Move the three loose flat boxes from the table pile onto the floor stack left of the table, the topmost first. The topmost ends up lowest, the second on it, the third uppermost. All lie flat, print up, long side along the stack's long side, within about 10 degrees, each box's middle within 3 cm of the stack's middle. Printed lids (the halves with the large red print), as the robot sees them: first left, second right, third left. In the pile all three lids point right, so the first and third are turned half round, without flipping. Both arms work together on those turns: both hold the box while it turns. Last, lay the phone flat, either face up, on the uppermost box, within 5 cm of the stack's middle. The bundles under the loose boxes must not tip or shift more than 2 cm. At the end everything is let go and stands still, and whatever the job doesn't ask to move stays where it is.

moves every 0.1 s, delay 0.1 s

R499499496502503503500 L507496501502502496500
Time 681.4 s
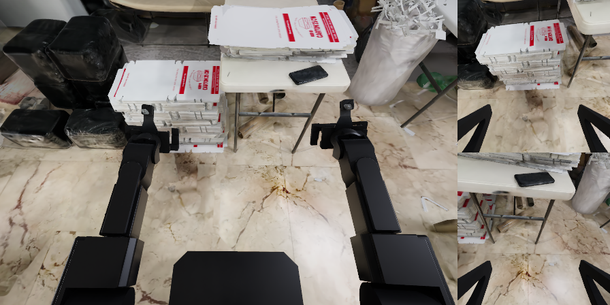C560 R580632350513553584599485495099e580608231 L443634349494554584599512500099e434609231

R496498492503506506500 L512492501503503493500
R493497484505510510500 L519486502505505488500
R489495480507512512500 L526481503506506484500
R489495478507513513494 L528482501505506483500
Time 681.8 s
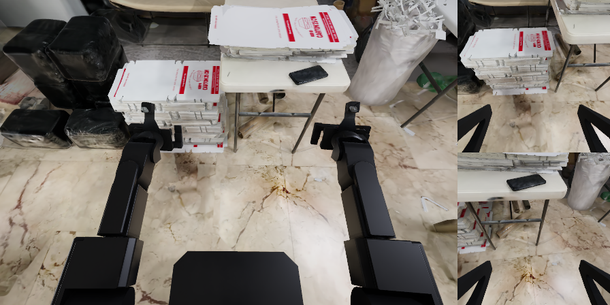C560 R580630347519550585598493482099e575610228 L449631350506550586600499494099e435609231

R491492480508513513494 L529482501504507483500
R492491480509513513495 L526482502503507483500
R492492479509513513500 L524482503502507483500
R493493478509513512500e480500481 L524483503501507483500
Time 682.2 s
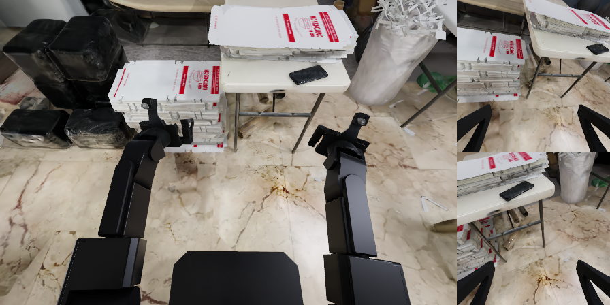C560 R578628339528543586592514464092e562612221 L462625349528542586595473482099e437609231

R493493479509513512500e485499481 L525480505500508483500
R491491480509510510494 L525481506499508484500
R490490480510511512494 L524483506498508484500
R490491479511512512495e481497482 L524487505496508483500
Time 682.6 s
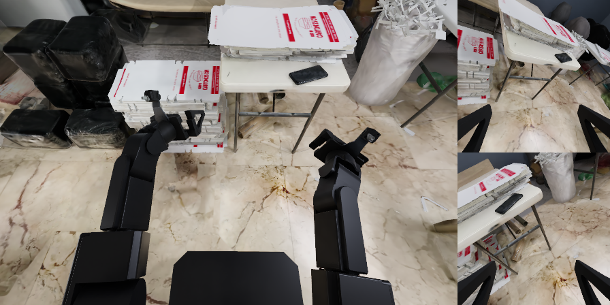C560 R577625332537537585580533450087e555612215 L473617350549533581582451471099e439610234

R496496485506507507500e503499488 L513494504497504491500e505500510
R495497495e516500494 L502500504e502500505
R497492493506504504500 L510497502497504493500
R496492493506504504500e503499493 L510497502497504493500e504499507
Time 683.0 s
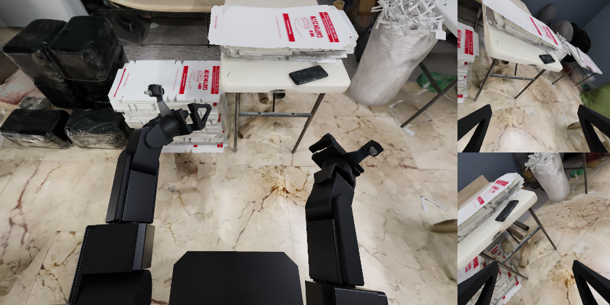C560 R576624327543534583570545445084e552611211 L478614350558529576573439467099e441610237

R492495486507506507500e497498488 L514491505497505491500
R493495491506503503500e506499491 L510494503497504494500e505499508
R495495486506505506500 L514492505497505491500
R493494493506503505494e502499493 L510496503497504494500e505499508
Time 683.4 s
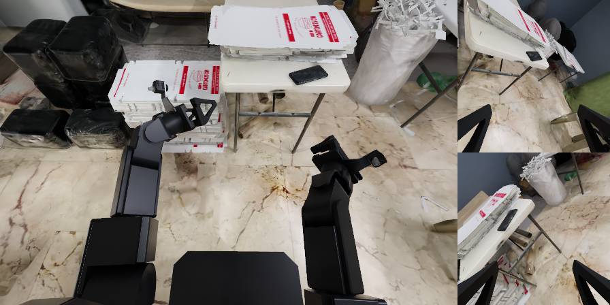C560 R576623323549530582561555443084e552611209 L483610350567525570562430465099e443609240

R494494486507506506494 L514493505495505491500
R493494492506503504500e503499492 L509496503496504494500e505499509
R494495485507506507500e497497488 L514491505496505491500
R493493492506503504500e504499492 L509496503496504494500e505499509
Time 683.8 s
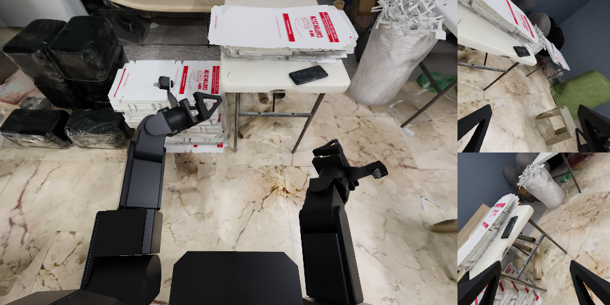C560 R575622319554527580551564443078e551610206 L488608350575521563552422464099e445609244

R495493487508505505500 L514492505494505492500
R493494492507503504500e502498492 L510496503495504494500e505498509
R495497484507506507500e498497487 L515490505495505492500
R494494491506503504495e505498491 L511496502495505495500e505498509
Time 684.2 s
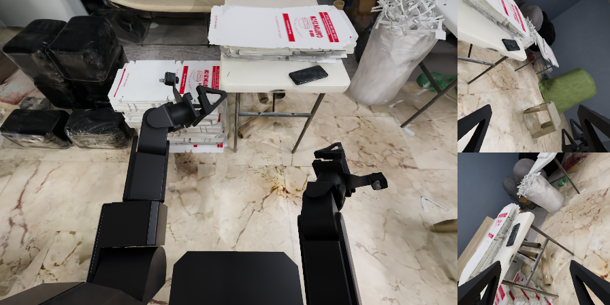C560 R574620315559523577542573446078e551610203 L493605351581518556541415467099e447608247

R495493486508505505495 L516492504495506493500
R495493492508503504500e504498492 L511495502495505494500e505498510
R496497484507506506500e501497488 L516492504494506493500
R494492483512507507500 L521490502490510490500
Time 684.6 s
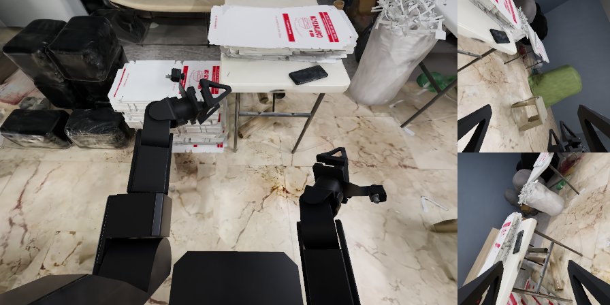C560 R573619311564519575533581451073e551609200 L497602351587514548531410470099e449607251

R494494487508504505500e501497488 L517492504494507493500e508496515
R493497484508506507500e502497489 L518490505494507493500
R494490484514507506494 L521492501488510492500
R493493478514508507494 L526488503487512491500
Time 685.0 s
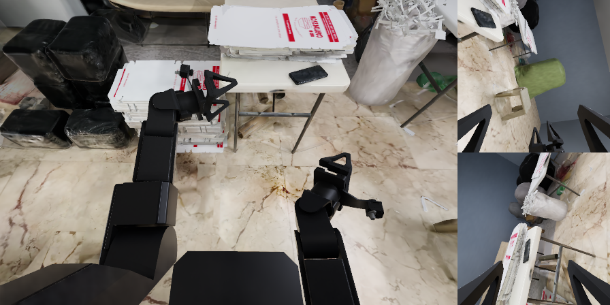C560 R572616306570513570522590462071e552608196 L503599352593509536518404479099e452606256

R493498476513508509495e501495484 L526483504489512490500
R493499479512507508500e510497489 L524488503489511493500
R494497488508502503500 L518494501492508496500
R494502488507503504500 L514496500495506497500e489493513
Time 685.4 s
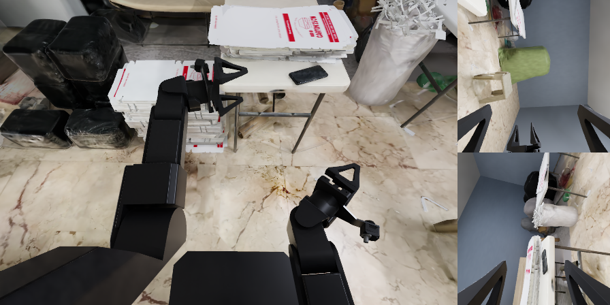C560 R571612298577505564510598480065e552606191 L510593353598503521504400492099e455602264

R493502487508504504500e515499497 L511498500495505497500e483493512
R492505487505503504500e521500499 L506505499496505503500
R493501493505499501500 L497504503496503501500
R497502493503501502500 L499502502498502501500e481493509
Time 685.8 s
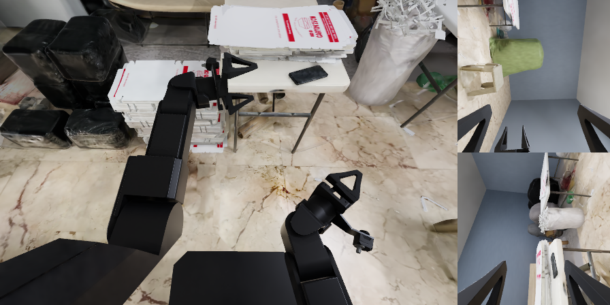C560 R570610294580501560505600492065e557606191 L516591352599498515498400498099e453600268

R495505492502501502495e513500501 L499503502e477493508
R494504491504502503495e516500501 L494508499500502505500
R494501494505500501500 L494505501
R496502495503501502500 L497504501
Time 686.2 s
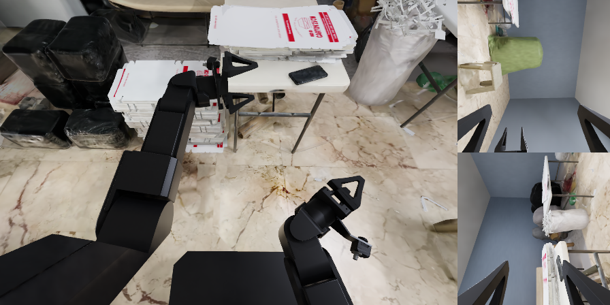C560 R570610291583499556502600498060e560606191 L516591352599498514498400499099e448599270

R495503497 L497504501e487496504
R496504498 L497502501e487496504
R496503498 L496505501500500503500
R496503498 L499501501
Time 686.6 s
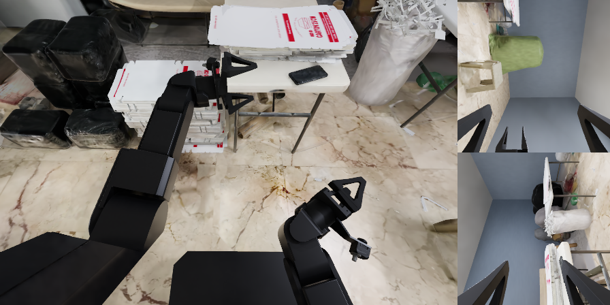C560 R570609291583499556501600500060e561606191 L516591352599498513498400500099e446598271

R496503498
R498503498
R498503498
R499502498
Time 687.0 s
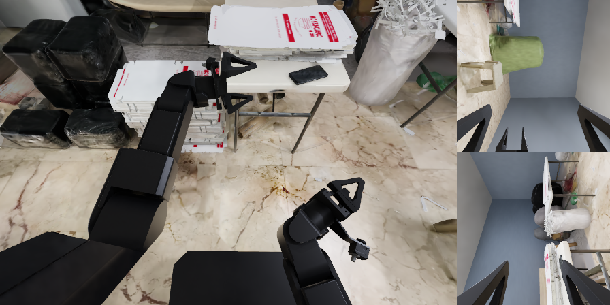C560 R569610291583499556501600500060e561606191 L516591352599499513499400500099e446598271

hold
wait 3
B505502500
B509505500
B514507500
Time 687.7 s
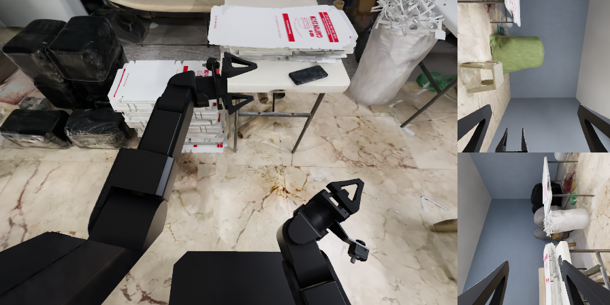C560 R569610291583500556501600499060e560606191 L516591352599499513499400500099e445598271

B517508500
B518509500
B519509500
B519509500
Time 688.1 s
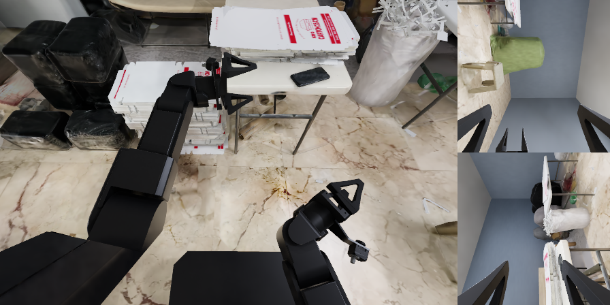C559 R570608292583500556501600499060e561604192 L517590354599499512499400500099e446596273

B519510500
B519510500
B518510500
B518509500
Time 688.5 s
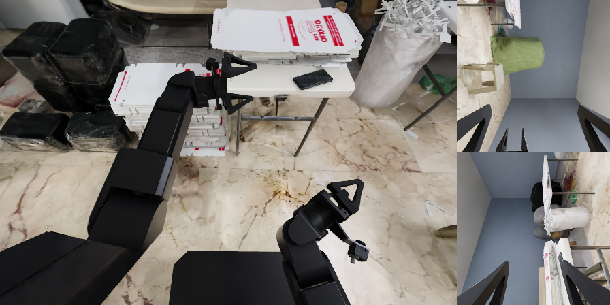C560 R569608290583500556501600499060e560603190 L516589352599499513499400500099e445596271

B518509500
B518509500
B519509500
B519509500
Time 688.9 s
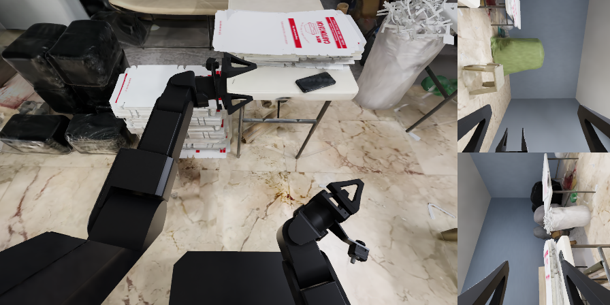C560 R571612290581500558501600499060e565608190 L516593351599499515499400500099e448600268

B519509500
B519510500
B518510500
B518510500
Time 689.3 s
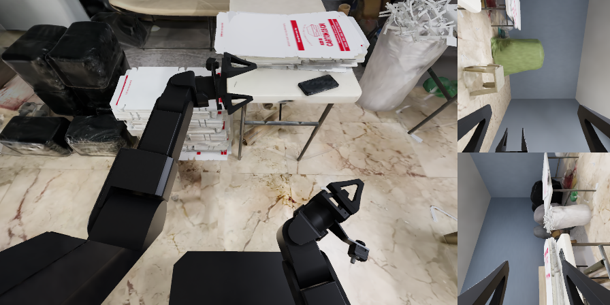C560 R571610291582500557501600499060e563606191 L518591353599499513499400500099e448598271

B518510500
B518509500
B519509500
B519509500
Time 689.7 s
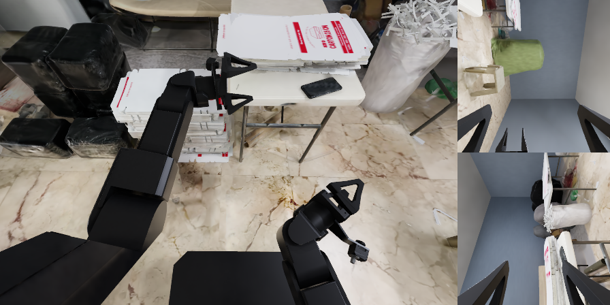C560 R571607292583500556501600499060e562603192 L518588354599499513499400500099e447595273

B519509500
B519509500
B518509500
B518509500
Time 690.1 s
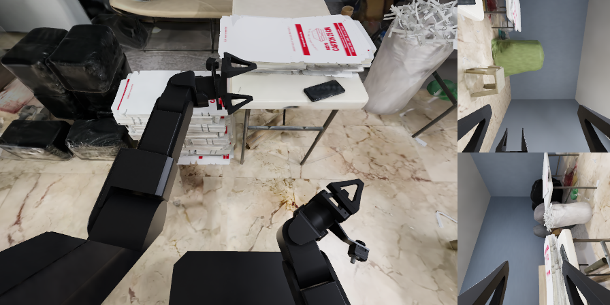C560 R568609291583500555501600499060e558605191 L515590353599499512499400500099e444597272

B518510500
B518510500
B519510500
B519509500
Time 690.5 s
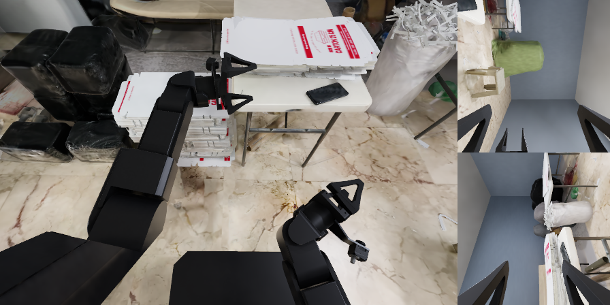C560 R568609288583500556501600499060e559604188 L515590350599499513499400500099e444596269

B519509500
B519509500
B518509500
B518510500
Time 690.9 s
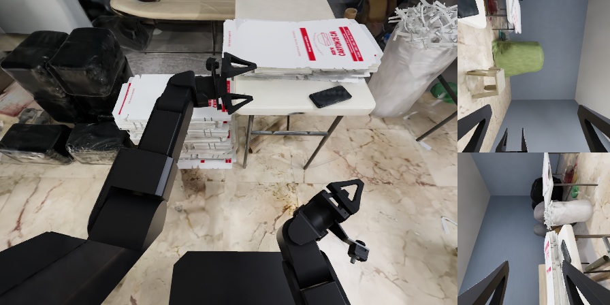C560 R573610295583500556501600499060e564605195 L520591357599499513499400500099e449597276

B518510500
B518510500
B519509500
B519509500
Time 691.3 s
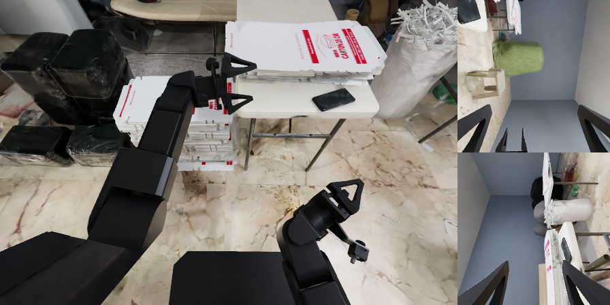C560 R571607288583500556501600499060e562603189 L518589351599499513499400500099e448595269

B519509500
B519509500
B518509500
B518509500
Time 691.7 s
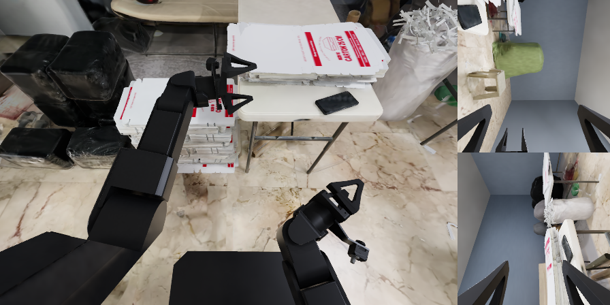C560 R569608290583500555501600499060e559604190 L516589352599499512499400500099e445596272

B518510500
B518510500
B519510500
B519509500
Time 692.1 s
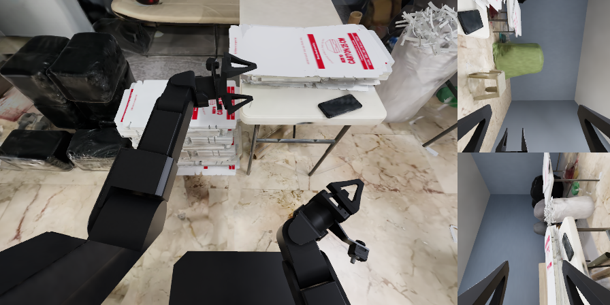C560 R570609290582500557501600499060e562604190 L517590352599499514499400500099e447596270

B519509500
B519509500
B518509500
B518510500
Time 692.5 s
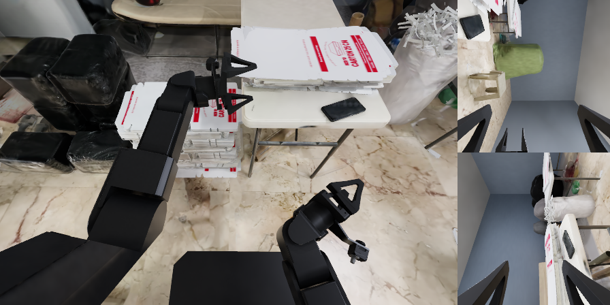C560 R570607292582500558501600499060e563603192 L516589354599499515499400500099e447595271

B518510500
B518510500
B519509500
B519509500
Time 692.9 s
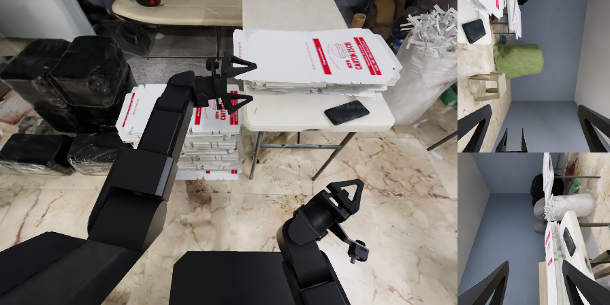C560 R567609293582500557501600499060e560605194 L514591355599499514499400500099e444597273

B519509500
B519509500
B518509500
B518509500
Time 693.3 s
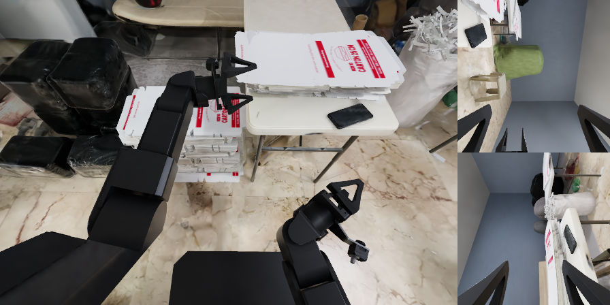C559 R569607293582500557501600499060e562602193 L515588355599499514499400500099e446594272

B518509500
B518510500
B518510500
B519510500
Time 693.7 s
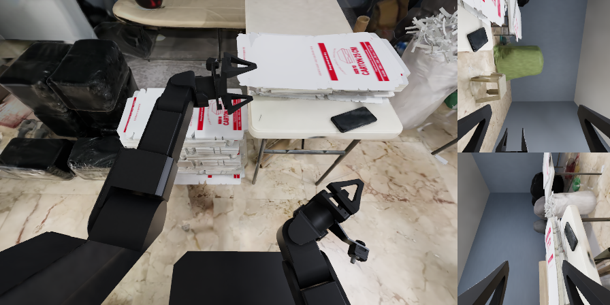C560 R570604290583500557501600499060e562600191 L516585352599499513499400500099e446592270

B519509500
B519509500
B519509500
B518509500
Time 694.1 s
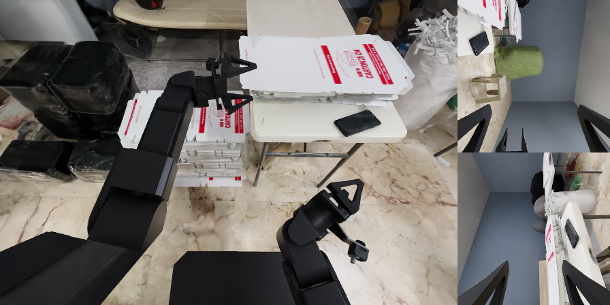C560 R569610291583500556501600499060e561605191 L516591353599499513499400500099e446597272

B518510500
B518510500
B518510500
B519509500
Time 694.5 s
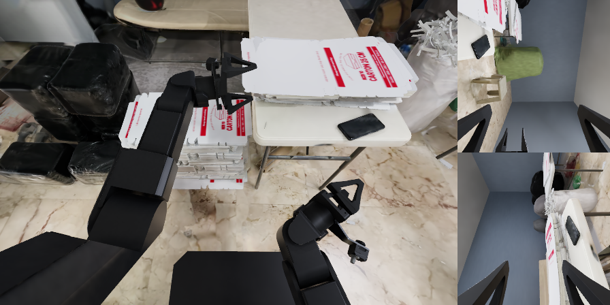C560 R568605290582500557501600499060e560601190 L514587352599499514499400500099e445593270

B519509500
B519509500
B519509500
B518509500
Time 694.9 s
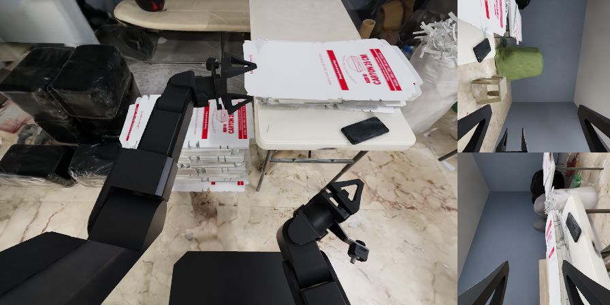C560 R569607293582500557501600499060e561603193 L515588354599499514499400500099e446595272

B518510500
B518510500
B518510500
B519509500
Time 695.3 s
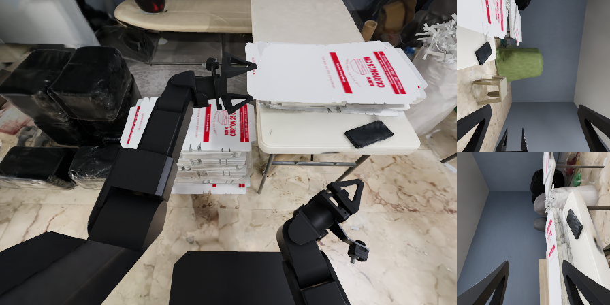C561 R568608291583500556501600499060e559604191 L514589353599499513499400500099e444596271

B519509500
B519509500
B519509500
B518509500
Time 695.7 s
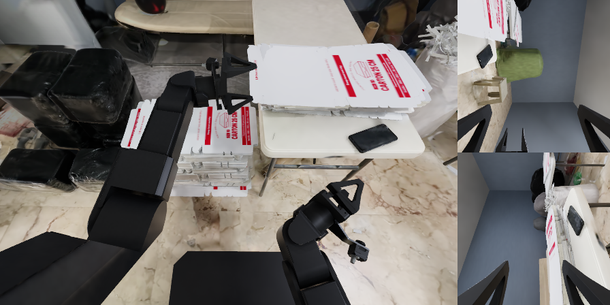C560 R569609292583500557501600499060e561604192 L516590353599499513499400500099e446597272

B518510500
B518510500
B518510500
B519509500
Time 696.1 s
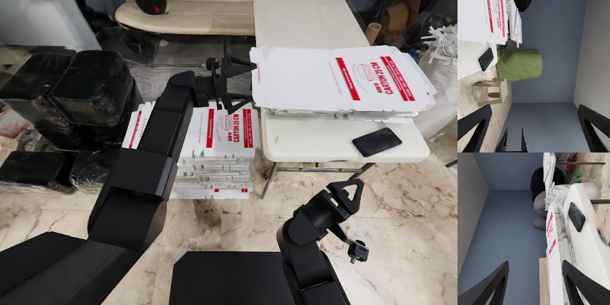C560 R569608290583500556501600499060e560604190 L516589352599499513499400500099e445596271

B519509500
B519509500
B519509500
B518509500
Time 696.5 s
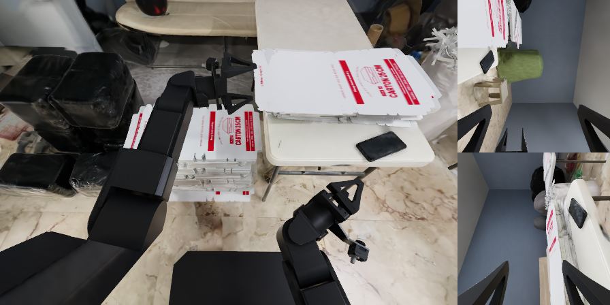C560 R570611287583500556501600499060e561606187 L516592349599499513499400500099e446598267

B518510500
B518510500
B518510500
B519509500
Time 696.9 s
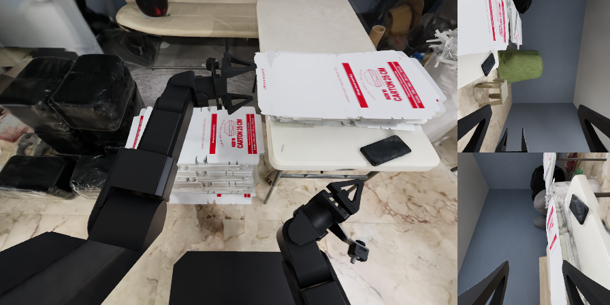C560 R566608286583500556501600499060e558603186 L513589348599499513499400500099e443595266

B519509500
B519509500
B519509500
B518509500
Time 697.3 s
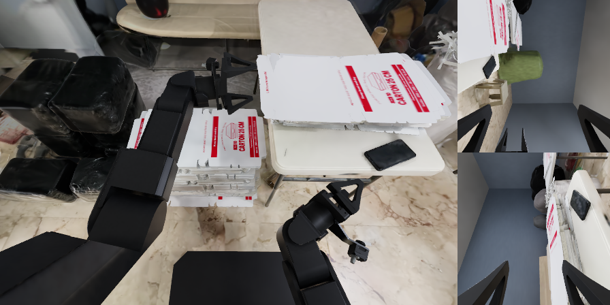C560 R569607290582500557501600499060e561602190 L515588351599499514499400500099e445594269

B518509500
B518510500
B518510500
B519510500
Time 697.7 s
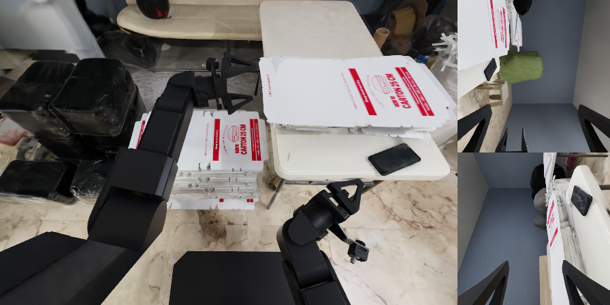C560 R570611291583500556501600499060e561606191 L517592353599499513499400500099e447599271

B519509500
B519509500
B519509500
B518509500
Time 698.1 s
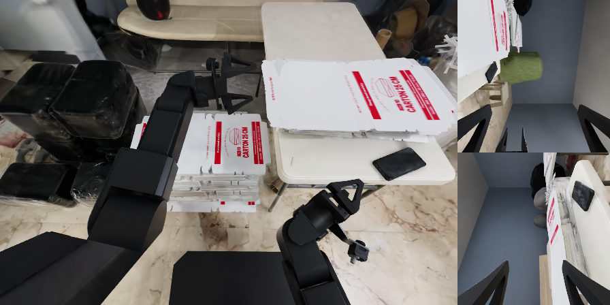C560 R570610293583500556501600499060e561605193 L517591355599499513499400500099e446597273

B518510500
B518510500
B518510500
B519509500
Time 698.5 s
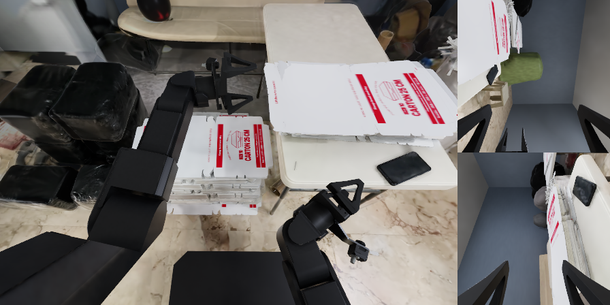C560 R569603288583500556501600499060e561599188 L516584350599499513499400500099e446591268

B519509500
B519509500
B519509500
B518509500
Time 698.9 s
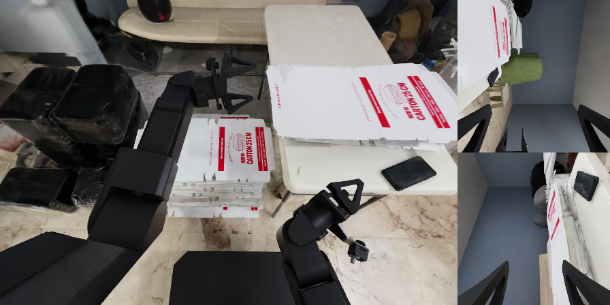C560 R569609292583500556501600499060e560605192 L516590354599499513499400500099e445597273

B518509500
B518510500
B518510500
B519510500
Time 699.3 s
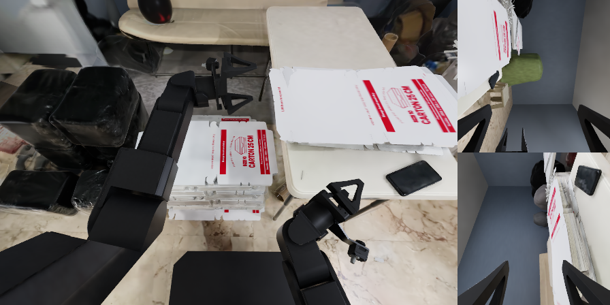C560 R568607291582500557501600499060e560603191 L515588353599499514499400500099e445595271

B519509500
B519509500
B519509500
B518509500
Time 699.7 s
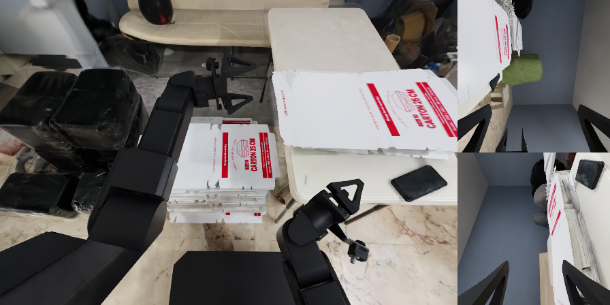C560 R572608293582500557501600499060e564603193 L518589354599499514499400500099e448596272

B518510500
B518510500
B518510500
B519509500
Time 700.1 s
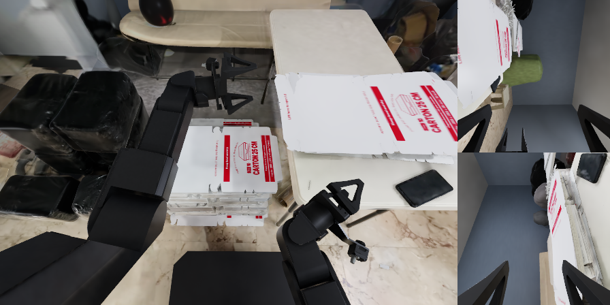C561 R569609292582500557501600499060e561605192 L515590353599499514499400500099e446597271

B519509500
B519509500
B519509500
B514507500
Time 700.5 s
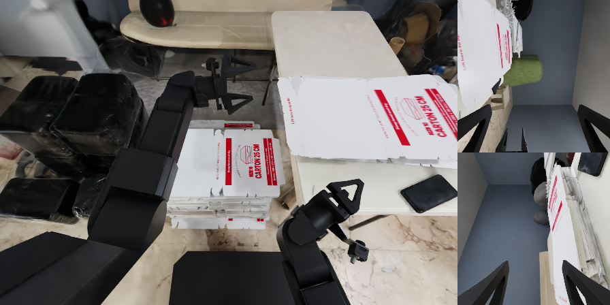C560 R568610292583500556501600499060e560606192 L515591354599499513499400500099e445598272

B509505500
B505503500
hold
hold
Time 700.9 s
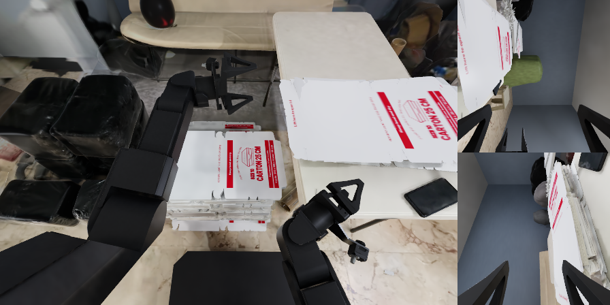C560 R567608289583500556501600499060e558603189 L514589351599499513499400500099e444595270

hold
L506501505
L513502510500501500500
L522503518499503501500
L534502521500504500500e515478533
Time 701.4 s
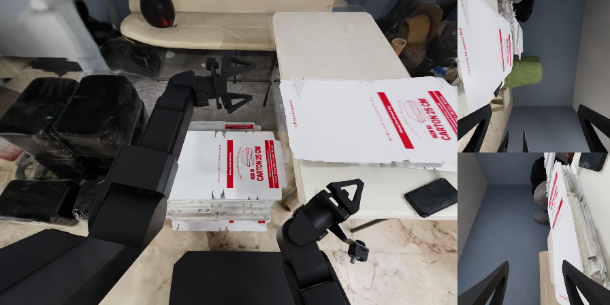C560 R567608289583500556501600499060e558603189 L515590354599499513499400500099e444594272

L538504522500504500500e518474536
L535510520497505501500
L533515521496503501500
L534515521497503501500
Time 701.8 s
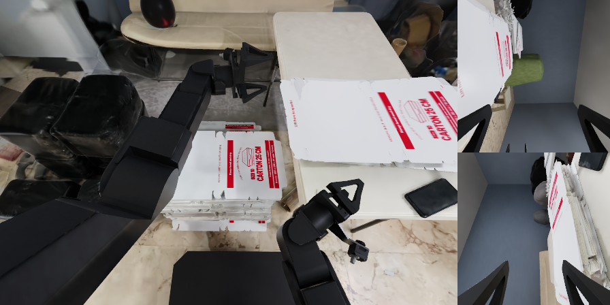C560 R567608289583500556501600499060e558603189 L527591363600499509499400498099e451584285

L526526513497503501500
L517523507496502501500
L507523500493501502500
L503525497495500501500e512481515
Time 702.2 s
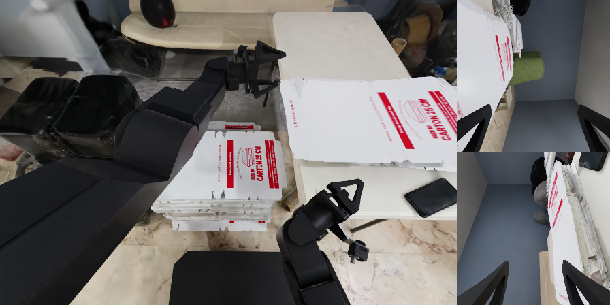C560 R567608289583500556501600499060e558603189 L535595369600499506500400497099e460570297

Re496508498 L504519497e509492510
L506517498496501502500
R500502499 L506511498
R500503499 L506510498
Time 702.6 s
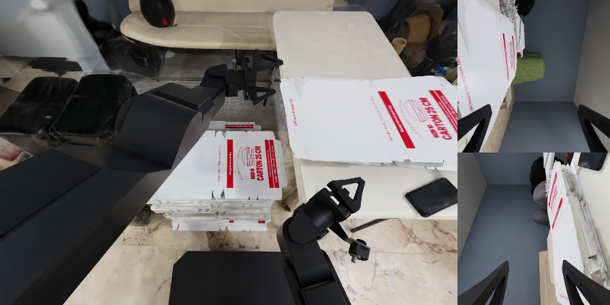C560 R567606289583500556500600499060e558604189 L534600369600500507500400500099e462565300

R501502499 L506510498
R501502498 L506509498e504509501
R501501498 L505507499e503509501
R500501498 L503507500
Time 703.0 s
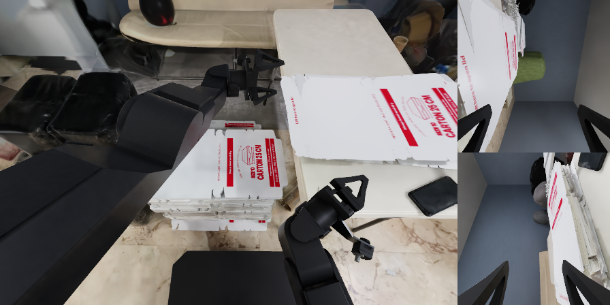C560 R570604290584500555500600499060e558604190 L539601369600501505501400500099e465566303

R500500498e492510496 L501504502500499497500
R500500498e492511495 L501506502
R501504496 L501509501
R502504497 L500512500
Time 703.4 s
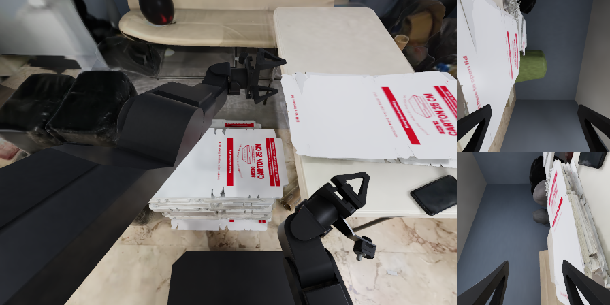C560 R571602288583501555500600499060e558604187 L541600367600501504501400499099e467566300

R502504497 L499515499
R501504497 L499515500
R501503498 L499514500
R501503499 L499515500
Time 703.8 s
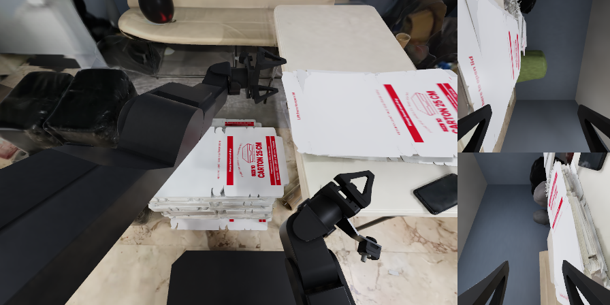C560 R571597294583500556500600499060e559603193 L540598373600501506501400499099e467565305

R500503500 L499514500
R500503499 L499514500
R500503500e492513499 L499514500
R500503500e492513499 L499514500
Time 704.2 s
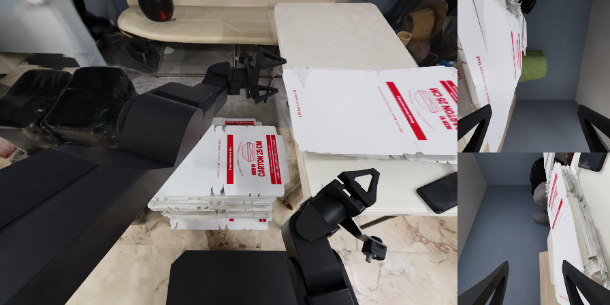C559 R567596294583500556501600499060e554605193 L536600374600501505501400499099e463567306

R501504498 L499515500
R502504499 L498513501
R501503499 L498513502
R500504500 L498513502
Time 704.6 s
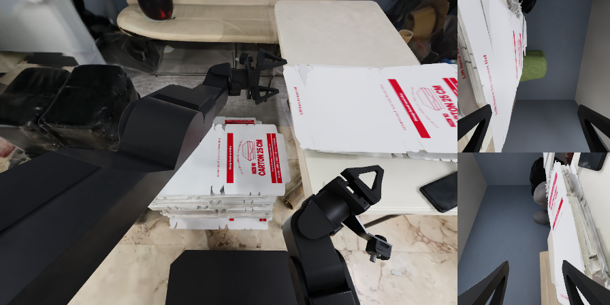C560 R569593289583500556500600499060e554604188 L538600368600500505500400500099e465568299

R499503500 L498513502
R499504501 L498514502
R498504501 L498513501
R498503501e503512503 L498510501e499508502
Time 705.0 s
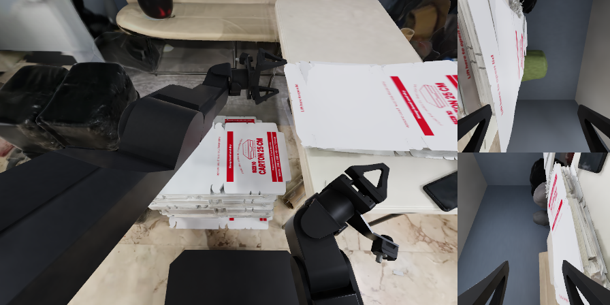C560 R570590293583500556500600499060e554604193 L538600373600500506500400500099e465567304

R499503501e500513506 L498510502
R499501503 L499511501
L500507502e500508503
R500503501 L498514501e500507504
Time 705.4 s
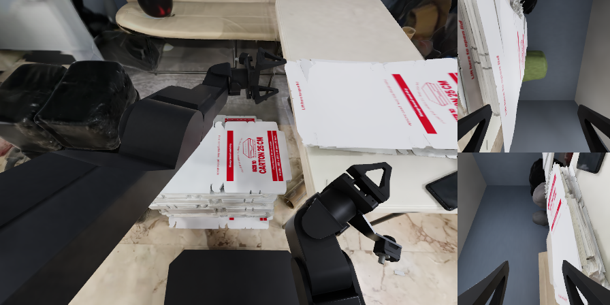C560 R570588290583501556500600498060e554604190 L538599370600499506499400499099e465568301

R499502501 L499518500
R499501502 L500513500
R499501502e496516507 L501511501
R500501502 L500512501
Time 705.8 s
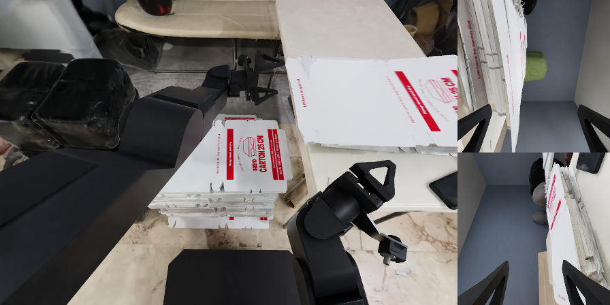C560 R570585290583501556500600498060e555604190 L538600370600499507499400501099e466567300

L500510501e500508503
R500502502e506513507 L499513500e500504504
R499502502 L499517499
R499500503 L500510500
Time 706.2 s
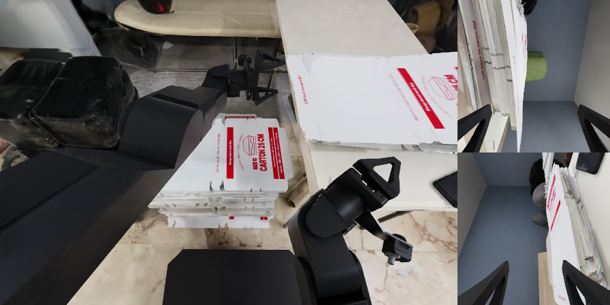C560 R568584292583501556500600498060e552606194 L535602372600499508499400501099e464568303

R501499502 L500509501
R501499502e500513507 L501509501
R501498502 L501509501e500511501
L502511501e500512501
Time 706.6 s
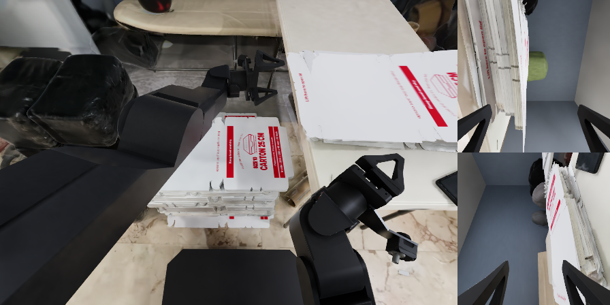C560 R570576289583501555500600498060e554601193 L539597369600499506499400500099e466563301

L501512500
Re496516509 L501512500
Re496516507 L501512500
L500511500e500510502
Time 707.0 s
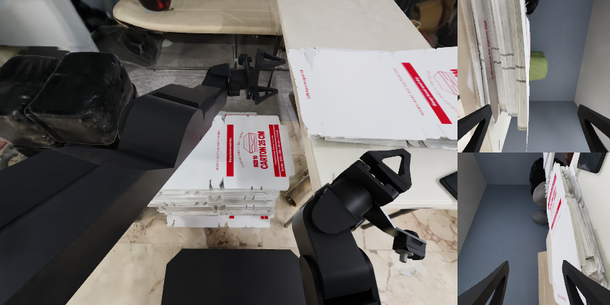C560 R568577288583501556500600498060e552606192 L537599368600499506499400501099e464566299

R500502500e506512506 L498513500e500504504
R500502500 L498516499
R500501502 L500510501
Re499513508 L501508501
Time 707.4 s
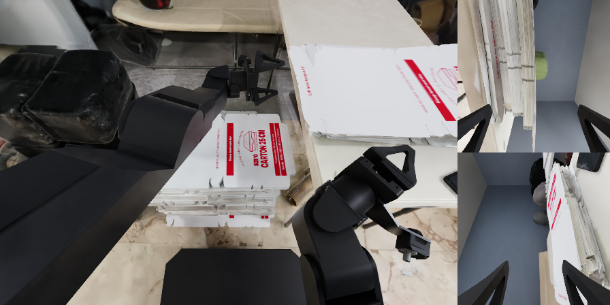C560 R566573286583501555500600498060e550605193 L535599366600499507499400501099e462565298

L502509501e500511501
L501510501
R500502500e506512507 L500509500e500508501
R500502500 L500511500
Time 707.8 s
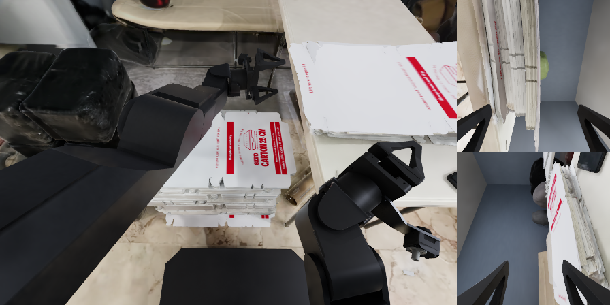C560 R569570289583501556500600498060e554605198 L537599368600500507500400500099e465565299

R500502501 L500509501
R501500500 L501508502
R501502500 L501510501
R500502501 L501510501
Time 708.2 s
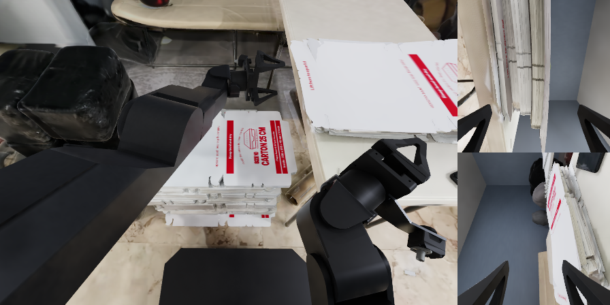C560 R569571292583501556500600498060e552609203 L537603372600501506501400500099e465568304

L501509501
Re505508505 L501506501e501504502
L501504501
L502508499
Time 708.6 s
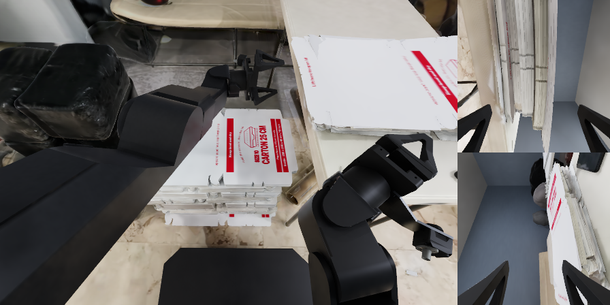C560 R569567290583500556500600499060e553608203 L537600369600499508499400501099e465566300

Re498512511 L503509499
L503511499
R501503499 L502513499
R501504499 L502515498
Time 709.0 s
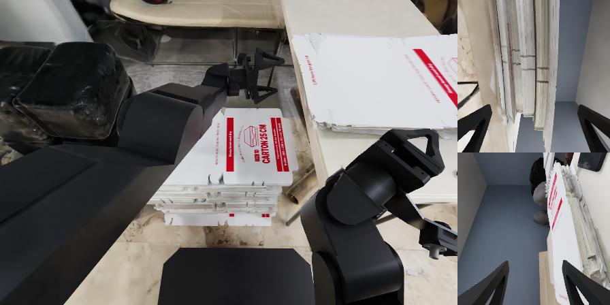C560 R569565290583500556500600499060e553609206 L537600370600499508499400500099e465566301

R501502500 L502515498
R500502500 L502515498
R500503499 L502515498
R500503500 L502514498
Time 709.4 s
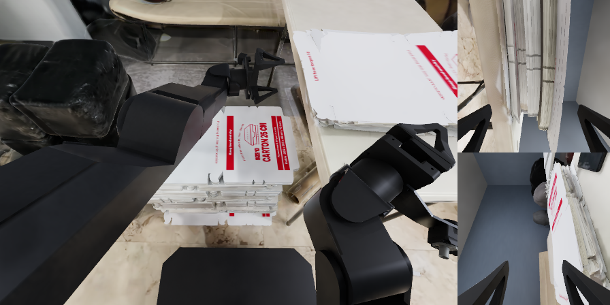C560 R570560291583500556500600499060e552608210 L538598371600499507499400500099e466564303

R501502500 L501512499
L500509500
R500502499 L500506500
L500503500
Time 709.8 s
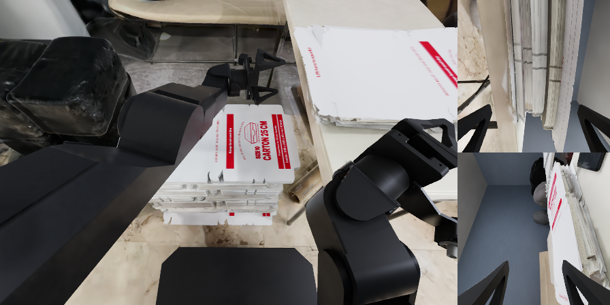C560 R567558287583500556500600500060e549608208 L535599366600500507500400500099e463564298

hold
hold
L501499495500503500487
L501496495500503500487
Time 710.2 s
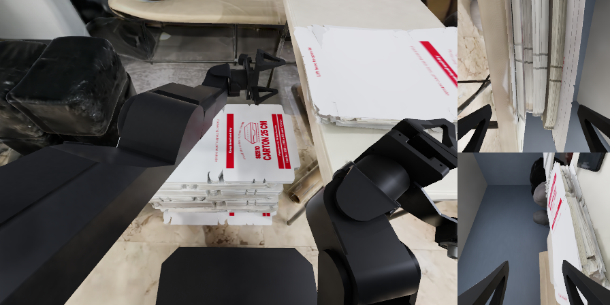C560 R567558287583500556500600499060e549608208 L535599365600500506500400500096e463564298

Re504491489 L501494499500500500493
Re504492491 L502486495500502500500
R500503501497499499500 L505474486500506500474
R500504502497499498500 L504462479505509499474
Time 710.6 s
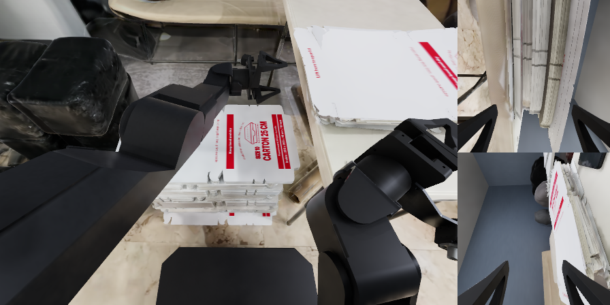C560 R567557286582499557499600502060e549608207 L538597364600500502500400505079e463567296

R501506501497500498500 L505462482506508500464
R500507501497500498500 L505463489507505499479
R500507501496500499500 L505478496505503500484e492497503
R500506501496500499500 L506491498504501500495e492493506
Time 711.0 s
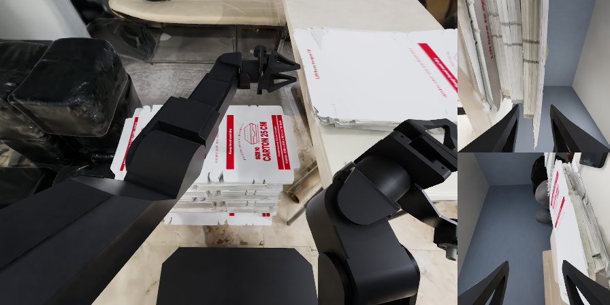C560 R570557291582499557499600503060e552608211 L547585360600497490497400502035e466576294

R500504501 L501505499501500504500
R500502501 L495505505500498503500
L493501505
L496501505
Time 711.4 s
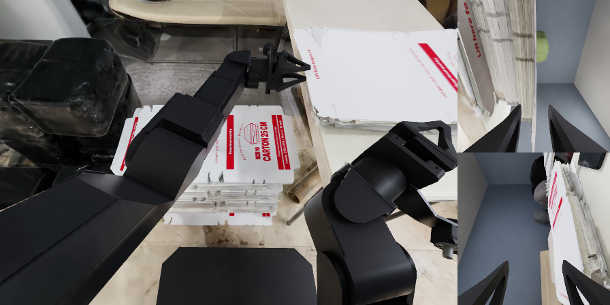C560 R570559291582500557500600500060e552607211 L551585358599499489499400501031e466575295

L499501504e493492507
L499500503500499501492e492491508
L495504502501500503492
L488504506
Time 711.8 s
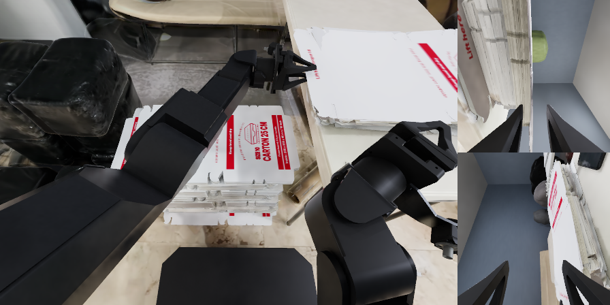C560 R570559291583500557500600500060e552607211 L554584358599498488498400501025e467573296

L488503506
L488503506
L488502506
L488503506
L491502505
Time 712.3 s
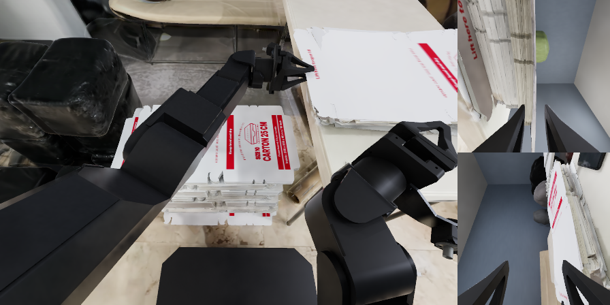C560 R570559291583500557500600500060e552607211 L553585358599499489499400501022e466573296

L496500502
hold
L499498501
L499498501
L499498501
L500498501
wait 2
L500499500500500500495
L500499500500500500495
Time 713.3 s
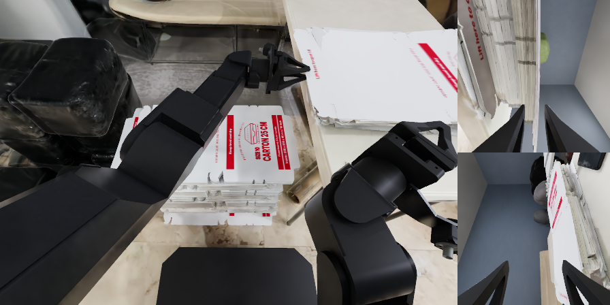C560 R570559291583500557500600500060e552607211 L551585359599499490499400501022e465573296

hold
hold
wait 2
L500499500500500500493
L500499500500500500493
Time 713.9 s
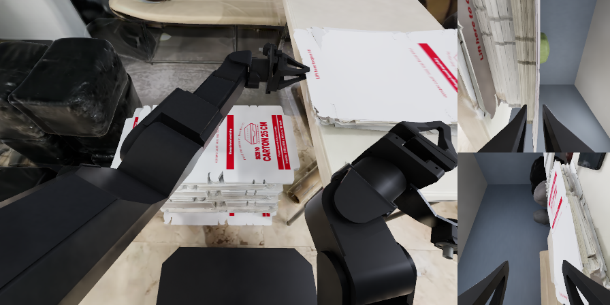C560 R570559291583500557500600500060e552607211 L551585359599499490499400501016e465573297

hold
hold
hold
hold
L500499500500500500490
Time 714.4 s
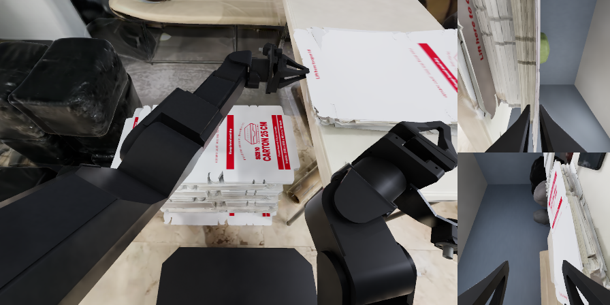C560 R570559291583500557500600500060e552607211 L551585359599499490499400501010e465573297

L500499500500500500490
hold
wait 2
L500494500
L500490500
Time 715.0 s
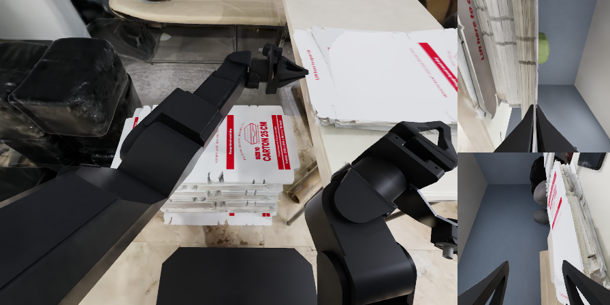C560 R570559291583500557500600500060e553607211 L551585359599499490499400501003e465573297

Re512500505 L500479500
Re514500506 L500471499
R500495501 L503461496503501499499e488495503
R498497501 L506457493503501499499e488494504
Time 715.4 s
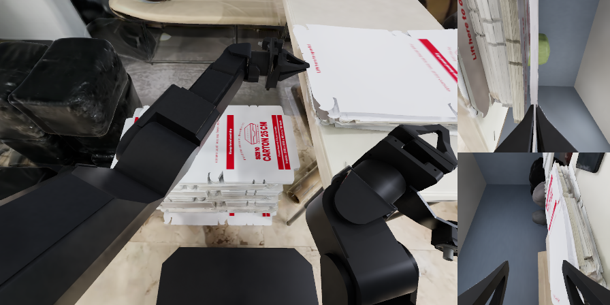C560 R571560291583501556501600498060e556608211 L551579360600499491500400504003e463573297

R499498500 L506464491505502501499
L513465485504502499499
L519468477502502499499
L522470471503502498499
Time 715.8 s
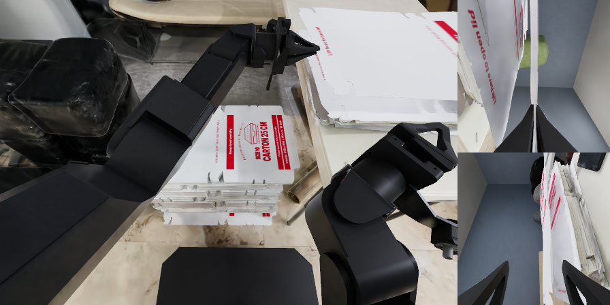C560 R570560291583500556501600499060e556608212 L553568358600501492501400503003e460572297

R503500502500501500500e506500505 L526477465503503498499
R507500504500503500500e505500508 L529487462502503498499e506508492
R511498506500504499500 L531490460502503498499e507508493
R508501504500503499500 L522491470502504499499
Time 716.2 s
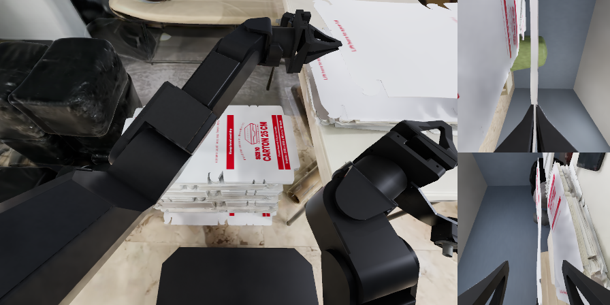C560 R571559292584500555500600500060e556608214 L560561349600500493501400502003e460575295

R511502506499505499495 L521492473501503499499
R516504508498507499495 L527493469
R519501510500508499500 L534493457501503498499
R512502507499505500500 L528491465501504497499
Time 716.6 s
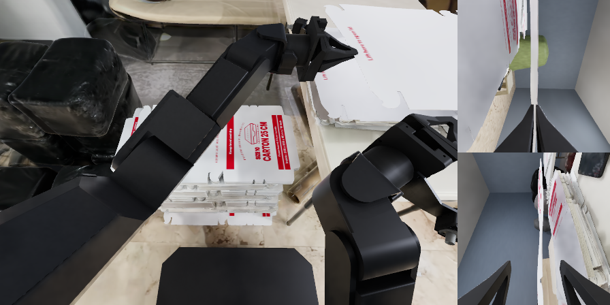C560 R576559294587499549501600500055e557608217 L565561341600502494502400502003e461577293

R511503507499505500500 L525490468502504498499e510502497
R513503507499506500500 L524493472e508500498
R513503508499506500500 L524492468502503499499
R511503507499505501500 L521492473502502498499
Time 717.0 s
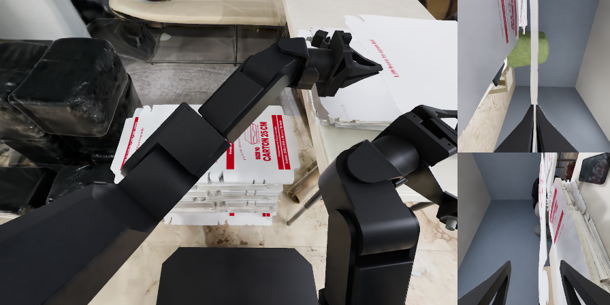C560 R581559296590499543502600500055e557608221 L573562332600502493502400502003e465580291

R508503505499504501500 L519491476501503497499
R507502504499503500495 L518493477501503498499
R506503503499503500495 L516492480e507498500
R506503503499503500500 L514492481e505497501
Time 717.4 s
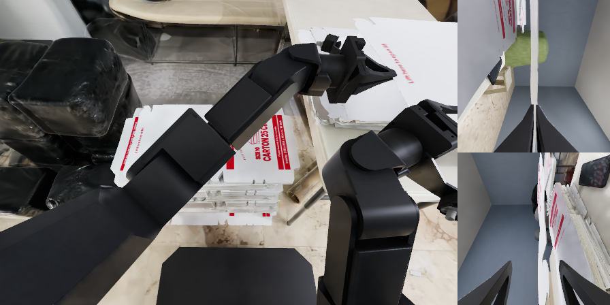C560 R584559298592499539501600500051e557609224 L577562328600501493501400502003e466581290

R505503504 L512492481501503498499
R505502503499502501500 L510492486
R505502503 L510492485
R505502503499502500500e504499504 L512492483501503498499
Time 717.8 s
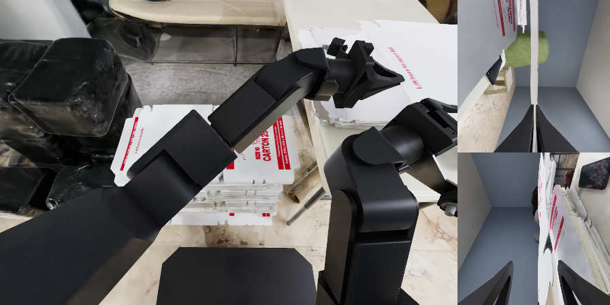C560 R585560299593499537501600500050e557609225 L579562325600501493502400501003e467580290

R504502502 L512492483501503498499
R503501502 L511491486
R503501501 L509491488e505497501
R503501500 L509491488e505497501
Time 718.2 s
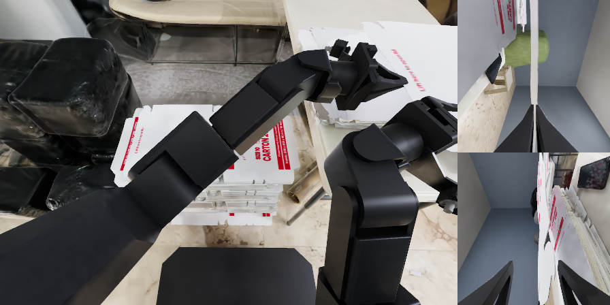C560 R586560299593500536500600500050e557609226 L580562324600501492501400501003e467581290

R503501500 L507492489
R503501500 L505492492
R502501501 L505493493
L505494494
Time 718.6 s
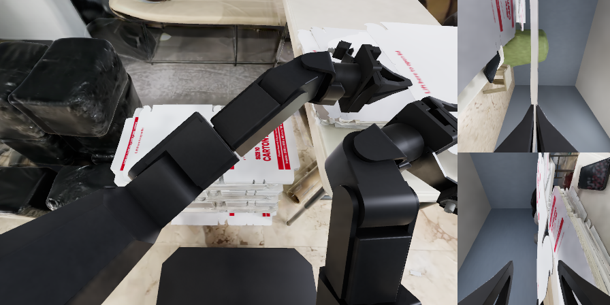C560 R586560299593499536501600500050e557609226 L581561322600500491501400501003e468580290

L504495496
L502498498
hold
hold
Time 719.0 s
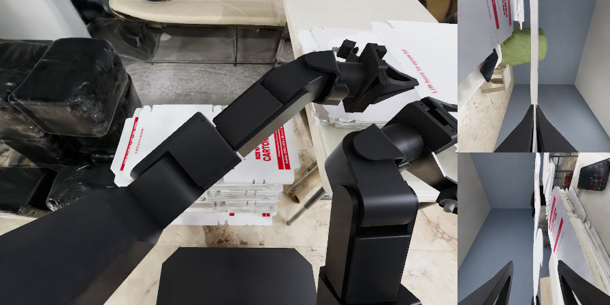C560 R586560300593499536501600499050e557609226 L582560321600500490500400501003e468580290

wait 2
R500499500500501500460
R500499500500501500460
R500499500500500500465
R500498500501500500486
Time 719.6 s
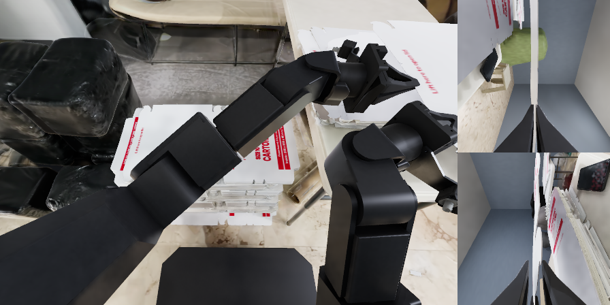C560 R586560300594499535501600499008e557609226 L582560320600500490500400501002e468580290

hold
hold
hold
R499499509500495500499 L495499509499495500499
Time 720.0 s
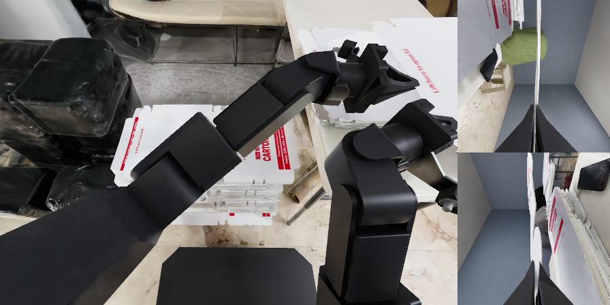C560 R586560300594499535501600500002e558608226 L582560320600500490500400500002e468580290

R497499519500491500499 L490498518499491500499
R494497529500486500499 L483497527500486500499
R489498537500482500499 L475498534501483500499
R489499529500486500499 L478498526500487500499
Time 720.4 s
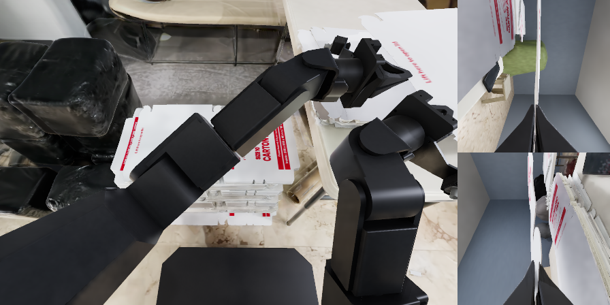C560 R586560307588499547501600500002e561608229 L580560327600500504500400501002e468581289

R488500528499487500499 L477498524500487500499
R485499533500484500499e521495517 L472498529501484500499
R486499529500486499499e520495515 L475498523500487499499
R484499528499486498499 L474497521500487499499
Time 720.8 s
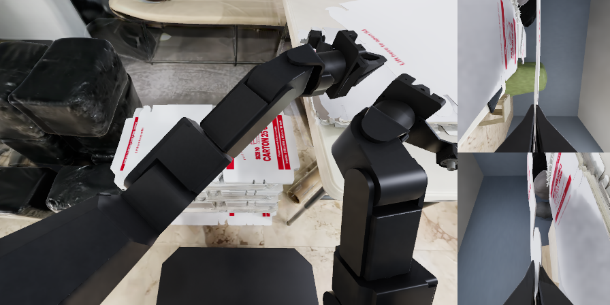C560 R583560319577500563500600500002e568607234 L573560337597500524500400501002e464584287

R482500532499484500499 L469498524501484500499e483503497
R483500528499486500499 L474497520501488500499e483500499
R482500525500487500499 L473498517500489500499
R479499529500483500499 L468498521500485500499
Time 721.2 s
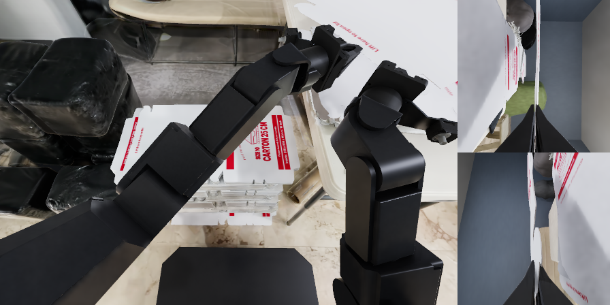C560 R578560329564500577500600500002e573606239 L564560346591500542500400501002e461585285

R480500525499486499499 L471497517501487499499
R479500523500487499499 L471497514501488500499
R474501527500483500499 L466498516501484500499e486504493
R477501523499486499499 L470497513501488500499
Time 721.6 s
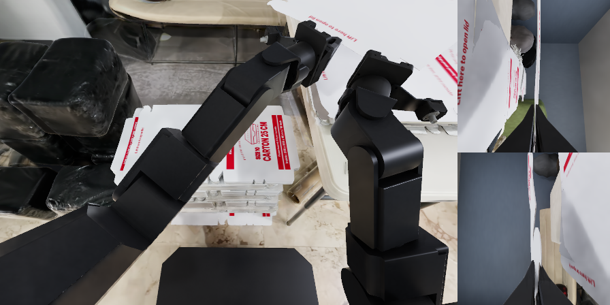C560 R571559339548500588500600500002e577604243 L555560353580500560500400501002e459587283

R475501521499487499499 L469498511501489500499
R471501524500483500499 L464498513500485500499
R474502520499486500499e502495512 L469499509500488500499
R473501518499487499499e499495512 L469498507501488500499
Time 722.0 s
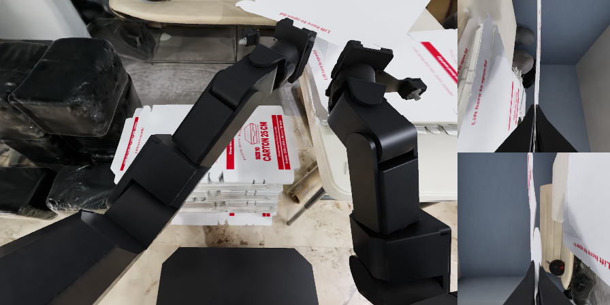C560 R563560348529500596500600500002e581602249 L544560358568501574499400502002e456590280

R468500520500484500499 L462497509501484500499
R473502517500487500499 L469498506501488500499
R471502515499487500499 L469498504501488500499e488503494
R466502517499484500499 L462498504501484501499e488503492
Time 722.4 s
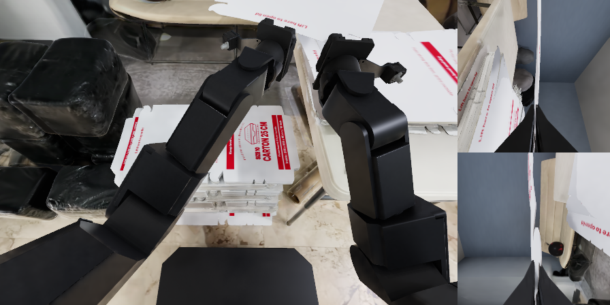C560 R553560355511500599500600500002e582600253 L533560362552501585499400501002e455592276

R471501513500487499499 L468498503501488501499
R471502511500486499499 L470499500501489500499
R465503512499483500499 L462500500501484501499
R470502510499487499499e497494513 L469500499500488500499
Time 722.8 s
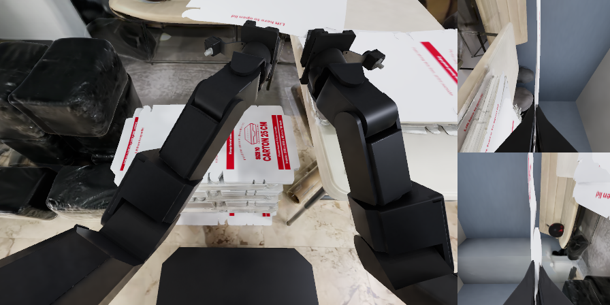C560 R542560361491500600500600500002e584598258 L521560363534501594499400501002e453594274

R470501508500487499499e495495512 L469498498500488500499
R464501509500484500499 L463498497501484501499e493504490
R469501507499488500499 L469498497501487500499e493503492
R469501505499488500499 L469498495501488501499
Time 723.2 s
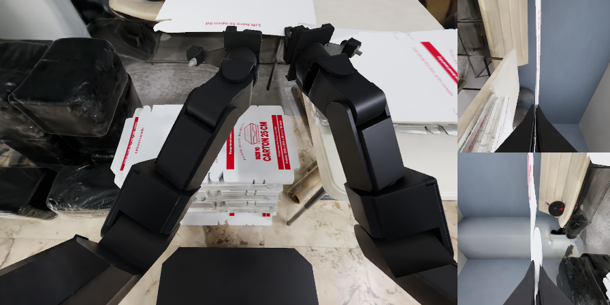C560 R531560364471500596501600500002e584595263 L510561362515501599499400501002e453597269

R461502504500484500499 L464498492501484501499
R467503503499487500499 L469500493500488500499
R468504502499487500499 L470501492500488500499
R462502500500484500499 L466499489501484501499
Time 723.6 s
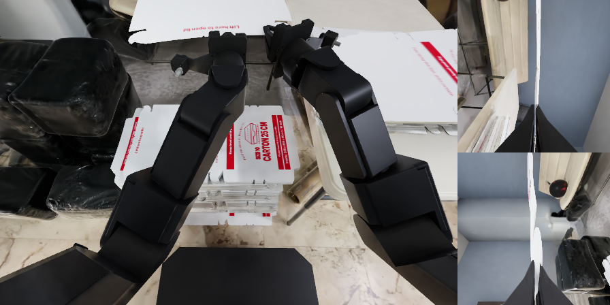C560 R520561366454500589501600500002e584592268 L499561360498501600499400501002e453599265

R468502500499487500499e488496511 L471499490500487500499
R468503498499488500499e486497509 L473499489500487500499e496502493
R463501495500485501499 L469498486500484500499e497502492
R470501496500488500499 L475499488500488500499
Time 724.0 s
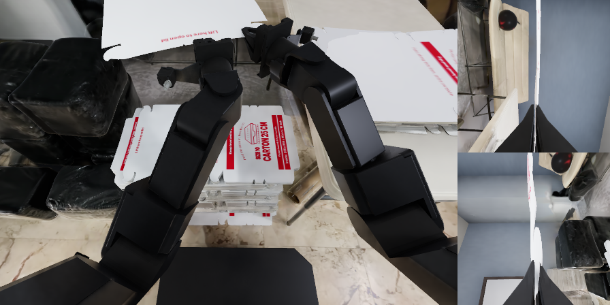C560 R507562365437500578500600500002e581591272 L488562355477501597499400501002e454601262

R469502495499488499499 L474499486501488500499
R462503491499484500499 L470499482501484501499
R468502493500487500499e485496509 L474500485500487500499
R469503491499487500499e483498507 L476500484500487500499
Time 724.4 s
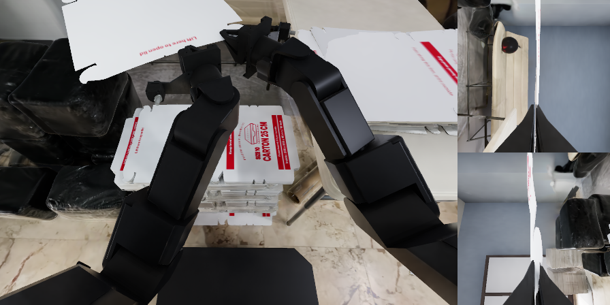C560 R495562363423500564501600500002e579588277 L479562349459500591499400500002e455602258

R464503487499485500499 L473499479500484500499e498502492
R470502489500488500499 L478499483500487500499e494500495
R471502488500488500499 L479499483501488501499
R467503484499484500499 L475501478500485501499
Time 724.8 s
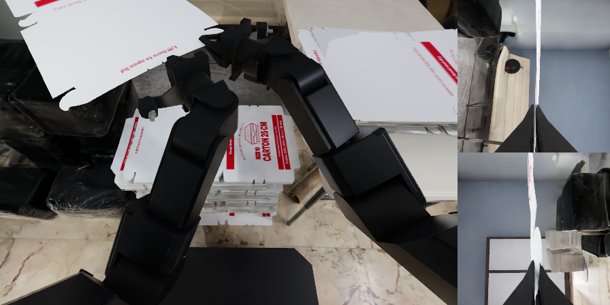C560 R485563359413500549500600501002e574587280 L471563342442501582498400501002e456604254

R470503485499486499499 L478500480500488501499
R475503487499490499499e485497505 L483500484500490500499
R476502486500490500499e485499503 L484499483501488500499
R482501490500493501499 L488499489500493500540
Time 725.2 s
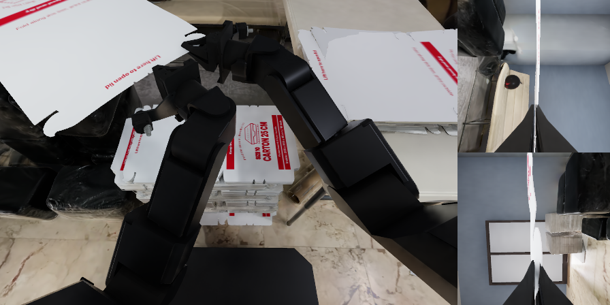C560 R475563353405501532500600500002e571585283 L464563335430501571499400500002e457605251

R491501496 L494499497500498500540
R496498498 L495498498500498501539
R496495497 L495500499499499501519
R496495497 L496500499499499501507
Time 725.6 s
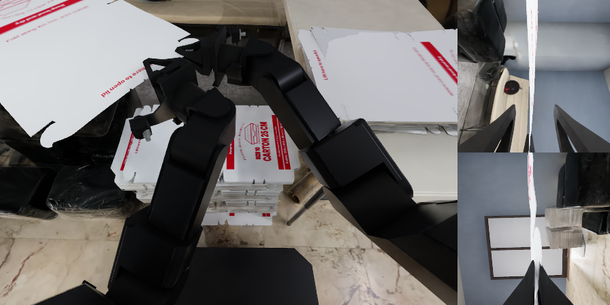C560 R473565352404501529501600499002e569585284 L463563333427501569499400500046e458605250

R496495497 L495500499
R496495497 L496500500
R496495498 L496500500
R497496499 L507501491500503500500
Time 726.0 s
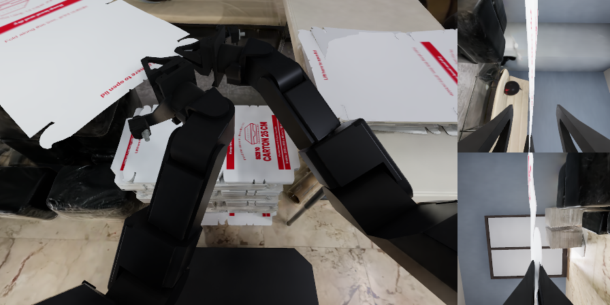C560 R472565352404501529501600499002e569585284 L463563333427501568499400500049e458605249

R499497499 L517501483500506500500
L517509473500512500506
L513513469500516500506
L504512472500512502500e474504462
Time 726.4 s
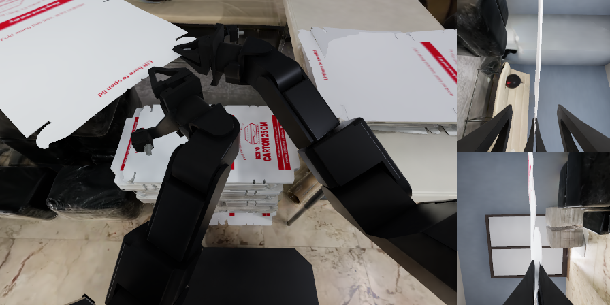C560 R472564352404500529500600499002e569585284 L467565326434501575498400500053e456607242

L495514476500513502500e464500461
L492516476500516500500
L486517476500513501500
L483518476499512502500
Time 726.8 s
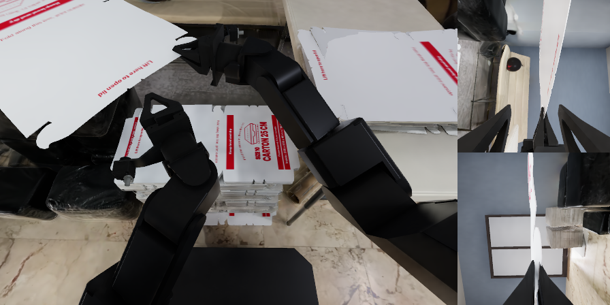C560 R472564352404500529500600499002e569585284 L465571316449500586498400499054e443607226

L483517479499515501500
L478513481499512502500
L474515480498512503500
L474511482500514501500
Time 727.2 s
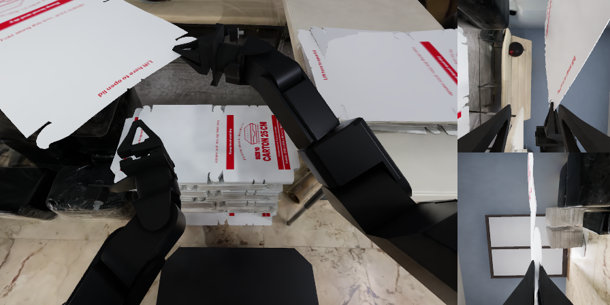C560 R472564352404500529500600499002e569585284 L459578309466500594498400499054e423600210

L472511483499511503500e452463467
L471510485498511503500e455459471
L469510486498513501500
L468510487498512505500
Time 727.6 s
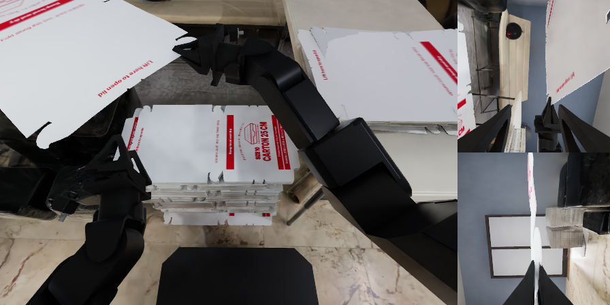C560 R472564352404500529500600499002e569585284 L450580302485498599495400497054e405586198

L466513489497511505500
L465510490497512502500
L463511490497511504500
L462509494497511505500e470449498
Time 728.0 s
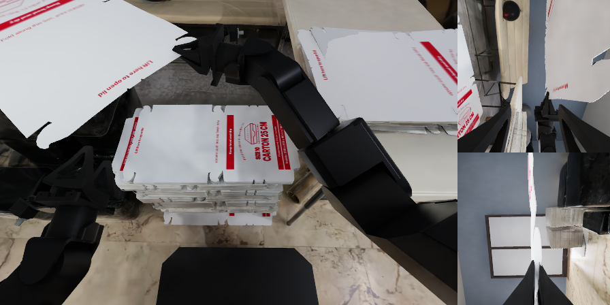C560 R472564352404500529500600499002e569585284 L438581297504497600496400497054e388566192

L460506498497511503500e475452502
L458504499498511504500
L459501504498510504500
L458499508498509503500
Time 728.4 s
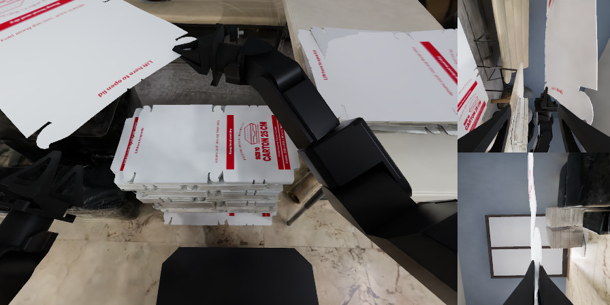C560 R472564352404500529500600499002e569585284 L426581296522497598496400498054e381551190

L458496510499510504500
R500498501497501498499e498499501 L457487509500496499500e588591436
R500492500 L459468510507495496500e556561477
R500492500 L470472516505505500500
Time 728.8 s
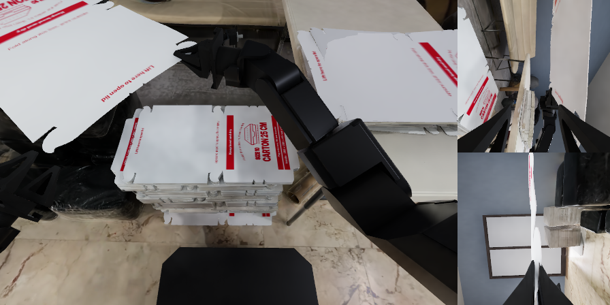C560 R471567352404503528502600498002e569585284 L413583297535503594499400503054e397566177

R499491499 L463476521503507501500
R499491499 L471487515501503501500e505523521
R499493499 L471486516502501500500e501519522
R499495499 L472486516501504499500
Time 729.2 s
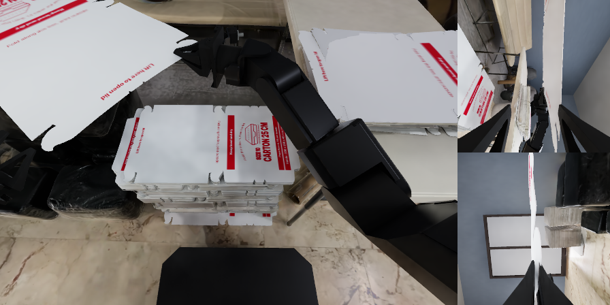C560 R472566352404502528502600499002e569585284 L405576303545501589501400500054e400575184

R500497500 L464485521500504499500
R500498500 L473487515e491507525
L473484516501502500500e494511528
L476486516502503498500
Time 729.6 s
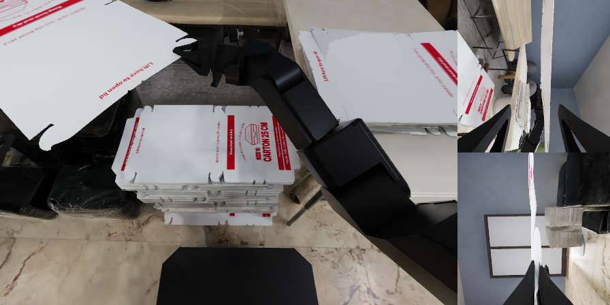C560 R472565352404501528501600499002e568585284 L396571308551502586502400501054e396577193

L473489516501503498500
L476489514499503500500e490502527
L482489512500502500500e497509526
L484486511503500499500
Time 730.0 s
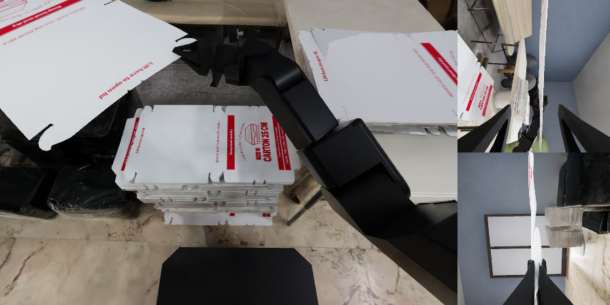C560 R472565352404501528501600499002e568585284 L389568313557502582501400501054e394578202

L488495507500501498500
L488498506e502508517
L490495506500501500500e504512521
L489484508505500498500
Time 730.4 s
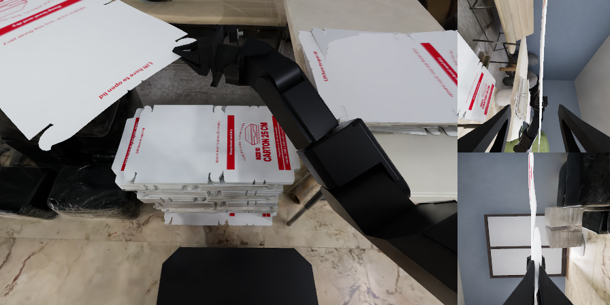C560 R471565352404501528501600499002e568585284 L386567315558503581502400503054e394581208

L492496505
L491500505499501498500e500505513
L493498504e501505514
L493492505502499498500
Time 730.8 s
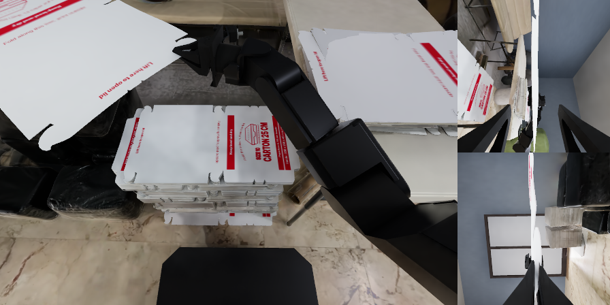C560 R471565352404501528501600499002e568585284 L383565317560502580502400501054e395582213

L498499501
L499502501
L499502501
L498501501
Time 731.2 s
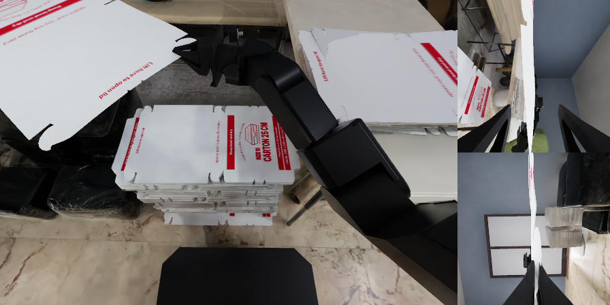C560 R471565352404501528501600499002e568585284 L383563317560501580501400500054e395583215

L499501500
hold
hold
hold
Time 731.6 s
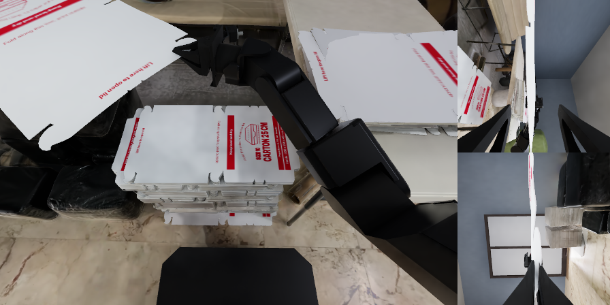C560 R471565352404501528501600499002e568585284 L382564317560500580500400500054e396583215

hold
L504499506500500500495
L507499512500500500495
L515498522501501500484
L521500528500502501488
L521501525500503500488
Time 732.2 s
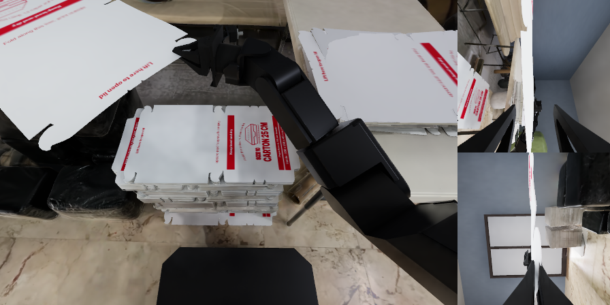C560 R471565352404501528501600499002e568585284 L384563322559499581500400499040e396584219

L516500519499502500494e505504519
L509501511499501501482e505503512
L507499505501501500485
L504501502499501501493
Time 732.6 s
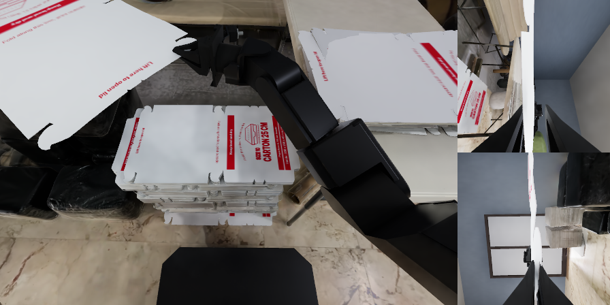C560 R472565352404501529501600500002e568585284 L389564328559499580499400499019e398586224

L503500502
L504500502
L504500502
L502499501500501501485
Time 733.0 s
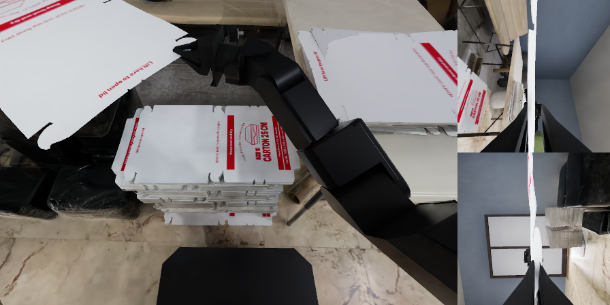C560 R472565352404501529501600500002e568585284 L389564329560499580499400500015e398586225

L501497500500501501485
L500497500
L500497500
L501498500
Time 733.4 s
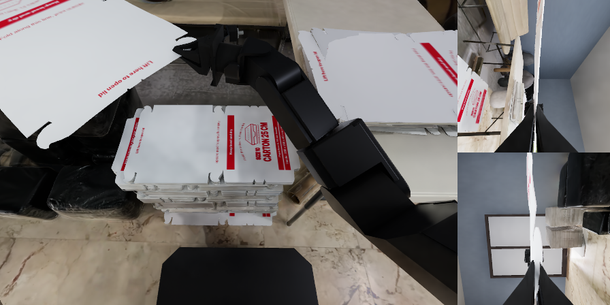C560 R472564352404501529501600500002e568585284 L389565329560500580499400500002e398586224

L501498500
R497500498500496500499 L501499488500496500499
R494501496500492500499 L501501476500493500499
R490505495499490500499 L503501463501490500499
R488506497499489499499 L505503460501489499499
R487504497500489499499 L505500458502488500499e537520467
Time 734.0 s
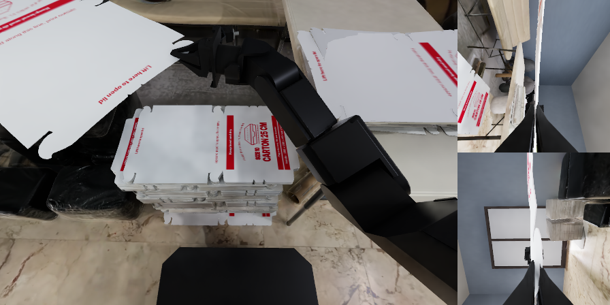C560 R470566350402500518500600500002e568584285 L390566320552501585500400501002e403589216

R490501499500493500499 L504497472502493501499e528514483
R491502499499493500499 L506497473502492500499
R490504497499491500499 L507499468500490501499
R486505495499489499499 L510501458501488501499
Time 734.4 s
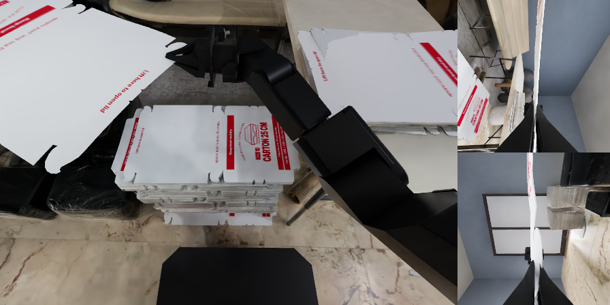C560 R467566348400499506500600501002e566581288 L391566310541500591500400500002e413595208

R489505497498493499499 L507501471500492500499
R489503498499492499499 L509499473501492500499e533508484
R489502497500490500499 L511498469501490501499e540508481
R486503496500488499499 L515501461501487500499
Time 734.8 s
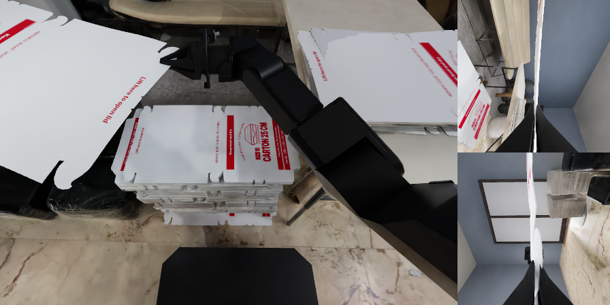C560 R464567346400500493500600501002e564578291 L393568298529500596500400500002e425598198

R489505497498492499499 L511500473500492501499
R489505497498493499499 L512499474500492501499
R489503496499490500499e483489508 L515498470500489501499
R485503494499487499499 L520500462500486500499
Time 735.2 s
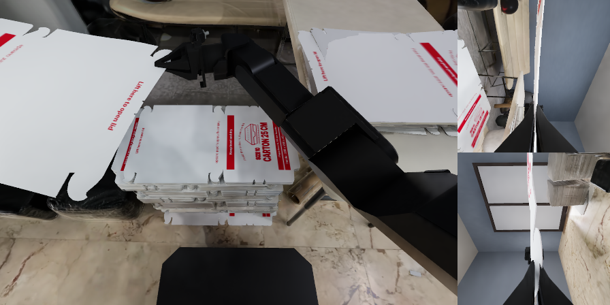C560 R461569345402500480500600500002e560574295 L397569288516500599499400500002e439600191

R487504496499492499499 L514500474500491501499
R489503497499493499499 L513498479500493501499
R490503497500491500499 L515498477500491501499
R490502498500494499540 L514498481500493501499
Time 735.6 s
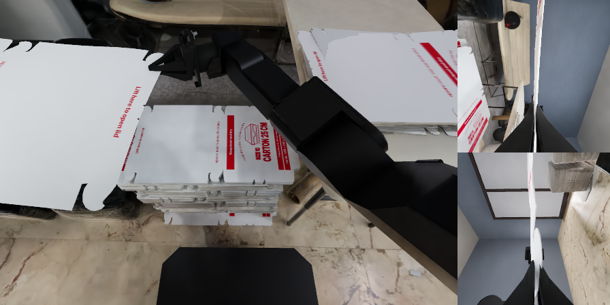C560 R458570343406500467500600500002e554570298 L402570278503500600499400500002e455599185

R492503498498498499540 L507499490
R499502500498500499538 L499495497
R502503502499501499518 L498495497
R502502502499501500506 L498495497
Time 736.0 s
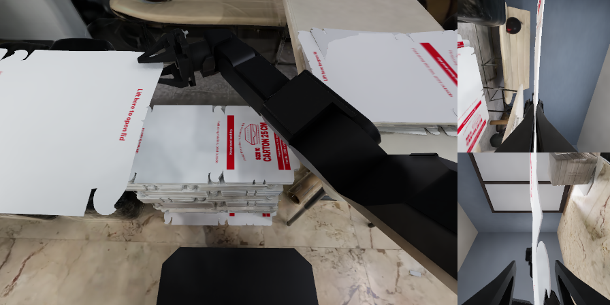C560 R455569342407500463500600501046e551568299 L405571275499500600497400500002e464598183

R502502502 L498495497
R502501501 L499496498
R501502501 L498497498
R511501506500505500500 L498498498
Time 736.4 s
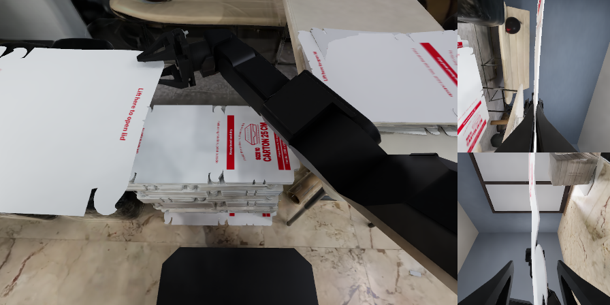C560 R455569342407500463500600500049e552568299 L406571275499500600499400500002e463598182

R522500511500509500500 L498498498
R536496508501511500500 L500502507500500499499e495498497
R539492504500513501500 L501506516e492500501
R538487500502512503500 L506509522500502498499
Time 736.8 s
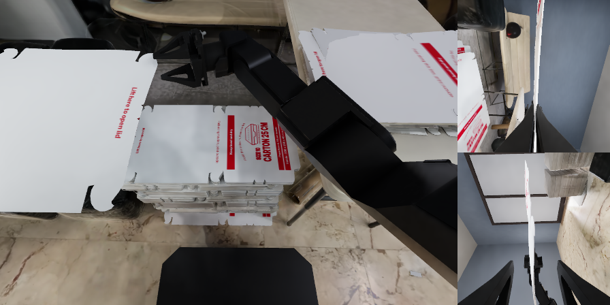C560 R464571347403502477503600498049e560572297 L404570275497500600500400500002e462598182

R536483495503511503500 L506514529500501496499
R536481492502511502500 L505515536501501495499
R537480490503510502500e524523472 L508515540502503494499e490509522
R525484492503506502500e511518478 L506511528502502495499e490504511
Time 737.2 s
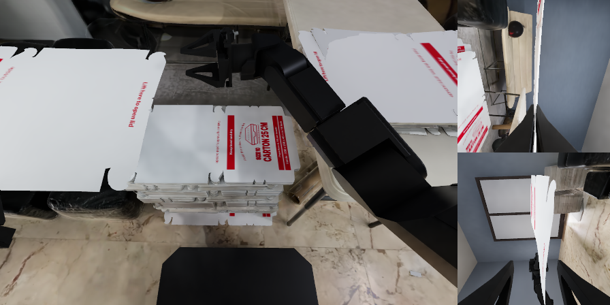C560 R478568347400502494503600498049e573579289 L406575286496501600498400501002e460600187

R525482492502508503505 L509513526500503496499
R530483492502510501505 L512515531500502496499
R540481491503511502500 L515517538501502496499
R528486493502507501500 L513511528502502496499
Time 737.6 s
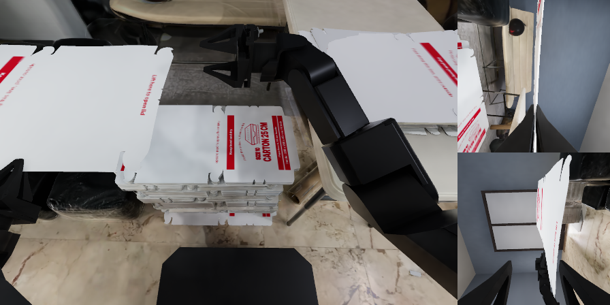C560 R489564345400502507501600498053e579585281 L408579296497501600497400501002e457602192

R525486491503507501500e509511480 L519514524501502495499e502501507
R531485491502510501500e509513476 L525517525500501495499e505500504
R537484490502512502500 L534522528499503495499
R527488491503507501500 L524517519499502495499
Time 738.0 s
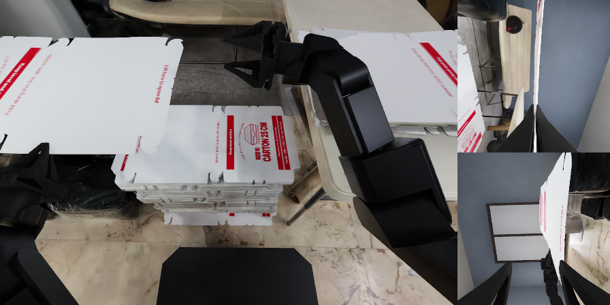C560 R500560343402501520501600498053e585589273 L413582305497500600497400500002e457604196

R528488491503507500500 L528515517500502494499e509500502
R532490490501509500500 L533512520501501496499e506499500
R540490487502511501500e511511470 L543517521500503496499
R528491490502508501500e504509478 L531517513498502496499
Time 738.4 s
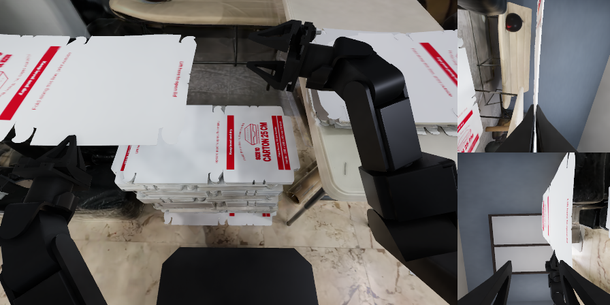C560 R512558340405501531501600499053e590591266 L422586312497499600496400499002e458604197

R526492490502508500505 L532517511499502494499e505497496
R530493488502509500505 L535514513500501497499e499497495
R540494486502511500500 L546519514498504497499
R528496488501507500500 L531515510498503497499
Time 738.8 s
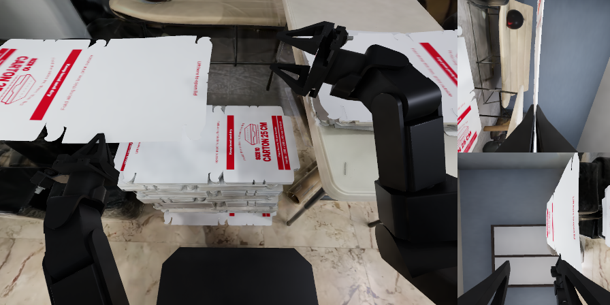C560 R523557337410500543500600499057e593595257 L433590316496499600494400499002e460604196

R526495488502506499500e503506478 L532513509500502496499e498498498
R531495486502508500500e501507474 L538514511500501497499e496498498
R538497485502511500500 L548520511498505497499
R524499487501507500500 L531515508498502498499
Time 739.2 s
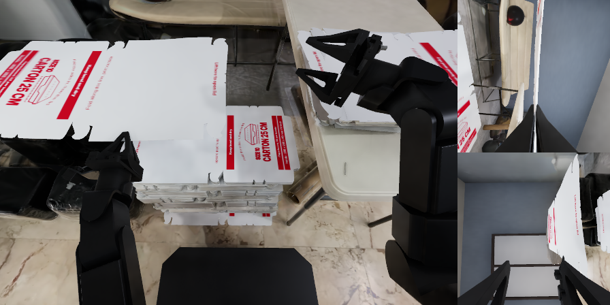C560 R535557333414500552500600500057e595597248 L444594319497498600494400498002e460604196

R526498487501507499500 L531513508499501497499e495500502
R530499485501508500500 L540513508499501496499e494500503
R538502482501509499500 L550518508498506497499
R526501487501506499500e499503476 L531515505498503498499
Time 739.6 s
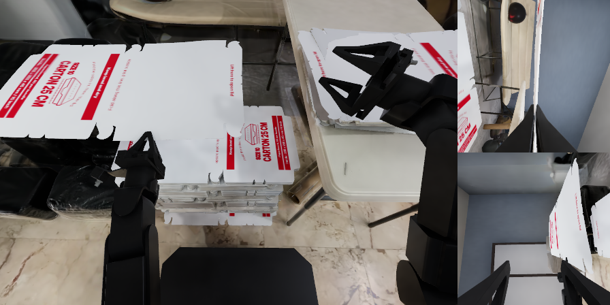C560 R546558329420500560499600499057e597598238 L455597322496499600493400498002e459604197

R525499487502506499500e496503477 L531515505498501498499e495501506
R529500485502508500500 L538515506e494501508
R534506481500509500500 L550519506499506498499
R523503486500506499500 L532517504498503499499
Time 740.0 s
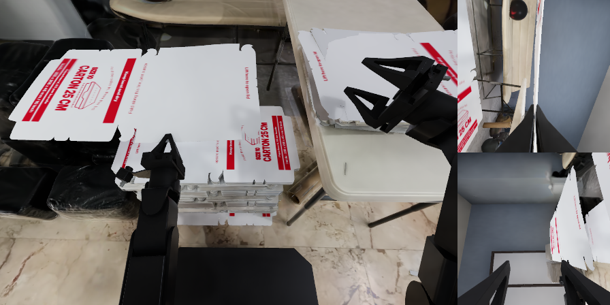C560 R557560324426500568500600499057e598599228 L465602323496499600492400499002e458605198

R523500487501506499500 L530519504498501498499e495502510
R528501484502507499500e494501474 L536519504e493502513
R535507480501509499500e491501467 L546524506499505499499
R525504487501507499500 L529521505498503499499
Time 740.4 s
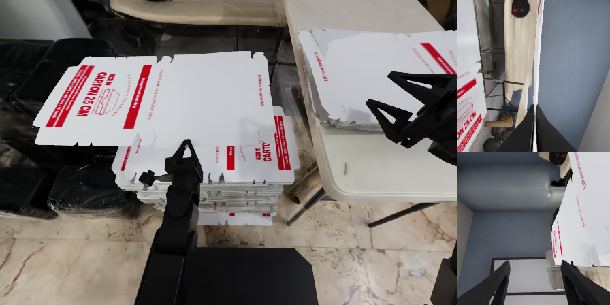C560 R568562319432500573500600500057e597599218 L475609324496499600492400499002e457605201

R523504487500506499500 L526523503498502499499e496502514
R528504485501507499500 L530525503e494503518
R535509482500509499500 L537531504499505499499
R524507487499506500500 L524527502497503499499
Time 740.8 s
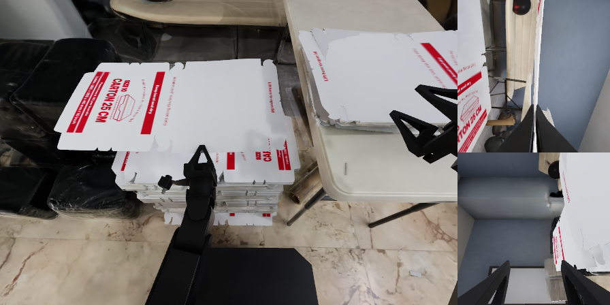C560 R578564314439500579501600501057e595599209 L484616324496498600492400498002e456606205

R525507488499506501500e487501485 L523528500497502499499
R530507486500508501500e485501484 L528528500e500502520
R538512484499511501500 L534535502e501503527
R526511487498507500500 L530526501498504499499
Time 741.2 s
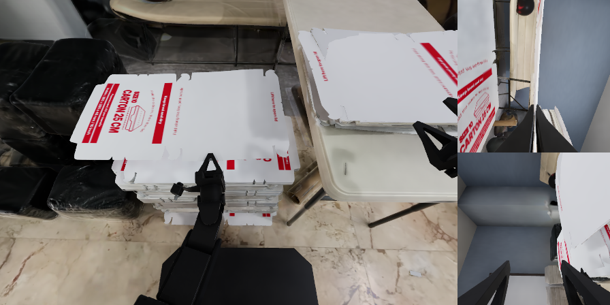C560 R588566308445499584501600502057e592599202 L490627323496498600492400498002e456607210

R521508491498505500500 L521528499497502500499
R517505492499504501500 L522527497
R518506492499505501500e490501494 L526528499497502499499e504501525
R515506492499504500500e490501496 L529522500498502498499e505501525
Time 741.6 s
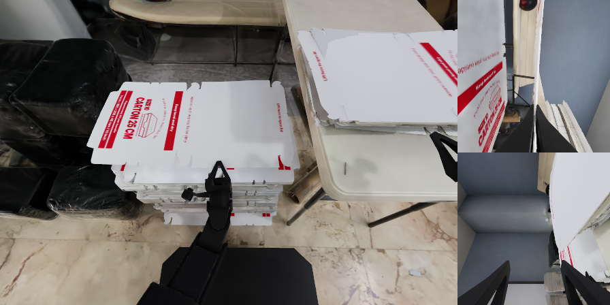C560 R595569305450500587501600501057e591598198 L494637322496500600493400499002e456608215

R512504495500504500500 L526514501499503499499
R508502497 L517514501
R505502498 L517511499
R503502498 L520508500e504499517
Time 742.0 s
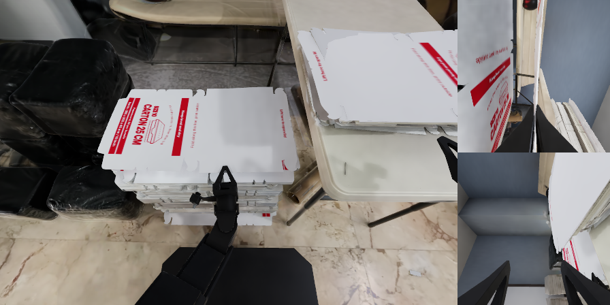C560 R598569304452499588501600502057e589599197 L498643322496500600493400500002e457608221

R503502498 L520504501e502499519
R503502498 L519503502500504499499
R504502498 L511507501
R502501499 L509509500
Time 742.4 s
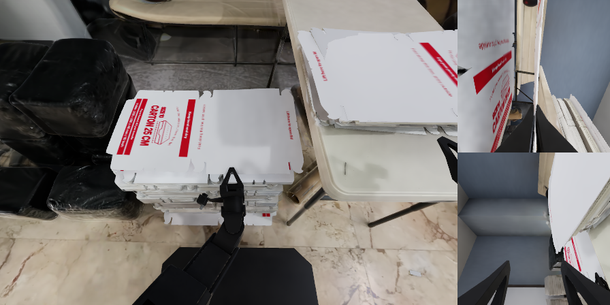C560 R598570304453499588501600501057e588599197 L503645321498500600492400499002e458609225

R502501499 L511507501
L511501502e501498513
L511499503e501498511
L512497503
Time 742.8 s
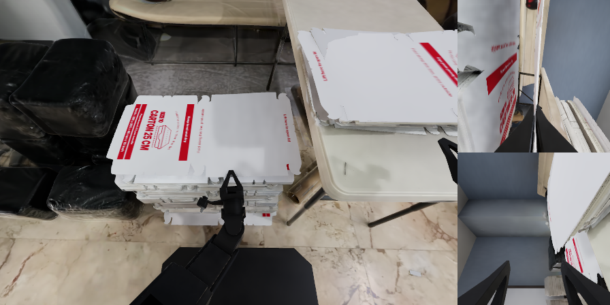C560 R598570303453499588501600501057e588599197 L503648321497501600492400501002e458608227

L504499503
L504500502
L504500502
L505499502
L504498501
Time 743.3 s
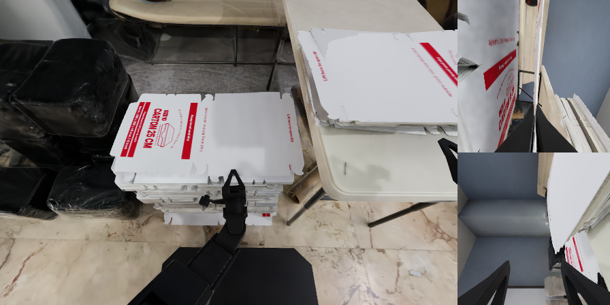C560 R598570303453500588501600501057e588599197 L504648321498501600492400501002e458608228

L504498500
L503498500
L502499500
hold
hold
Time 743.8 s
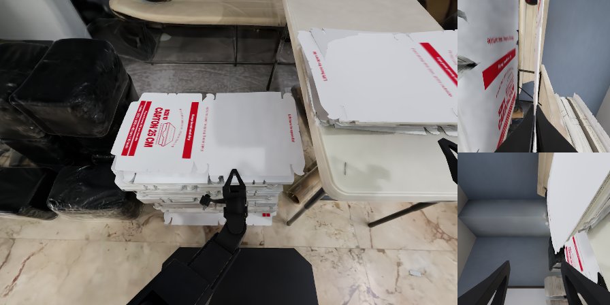C560 R598570303453500588501600501057e588599197 L505648321498501600492400501002e458608229

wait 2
L502505500
L504511499501499500499
L509523499499498500499
L517529497499499500499
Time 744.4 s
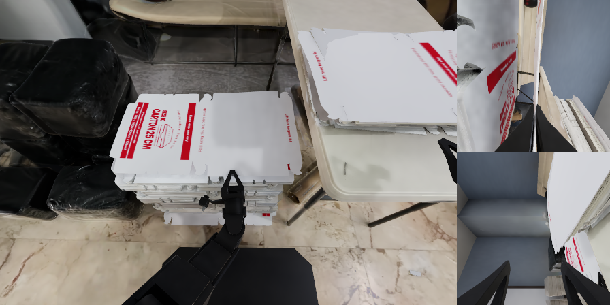C560 R598570303453500588501600501057e588599197 L503650322496499600491400498002e460608233

L518528497
L513527497496500503499
L506517494489501502514
L506511494481504502511
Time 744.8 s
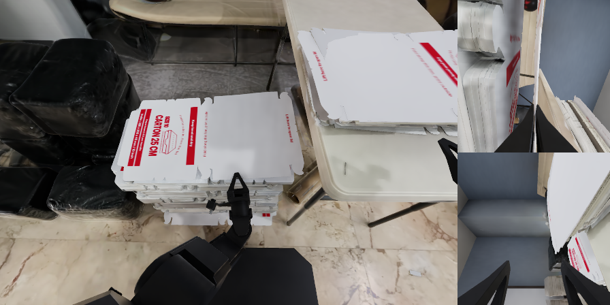C560 R599570303453500588501600501057e588599197 L509658323496500600492400500003e469605245

L496487488484500494518e464513437
L485488495481500497511e460507453
L492478502484505498515
L495477502485504498510
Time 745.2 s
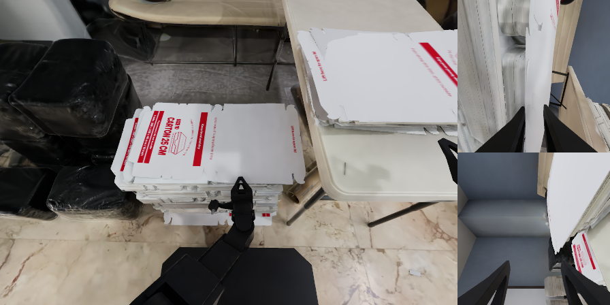C560 R598570303453500588501600501057e588599197 L510663320499529596493405529022e462608232

L498479496489507498505
L499487491491511498500
L494492480494513500500e466497489
L494495469496513501500e465496484
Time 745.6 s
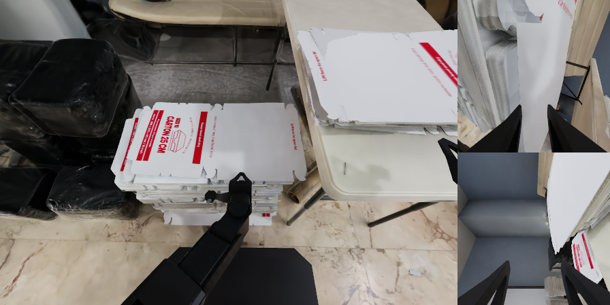C560 R598570303453500588501600501057e588599197 L511658319512546588497412547029e453608226

L497487473501512501506
L498479484504509499506
L498463492509511498513
L496455492512513497511
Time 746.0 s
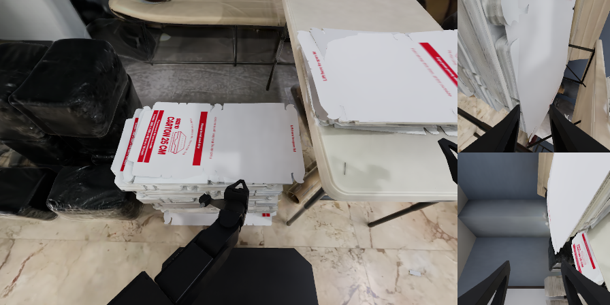C560 R598570303453500588501600501057e588599197 L511653312527545585503411545035e441607223

L495452495513514497515
L498456495512515497510
L505457504511516496512e480493506
L507460513510516497508e485494515
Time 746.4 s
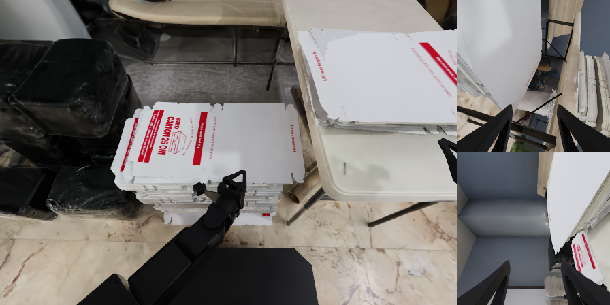C560 R598570303453500588501600501057e588599197 L512636310548529583505405530053e430604225

L509459528510514497510
L508461535510515498507
L511466538508516498509
L515473538506516498506
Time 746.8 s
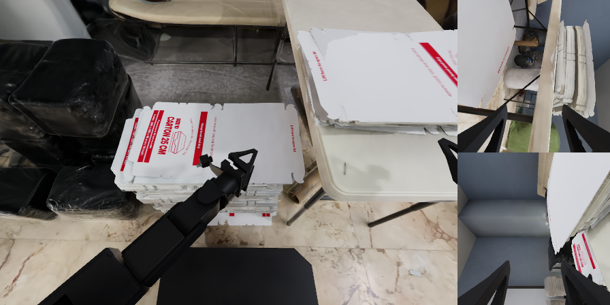C560 R598570303453500588501600501057e588599197 L519620320569514571504401515064e427602236

L514483535504514499507
L513489532503511500505
L514491529502510500500e515493531
L512495517500506499500e514498517
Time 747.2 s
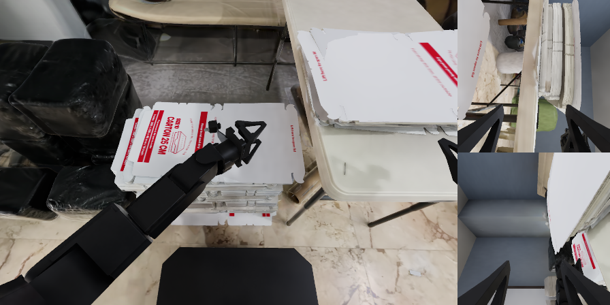C560 R598570303453500588501600501057e588599197 L524611333583509556506400507071e428598254

L513491519501505498505
L512488525502508498505
L515485535502509498500
L520479533502511497500
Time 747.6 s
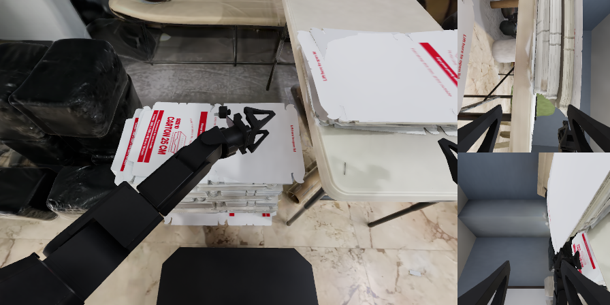C560 R598570303453500588501600501057e588599197 L530607340590505544504400504075e433596264

L520484529501511497500
L518490526500510498500e528487528
L524489522499512499506e532484530
L529481522499514498506
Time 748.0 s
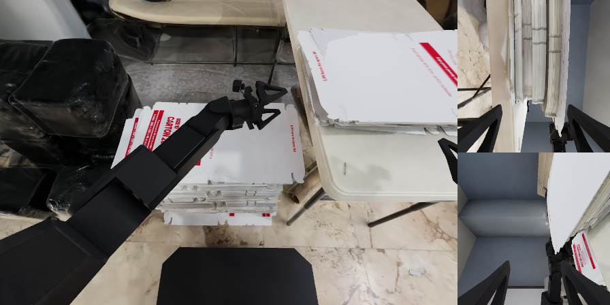C560 R598570303453500588501600501057e588599197 L539599349597500525500400500076e442588279

L525479518500513499500
L521483512499509500500
L511497502498504500500
L506508497e509503497
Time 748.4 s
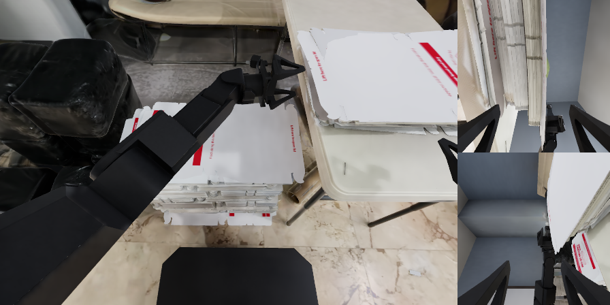C560 R599570303453500588501600501057e588599197 L547589356600499509499400497080e451580290

L503508496
L504506496
L503503498
L502503498
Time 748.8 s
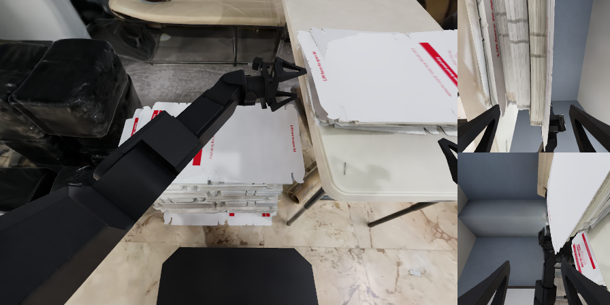C560 R599570303453500588501600501057e588599197 L548591355600499508499400498080e453580290

L502503498
hold
hold
hold
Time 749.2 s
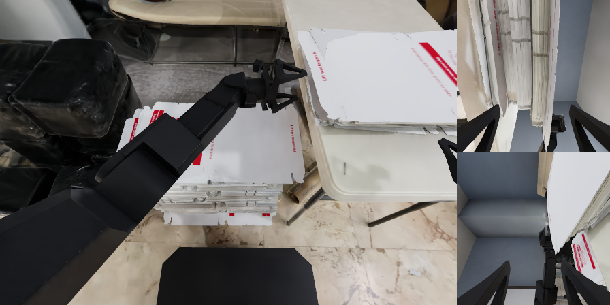C560 R599570303453500588501600501057e588599197 L548592355600498508498400499080e453581290

hold
hold
L502492504500505501480
L504486508500509501480
L510479516500509501463
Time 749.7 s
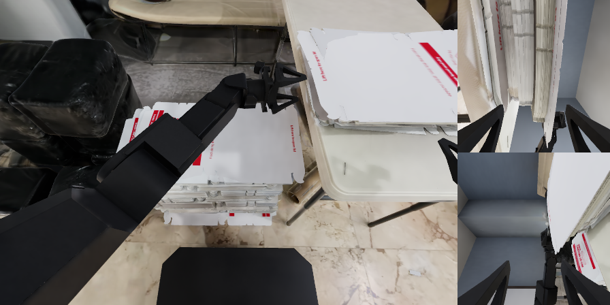C560 R599570303453500588501600501057e588599197 L549593354600500503500400501065e455580291

L516474518501508500475
L515484510500504500482
L510497504
L502502501
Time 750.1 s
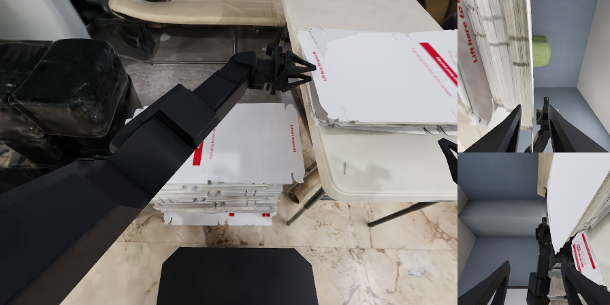C560 R599570303453500588501600501057e588599197 L554585358600500493500400499030e462571298

L500503501499500500494
L503498500500501499494
L503497500e505501498
L502496500e503502498
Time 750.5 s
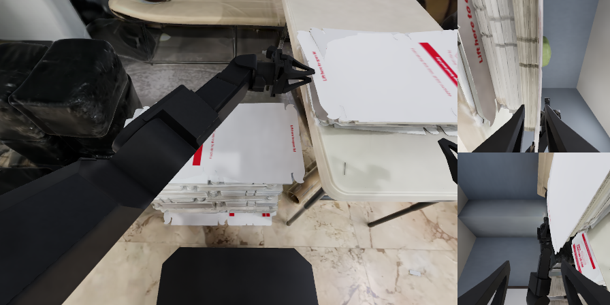C560 R599570303453500588501600501057e588599197 L555587358600501493501400500023e463571298

L500494502
L499498500
L499498500
L499498500
L499497500
L499497500
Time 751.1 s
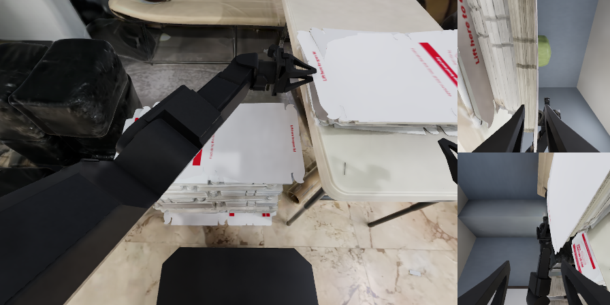C560 R599570303453500588501600501057e588599197 L555586358600500493500400499023e464571298

L499498501
L499498501
hold
L499498501
hold
L501499501500499500495
L503499500500499501495
L503499499500500500490
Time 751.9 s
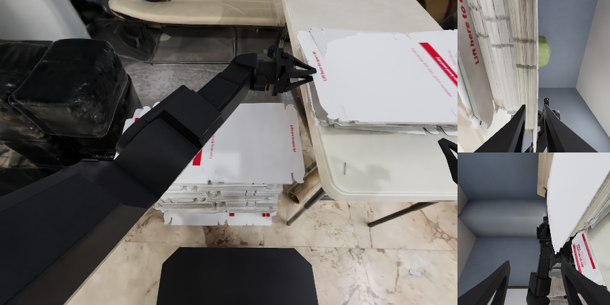C560 R599570303453500588501600501057e588599197 L555586359600500494500400500019e464571298

L502498498501501500493
L502499499
L502499499
L502499499
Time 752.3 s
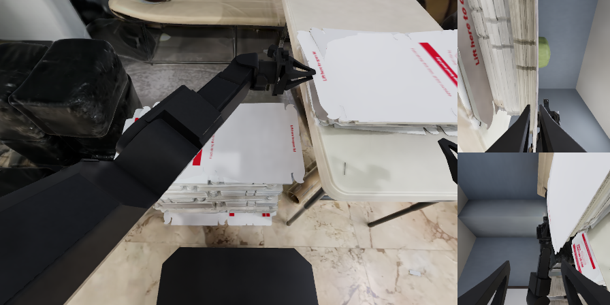C560 R599570303453500588501600501057e588599197 L555586359600500494500400500010e464571298

L503499499
L503499499500501500490
L502499498500501500490
L502500499
L502498499
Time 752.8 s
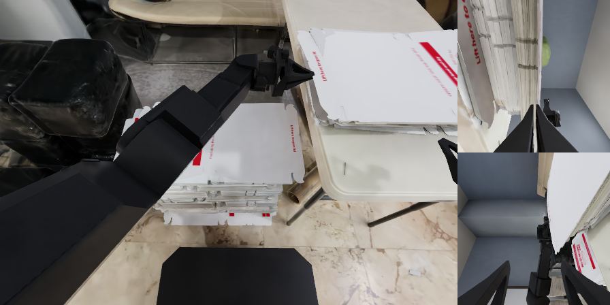C560 R599570303453500588501600501057e588599197 L555587359600500493500400501003e464571298

L502497499
L502494499
L501490500
L500479499
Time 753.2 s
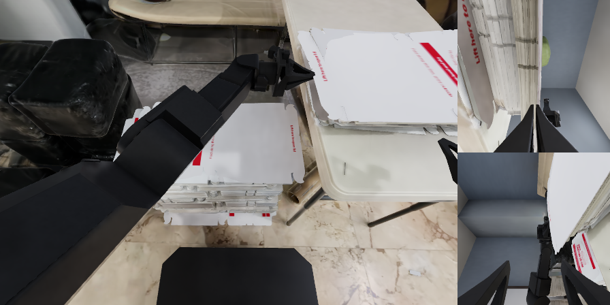C560 R599570303453500588501600501057e588599197 L556586358600500493500400501003e464571298

L499470499
L483464498503500499499
L464465499
L450474501503499500499
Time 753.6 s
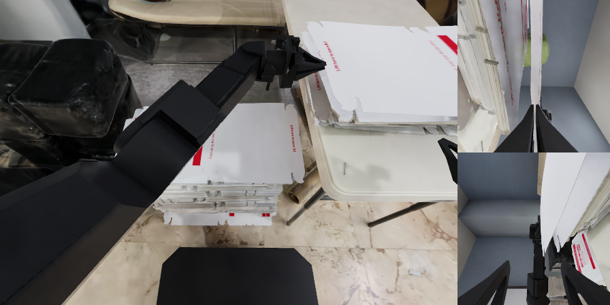C560 R599570303453500588501600501057e588599197 L557576356600501491501400502003e461571298

L451484499
L456487497e470513486
L470489497e484511488
L469489500502498498499
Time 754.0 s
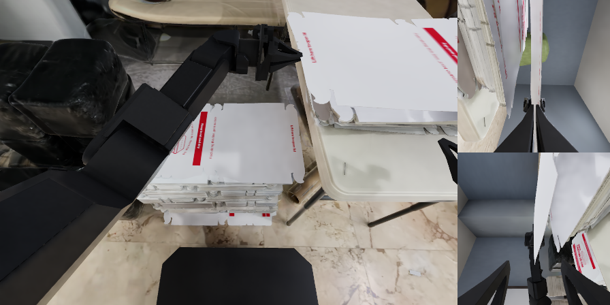C560 R598570303453500588501600501057e588599197 L542571355600501491501400502003e448574295

L462491498
L451492500
L463495502
L467494500e482505490
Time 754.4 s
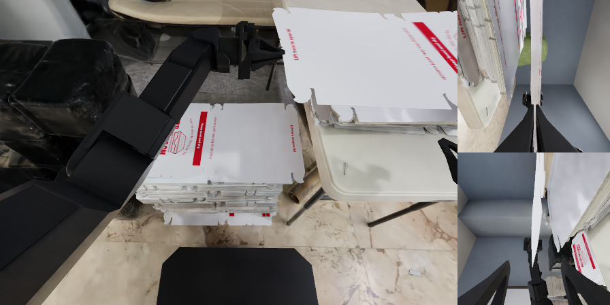C560 R598570303453500588501600501057e588599197 L530569354600501492501400501003e441577291

L463492496e481505488
L457491496
L464496501
L464495501
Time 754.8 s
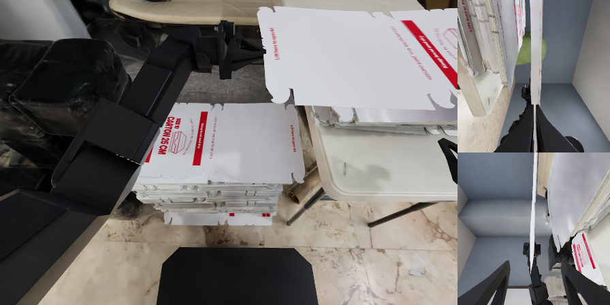C560 R598570303453500588501600501057e588599197 L520567352600500491500400501003e435579288

L463492496501500500499
L454492495
L463495501
L467495499
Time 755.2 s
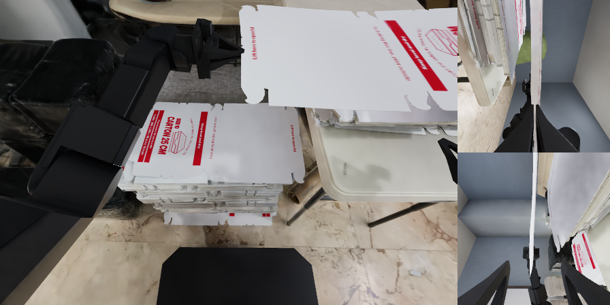C560 R598570303453500588501600501057e588599197 L508566351600500491500400500003e427578285

L468494496
L464494496
L465495500
L474494499
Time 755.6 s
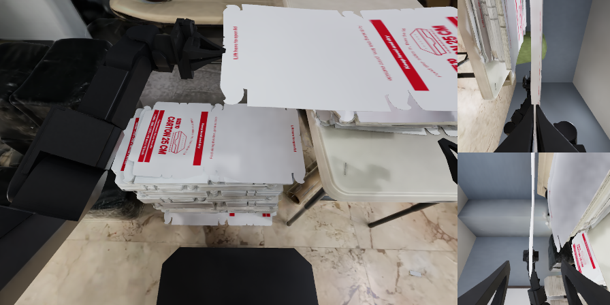C560 R599570303453500588501600501057e588599197 L499565350600500491500400500003e422578282

L480494498
L480495498e492499494
L480496499
L482496500
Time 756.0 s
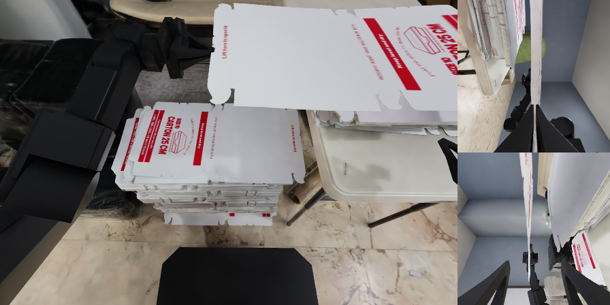C560 R599570303453500588501600501057e588599197 L494564349599499490499400500003e419578281

L483497499
L482497500
L482498500
L484497500
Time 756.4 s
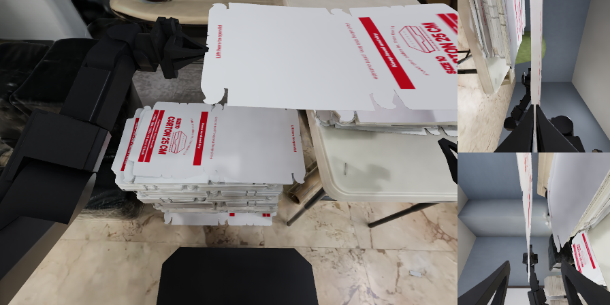C560 R599570303453500588501600501057e588599197 L491564349600499490499400500003e417578280

L487498500
L489497500
L490497500
L490497500
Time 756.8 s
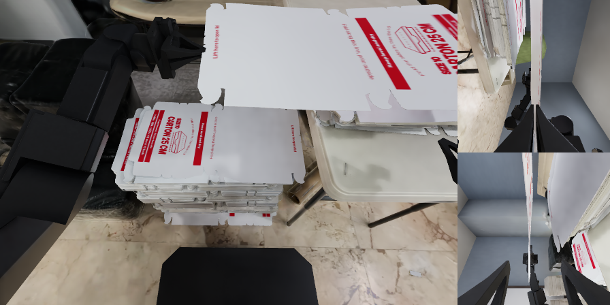C560 R599570303453500588501600501057e588599197 L490564349600500491500400500003e417577279

L490497500
L493497500
L497498500
L499498499
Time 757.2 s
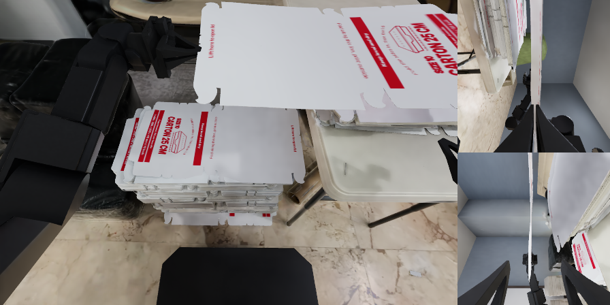C560 R599570303453500588501600501057e588599197 L487564349600501492501400500003e415577279

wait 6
R497498509
R494497519
R488495530500498500487
R485491537501498500487
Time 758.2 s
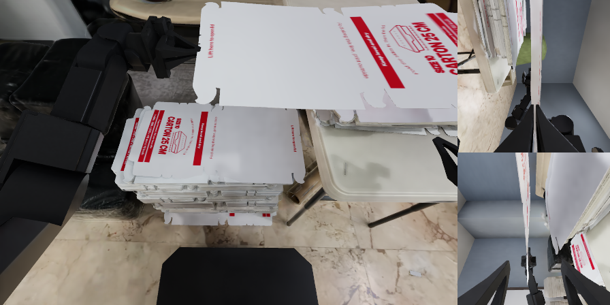C560 R597571306454501589500600499055e588600199 L487563349600500492500400499003e415577279

R488491529502498500493
R489493523501498500491
R490497522500499499491
R492495516501499499480
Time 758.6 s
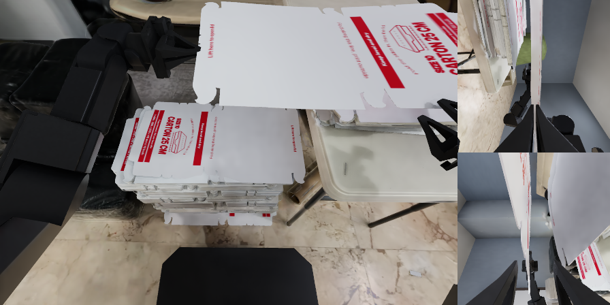C560 R593571317453501588500600499037e590601208 L487563349600500492500400499003e415577279

R497494508501499500486
R500496503501500500494
R500496503
R500496503
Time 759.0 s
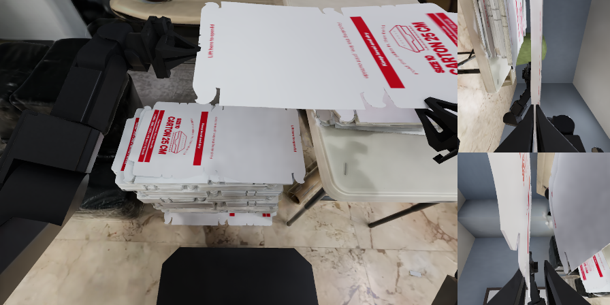C560 R591570319452500588500600500019e590602211 L487563349600500492500400499003e415577279

R500496503
R500496503501500500480
R499497502500500500480
R500498501500500500493
R500498500
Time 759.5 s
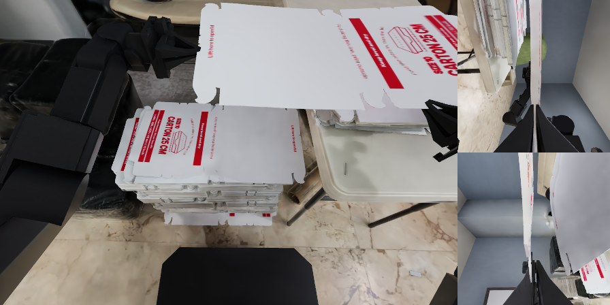C560 R591570320452500588500600500002e590602212 L487563349600500492500400500003e415577278

R500498500
hold
L501499500500501500540
L501499500500501500540
L501499501500500500540
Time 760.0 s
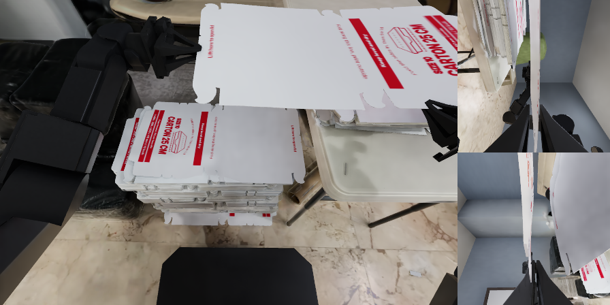C560 R591570320452500588500600500002e590602212 L487563348600500491500400500022e415577278

L501501501499500500528
L501500501499500500516
L501500501500500500506
hold
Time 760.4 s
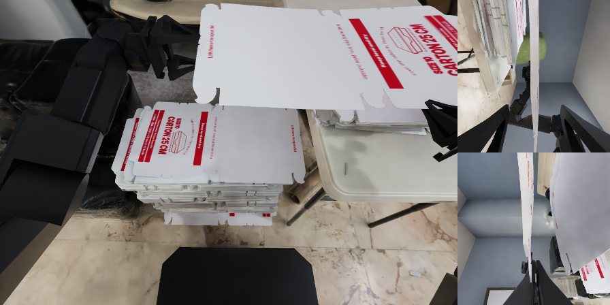C560 R591570320452500588500600500002e590602212 L487563348600500491500400500059e415577278

hold
hold
L488497501499500500511
L475494502499500500511
L464488504500497500519
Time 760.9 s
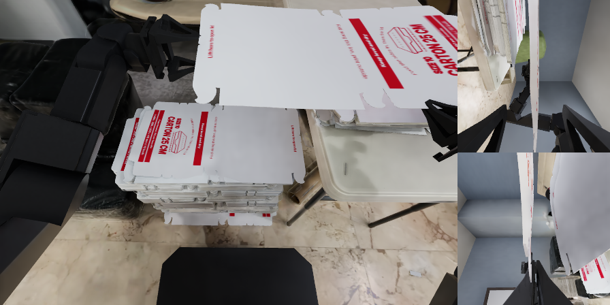C560 R591570320452500588500600500002e590602212 L486563348599500489500400500066e414577278

L458481506501493501514
L460477504502493501508
L475482501502496501500
R492499500 L479479499502495500509
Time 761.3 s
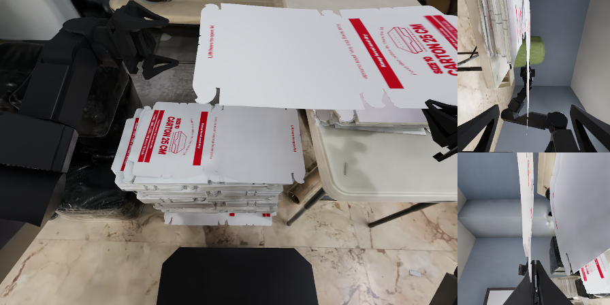C560 R591570320452500588500600500002e590602212 L472559349600500496500400502081e407574275

R484499501 L476473498502493500508
R477499500 L467469496503490501505
R480496498 L476478496502493501500e492500490
R474496498 L479480494502494501507e497504490
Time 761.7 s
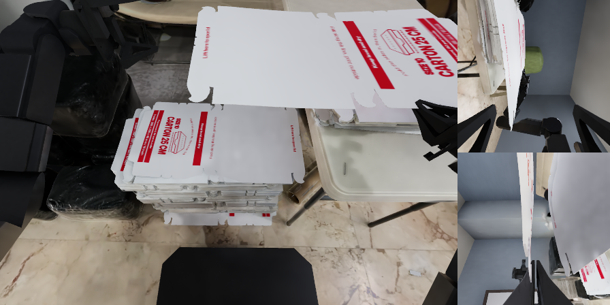C560 R587571321453501588500600499002e588603212 L463550350600500506500400501088e402571272

R467498499 L478480496501491500507
R456498498 L475474494502490500500
R469497496 L481482494502494501500
R471497496 L476482492503492501505e495501489
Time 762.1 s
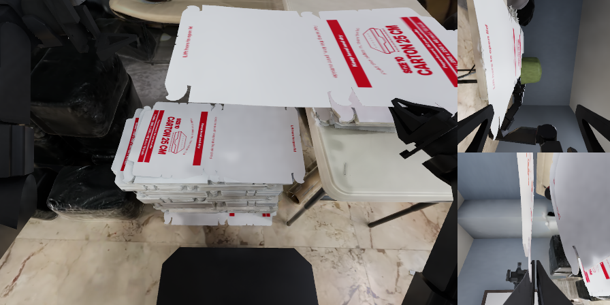C560 R576571322453500588500600500002e582605213 L455543349599499517499400501094e400572269

R467498497 L474481492501489501505e497505487
R455498496 L470477491502487501500
R469496496 L481483493503492502500
R471498495 L478486491502492502500
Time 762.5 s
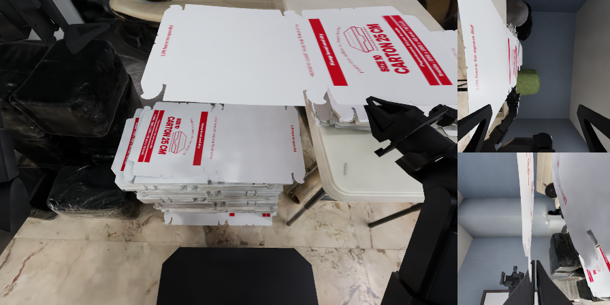C560 R565571323453500588500600500002e576606214 L445536347595499530498400501098e398573264

R467500496 L475487490501489501500e499506488
R456500495 L469485487501487502500e500507487
R470498494 L482486492503491501500
R473497495 L485489492503492501500
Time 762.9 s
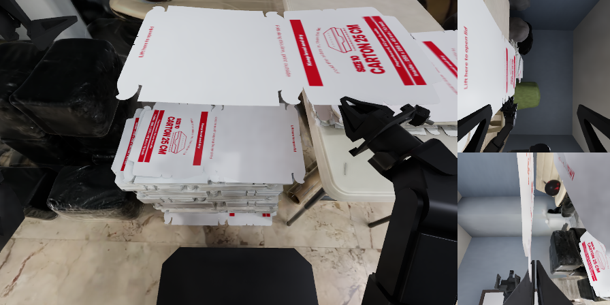C560 R553571323453501588500600499002e570607215 L435532344590499543499400501098e397575260

R468498496 L478491491500489501500
R456498495 L472489487501486501500
R470497494 L481489490502491503500e500503493
R473498494e499499496 L487491491502494503500e502502497
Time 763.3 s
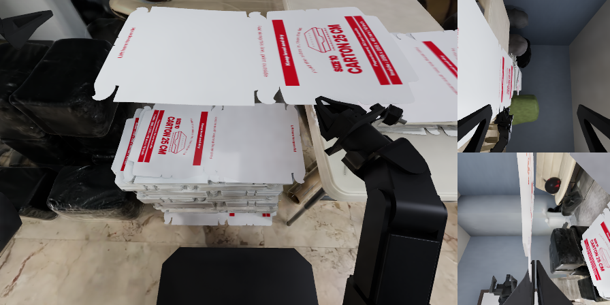C560 R541572324453501588501600499002e564608215 L427529342583499556499400501098e396576257

R469498496e500499498 L488490494501493500500
R456500493500497500499 L485489492502492500500
R473499495 L491492494502496501500
R473500495e496499500 L497498496
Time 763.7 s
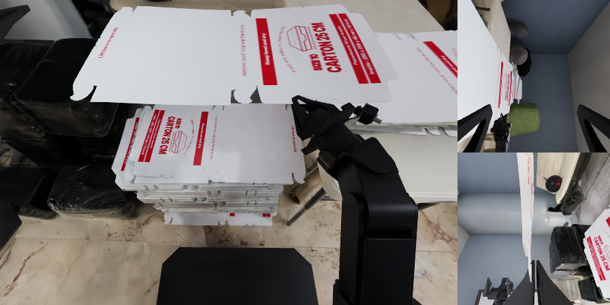C560 R531571324454500589502600500002e563608216 L422526340578499562499400500098e396577256

R468503497e497499503
R457504496499497500499
R472504498
R472503499
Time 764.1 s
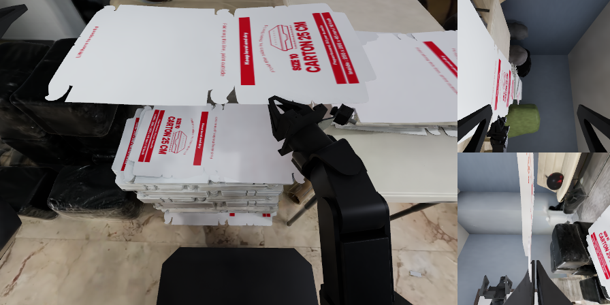C560 R519571324454500589502600501002e560608218 L422526340578498562498400499098e396577255

R467502499e496499509
R457502498499498502499e495499512 L498499499
R470500498500496501499 L498498500
R474500500
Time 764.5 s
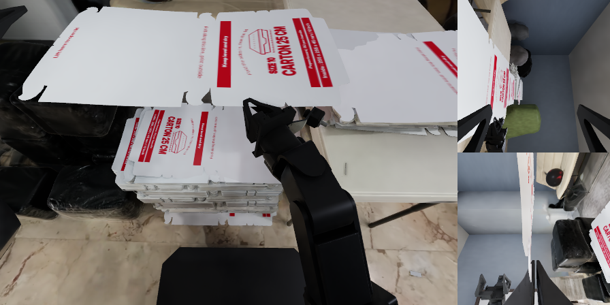C560 R507572323453501588501600500002e557608221 L422526339578499563499400500098e396577255

R469501501e492499513
R456499500e489499519
R469498499500497500499
R473501500
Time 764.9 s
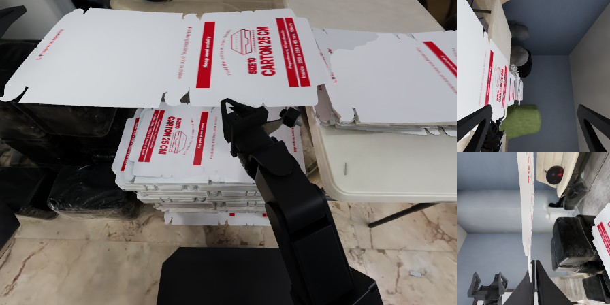C560 R497573324453501589502600500002e555608226 L422526339578499563500400500098e396577255

R467502501e489498514
R456502500e487497519
R469500499500497501499
R479513499
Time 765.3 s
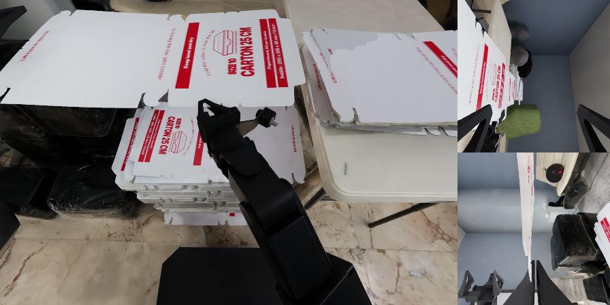C560 R486574325454501589502600500002e553608231 L422526339578499563500400500098e396577255

R481524499e506499504
R479531498e509499507
R489536497499497497499
R502535500
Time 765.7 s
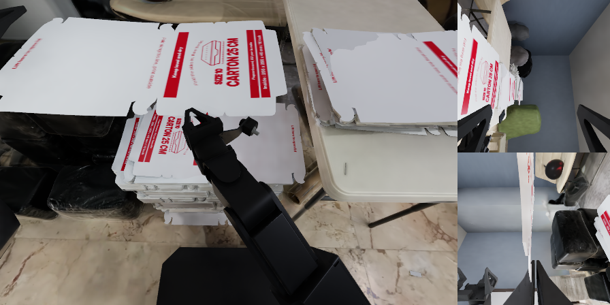C560 R479581325454499589500600501002e554608233 L422526339578499563500400500098e396577255

R507542499
R504533498496500499499
R507534497496501499499e516499498
R509534497e519498499
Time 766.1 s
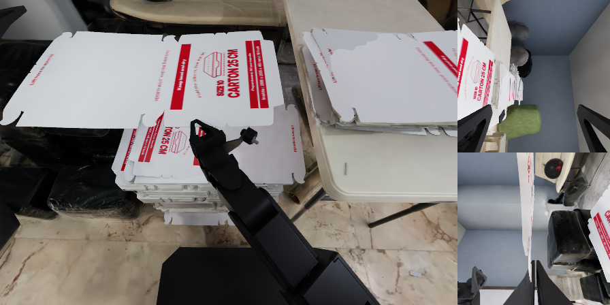C560 R481591326453498588500600502002e559608232 L422526339578499563500400500098e396577255

R509545496498499497499
R504534497496499498499
R506529496
R511529496
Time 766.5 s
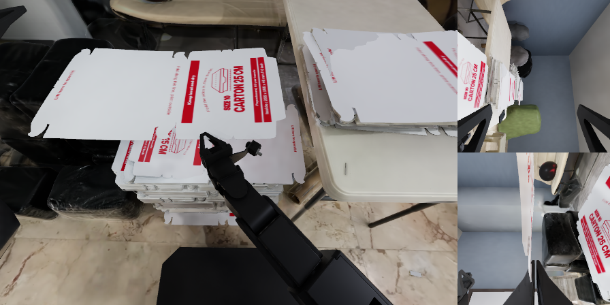C560 R484603326453499588501600501002e565608232 L422526339578499563500400500098e396577255

R515540496
R512536497496501498499
R514534496496501499499
R516531496
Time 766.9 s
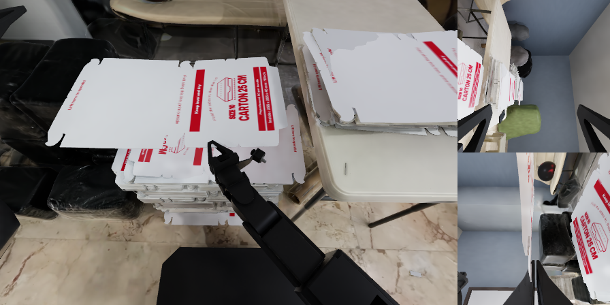C560 R488613326453499588501600502002e568608232 L422526339578499563500400500098e396577255

R521540496
R517535496496501498499
R516532495497501498499
R518530494
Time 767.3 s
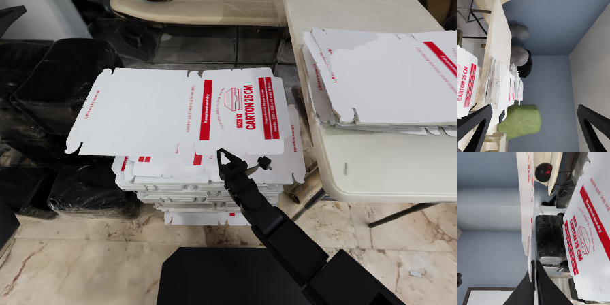C560 R494623326453499588501600502002e571607231 L422526339578499563500400500098e396577255

R523537494
R518533496496501498499
R517529496497501498499
R515524494
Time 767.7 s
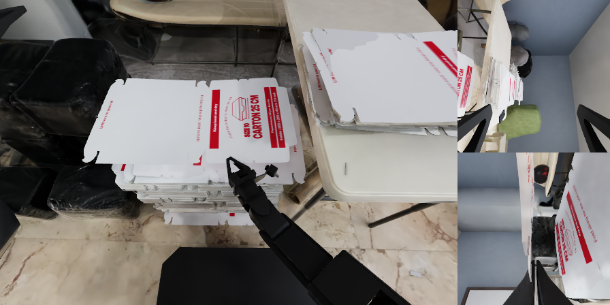C560 R500633324453499588501600501002e574607231 L422526339578499563500400500098e396577255

R517527494
R518528494497501499499
R514520496
R510513498
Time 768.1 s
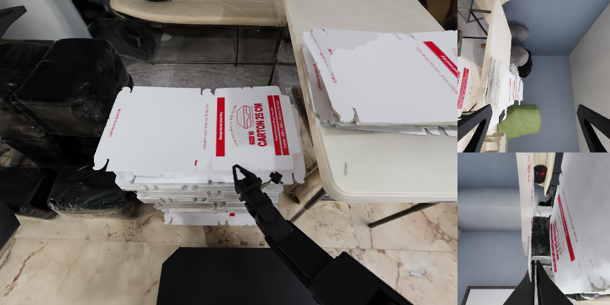C560 R505641322452500588501600501002e575607231 L422526339578499563500400500098e396577255

R508510499
R508508500
R508507501
R508506501
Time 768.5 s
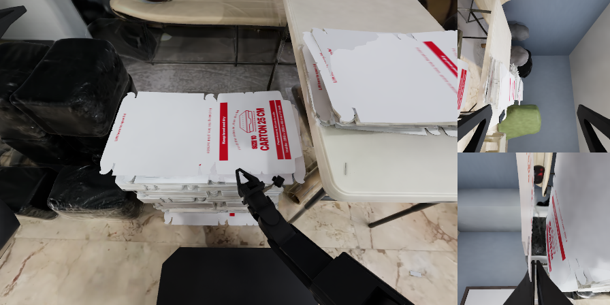C560 R507645321452500588501600500002e575607231 L422526339578499563500400500098e396577255

R508506501
R508507500
R506505500
R505503501
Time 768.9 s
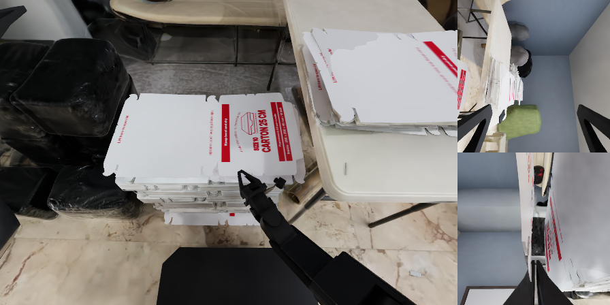C560 R509648321452500588501600500002e575607232 L422526339578499563500400500098e396577255

R503499502
R503497502
R503497502
R503498502
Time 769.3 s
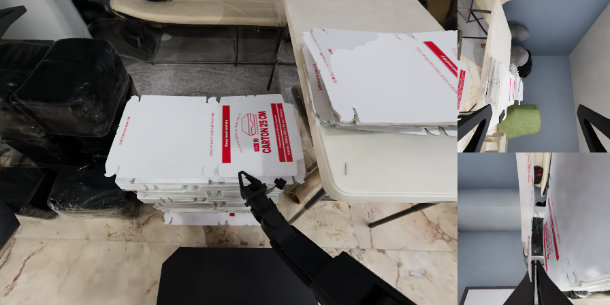C560 R509648321452501588501600500002e575607232 L422526339578499563500400500098e396577255

R502499501
R500498500
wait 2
R502505501
R503512501
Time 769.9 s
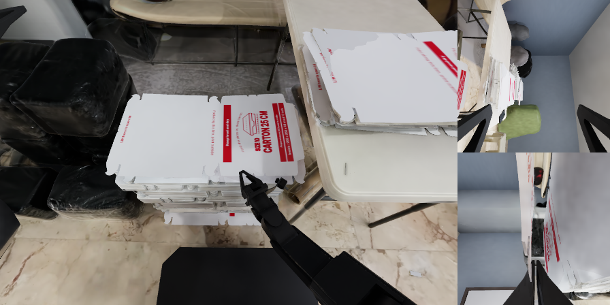C560 R510648321453500588501600500002e574607233 L422526339578499563500400500098e396577255

R504524502499501500499
R503530501499501501499
R499530500
R501527499497501499499
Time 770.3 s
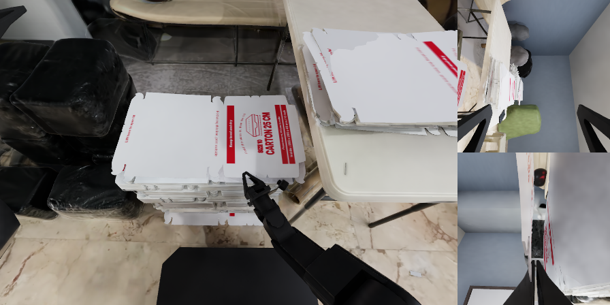C560 R512654322453497588499600503002e571606237 L422526339578499563500400500098e396577255

R501515498492501496514 L512504501500501500500
R498507498485500493511 L524509502500503500500
R495483497491499496518 L535513503500505500500
R495483493493499497510 L544520504499507499500
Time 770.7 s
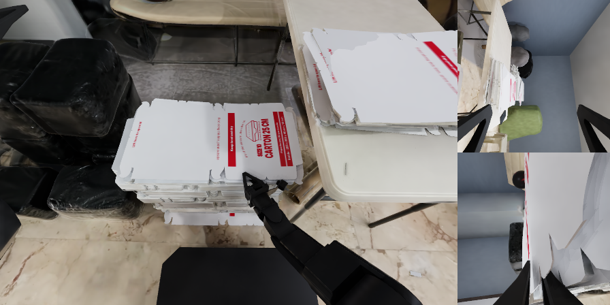C560 R514662324455514588507599488014e572606238 L424526340578500563501400499098e397578255

R493487494491499496506 L546521504499508499500e526518509
R494490494495499498500 L531513502500505499500e519513507
R494488494496498499509 L532510501500506498500
R494497492491499496509 L536512501500506499500
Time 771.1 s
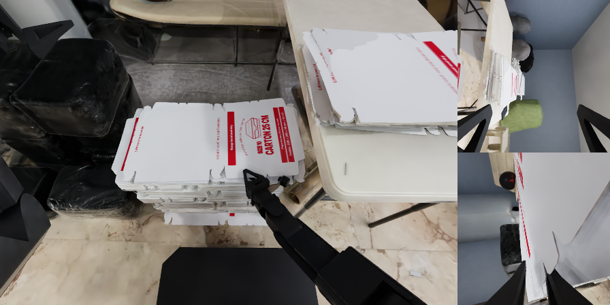C560 R514659324457527586513596477023e577606233 L436533341581501558501400500098e404582258

R495492492491499496505 L545517502500508499500
R493492492494498499500 L533513501500506498500
R495492490497498499500 L530512501499505498496
R498499486494499497500 L534513502500505499500
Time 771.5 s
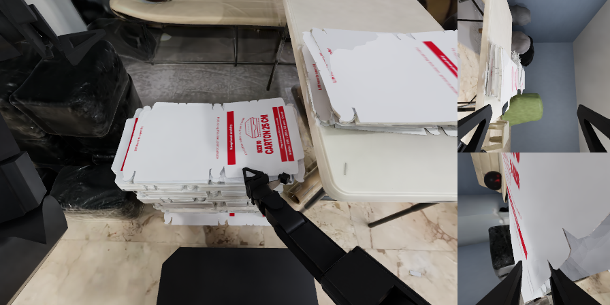C560 R514658324458538583518593466029e580605232 L447537342585500553501400500098e408585259

R499500484493499497500 L545518502499507499500
R497497487496499499500 L533513501499506499500
R500496484498499500500e503499484 L531511500500505499500
R504498476497499500500 L534512503500505499500
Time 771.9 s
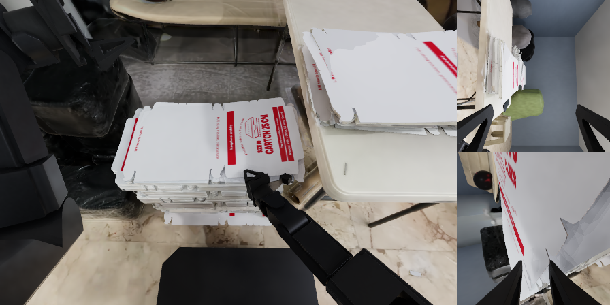C560 R515658322460545580521589460029e582605230 L457542344587501549501400499095e413588261

R508500471496500499500 L545517502499507498500
R506500480 L532513501498505498500
R503491487 L529514501498505498500
R503485488 L533515504499505499500
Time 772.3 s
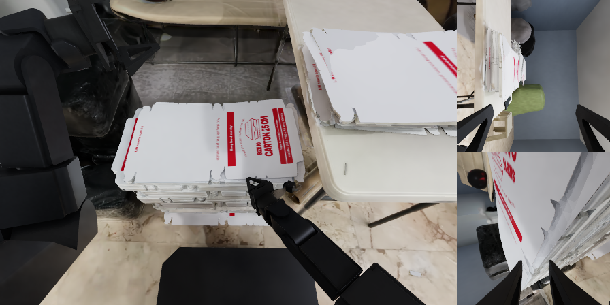C560 R517658315460548578522588457029e584605224 L468545344590500544502400498095e418590262

R504481485 L544519504497507498500
R502489487 L532514502497505497500
R500480488502502501507 L530513502498505498494
R500471487503504502507 L534515503499505499494
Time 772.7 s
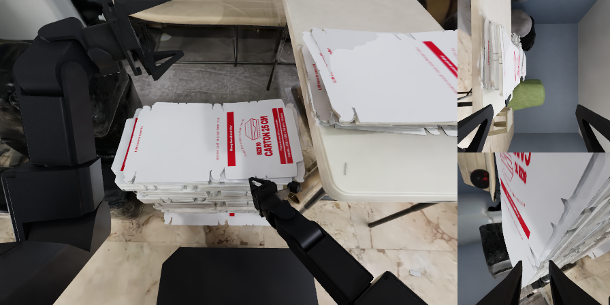C560 R519652313461547579522588458031e587604221 L479550345592500539501400498093e424592264

R497463484504504503500 L544518503498507498500
R498475488502502502500e497498479 L532512501498505498500
R497474490503503502508e494499480 L530512502498504498500e523505505
R498469491505507502508 L533514503499505499500e525505505
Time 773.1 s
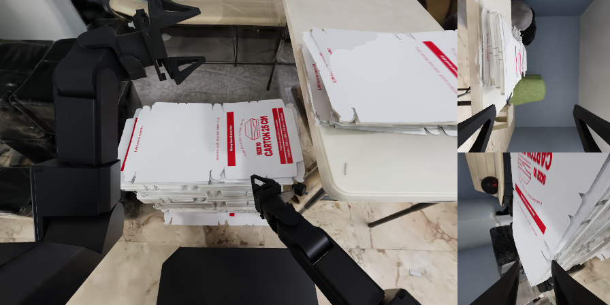C560 R520642310464543583518590461037e587603214 L489555347594501535502400498089e429593266

R489461487506506504505 L546517502497508497500
R490473490503503504500 L533511501498505498500
R493473491503503503508 L529511502498504499500
R496469491504506502508 L534512502499505499500
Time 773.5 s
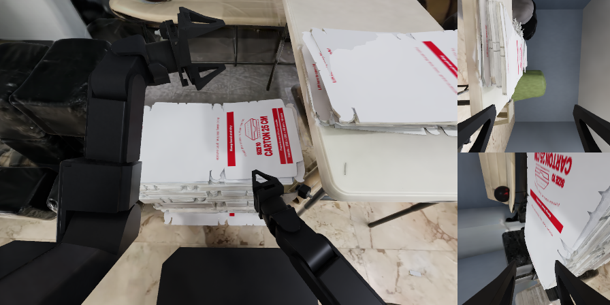C560 R519631308470537588513593466045e585603209 L499560348596501529501400499089e436595267

R493461489506507504505 L545516502498507498500
R493473491504504503500 L534509501498505498500
R496474492504504502506e485499483 L531508503499504499495
R500470491505507501506e483499480 L534510504500504499495
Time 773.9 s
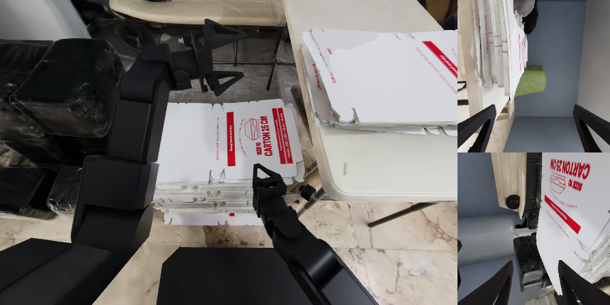C560 R519620307476530592509595472052e582603205 L510566349597501525501400500088e441595269

R499462489505509504500 L545514503498506499500
R498474492503505503500 L534509500498505499500
R500473494504505503500 L531508501499505499500
R505470492504508501500 L534510503500504499500
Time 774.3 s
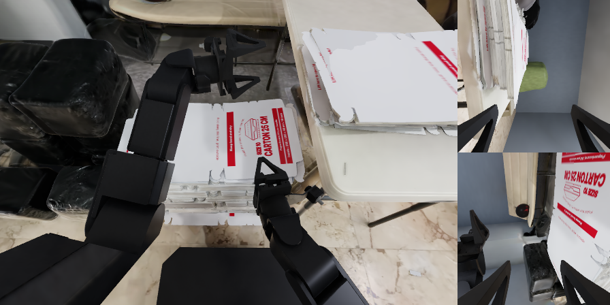C560 R520609306485523596505597478056e577604201 L520571350598501520501400500084e447595271

R504462491505509502500 L545515502498506499500
R500473492504505503500 L535508499498505498500
R501474493504505502500 L531510500498504499500
R507472492504508500500 L534512502500504499500e512491512
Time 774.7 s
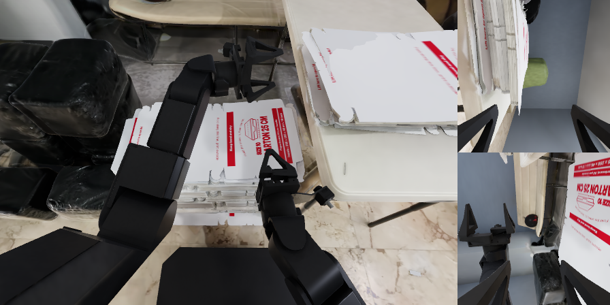C560 R523598305496516599503599484056e573604199 L530576351599500516500400500084e452594274

R507463491506509503500e480498488 L544517501499505499500e516489516
R503474493504505503500e486498491 L533510498498505499500
R505478493502506502500 L529512498497503499500
R508476494503507500500 L529513499
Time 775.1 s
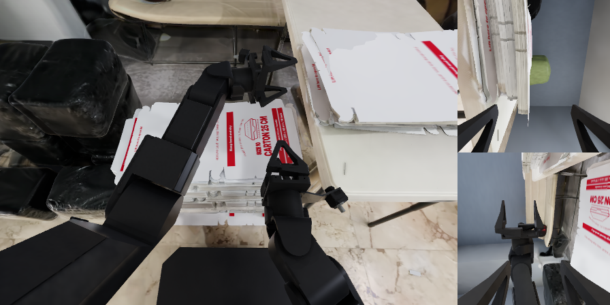C560 R527588304506509599501600491056e568604197 L539583353599501513501400499084e455591278

R506471494505507502500 L533515499498503499500
R505476494503506501500 L530512497499503499500e512490511
R502483495502504501500 L523508499e506490511
R501484496502503501500e500501505 L517507497
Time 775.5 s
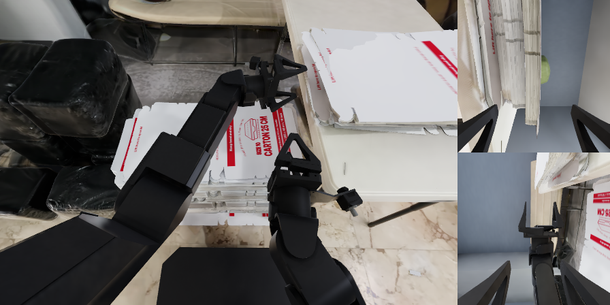C560 R530580303515505599501600495056e565604197 L547588353599500512500400499084e459590280

R502486496502503501500e503501507 L514507499
R500485497503501501500 L514505498
R501487498 L517502497
R501489497502501500500 L519498497e505491510
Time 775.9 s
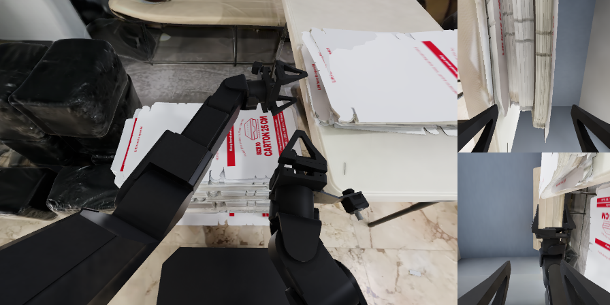C560 R531577302519503598500600496056e564605198 L549593354599501513501400500084e460589281

R502488498502502500500 L519498497e504490511
R501488498502502500500 L514502496
R501488498e504501509 L509502499
R499492498e504501507 L508501498
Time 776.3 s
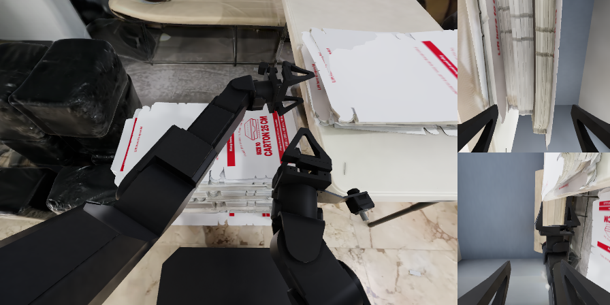C560 R533574302522502597501600498056e564605199 L553593354599500512500400499084e460587284

R497494499 L508498497
R499496498 L508496497
R499497497 L508495497
R499497497 L507495498
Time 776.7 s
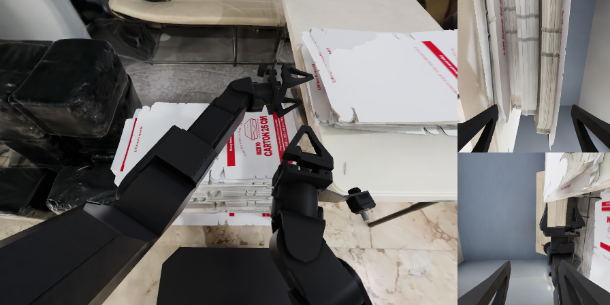C560 R533573302522501597501600499056e565605201 L553594354599501512501400500084e461587284

R499498498 L507496498
R499499498 L505497498
L502499499
hold
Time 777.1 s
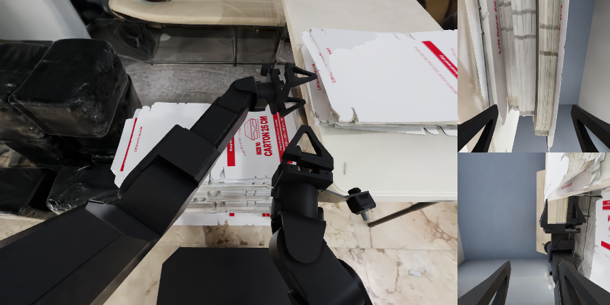C560 R532573302522501598500600499056e565605201 L554593353599500511500400500084e462586284

hold
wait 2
R507497499500504500500 L501492503499503500481
R514495497500508500500 L502486506499506500481
R523491495500513500500 L506478513501508499468
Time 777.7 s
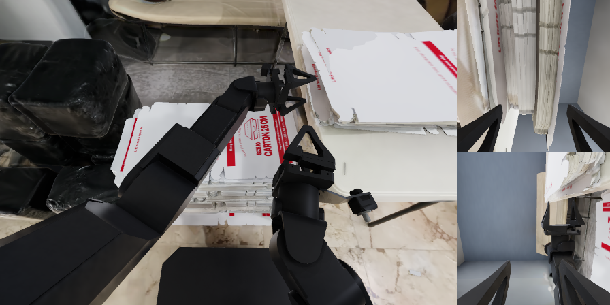C560 R533572301524500597501600500056e564605201 L554593353600500508500400501069e462585286

R529490493500517501500 L509476514500509499478
R532490492500518502500 L512486510499505500479
R532492492499518501500e490500502 L513495506499502500492e509482513
R532491491499518501500e492501506 L510502500498501500493e505489508
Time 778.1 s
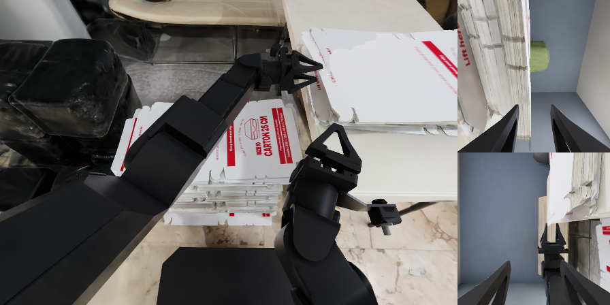C560 R545568298546500589501600500056e560605200 L558583358600498498498400499034e466576294

R530488493501516501500 L507508498499500503500
R532486494502518501500 L504501500500500501492
R532487494501519501500 L504499499500500500493
R531487494501518501500e492503519 L503498500500500500492
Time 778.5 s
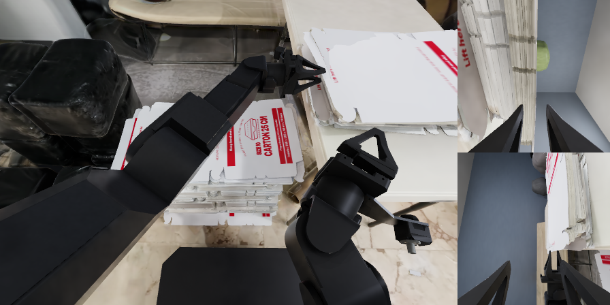C560 R557566294565501576501600498056e557606201 L561586357600500498500400501024e467574296

R532487494501518501500e497504523 L502498499500501500495e498494504
R525487497502513500500 L501499500500500500490e497494504
R521491496501511501500 L498501501501500502493
R511496498501506501500 L495500502501499501487
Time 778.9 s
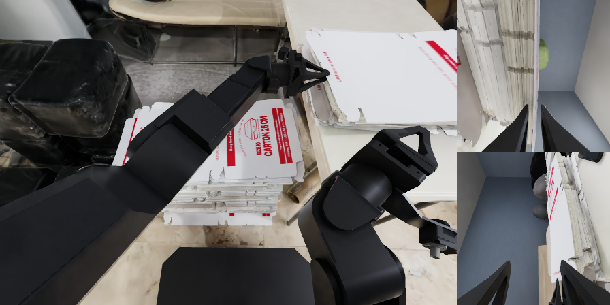C560 R568562292580500560502600498056e555607207 L563585356600499496499400501012e468572297

R505496500502503501500e502500507 L497499502500499500490
R501499500e504500506 L497500501
R500498503 L497500501
R500499502 L497500501
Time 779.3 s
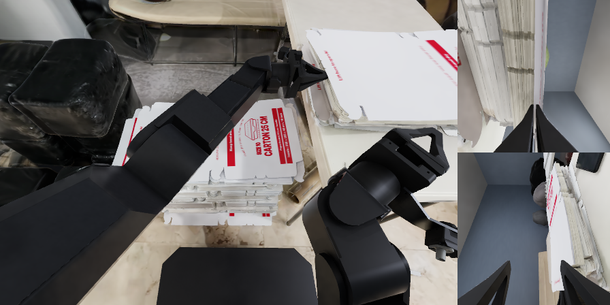C560 R570561291583500556501600499056e555607209 L563585357600499497499400501003e468572297

R499499502 L497495501
L498491500
L500480499
Re507500507 L501472499
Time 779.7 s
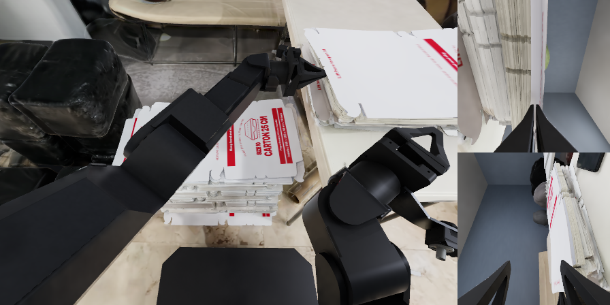C560 R570561291583500556501600499056e555607209 L562584357600500498500400502003e466572297

Re508500507 L502463497502501498499
R500497501 L503457496502501498499
L503458496503501498499
R503500502499501500500 L508459488503501497499
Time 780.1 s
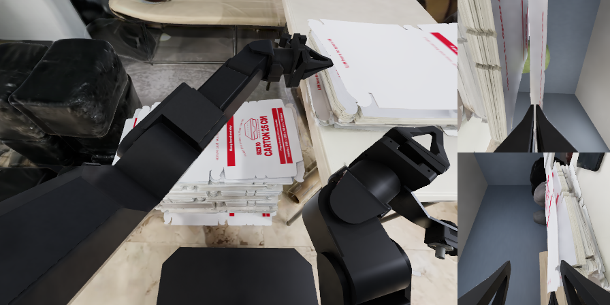C560 R570561291583500556501600500056e557608211 L562574356600502497502400503003e464572297

R507500505499503500500 L513464480502501498499
R511498508500504501500 L516467473502502497499
R515499511500505501500 L518476467501502497499
R516500513500506500500 L521488463
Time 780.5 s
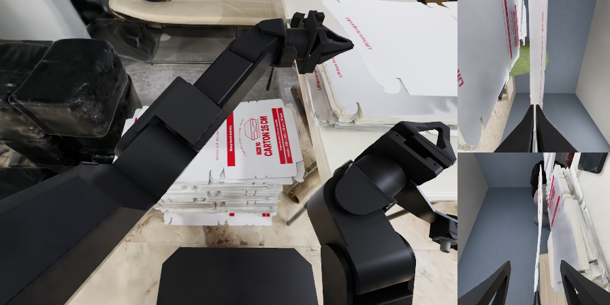C560 R573560293585500553501600500056e557608214 L566562351600501499501400500003e463573297

R517502515499506500500e506500520 L525491459500503498499
R510503510499503501500 L517492472
R512500509500504499496 L520489471502503497499
R514501510499505499500 L523491470
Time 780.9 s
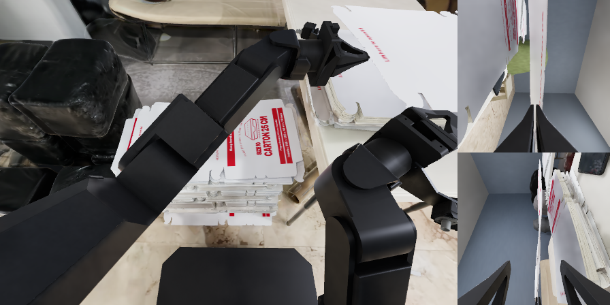C560 R578560297587500549500600500055e557608220 L570562341600501499501400502003e464578293

R515501512499505499500 L525491465501503498499e510504494
R511501510499503500500 L523494468500503498499e508503496
R509502506499503500500 L516493476500503498499
R508501506 L512493482
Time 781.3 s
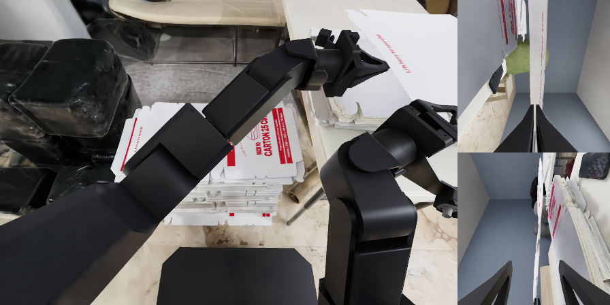C560 R582560300590500544500600500052e558609223 L576561333600501499501400500003e465579291

R507501506499502500500 L513494482
R507501505 L513493482499503498499
R506500505e508499508 L513492483500503498499
R506501504499502500500e509499507 L513491484
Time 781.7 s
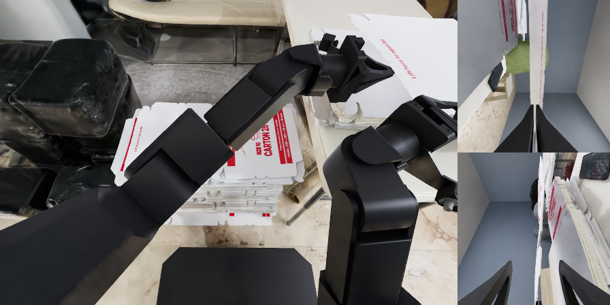C560 R584561302590500543500600500052e558609225 L577562330600501499501400500003e466580290

R506499504 L513492484
R505500505499502500500 L513493483
R505501504 L512493485e505497501
R504501502 L511492488e504496502
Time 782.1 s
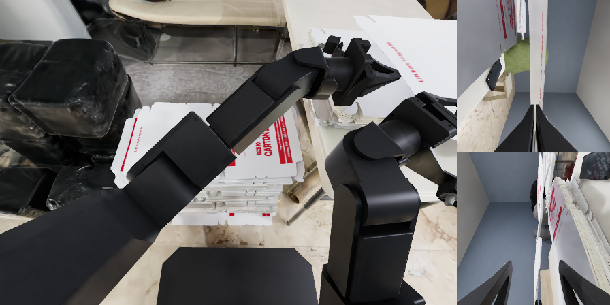C560 R585560303591500542500600500052e559608227 L579562327600501499501400501003e467581289

R502501501 L507493491
R502501501 L504493496
R502501501 L504492496
R502501501 L504492496
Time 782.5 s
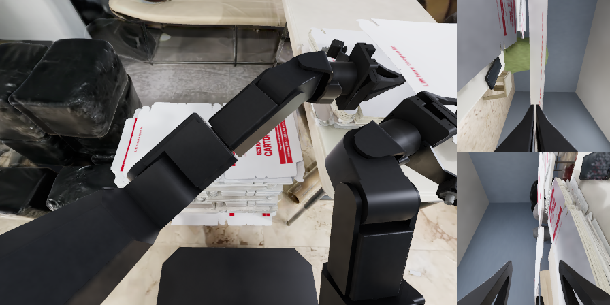C560 R585560303591501541500600499052e559608228 L580562325600501498501400501003e467581289

R502500501 L504492496
L504493497
L504494497
L503495497
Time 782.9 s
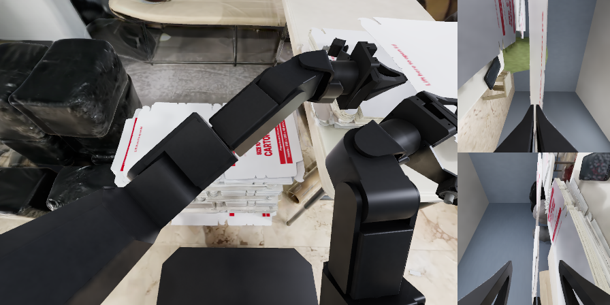C560 R586561303591501541500600499052e560608228 L580561325600500498500400501003e467581290

L501498498
hold
hold
hold
R500499500500500500460
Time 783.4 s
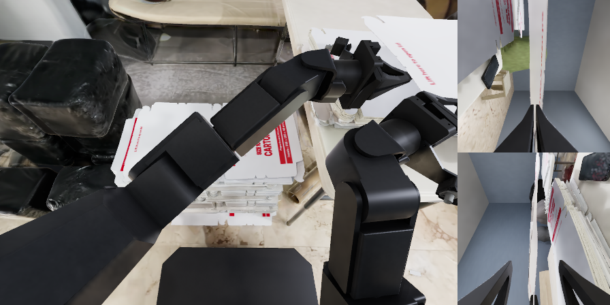C560 R586561303591501541500600499052e560608228 L581560325600500497500400501003e468581290

R500499500500500500460
R500499500500500500463
R500499500500500500483
hold
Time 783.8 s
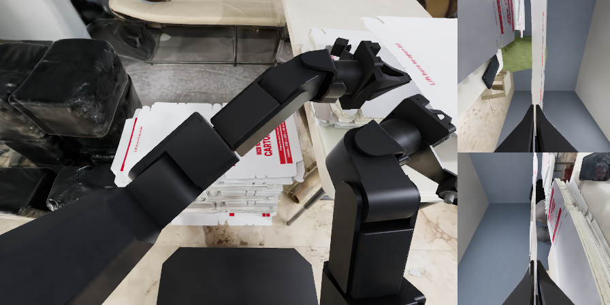C560 R586561303591501541500600499002e560608228 L581561324600500497500400501002e468581290

hold
hold
hold
R498499509500496500499 L495499509500495500499
R496499518500491500499 L490498518500491500499
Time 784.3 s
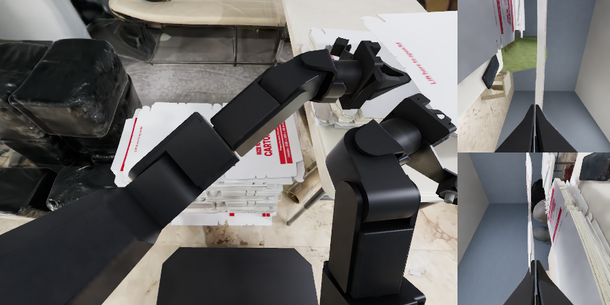C560 R586561304591501541500600499002e561608228 L581561325600500498500400501002e467581289

R492499529500486499499 L482499526500486500499
R487499537500483500499 L474499533500483500499
R489501529499487500499 L478498525500487500499
R488500527500487500499 L478497523501487500499
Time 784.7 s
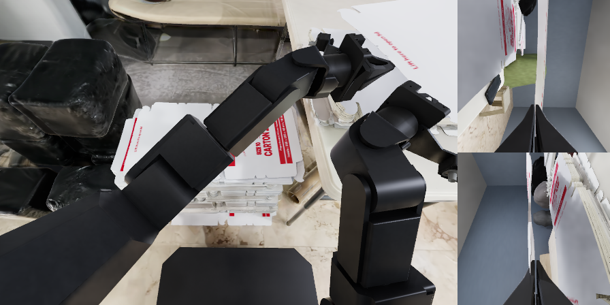C560 R584560314582500557500600500002e566608232 L576560334599500516500400502002e465582288

R485499532500484500499 L474497526501484500499
R486500527499487500499e515495514 L476498522500487500499
R484500526500488500499 L474498521501487500499
R480499531500484499499 L470497524501484500499e485503496
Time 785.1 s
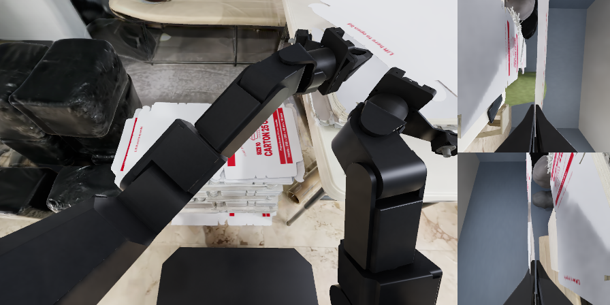C560 R581560324571501570500600500002e571607237 L569560342594501534500400502002e462584286

R482501526499487499499 L474498519501488500499e485501498
R480500525499487500499 L473499516501489500499
R477500529500484500499 L468498520500484500499
R481498523501487500499 L472497516501487500499
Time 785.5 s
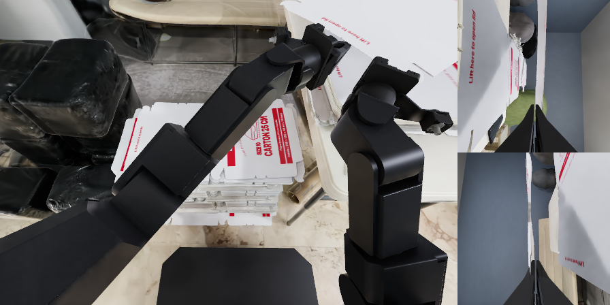C560 R575560335556501583500600499002e576605241 L559560350586501551500400502002e459586285

R479501521499487500499 L472498513501488500499
R474502526499484500499 L465498516501484501499
R477500522500487499499 L471497513501488500499e487502496
R476501520500487499499e500496511 L471497511501488500499e486501496
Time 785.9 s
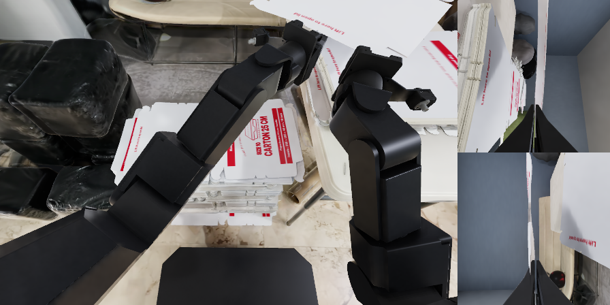C560 R567560344539501592500600499002e580603246 L549560356574501567499400502002e457589281

R471502523499484500499e501495513 L464499512501484501499
R477501517499489500499 L472498508501489501499
R474500517500487500499 L470498507501488500499
R469502520500483500499 L463499508501484501499
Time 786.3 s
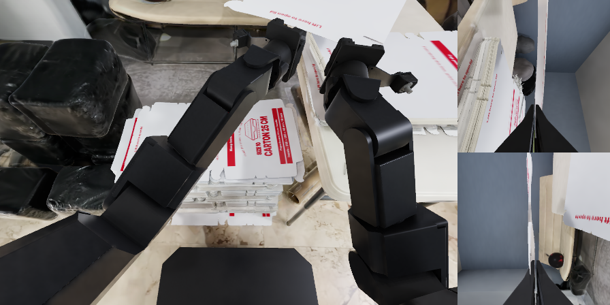C560 R559560351522500598500600500002e581601251 L539560360561501579499400502002e454590279

R474502516499487499499 L469499506501488501499
R472501514499488499499 L469498504501488501499
R466500516500484500499 L463498504501484501499
R471502513500487500499 L470497502502488500499e491503493
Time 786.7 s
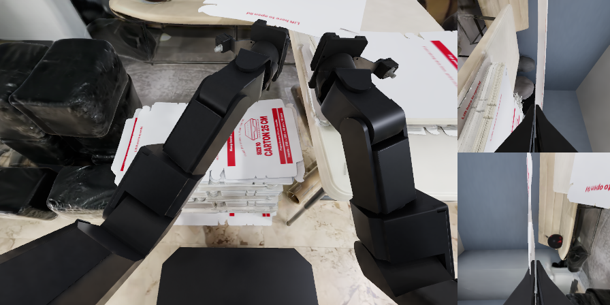C560 R549560358502501600500600499002e584599255 L528560363545501590499400502002e454593276

R471504511499488500499e496496511 L470500500501488500499e490503493
R465503512499484500499e495495513 L463501500500484501499
R471501510500488500499 L470499499501488501499
R469501508500488500499 L470497497501488501499
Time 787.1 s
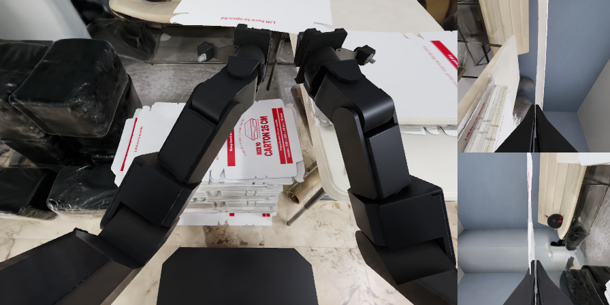C560 R539561362483501598501600499002e585596260 L517561363527502596498400502002e453595272

R461503507499484500499 L463498495501484501499
R468502506499488500499 L469498496501488501499
R469503505500488500499 L470499495501488501499
R463501504500484500499 L464500493501484501499
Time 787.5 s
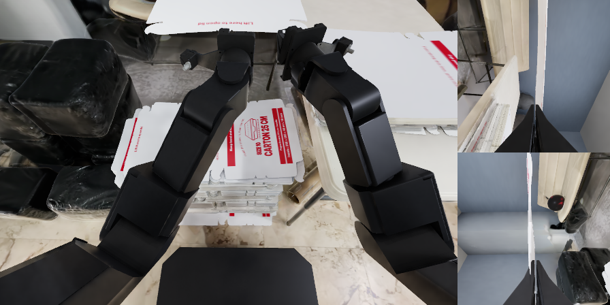C560 R527561365466501594500600499002e585594265 L506561362509502600499400502002e453597268

R469501503499487499499 L471498494501487501499e495502493
R469501501500488500499e490496510 L472499492500487500499e496502493
R463501499500485500499e487497511 L467500489500484501499
R469501499500488500499 L472499491501488501499
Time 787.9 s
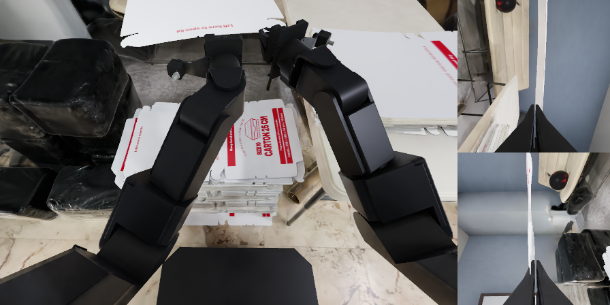C560 R516562366448501585500600499002e584592269 L495562359490502599499400502002e453599265

R467501497500488500499 L471498489501487501499
R462501495500485500499 L467500485500483501499
R467500496500488500499 L472498488501487500499
R468502495500487500499 L474499487500487500499e497502492
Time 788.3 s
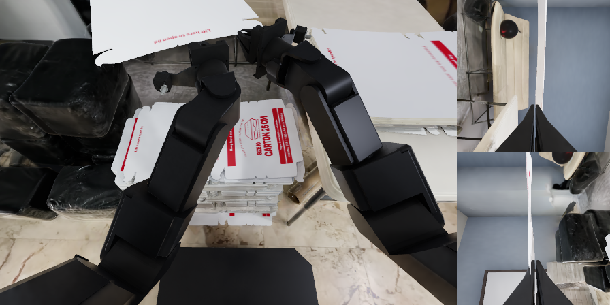C560 R504562365433501574501600500002e581590274 L485562354472501596499400501002e453601261

R463502491500484501499e483497510 L470500482500483501499e498502491
R470500494500488500499e483498508 L476499486501488501499
R470500491499489501499 L476499485500488501499
R465500487500485500499 L472500479500484502499
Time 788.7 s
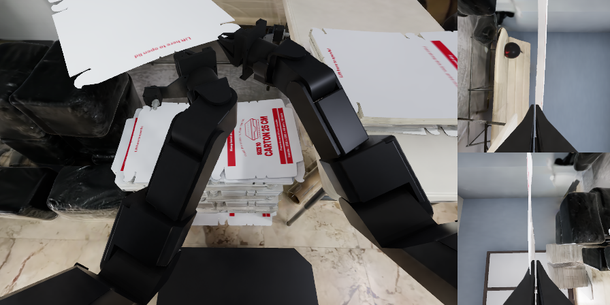C560 R493563362420501560500600499002e577588277 L476563348455502589499400502002e454602257

R469499489501487500499 L476498482501486501499
R469503488500487499499 L477500482500486500499
R466503484499485500499 L475501477500483501499e502502490
R470502486500488500499e483497506 L478499481500486500499e500501492
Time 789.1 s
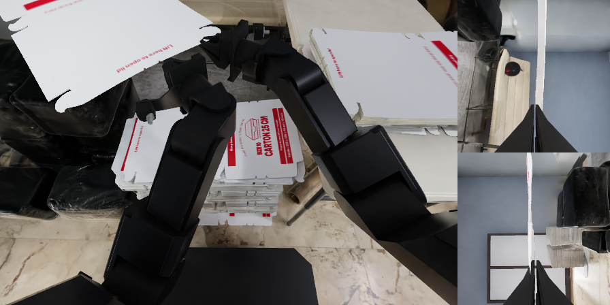C560 R482564357410500544500600500002e574586281 L469564340439502579499400501002e456604253

R475501488500490500499e483499503 L482499485500490501499
R476500487500490500499 L483500484500489502499
R483499491500494500499 L488499488501492502540
R491499496 L493499496500497501540
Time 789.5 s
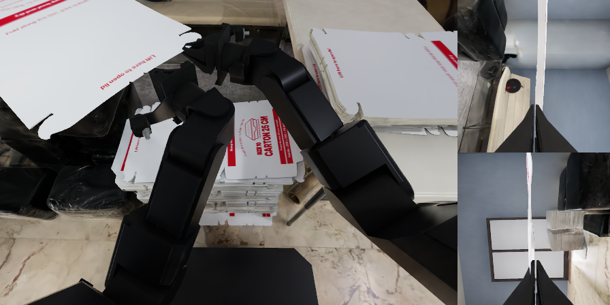C560 R474565353405500531500600499002e570585283 L463564334428501569499400501006e457605251

R495497497 L495500498499498501539
R495495497 L495500499499498501519
R494494496 L495501499499498501507
R495495497 L495502499
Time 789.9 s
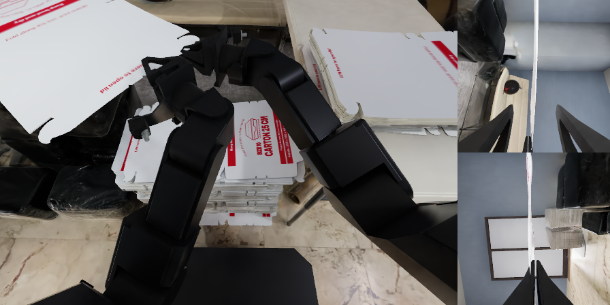C560 R473565353405501530501600498002e569585283 L463563333428501569498400499049e457605250

R496495497 L496501500
R498497499 L498501500
R499498499 L508501492499502501500
R499498500 L519502484499506501500
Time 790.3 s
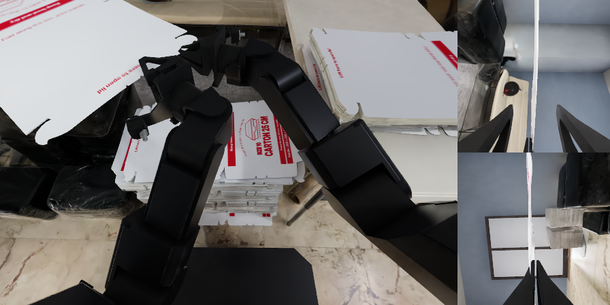C560 R472565352404501529500600498002e569585283 L462563333427501568499400500049e457605249

R499498500 L520509473500512500506e497507466
L516513467500516499506e485508454
L507513469499512499500
L496511474501513501500
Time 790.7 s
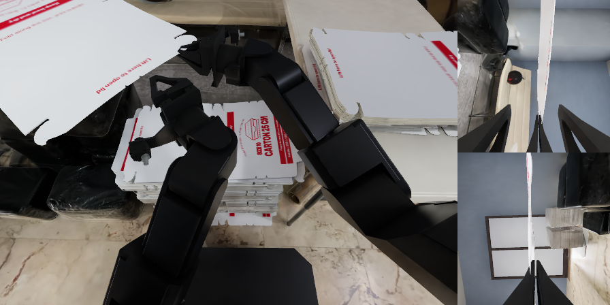C560 R472565352404501529500600498002e569585283 L467568323436503577498400502054e455607237

L489515477502515501500
L485518475500513503500
L485521475497514502500
L482515477500515501500
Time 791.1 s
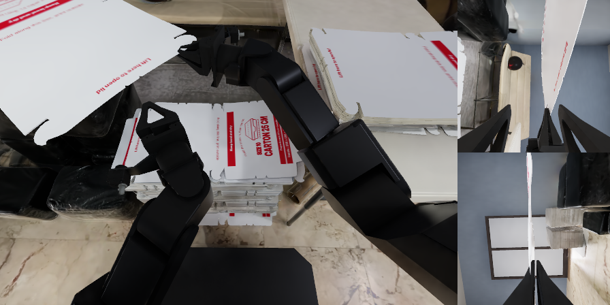C560 R472565352404501529500600498002e569585283 L464574315452501588498400500054e438606222

L478511479500512502500
L474516479498512503500
L473510480500514501500e445463460
L473511482498512504500e451463466
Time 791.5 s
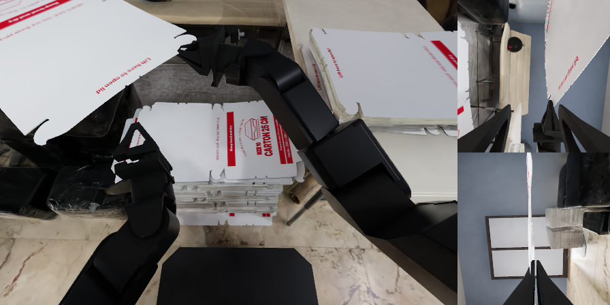C560 R472565352404501529500600499002e569585284 L457579307471500596496400499054e419598207

L470510483498511503500
L470507485499514501500
L467508487499511505500
L467513487497511504500
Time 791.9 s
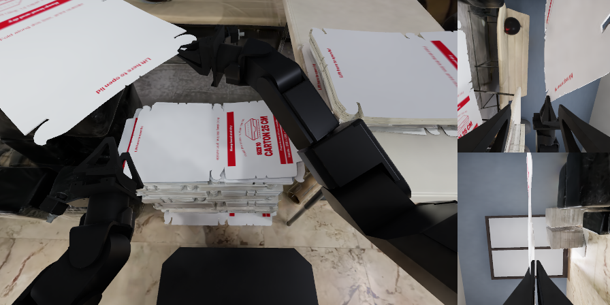C560 R472565352404501529500600499002e569585284 L447580301489498599497400497054e400581196

L465510489497513502500
L463510489497512506500
L462509494497511505500
L461505497497512502500e473451503
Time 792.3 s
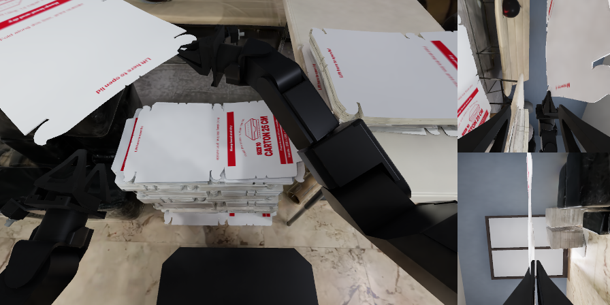C560 R472565352404501529500600499002e569585284 L436582296507498600496400498054e385561192

L459503498498512505500e475450507
L458500503498509504500
L460499507498510504500
L460494510499511505500
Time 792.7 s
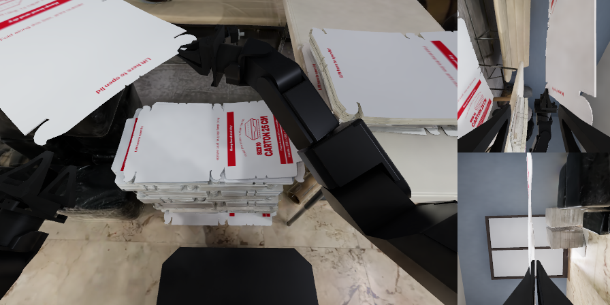C560 R472564352404499529500600501002e569585284 L423582296527498596497400499054e380549191

R501500500496500499499e500497499 L464491508e588586430
R501495498 L458464509508495494500e572574458
R501496498 L465469514506503498500
R501496498 L463475521502508503500
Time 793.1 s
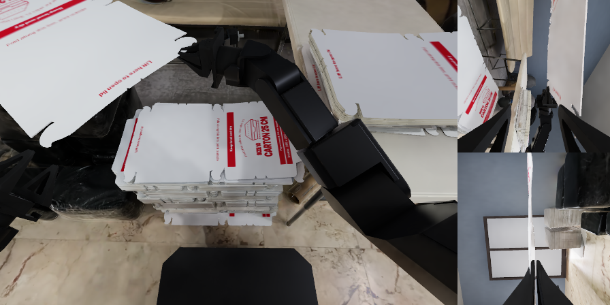C560 R472567353404502529502600499002e569585284 L413582297537501593498400502054e401570176

R501497498 L469483515502502502500e504519520
R501497498 L473487515501503500500e498513522
R501498499 L473485517501505500500
L464484522501504500500
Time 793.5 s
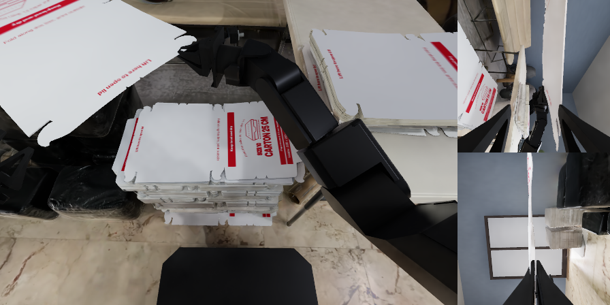C560 R472566352404501529501600499002e569585284 L403576303546500589499400501054e401576185

L474485515500504501500e491505526
L474483516501503501500e493507528
L475484516501504500500
L472488517500503500500
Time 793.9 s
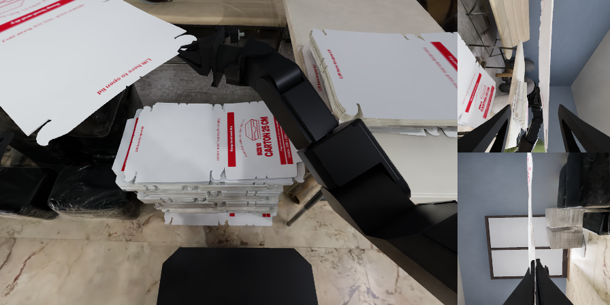C560 R472565352404501529501600499002e569585284 L395571309552499585499400500054e397579195

L476487514500503502500e490500527
L483489511500502500500e500508525
L484488510502500499500
L488495506
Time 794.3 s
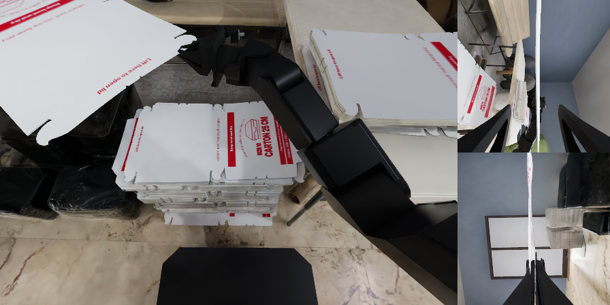C560 R472565353404501529501600499002e569585284 L388566314557500582501400499054e394580204

L488498505499501499500e502506517
L491495506e505509521
L489485508504500499500
L492495505
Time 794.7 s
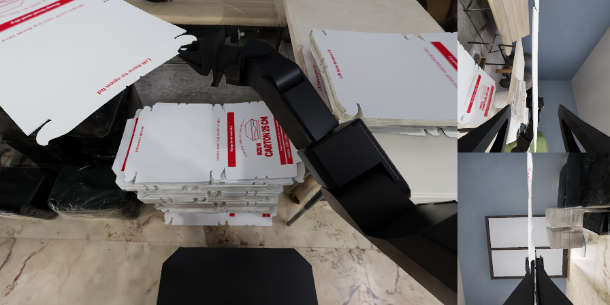C560 R472565353404501529500600499002e569585284 L385565316558500581500400500054e395582210

L490500504499501500500e501503513
L493499504e503504514
L494490505502499498500
L498498501
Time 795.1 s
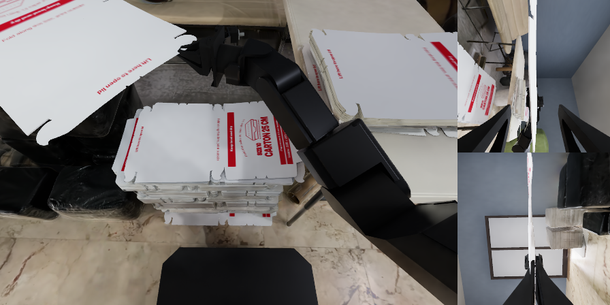C560 R472565353404501529500600499002e569585284 L383564317560500580501400500054e395583214

hold
hold
hold
hold
hold
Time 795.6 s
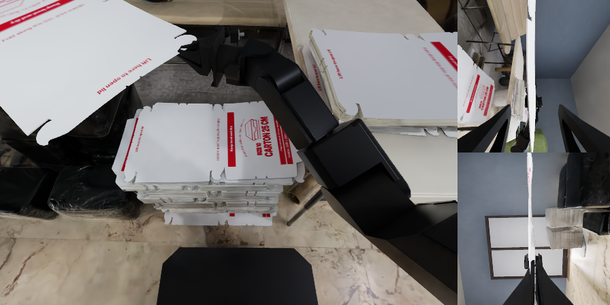C560 R472565353404501529500600499002e569585284 L383564317560500580500400500054e396583215

hold
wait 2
L503499507500500500495
L506499515500500500495
L513499526500502500484
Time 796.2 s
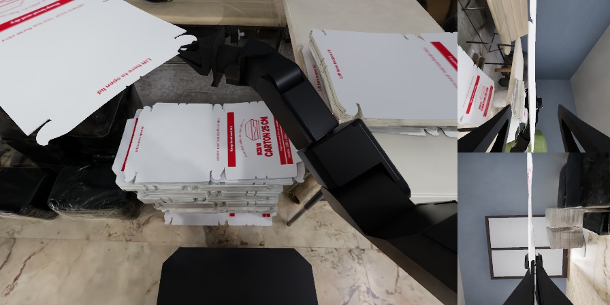C560 R472565353404501529500600499002e569585284 L382564318559500581500400500051e396583216

L519501534500503501488
L517501530500502501488e504504528
L514501523499502500494e505504523
L509500513500502499481
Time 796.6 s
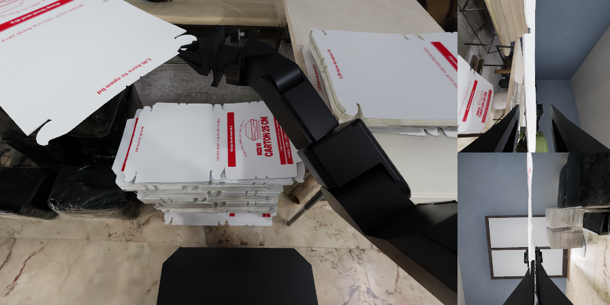C560 R472565353404501529500600499002e569585284 L387564329559499580500400499033e396584224

L505501506499501501485
L503502502499500501493
L504500502
L504500501
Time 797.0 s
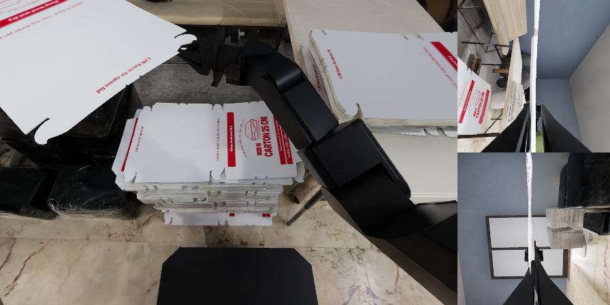C560 R472565352404500529500600499002e569585284 L387564331560499580499400499015e397585227

L504500501
L504500501499501501486
L502500501499501500486
L501498500
L501498501
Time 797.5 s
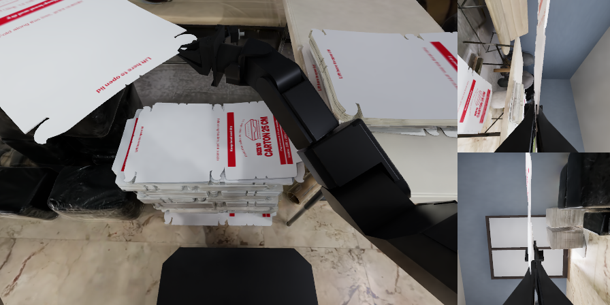C560 R472565353404500529500600499002e569585284 L388565331560500580499400500002e397585226

L501498501
L501498500
R496501498500496500499 L501499488500497500499
R493502496500492500499 L500500475500493501499
R490505494499490499499 L503501462501490501499
R488503495500489499499 L504502459501489500499
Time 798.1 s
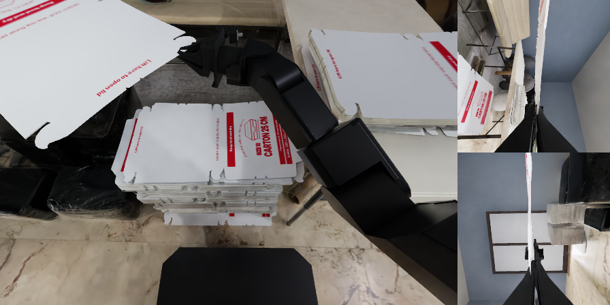C560 R471566351403500523500600499002e568585284 L388566326555501583500400502002e399587221

R487501496501489500499 L504498459502489500499e535520468
R489500498500493500499 L503495472502493501499e526514483
R489501498499493500499 L504496473502492501499
R489502496499490500499 L506497467501490501499
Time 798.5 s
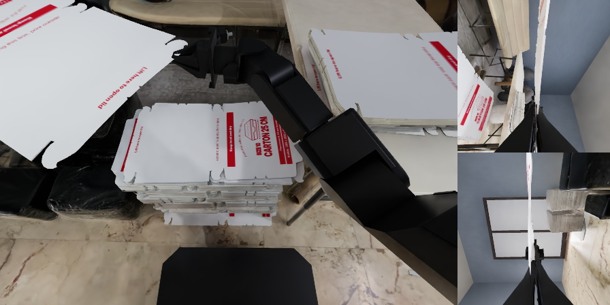C560 R468567349401500510500600500002e567582288 L389567314544500590499400501002e410594210

R485504495499488499499 L508500458501488501499
R488504497499492499499 L506500471501492500499
R488502497500492500499 L507497473501492501499e531508484
R488501495500490500499 L509496469501490502499e538509481
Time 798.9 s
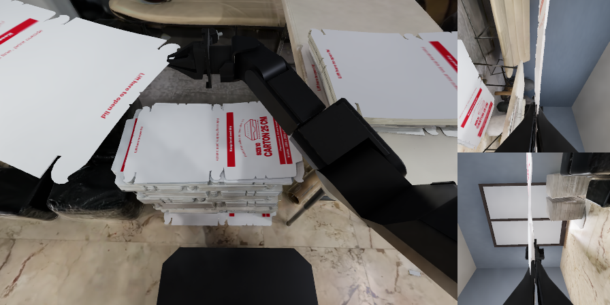C560 R465568347400500497500600499002e564578291 L391568302532501595499400501002e422597199

R486502495500488499499e482488510 L513499462502487501499
R488503496499492499499e484493506 L510499472500491501499
R487503496499492500499 L511498474500491501499
R488502496500490500499 L513497470501490502499
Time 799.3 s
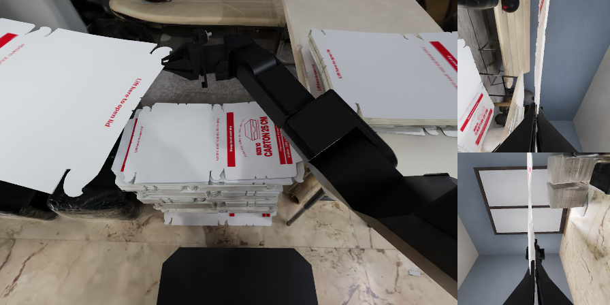C560 R462569346401500484500600499002e560575294 L395570291519501598499400501002e436600192

R484502495499488499499 L519500463501488500499
R487504495499492499499 L512501473499491500499
R488504496499493500499 L513497478500492502499
R489503496499491500499 L515497476500491502499
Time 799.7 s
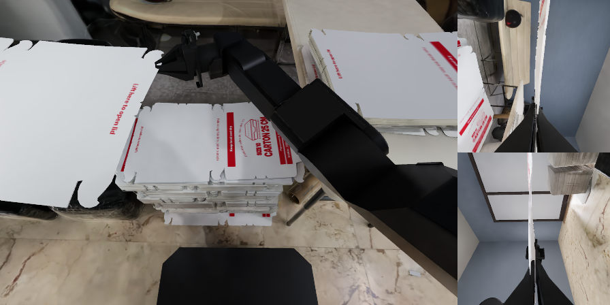C560 R459570344404500471500600499002e555571297 L399571280505501600498400501002e452599185

R489501497499493499540 L513499480500493500499
R492501498499497499540 L506498490
R498502500499500499538 L498494497
R502503504499501499518 L498494498
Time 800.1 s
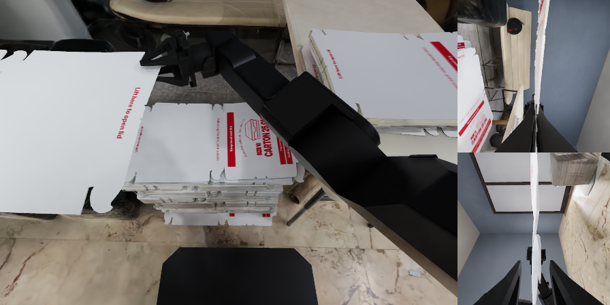C560 R455570342407499463499600499038e551568299 L404572275499501600497400501002e462598183

R502502503500500500506 L498494498
R502502503 L498494498
R502501503 L498495498
L497497498
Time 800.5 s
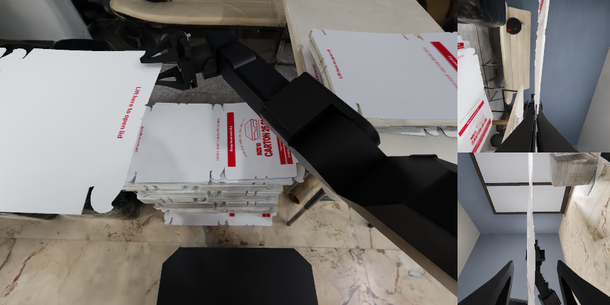C560 R456571343407499464499600499049e551568299 L404571275499501600497400501002e461598183

R511499505500505500500 L497497499
R521499509500509500500 L498498500
R534496510503512501500 L501502509
R537498509504514502500 L503507518500500499499e494501504
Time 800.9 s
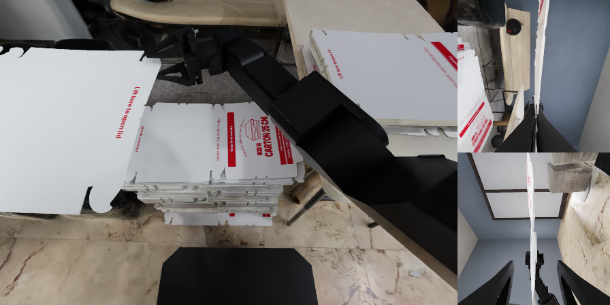C560 R460570347404501472501600500049e556569298 L403571275498501600499400501002e461598183

R531497503504511502500 L506506521502501497499e493501505
R527493502506509502506 L509511528501503496499
R525491502508509502506 L507515533500502496499
R528492503508510502500 L509516540501502495499
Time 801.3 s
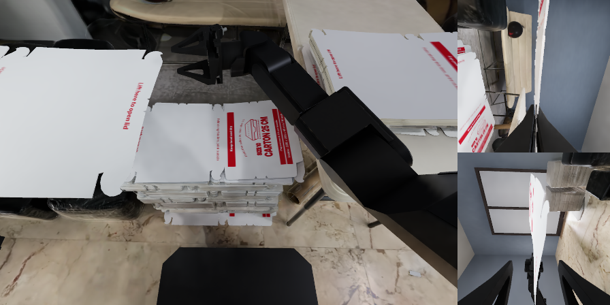C560 R472569350401501489500600505053e567575293 L404574282496502600499400502002e459599185

R520497500505507501500 L507511527501502496499
R519497499505507501505 L511513525501502496499e497503509
R522494501507509501505 L514516529500501496499e498502509
R529494502508510500500 L519522535499503495499
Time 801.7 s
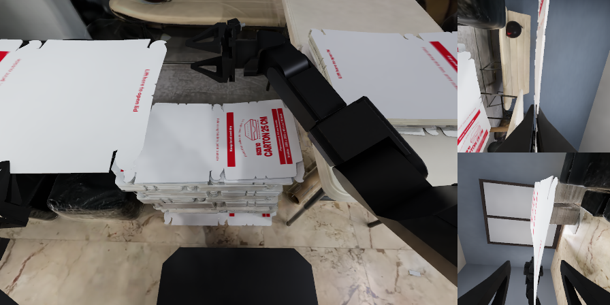C560 R480568353400500501501599512057e574578289 L406578293496500600497400500002e458602192

R521496501506507500500e511510486 L513513525501502496499
R519495499506506500505e509510486 L519512523501502496499
R521493501506509501505 L525517523500501496499e506500505
R525493501508510500500 L534520528500502494499e509501506
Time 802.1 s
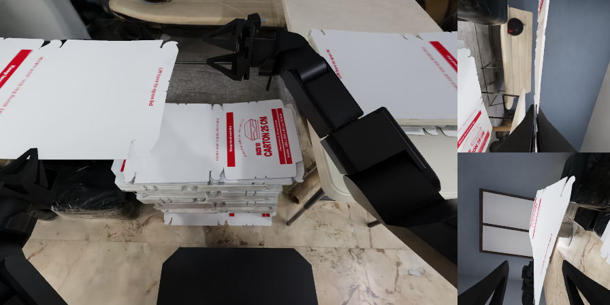C560 R488566355401501513504598520061e579581285 L410581302496500600497400500002e457604196

R521496500506506500500 L528517519499504495499
R520496500505506500505 L528516515499502495499
R522495501507509499504 L532515517500501496499
R529495501508511498500 L542517521501502495499e510498499
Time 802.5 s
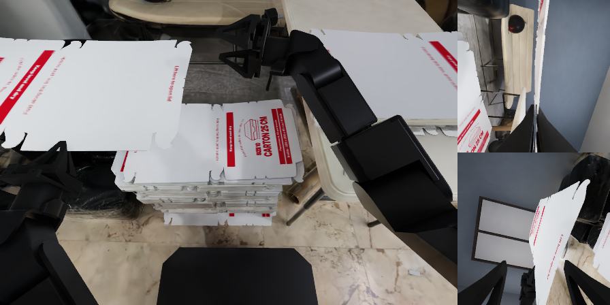C560 R496565357403500524507596527065e584583281 L418586308496501600496400501002e459604197

R521496499505507499500 L531513516500502495499e495497494
R519496498505506499505 L534516511498504496499
R522495499507509498504 L532516510
R530496500507511497500 L541517514499502497499e503498498
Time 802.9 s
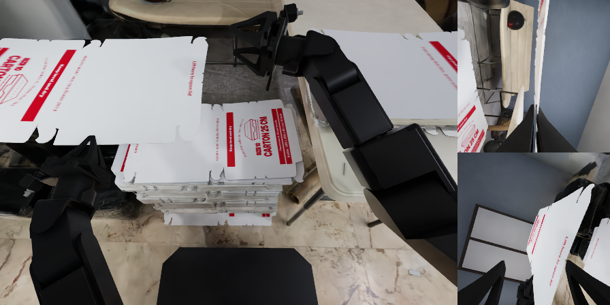C560 R504563359407500536513593533069e588584278 L428589314496500600495400499002e461604196

R521497497505507498500 L534514511499502495499e494497495
R519496496505506498500 L536517508498505497499
R522496497506509497500 L534515509
R529497498507511496500 L542518511499502498499e500499501
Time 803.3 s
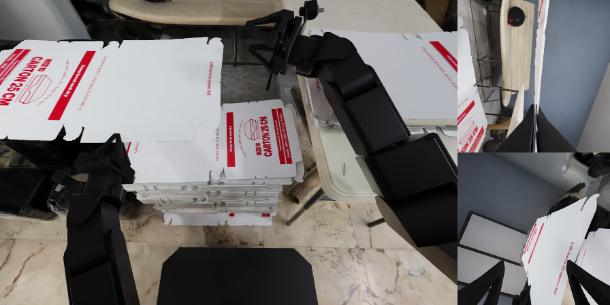C560 R512562360412500547521590538070e593585274 L439593318497499600494400499002e461604196

R520497496504507497500 L534515508499502495499e491499499
R519497495504506497507e506505486 L537517506497504497499
R523495496506509496507e507506483 L534516506
R528496496506511497500 L544517508499502498499e499500504
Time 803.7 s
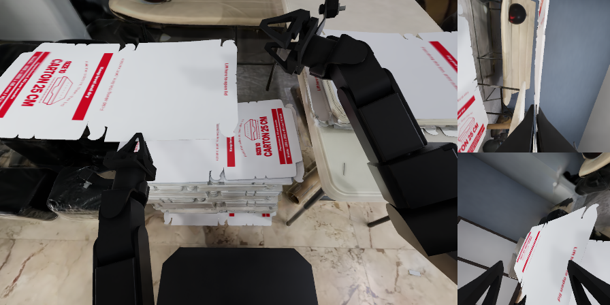C560 R521562360418502558531586541074e597586269 L449597321496499600494400499002e460604196

R519497494504506497500 L537514506499502495499e490500504
R520497494504506496500 L538516504498505497499
R524496495505510495500 L534517503498503499499
R529498494505511495500 L543521504498502499499e500501507
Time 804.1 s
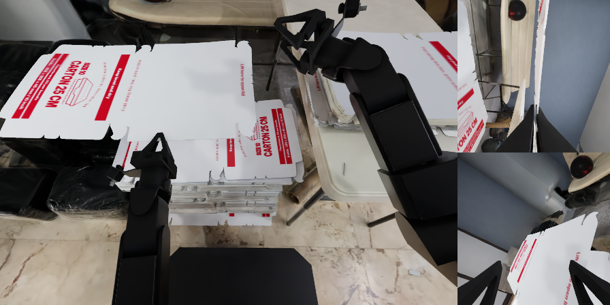C560 R529561361426502567540582541076e600586265 L460600323496498600493400498002e458605198

R518497493504506497500 L536516503498502497499e492501508
R519497493503506496506 L537519502498505498499
R524497494504509495506 L531521503
R530497492505511494500 L539527504498502499499e499503514
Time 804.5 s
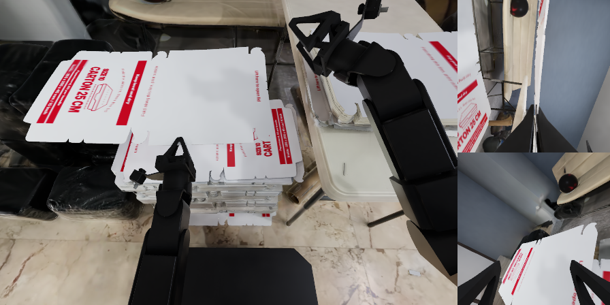C560 R537561360435503576549578540080e604586261 L471606323496499600493400498002e457605199

R519498492503507496500 L534520504497502497499e492503515
R517497491503506496500 L534520503498505498499
R523496492504509494500 L526524502
R529498491503511493500 L532535501
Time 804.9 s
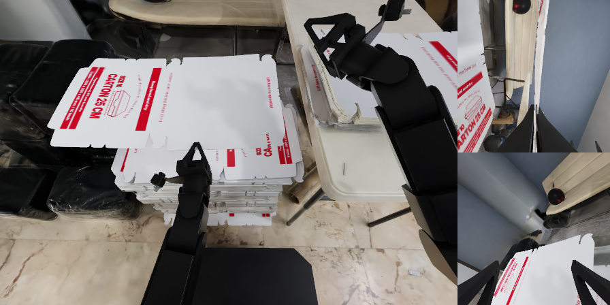C560 R546561359445504583559572536081e608586256 L480613324496499600492400499002e456606203

R519498492502506495500e504502486 L529527500497502499499e495502516
R517496491503506496506e503502486 L529525500498502498499e494502519
R524497492503510495506 L532524501500504499499
R525498489503510493500 L528537501498502500499
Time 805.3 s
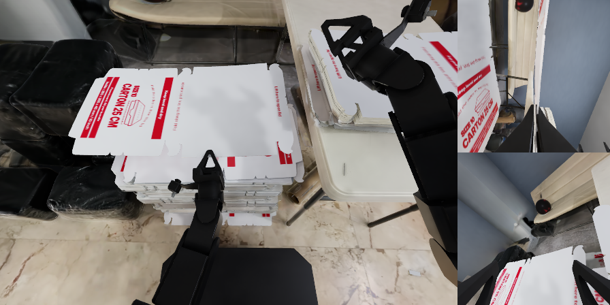C560 R555561358456505590568567529085e610586252 L488622324496499600491400498002e456607208

R518497491502506495500 L524530498497502500499
R519497491502506495500 L529529497496502499499e502501518
R524497490502509494500 L534524497e505502523
R529499488501510493500 L540531499499505499499
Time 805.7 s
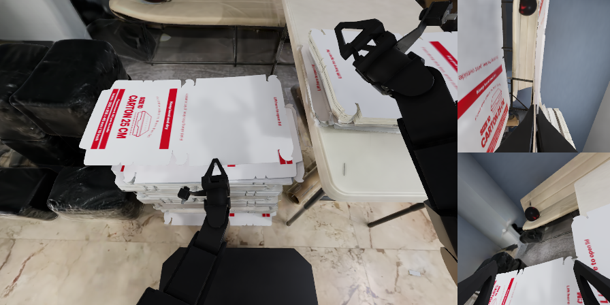C560 R563561356467506594576561522086e613586248 L493632323495499600492400498002e456608213

R518497490502506495500 L524527497497502500499
R521496489501508494505 L526525494495502500499
R531498488501512492505 L531518494499502498499e511500519
R525497487501509493500e505499485 L531515497499502498499e508500523
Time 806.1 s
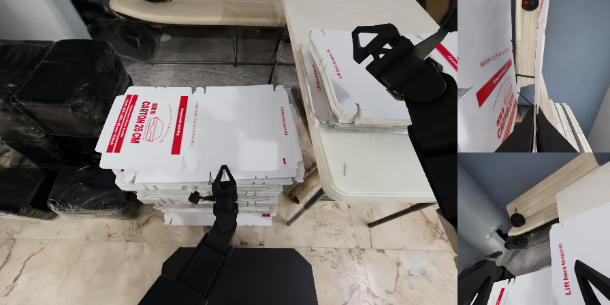C560 R574561354481508598584554511089e616584244 L498641321495500600493400499002e458608219

R526498487500510493500e504499485 L524510500498504499499
R531497486500512492500 L513503499
R523498487500509493500 L509500499
R526498486499510493500 L510500499
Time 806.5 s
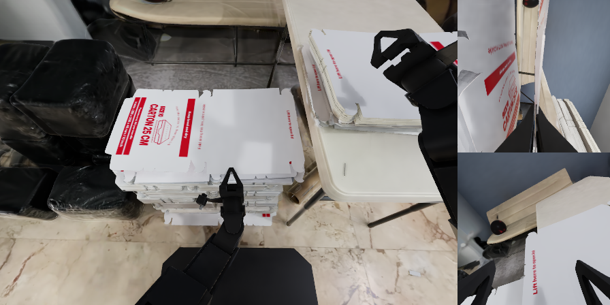C560 R586562350499510599589545497091e618583240 L502644321497500600493400500002e458609224

R530498484498512492500 L510500499e496499510
R523498485498509493500 L509499500e494499512
R523498485498509493506 L508496501501503501499
R527500482497512493506 L495500501
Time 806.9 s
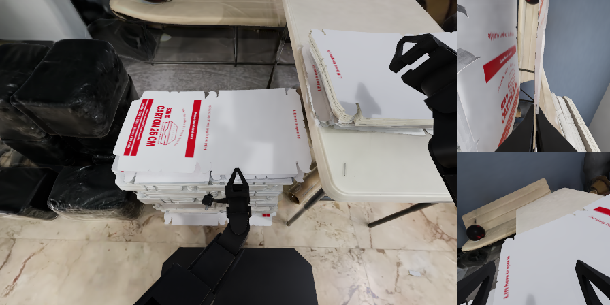C560 R598562346516512598591536480092e622581237 L507644321499501600489401501002e459609226

R521501484497509494500e505496490 L493502499
R518501484497508494500e504496491 L496502499
R526502480496512494500 L498501499e491498508
R519502483496509495500 Le491498510
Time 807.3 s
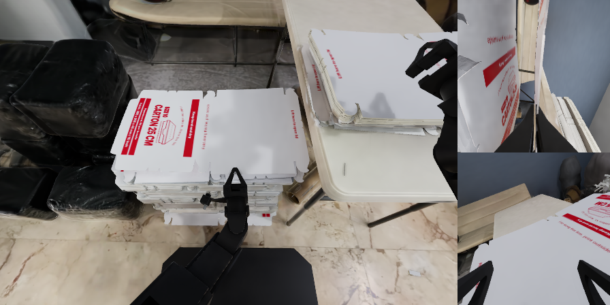C560 R609563340534515593589527463096e624579235 L505644321497501600491400500002e457608227

R518501483495508496500 L502498501
R522503478494511496500 L501498502
R518501482495509495500
R516503481494508496500
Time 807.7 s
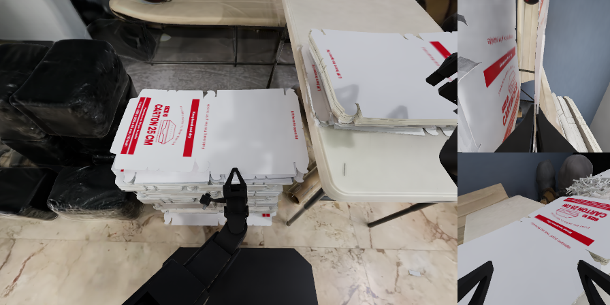C560 R619564333550520584582520446096e628575234 L505644321499500600492400500002e456608229

R520504476493511497500 L502498500
R517501479495509497500e505494493 L502498500e494498508
R513504479495508498500e502498491 Le493498508
R518512471493513502500 L500498501
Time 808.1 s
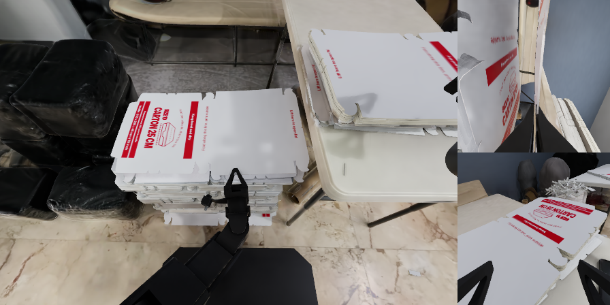C560 R627565325563524574574512433096e631570233 L506644321497501600490401501002e455608230

R516509475494510500500 L497500500
R516507477493509499500e502499488 L497500499
R518511469492513501500e495508483 L498500498
R518515472494512503500 L498500499
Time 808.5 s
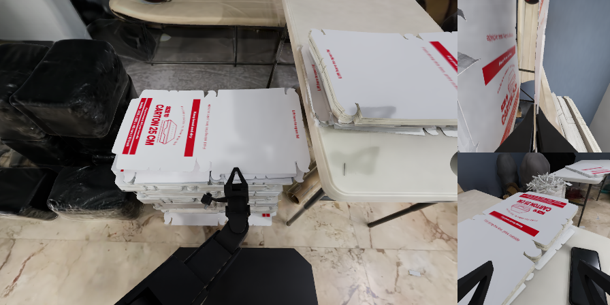C560 R633567315573530561562508422096e633569231 L506644321498501600491400500002e454608231

R518515473494512502500 Le494498506
R519514469494513503500e481524475 L501499499e495498507
R518516471494512504500e474531473 L502497501
R514525471496512505500 L500497502
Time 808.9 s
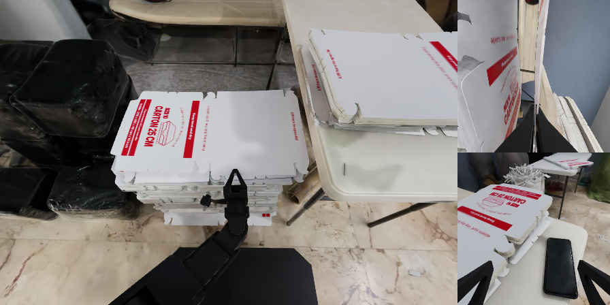C560 R639571304581537546549503413096e629574224 L505645321498501600491400501002e453608232

R513524477496510503500 L500498501
R512522480496508502500e479519482 L500498501
R509520484497506502500e474522483 L501498501
R504518486498505504500
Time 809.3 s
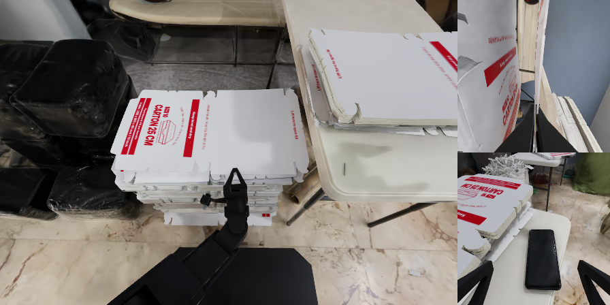C560 R643579297584541535538502408096e621583218 L505644321498501600491400500002e453608233

R504513491498503501500 Le496498506
R504510494e482513492 Le496498507
R502514495e478515491
R499517493499502503500 L498499500
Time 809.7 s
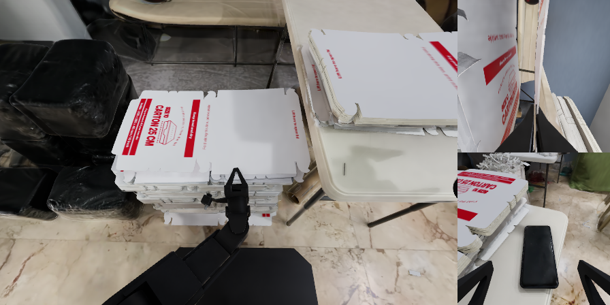C560 R644583296584542533536501407096e615588216 L506644321498501600491400501002e452608234

R502512495 L498500499
R503509495 L498500499
R502510495e490505493
R501509495e489506493
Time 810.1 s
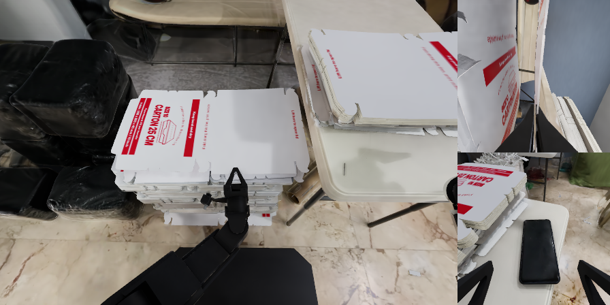C560 R644586296584543533536502407096e611591215 L506644321498501600491400500002e452608235

R500509493
R502504494
R502502494
R502503495
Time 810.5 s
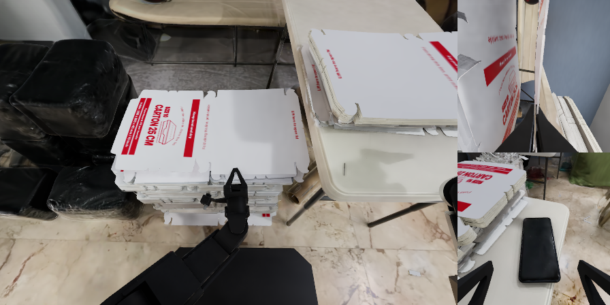C560 R644588296584543533535502407096e609592214 L506644321498501600491400501002e452608235

R502502495
R501502496
R501501498
hold
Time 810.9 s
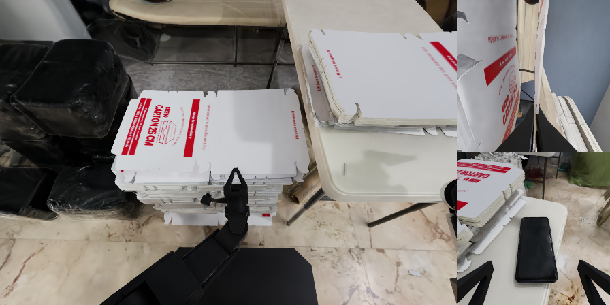C560 R644589294584543532535501406096e609592213 L506644321498501600491400501002e452608235

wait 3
R508506503498500503500 L500507500
R516513506497500507500 L500514499499499500499
R526514508497500507500 L502523499
R531512510497500507500 L506524499499498500499
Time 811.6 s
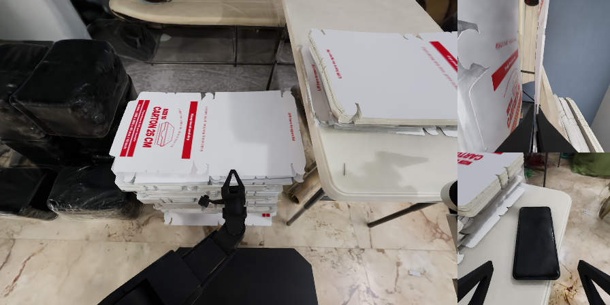C560 R647596295579553531536501407096e610591213 L503648321498500600492400500002e453608236

R528509509497501506500 L511520500
R526512511498501504500 L512517501
R526516511499501504500 L507515499498499500499
R520512507499502503500 L506512500
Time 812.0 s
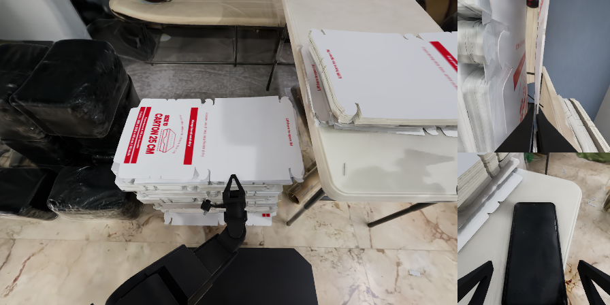C560 R656604298573562529537500407096e613589215 L504656320496500600492400500002e458607241

R515509505 L507502500492500499514
R510511508 L508495501486500497511
R507509505 L505480500487501494518
R502506504 L496484500485501496511e468500481
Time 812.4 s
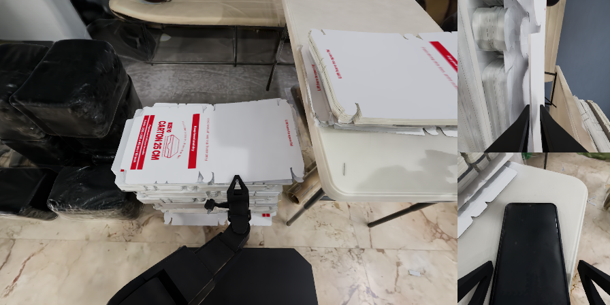C560 R662610299573562528536499407096e613590216 L507660320498518598494402517014e457607239

R502500505 L495482503486502497514e471498490
R501500504 L504479504487506498509
R500499503 L508480499489508496506
R500499503 L507483494491511497500
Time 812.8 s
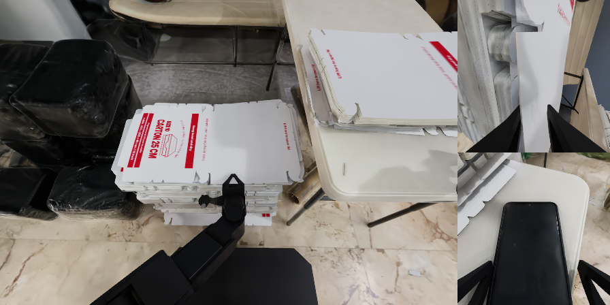C560 R663611299574562528536499407096e612590216 L505659320503543590495410543029e446607234

R500499504500500501494 L501491480493513499500
R499499503500500501494 L502492470496514499500e478496477
R499499502500500500460 L501484469498508499500e485497470
R499498501500500500460 L497473476
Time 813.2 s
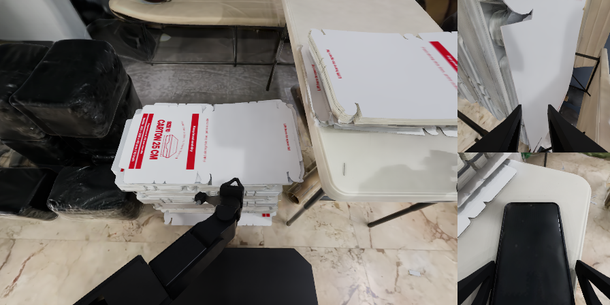C560 R663611300573562528536499407085e612590217 L507657312520552583504415552030e436606231

R500498501500500500460 L485464492505497499508
R500498501500500500460 L474463499508496500508
R500498501500500500460 L469466499508495500505
L479479495504497500500e490495479
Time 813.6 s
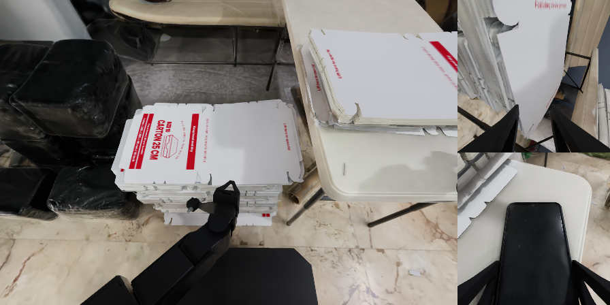C560 R663611300573562528536499407080e612590217 L501646307518548586502413548036e431604223

L478481496505496500509e491494479
L472476500507494500509
L466473499508495501506
L473481500505496501500
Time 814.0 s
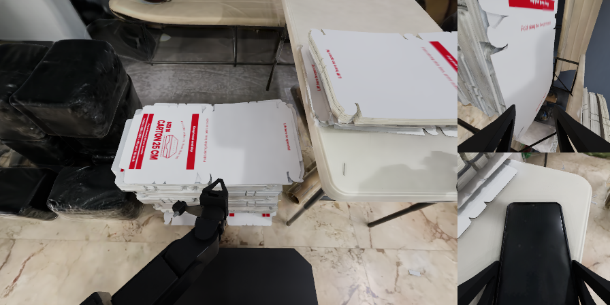C560 R663611300573563528536500407080e612590217 L492639305514542590500409543044e425602217

R500496500 L475481500505496501508
R500494500500499499490 L472477501507495501508
R499492500 L463475500508495502505
R499492500 L473483500505496502500e490491484
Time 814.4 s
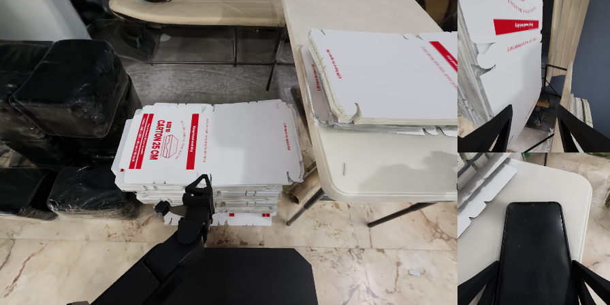C560 R663611300572563527536499407080e612590218 L482632305509535593499407536051e419599213

R499487500501499498490 L475482501506497502506e492492485
R499481500502500496490e502498498 L471478501507496500506
R500475501503499495490 L465476501507496501500
R500477502503499496490 L472483501505497502500
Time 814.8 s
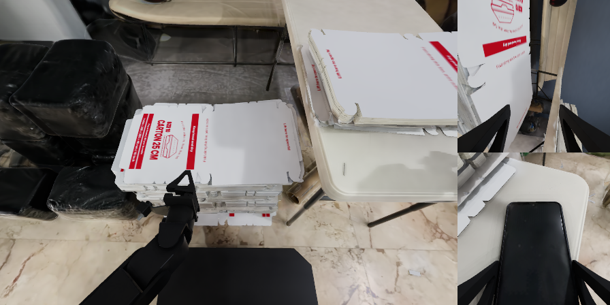C560 R662610300573564526535498406080e613590218 L472626305505528596498404528056e414595208

R502469502503499495490 L474483502505498501500
R503461501504499493490 L471481501506498500500
R502454503505498492490 L461479502507497502500
R500465503504498494490 L472486501504497502500
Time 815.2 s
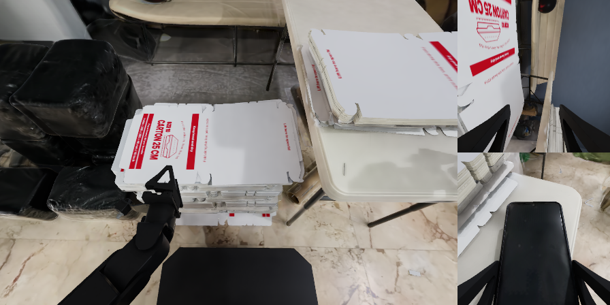C560 R663602300575561527535498406080e615588218 L461619306503520598499402520056e407591206

R500464503504498494490 L475485502504498500500e491489490
R499459502503498493490 L471482502506499499500
R499449504505498491490 L460480503506498501500
R499459504505498493490 L471487502503499502500
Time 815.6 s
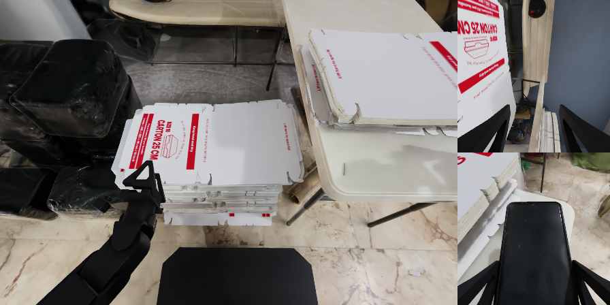C560 R663592300577557528535498406080e618585218 L451613307502513599499401513056e401586204

R489466509505495494490 L473486502504498501500
R480467513504492495490 L471483502506499499500e493488489
R476462516505490494490 L461482503506499501500e490485488
R485465512505493494490 L469488502504497502500
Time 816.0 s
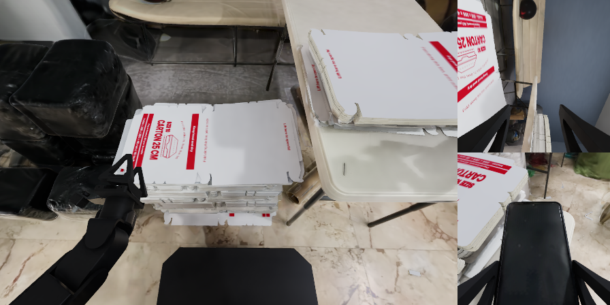C560 R658584302578553533540498408080e621583219 L441607309503506600498400506056e396581202

R479473513505492496490e499500506 L476494501502498503500
R472478517504489496490e495504507 L478494501503499501500
R464479520505487497490 L473492501503498501500
R462484519504488498490 L480497501
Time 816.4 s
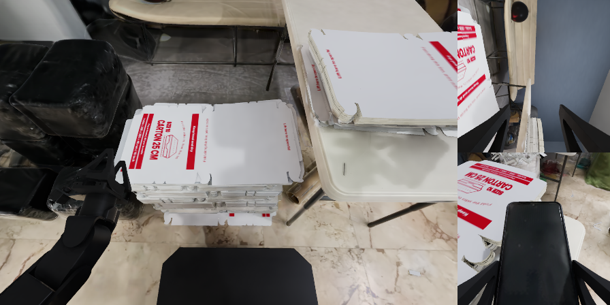C560 R650578308575550543550498414080e621583221 L433602310502500600498400500056e393577201

R463484518504488498490 L490500499e504500492
R464485519505487498490 L494501499e508503491
R463486518504487498490 L494500498
R462488518504487499490 L498502498
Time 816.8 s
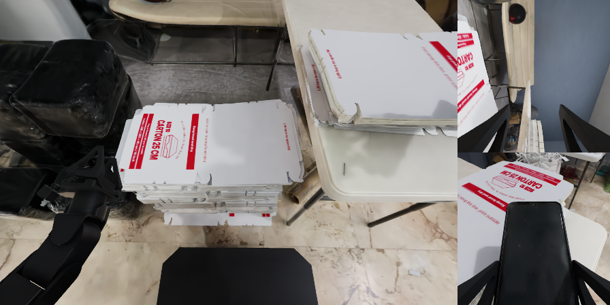C560 R637577315569548554563497422080e619585225 L429601311502499600500400499056e392576200

R462487519504487500490 L499502497
R462487518504488500490 L498501498
R462486518505488499490
R462488518504487500490 Le508504494
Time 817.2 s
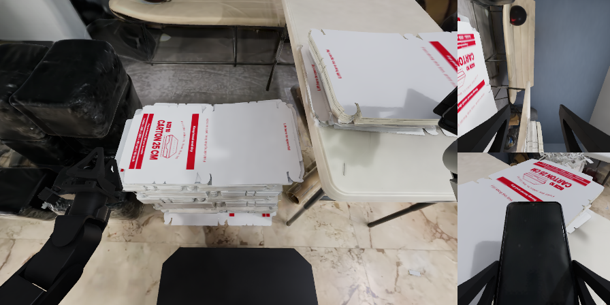C560 R624577323560548565574498433080e617586229 L429602310501499600499400499056e394577199

R464488517504487500490 Le508505493
R469486515505489499490e490505511
R472487512504491500490e490505510
R476488509504493501490
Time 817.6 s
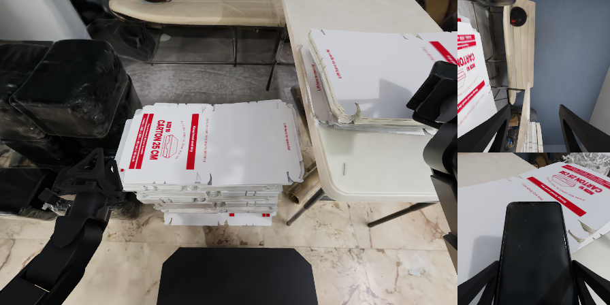C560 R612576330549547573584497445080e614588234 L429602310500499600498400499056e396578197

R483487507504494500490
R486487505504495500490
R486487504504496500490 Le507503495
R487487505504496500490 Le508504494
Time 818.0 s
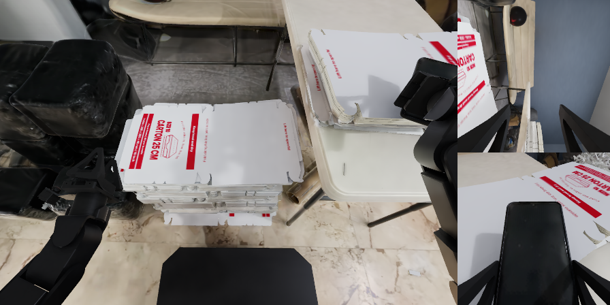C560 R607577332545547576587498450080e613589236 L429602310501500600500400500056e396578197

R488487504504496500490
R490487503504496500490 L502499500
R489488503504496500490 L502499500
R489488503503496500490 L502499500
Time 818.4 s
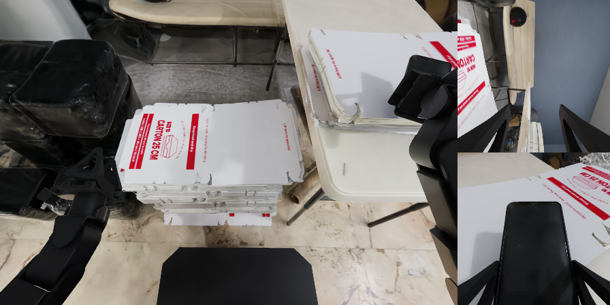C560 R604576334542547578589498454080e612589237 L428602310500499600499400499056e397579196

R491487503503497501490
R494487501504498501490 Le507503495
R496488500504499500490 Le506503496
R496489499504499500490 L498498500
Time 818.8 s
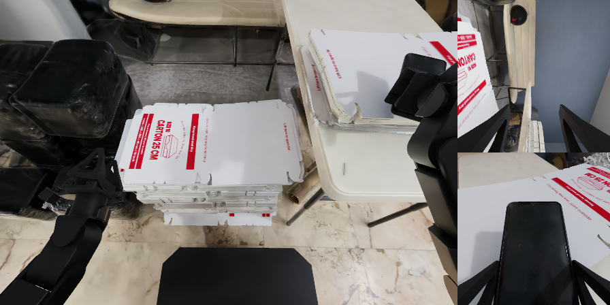C560 R602576335540547579590498455080e612589238 L429603310501500600499400500056e398580195

R496490499503499500490
R496490499503499500490
R497491499
R498493500 L499498500
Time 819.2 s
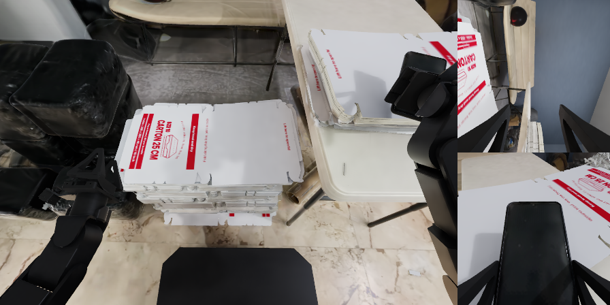C560 R601575335539546580590499456080e612589238 L429603310500500600499400500056e399580195

R499495500
R500497500
R501497500
R500497500
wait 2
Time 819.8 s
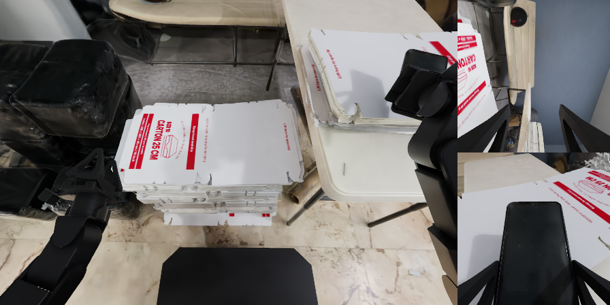C560 R601574335539545580590500456080e611590238 L429603310500500600499400500056e399580195

hold
hold
R488500503500497500490
R475500505500494500490
R464499508500492500490
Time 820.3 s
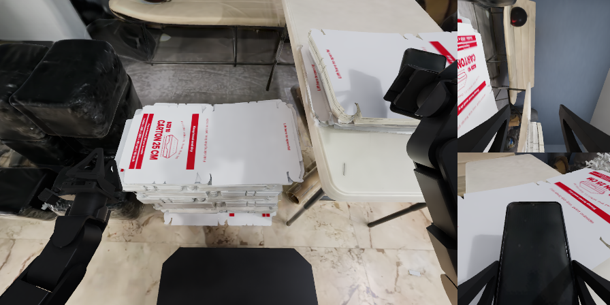C560 R598574335538545581591500458080e611590239 L429603310500500600499400500056e399580195

R462499508500491500490
R462498508500491501490
R477499504500495501490
R476498505500495500490
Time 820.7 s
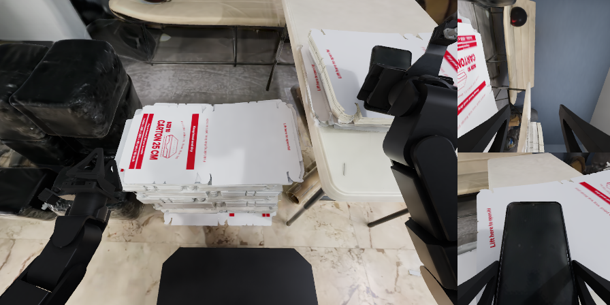C560 R584574339528545585595500469080e606592244 L429602310500500600499400500056e399580195

R471499506500493499490
R461500509500491500490
R476501505500495500490
R477502506499495500490
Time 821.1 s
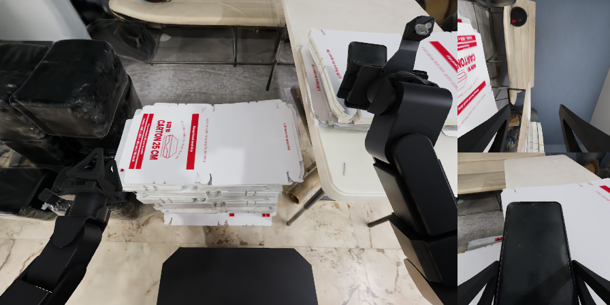C560 R573573341520544587597500477080e601593249 L429602310500500600499400500056e399580195

R472503507499493500490
R462504510499491500490
R476506506498495500490
R478508506497496500490e485504506
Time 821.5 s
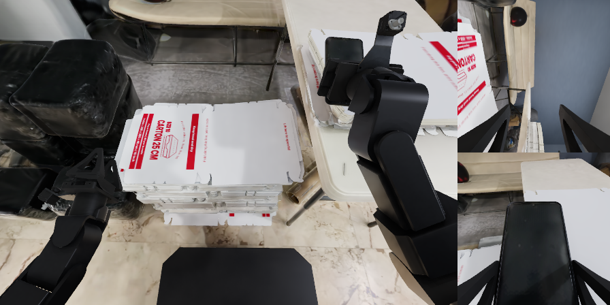C560 R561572343511543590599501487080e596595253 L429602310500500600499400500056e399580195

R472508508498494499490e482504507
R464507510498492500490
R478507507498495500490
R479508506498496500490
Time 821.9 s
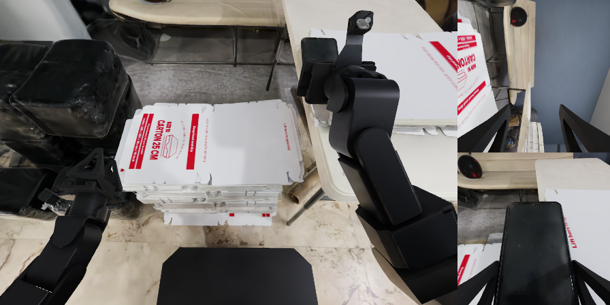C560 R550573345504544590600501496080e590596256 L429602310500500600499400500056e399580195

R471511506497494500490
R460512508497492500490
R475509506497495500490
R477511505497495499490
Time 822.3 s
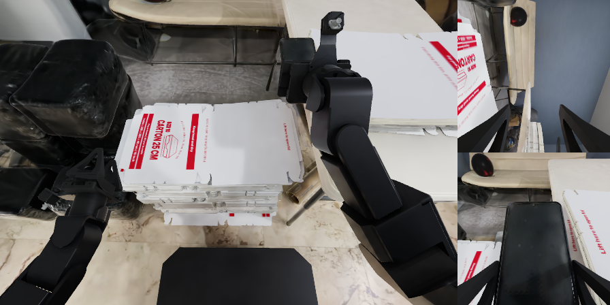C560 R539574347497544590600501503080e585597259 L429602310500500600499400500056e399580195

R471513506497494499490
R461515507496492500490
R474512505497495500490
R478513504497496499490
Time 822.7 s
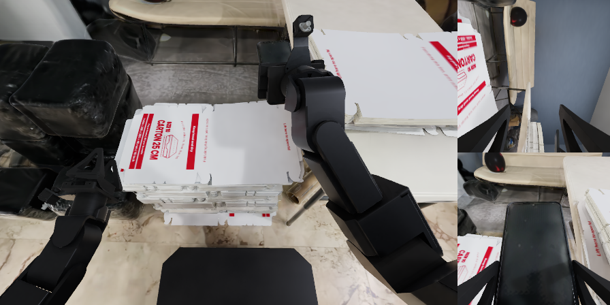C560 R528577349489546588599501512080e580597262 L429602310500500600499400500056e399580195

R472516505497494499490
R462519505496492499490
R475515503496496499490
R479518503496496499490e486502500
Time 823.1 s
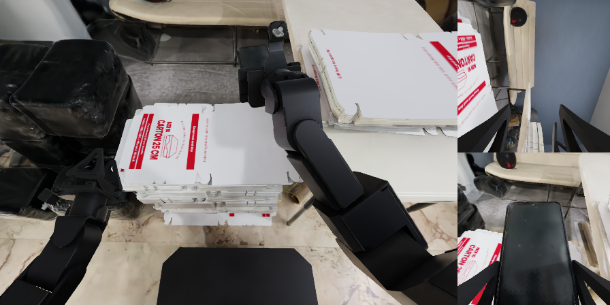C560 R517580350483547586598501519080e575597264 L429602310500500600499400500056e399580195

R474522504496495499490
R468528504495495499490
R480524502495496499490
R483527502495496499490
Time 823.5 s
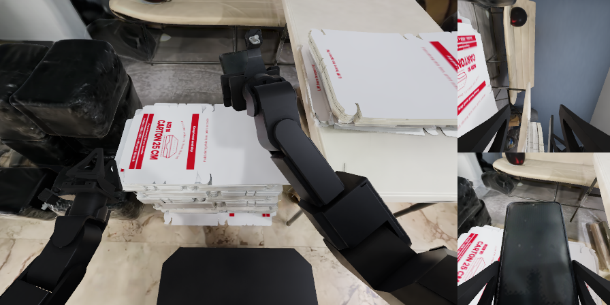C560 R508586351478549584597500525080e569598265 L429602310500500600499400500056e399580195

R481530504496496499490
R476538504494495498490
R482529501495497498490
R488530501495498498490
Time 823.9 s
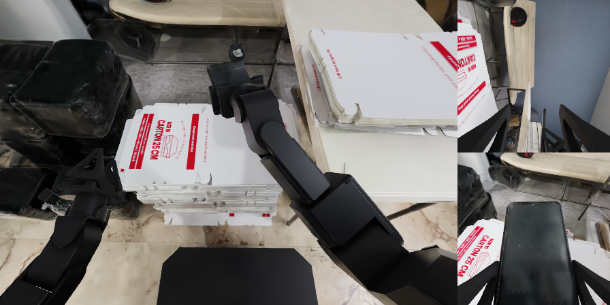C560 R501594353473552581595500531080e566598266 L429602310500500600499400500056e399580195

R487534503496497499490e498498503
R483544503494496498490e495497504
R490533501495498497490
R494531502495499498490
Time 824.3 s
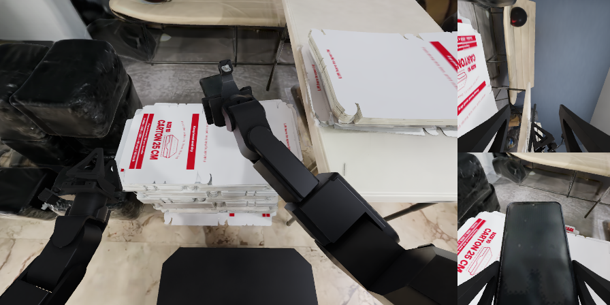C560 R496605354471554579594500535080e565598266 L429602310500500600499400500056e399580195

R492533503497498499490
R490544503495498498490
R495535500494499498490
R496534500495499498490
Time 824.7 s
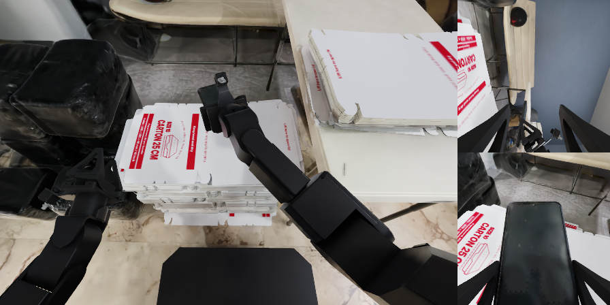C560 R493616356470556577593500537080e563598267 L429602310500500600499400500056e399580195

R494535502497499499490e497495507
R494545502494499498490e494494508
R499534500495499496490
R500533501495500498490
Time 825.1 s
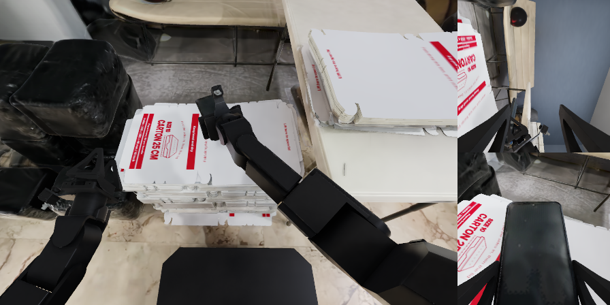C560 R490627357469559575592500539080e561597269 L429602310500500600499400500056e399580195

R496535503497499499490
R496544503495499498490
R501534500495500498490
R503534500496501498490
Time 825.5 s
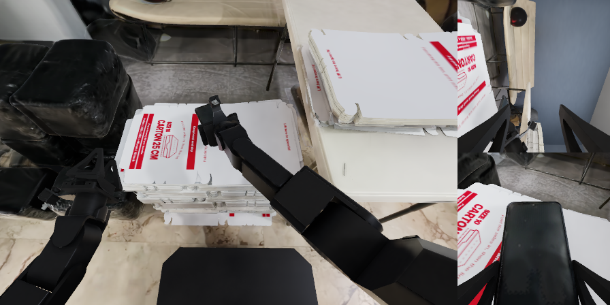C560 R488638358468561573591500541080e558596270 L429602310500500600499400500056e399580195

R499536502497500499490
R498542501495500498490e485489515
R503544501495501498490e484488515
R505544501497500496490
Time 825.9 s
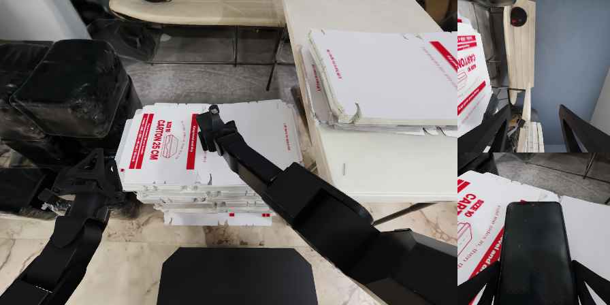C560 R486649360466561572591501542080e553593274 L429602310500500600499400500056e399580195

R505540498496502498490
R505527496495502498490e488491509 Le500499500
R507523497496502498490
R505515500
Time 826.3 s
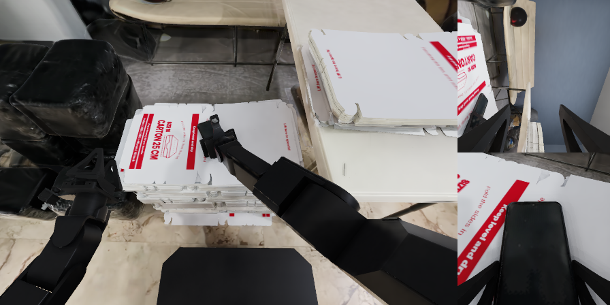C560 R487660360467562571591501541080e547590278 L429602310500500600499400500056e399580195

R504512499498501498490e493492508 Le500499500
R503512495
R502508497
R504505498
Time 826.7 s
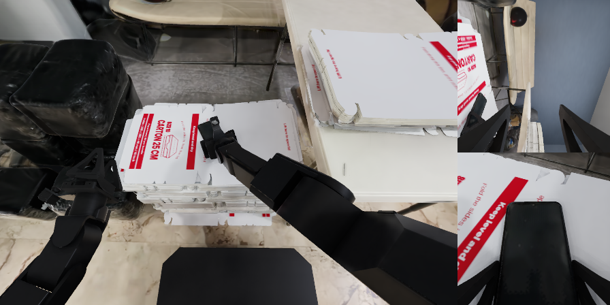C560 R487662361468562571591500541080e545588280 L429602310500500600499400500056e399580195

R503504498
R504505497
R504505497498500499521
R503504498499500500521
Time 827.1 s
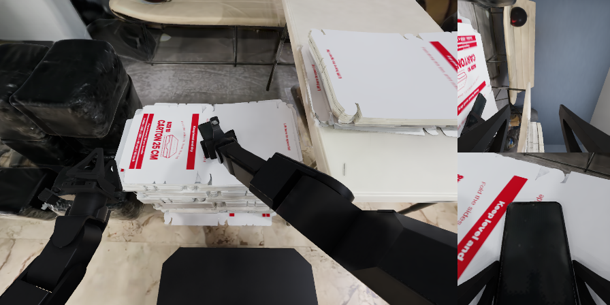C560 R487662361468563571591500541081e545587281 L429602310500500600499400500056e399580195

R503503499499500500518
R505504498
R502503497
R501501498
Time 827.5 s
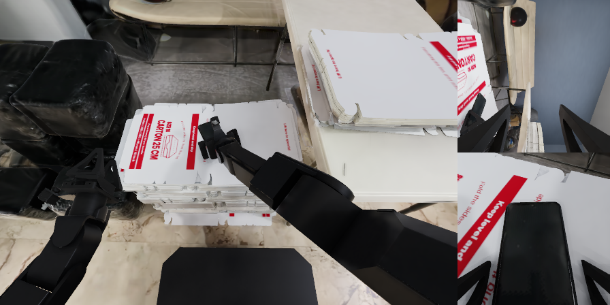C560 R487663361468563571591500541099e545587281 L429602310500500600499400500056e399580195

R500501498
R502490496
R503478493
R503458490503500502500
R502450482503499502500
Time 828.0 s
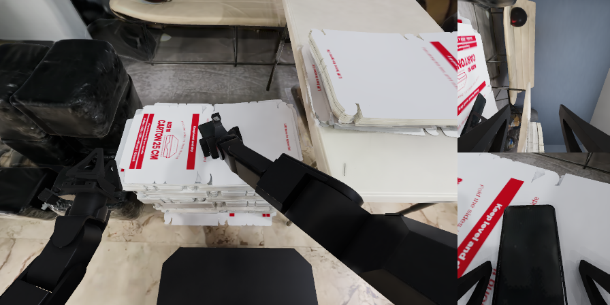C560 R490658360471566569592499540099e551590278 L429602310500500600499400500056e399580195

R498441478504497504500
R499439478504497504500e537506487
R502441476504498504500e534503489
R504444473503498503500
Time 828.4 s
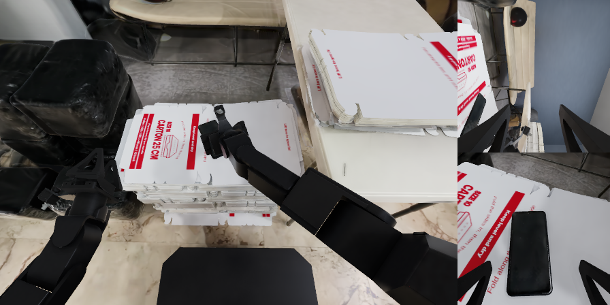C560 R493640352471565570592499540099e565595271 L429602310500500600499400500056e399580195

R503455475503498503500
R501463479503498503500
R501479488
R499490494
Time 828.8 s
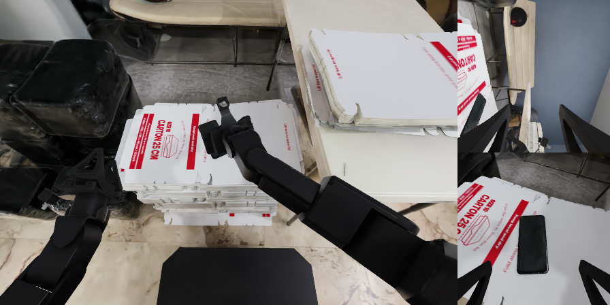C560 R495626345469564570591500541099e573595269 L429602310500500600499400500056e399580195

R500498496
R501499497
R501499497
R501499497
R501498499
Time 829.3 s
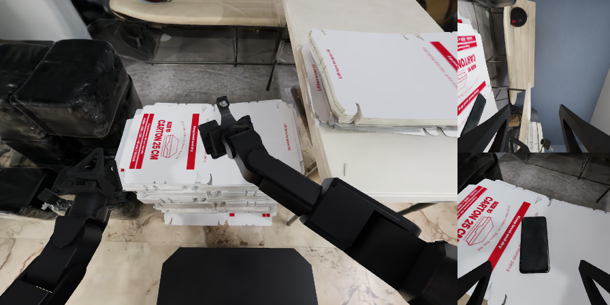C560 R495624344468563571591500541099e573595268 L429602310500500600499400500056e399580195

hold
hold
hold
hold
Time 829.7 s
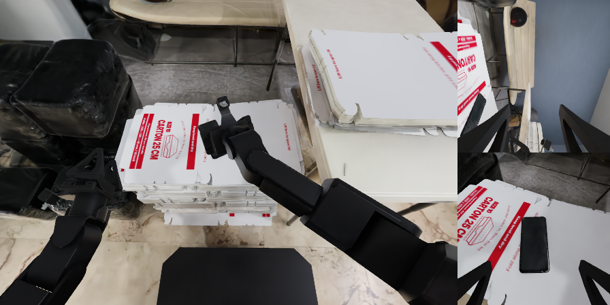C560 R495624344468563571591500541099e573596268 L429602310500500600499400500056e399580195

hold
hold
hold
hold
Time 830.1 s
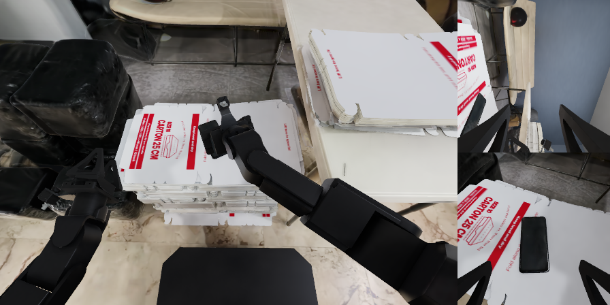C560 R495624344468563571591500541099e574595268 L429602310500500600499400500056e399580195

hold
hold
hold
hold
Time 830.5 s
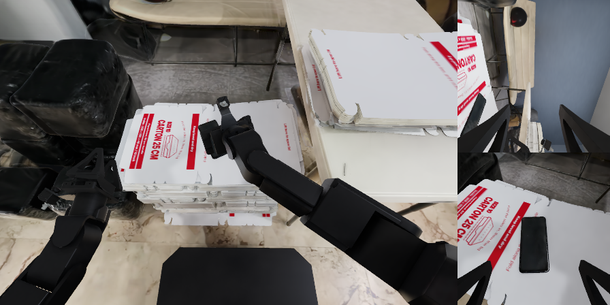C560 R495624344468563571591500541099e574595268 L429602310500500600499400500056e399580195

done
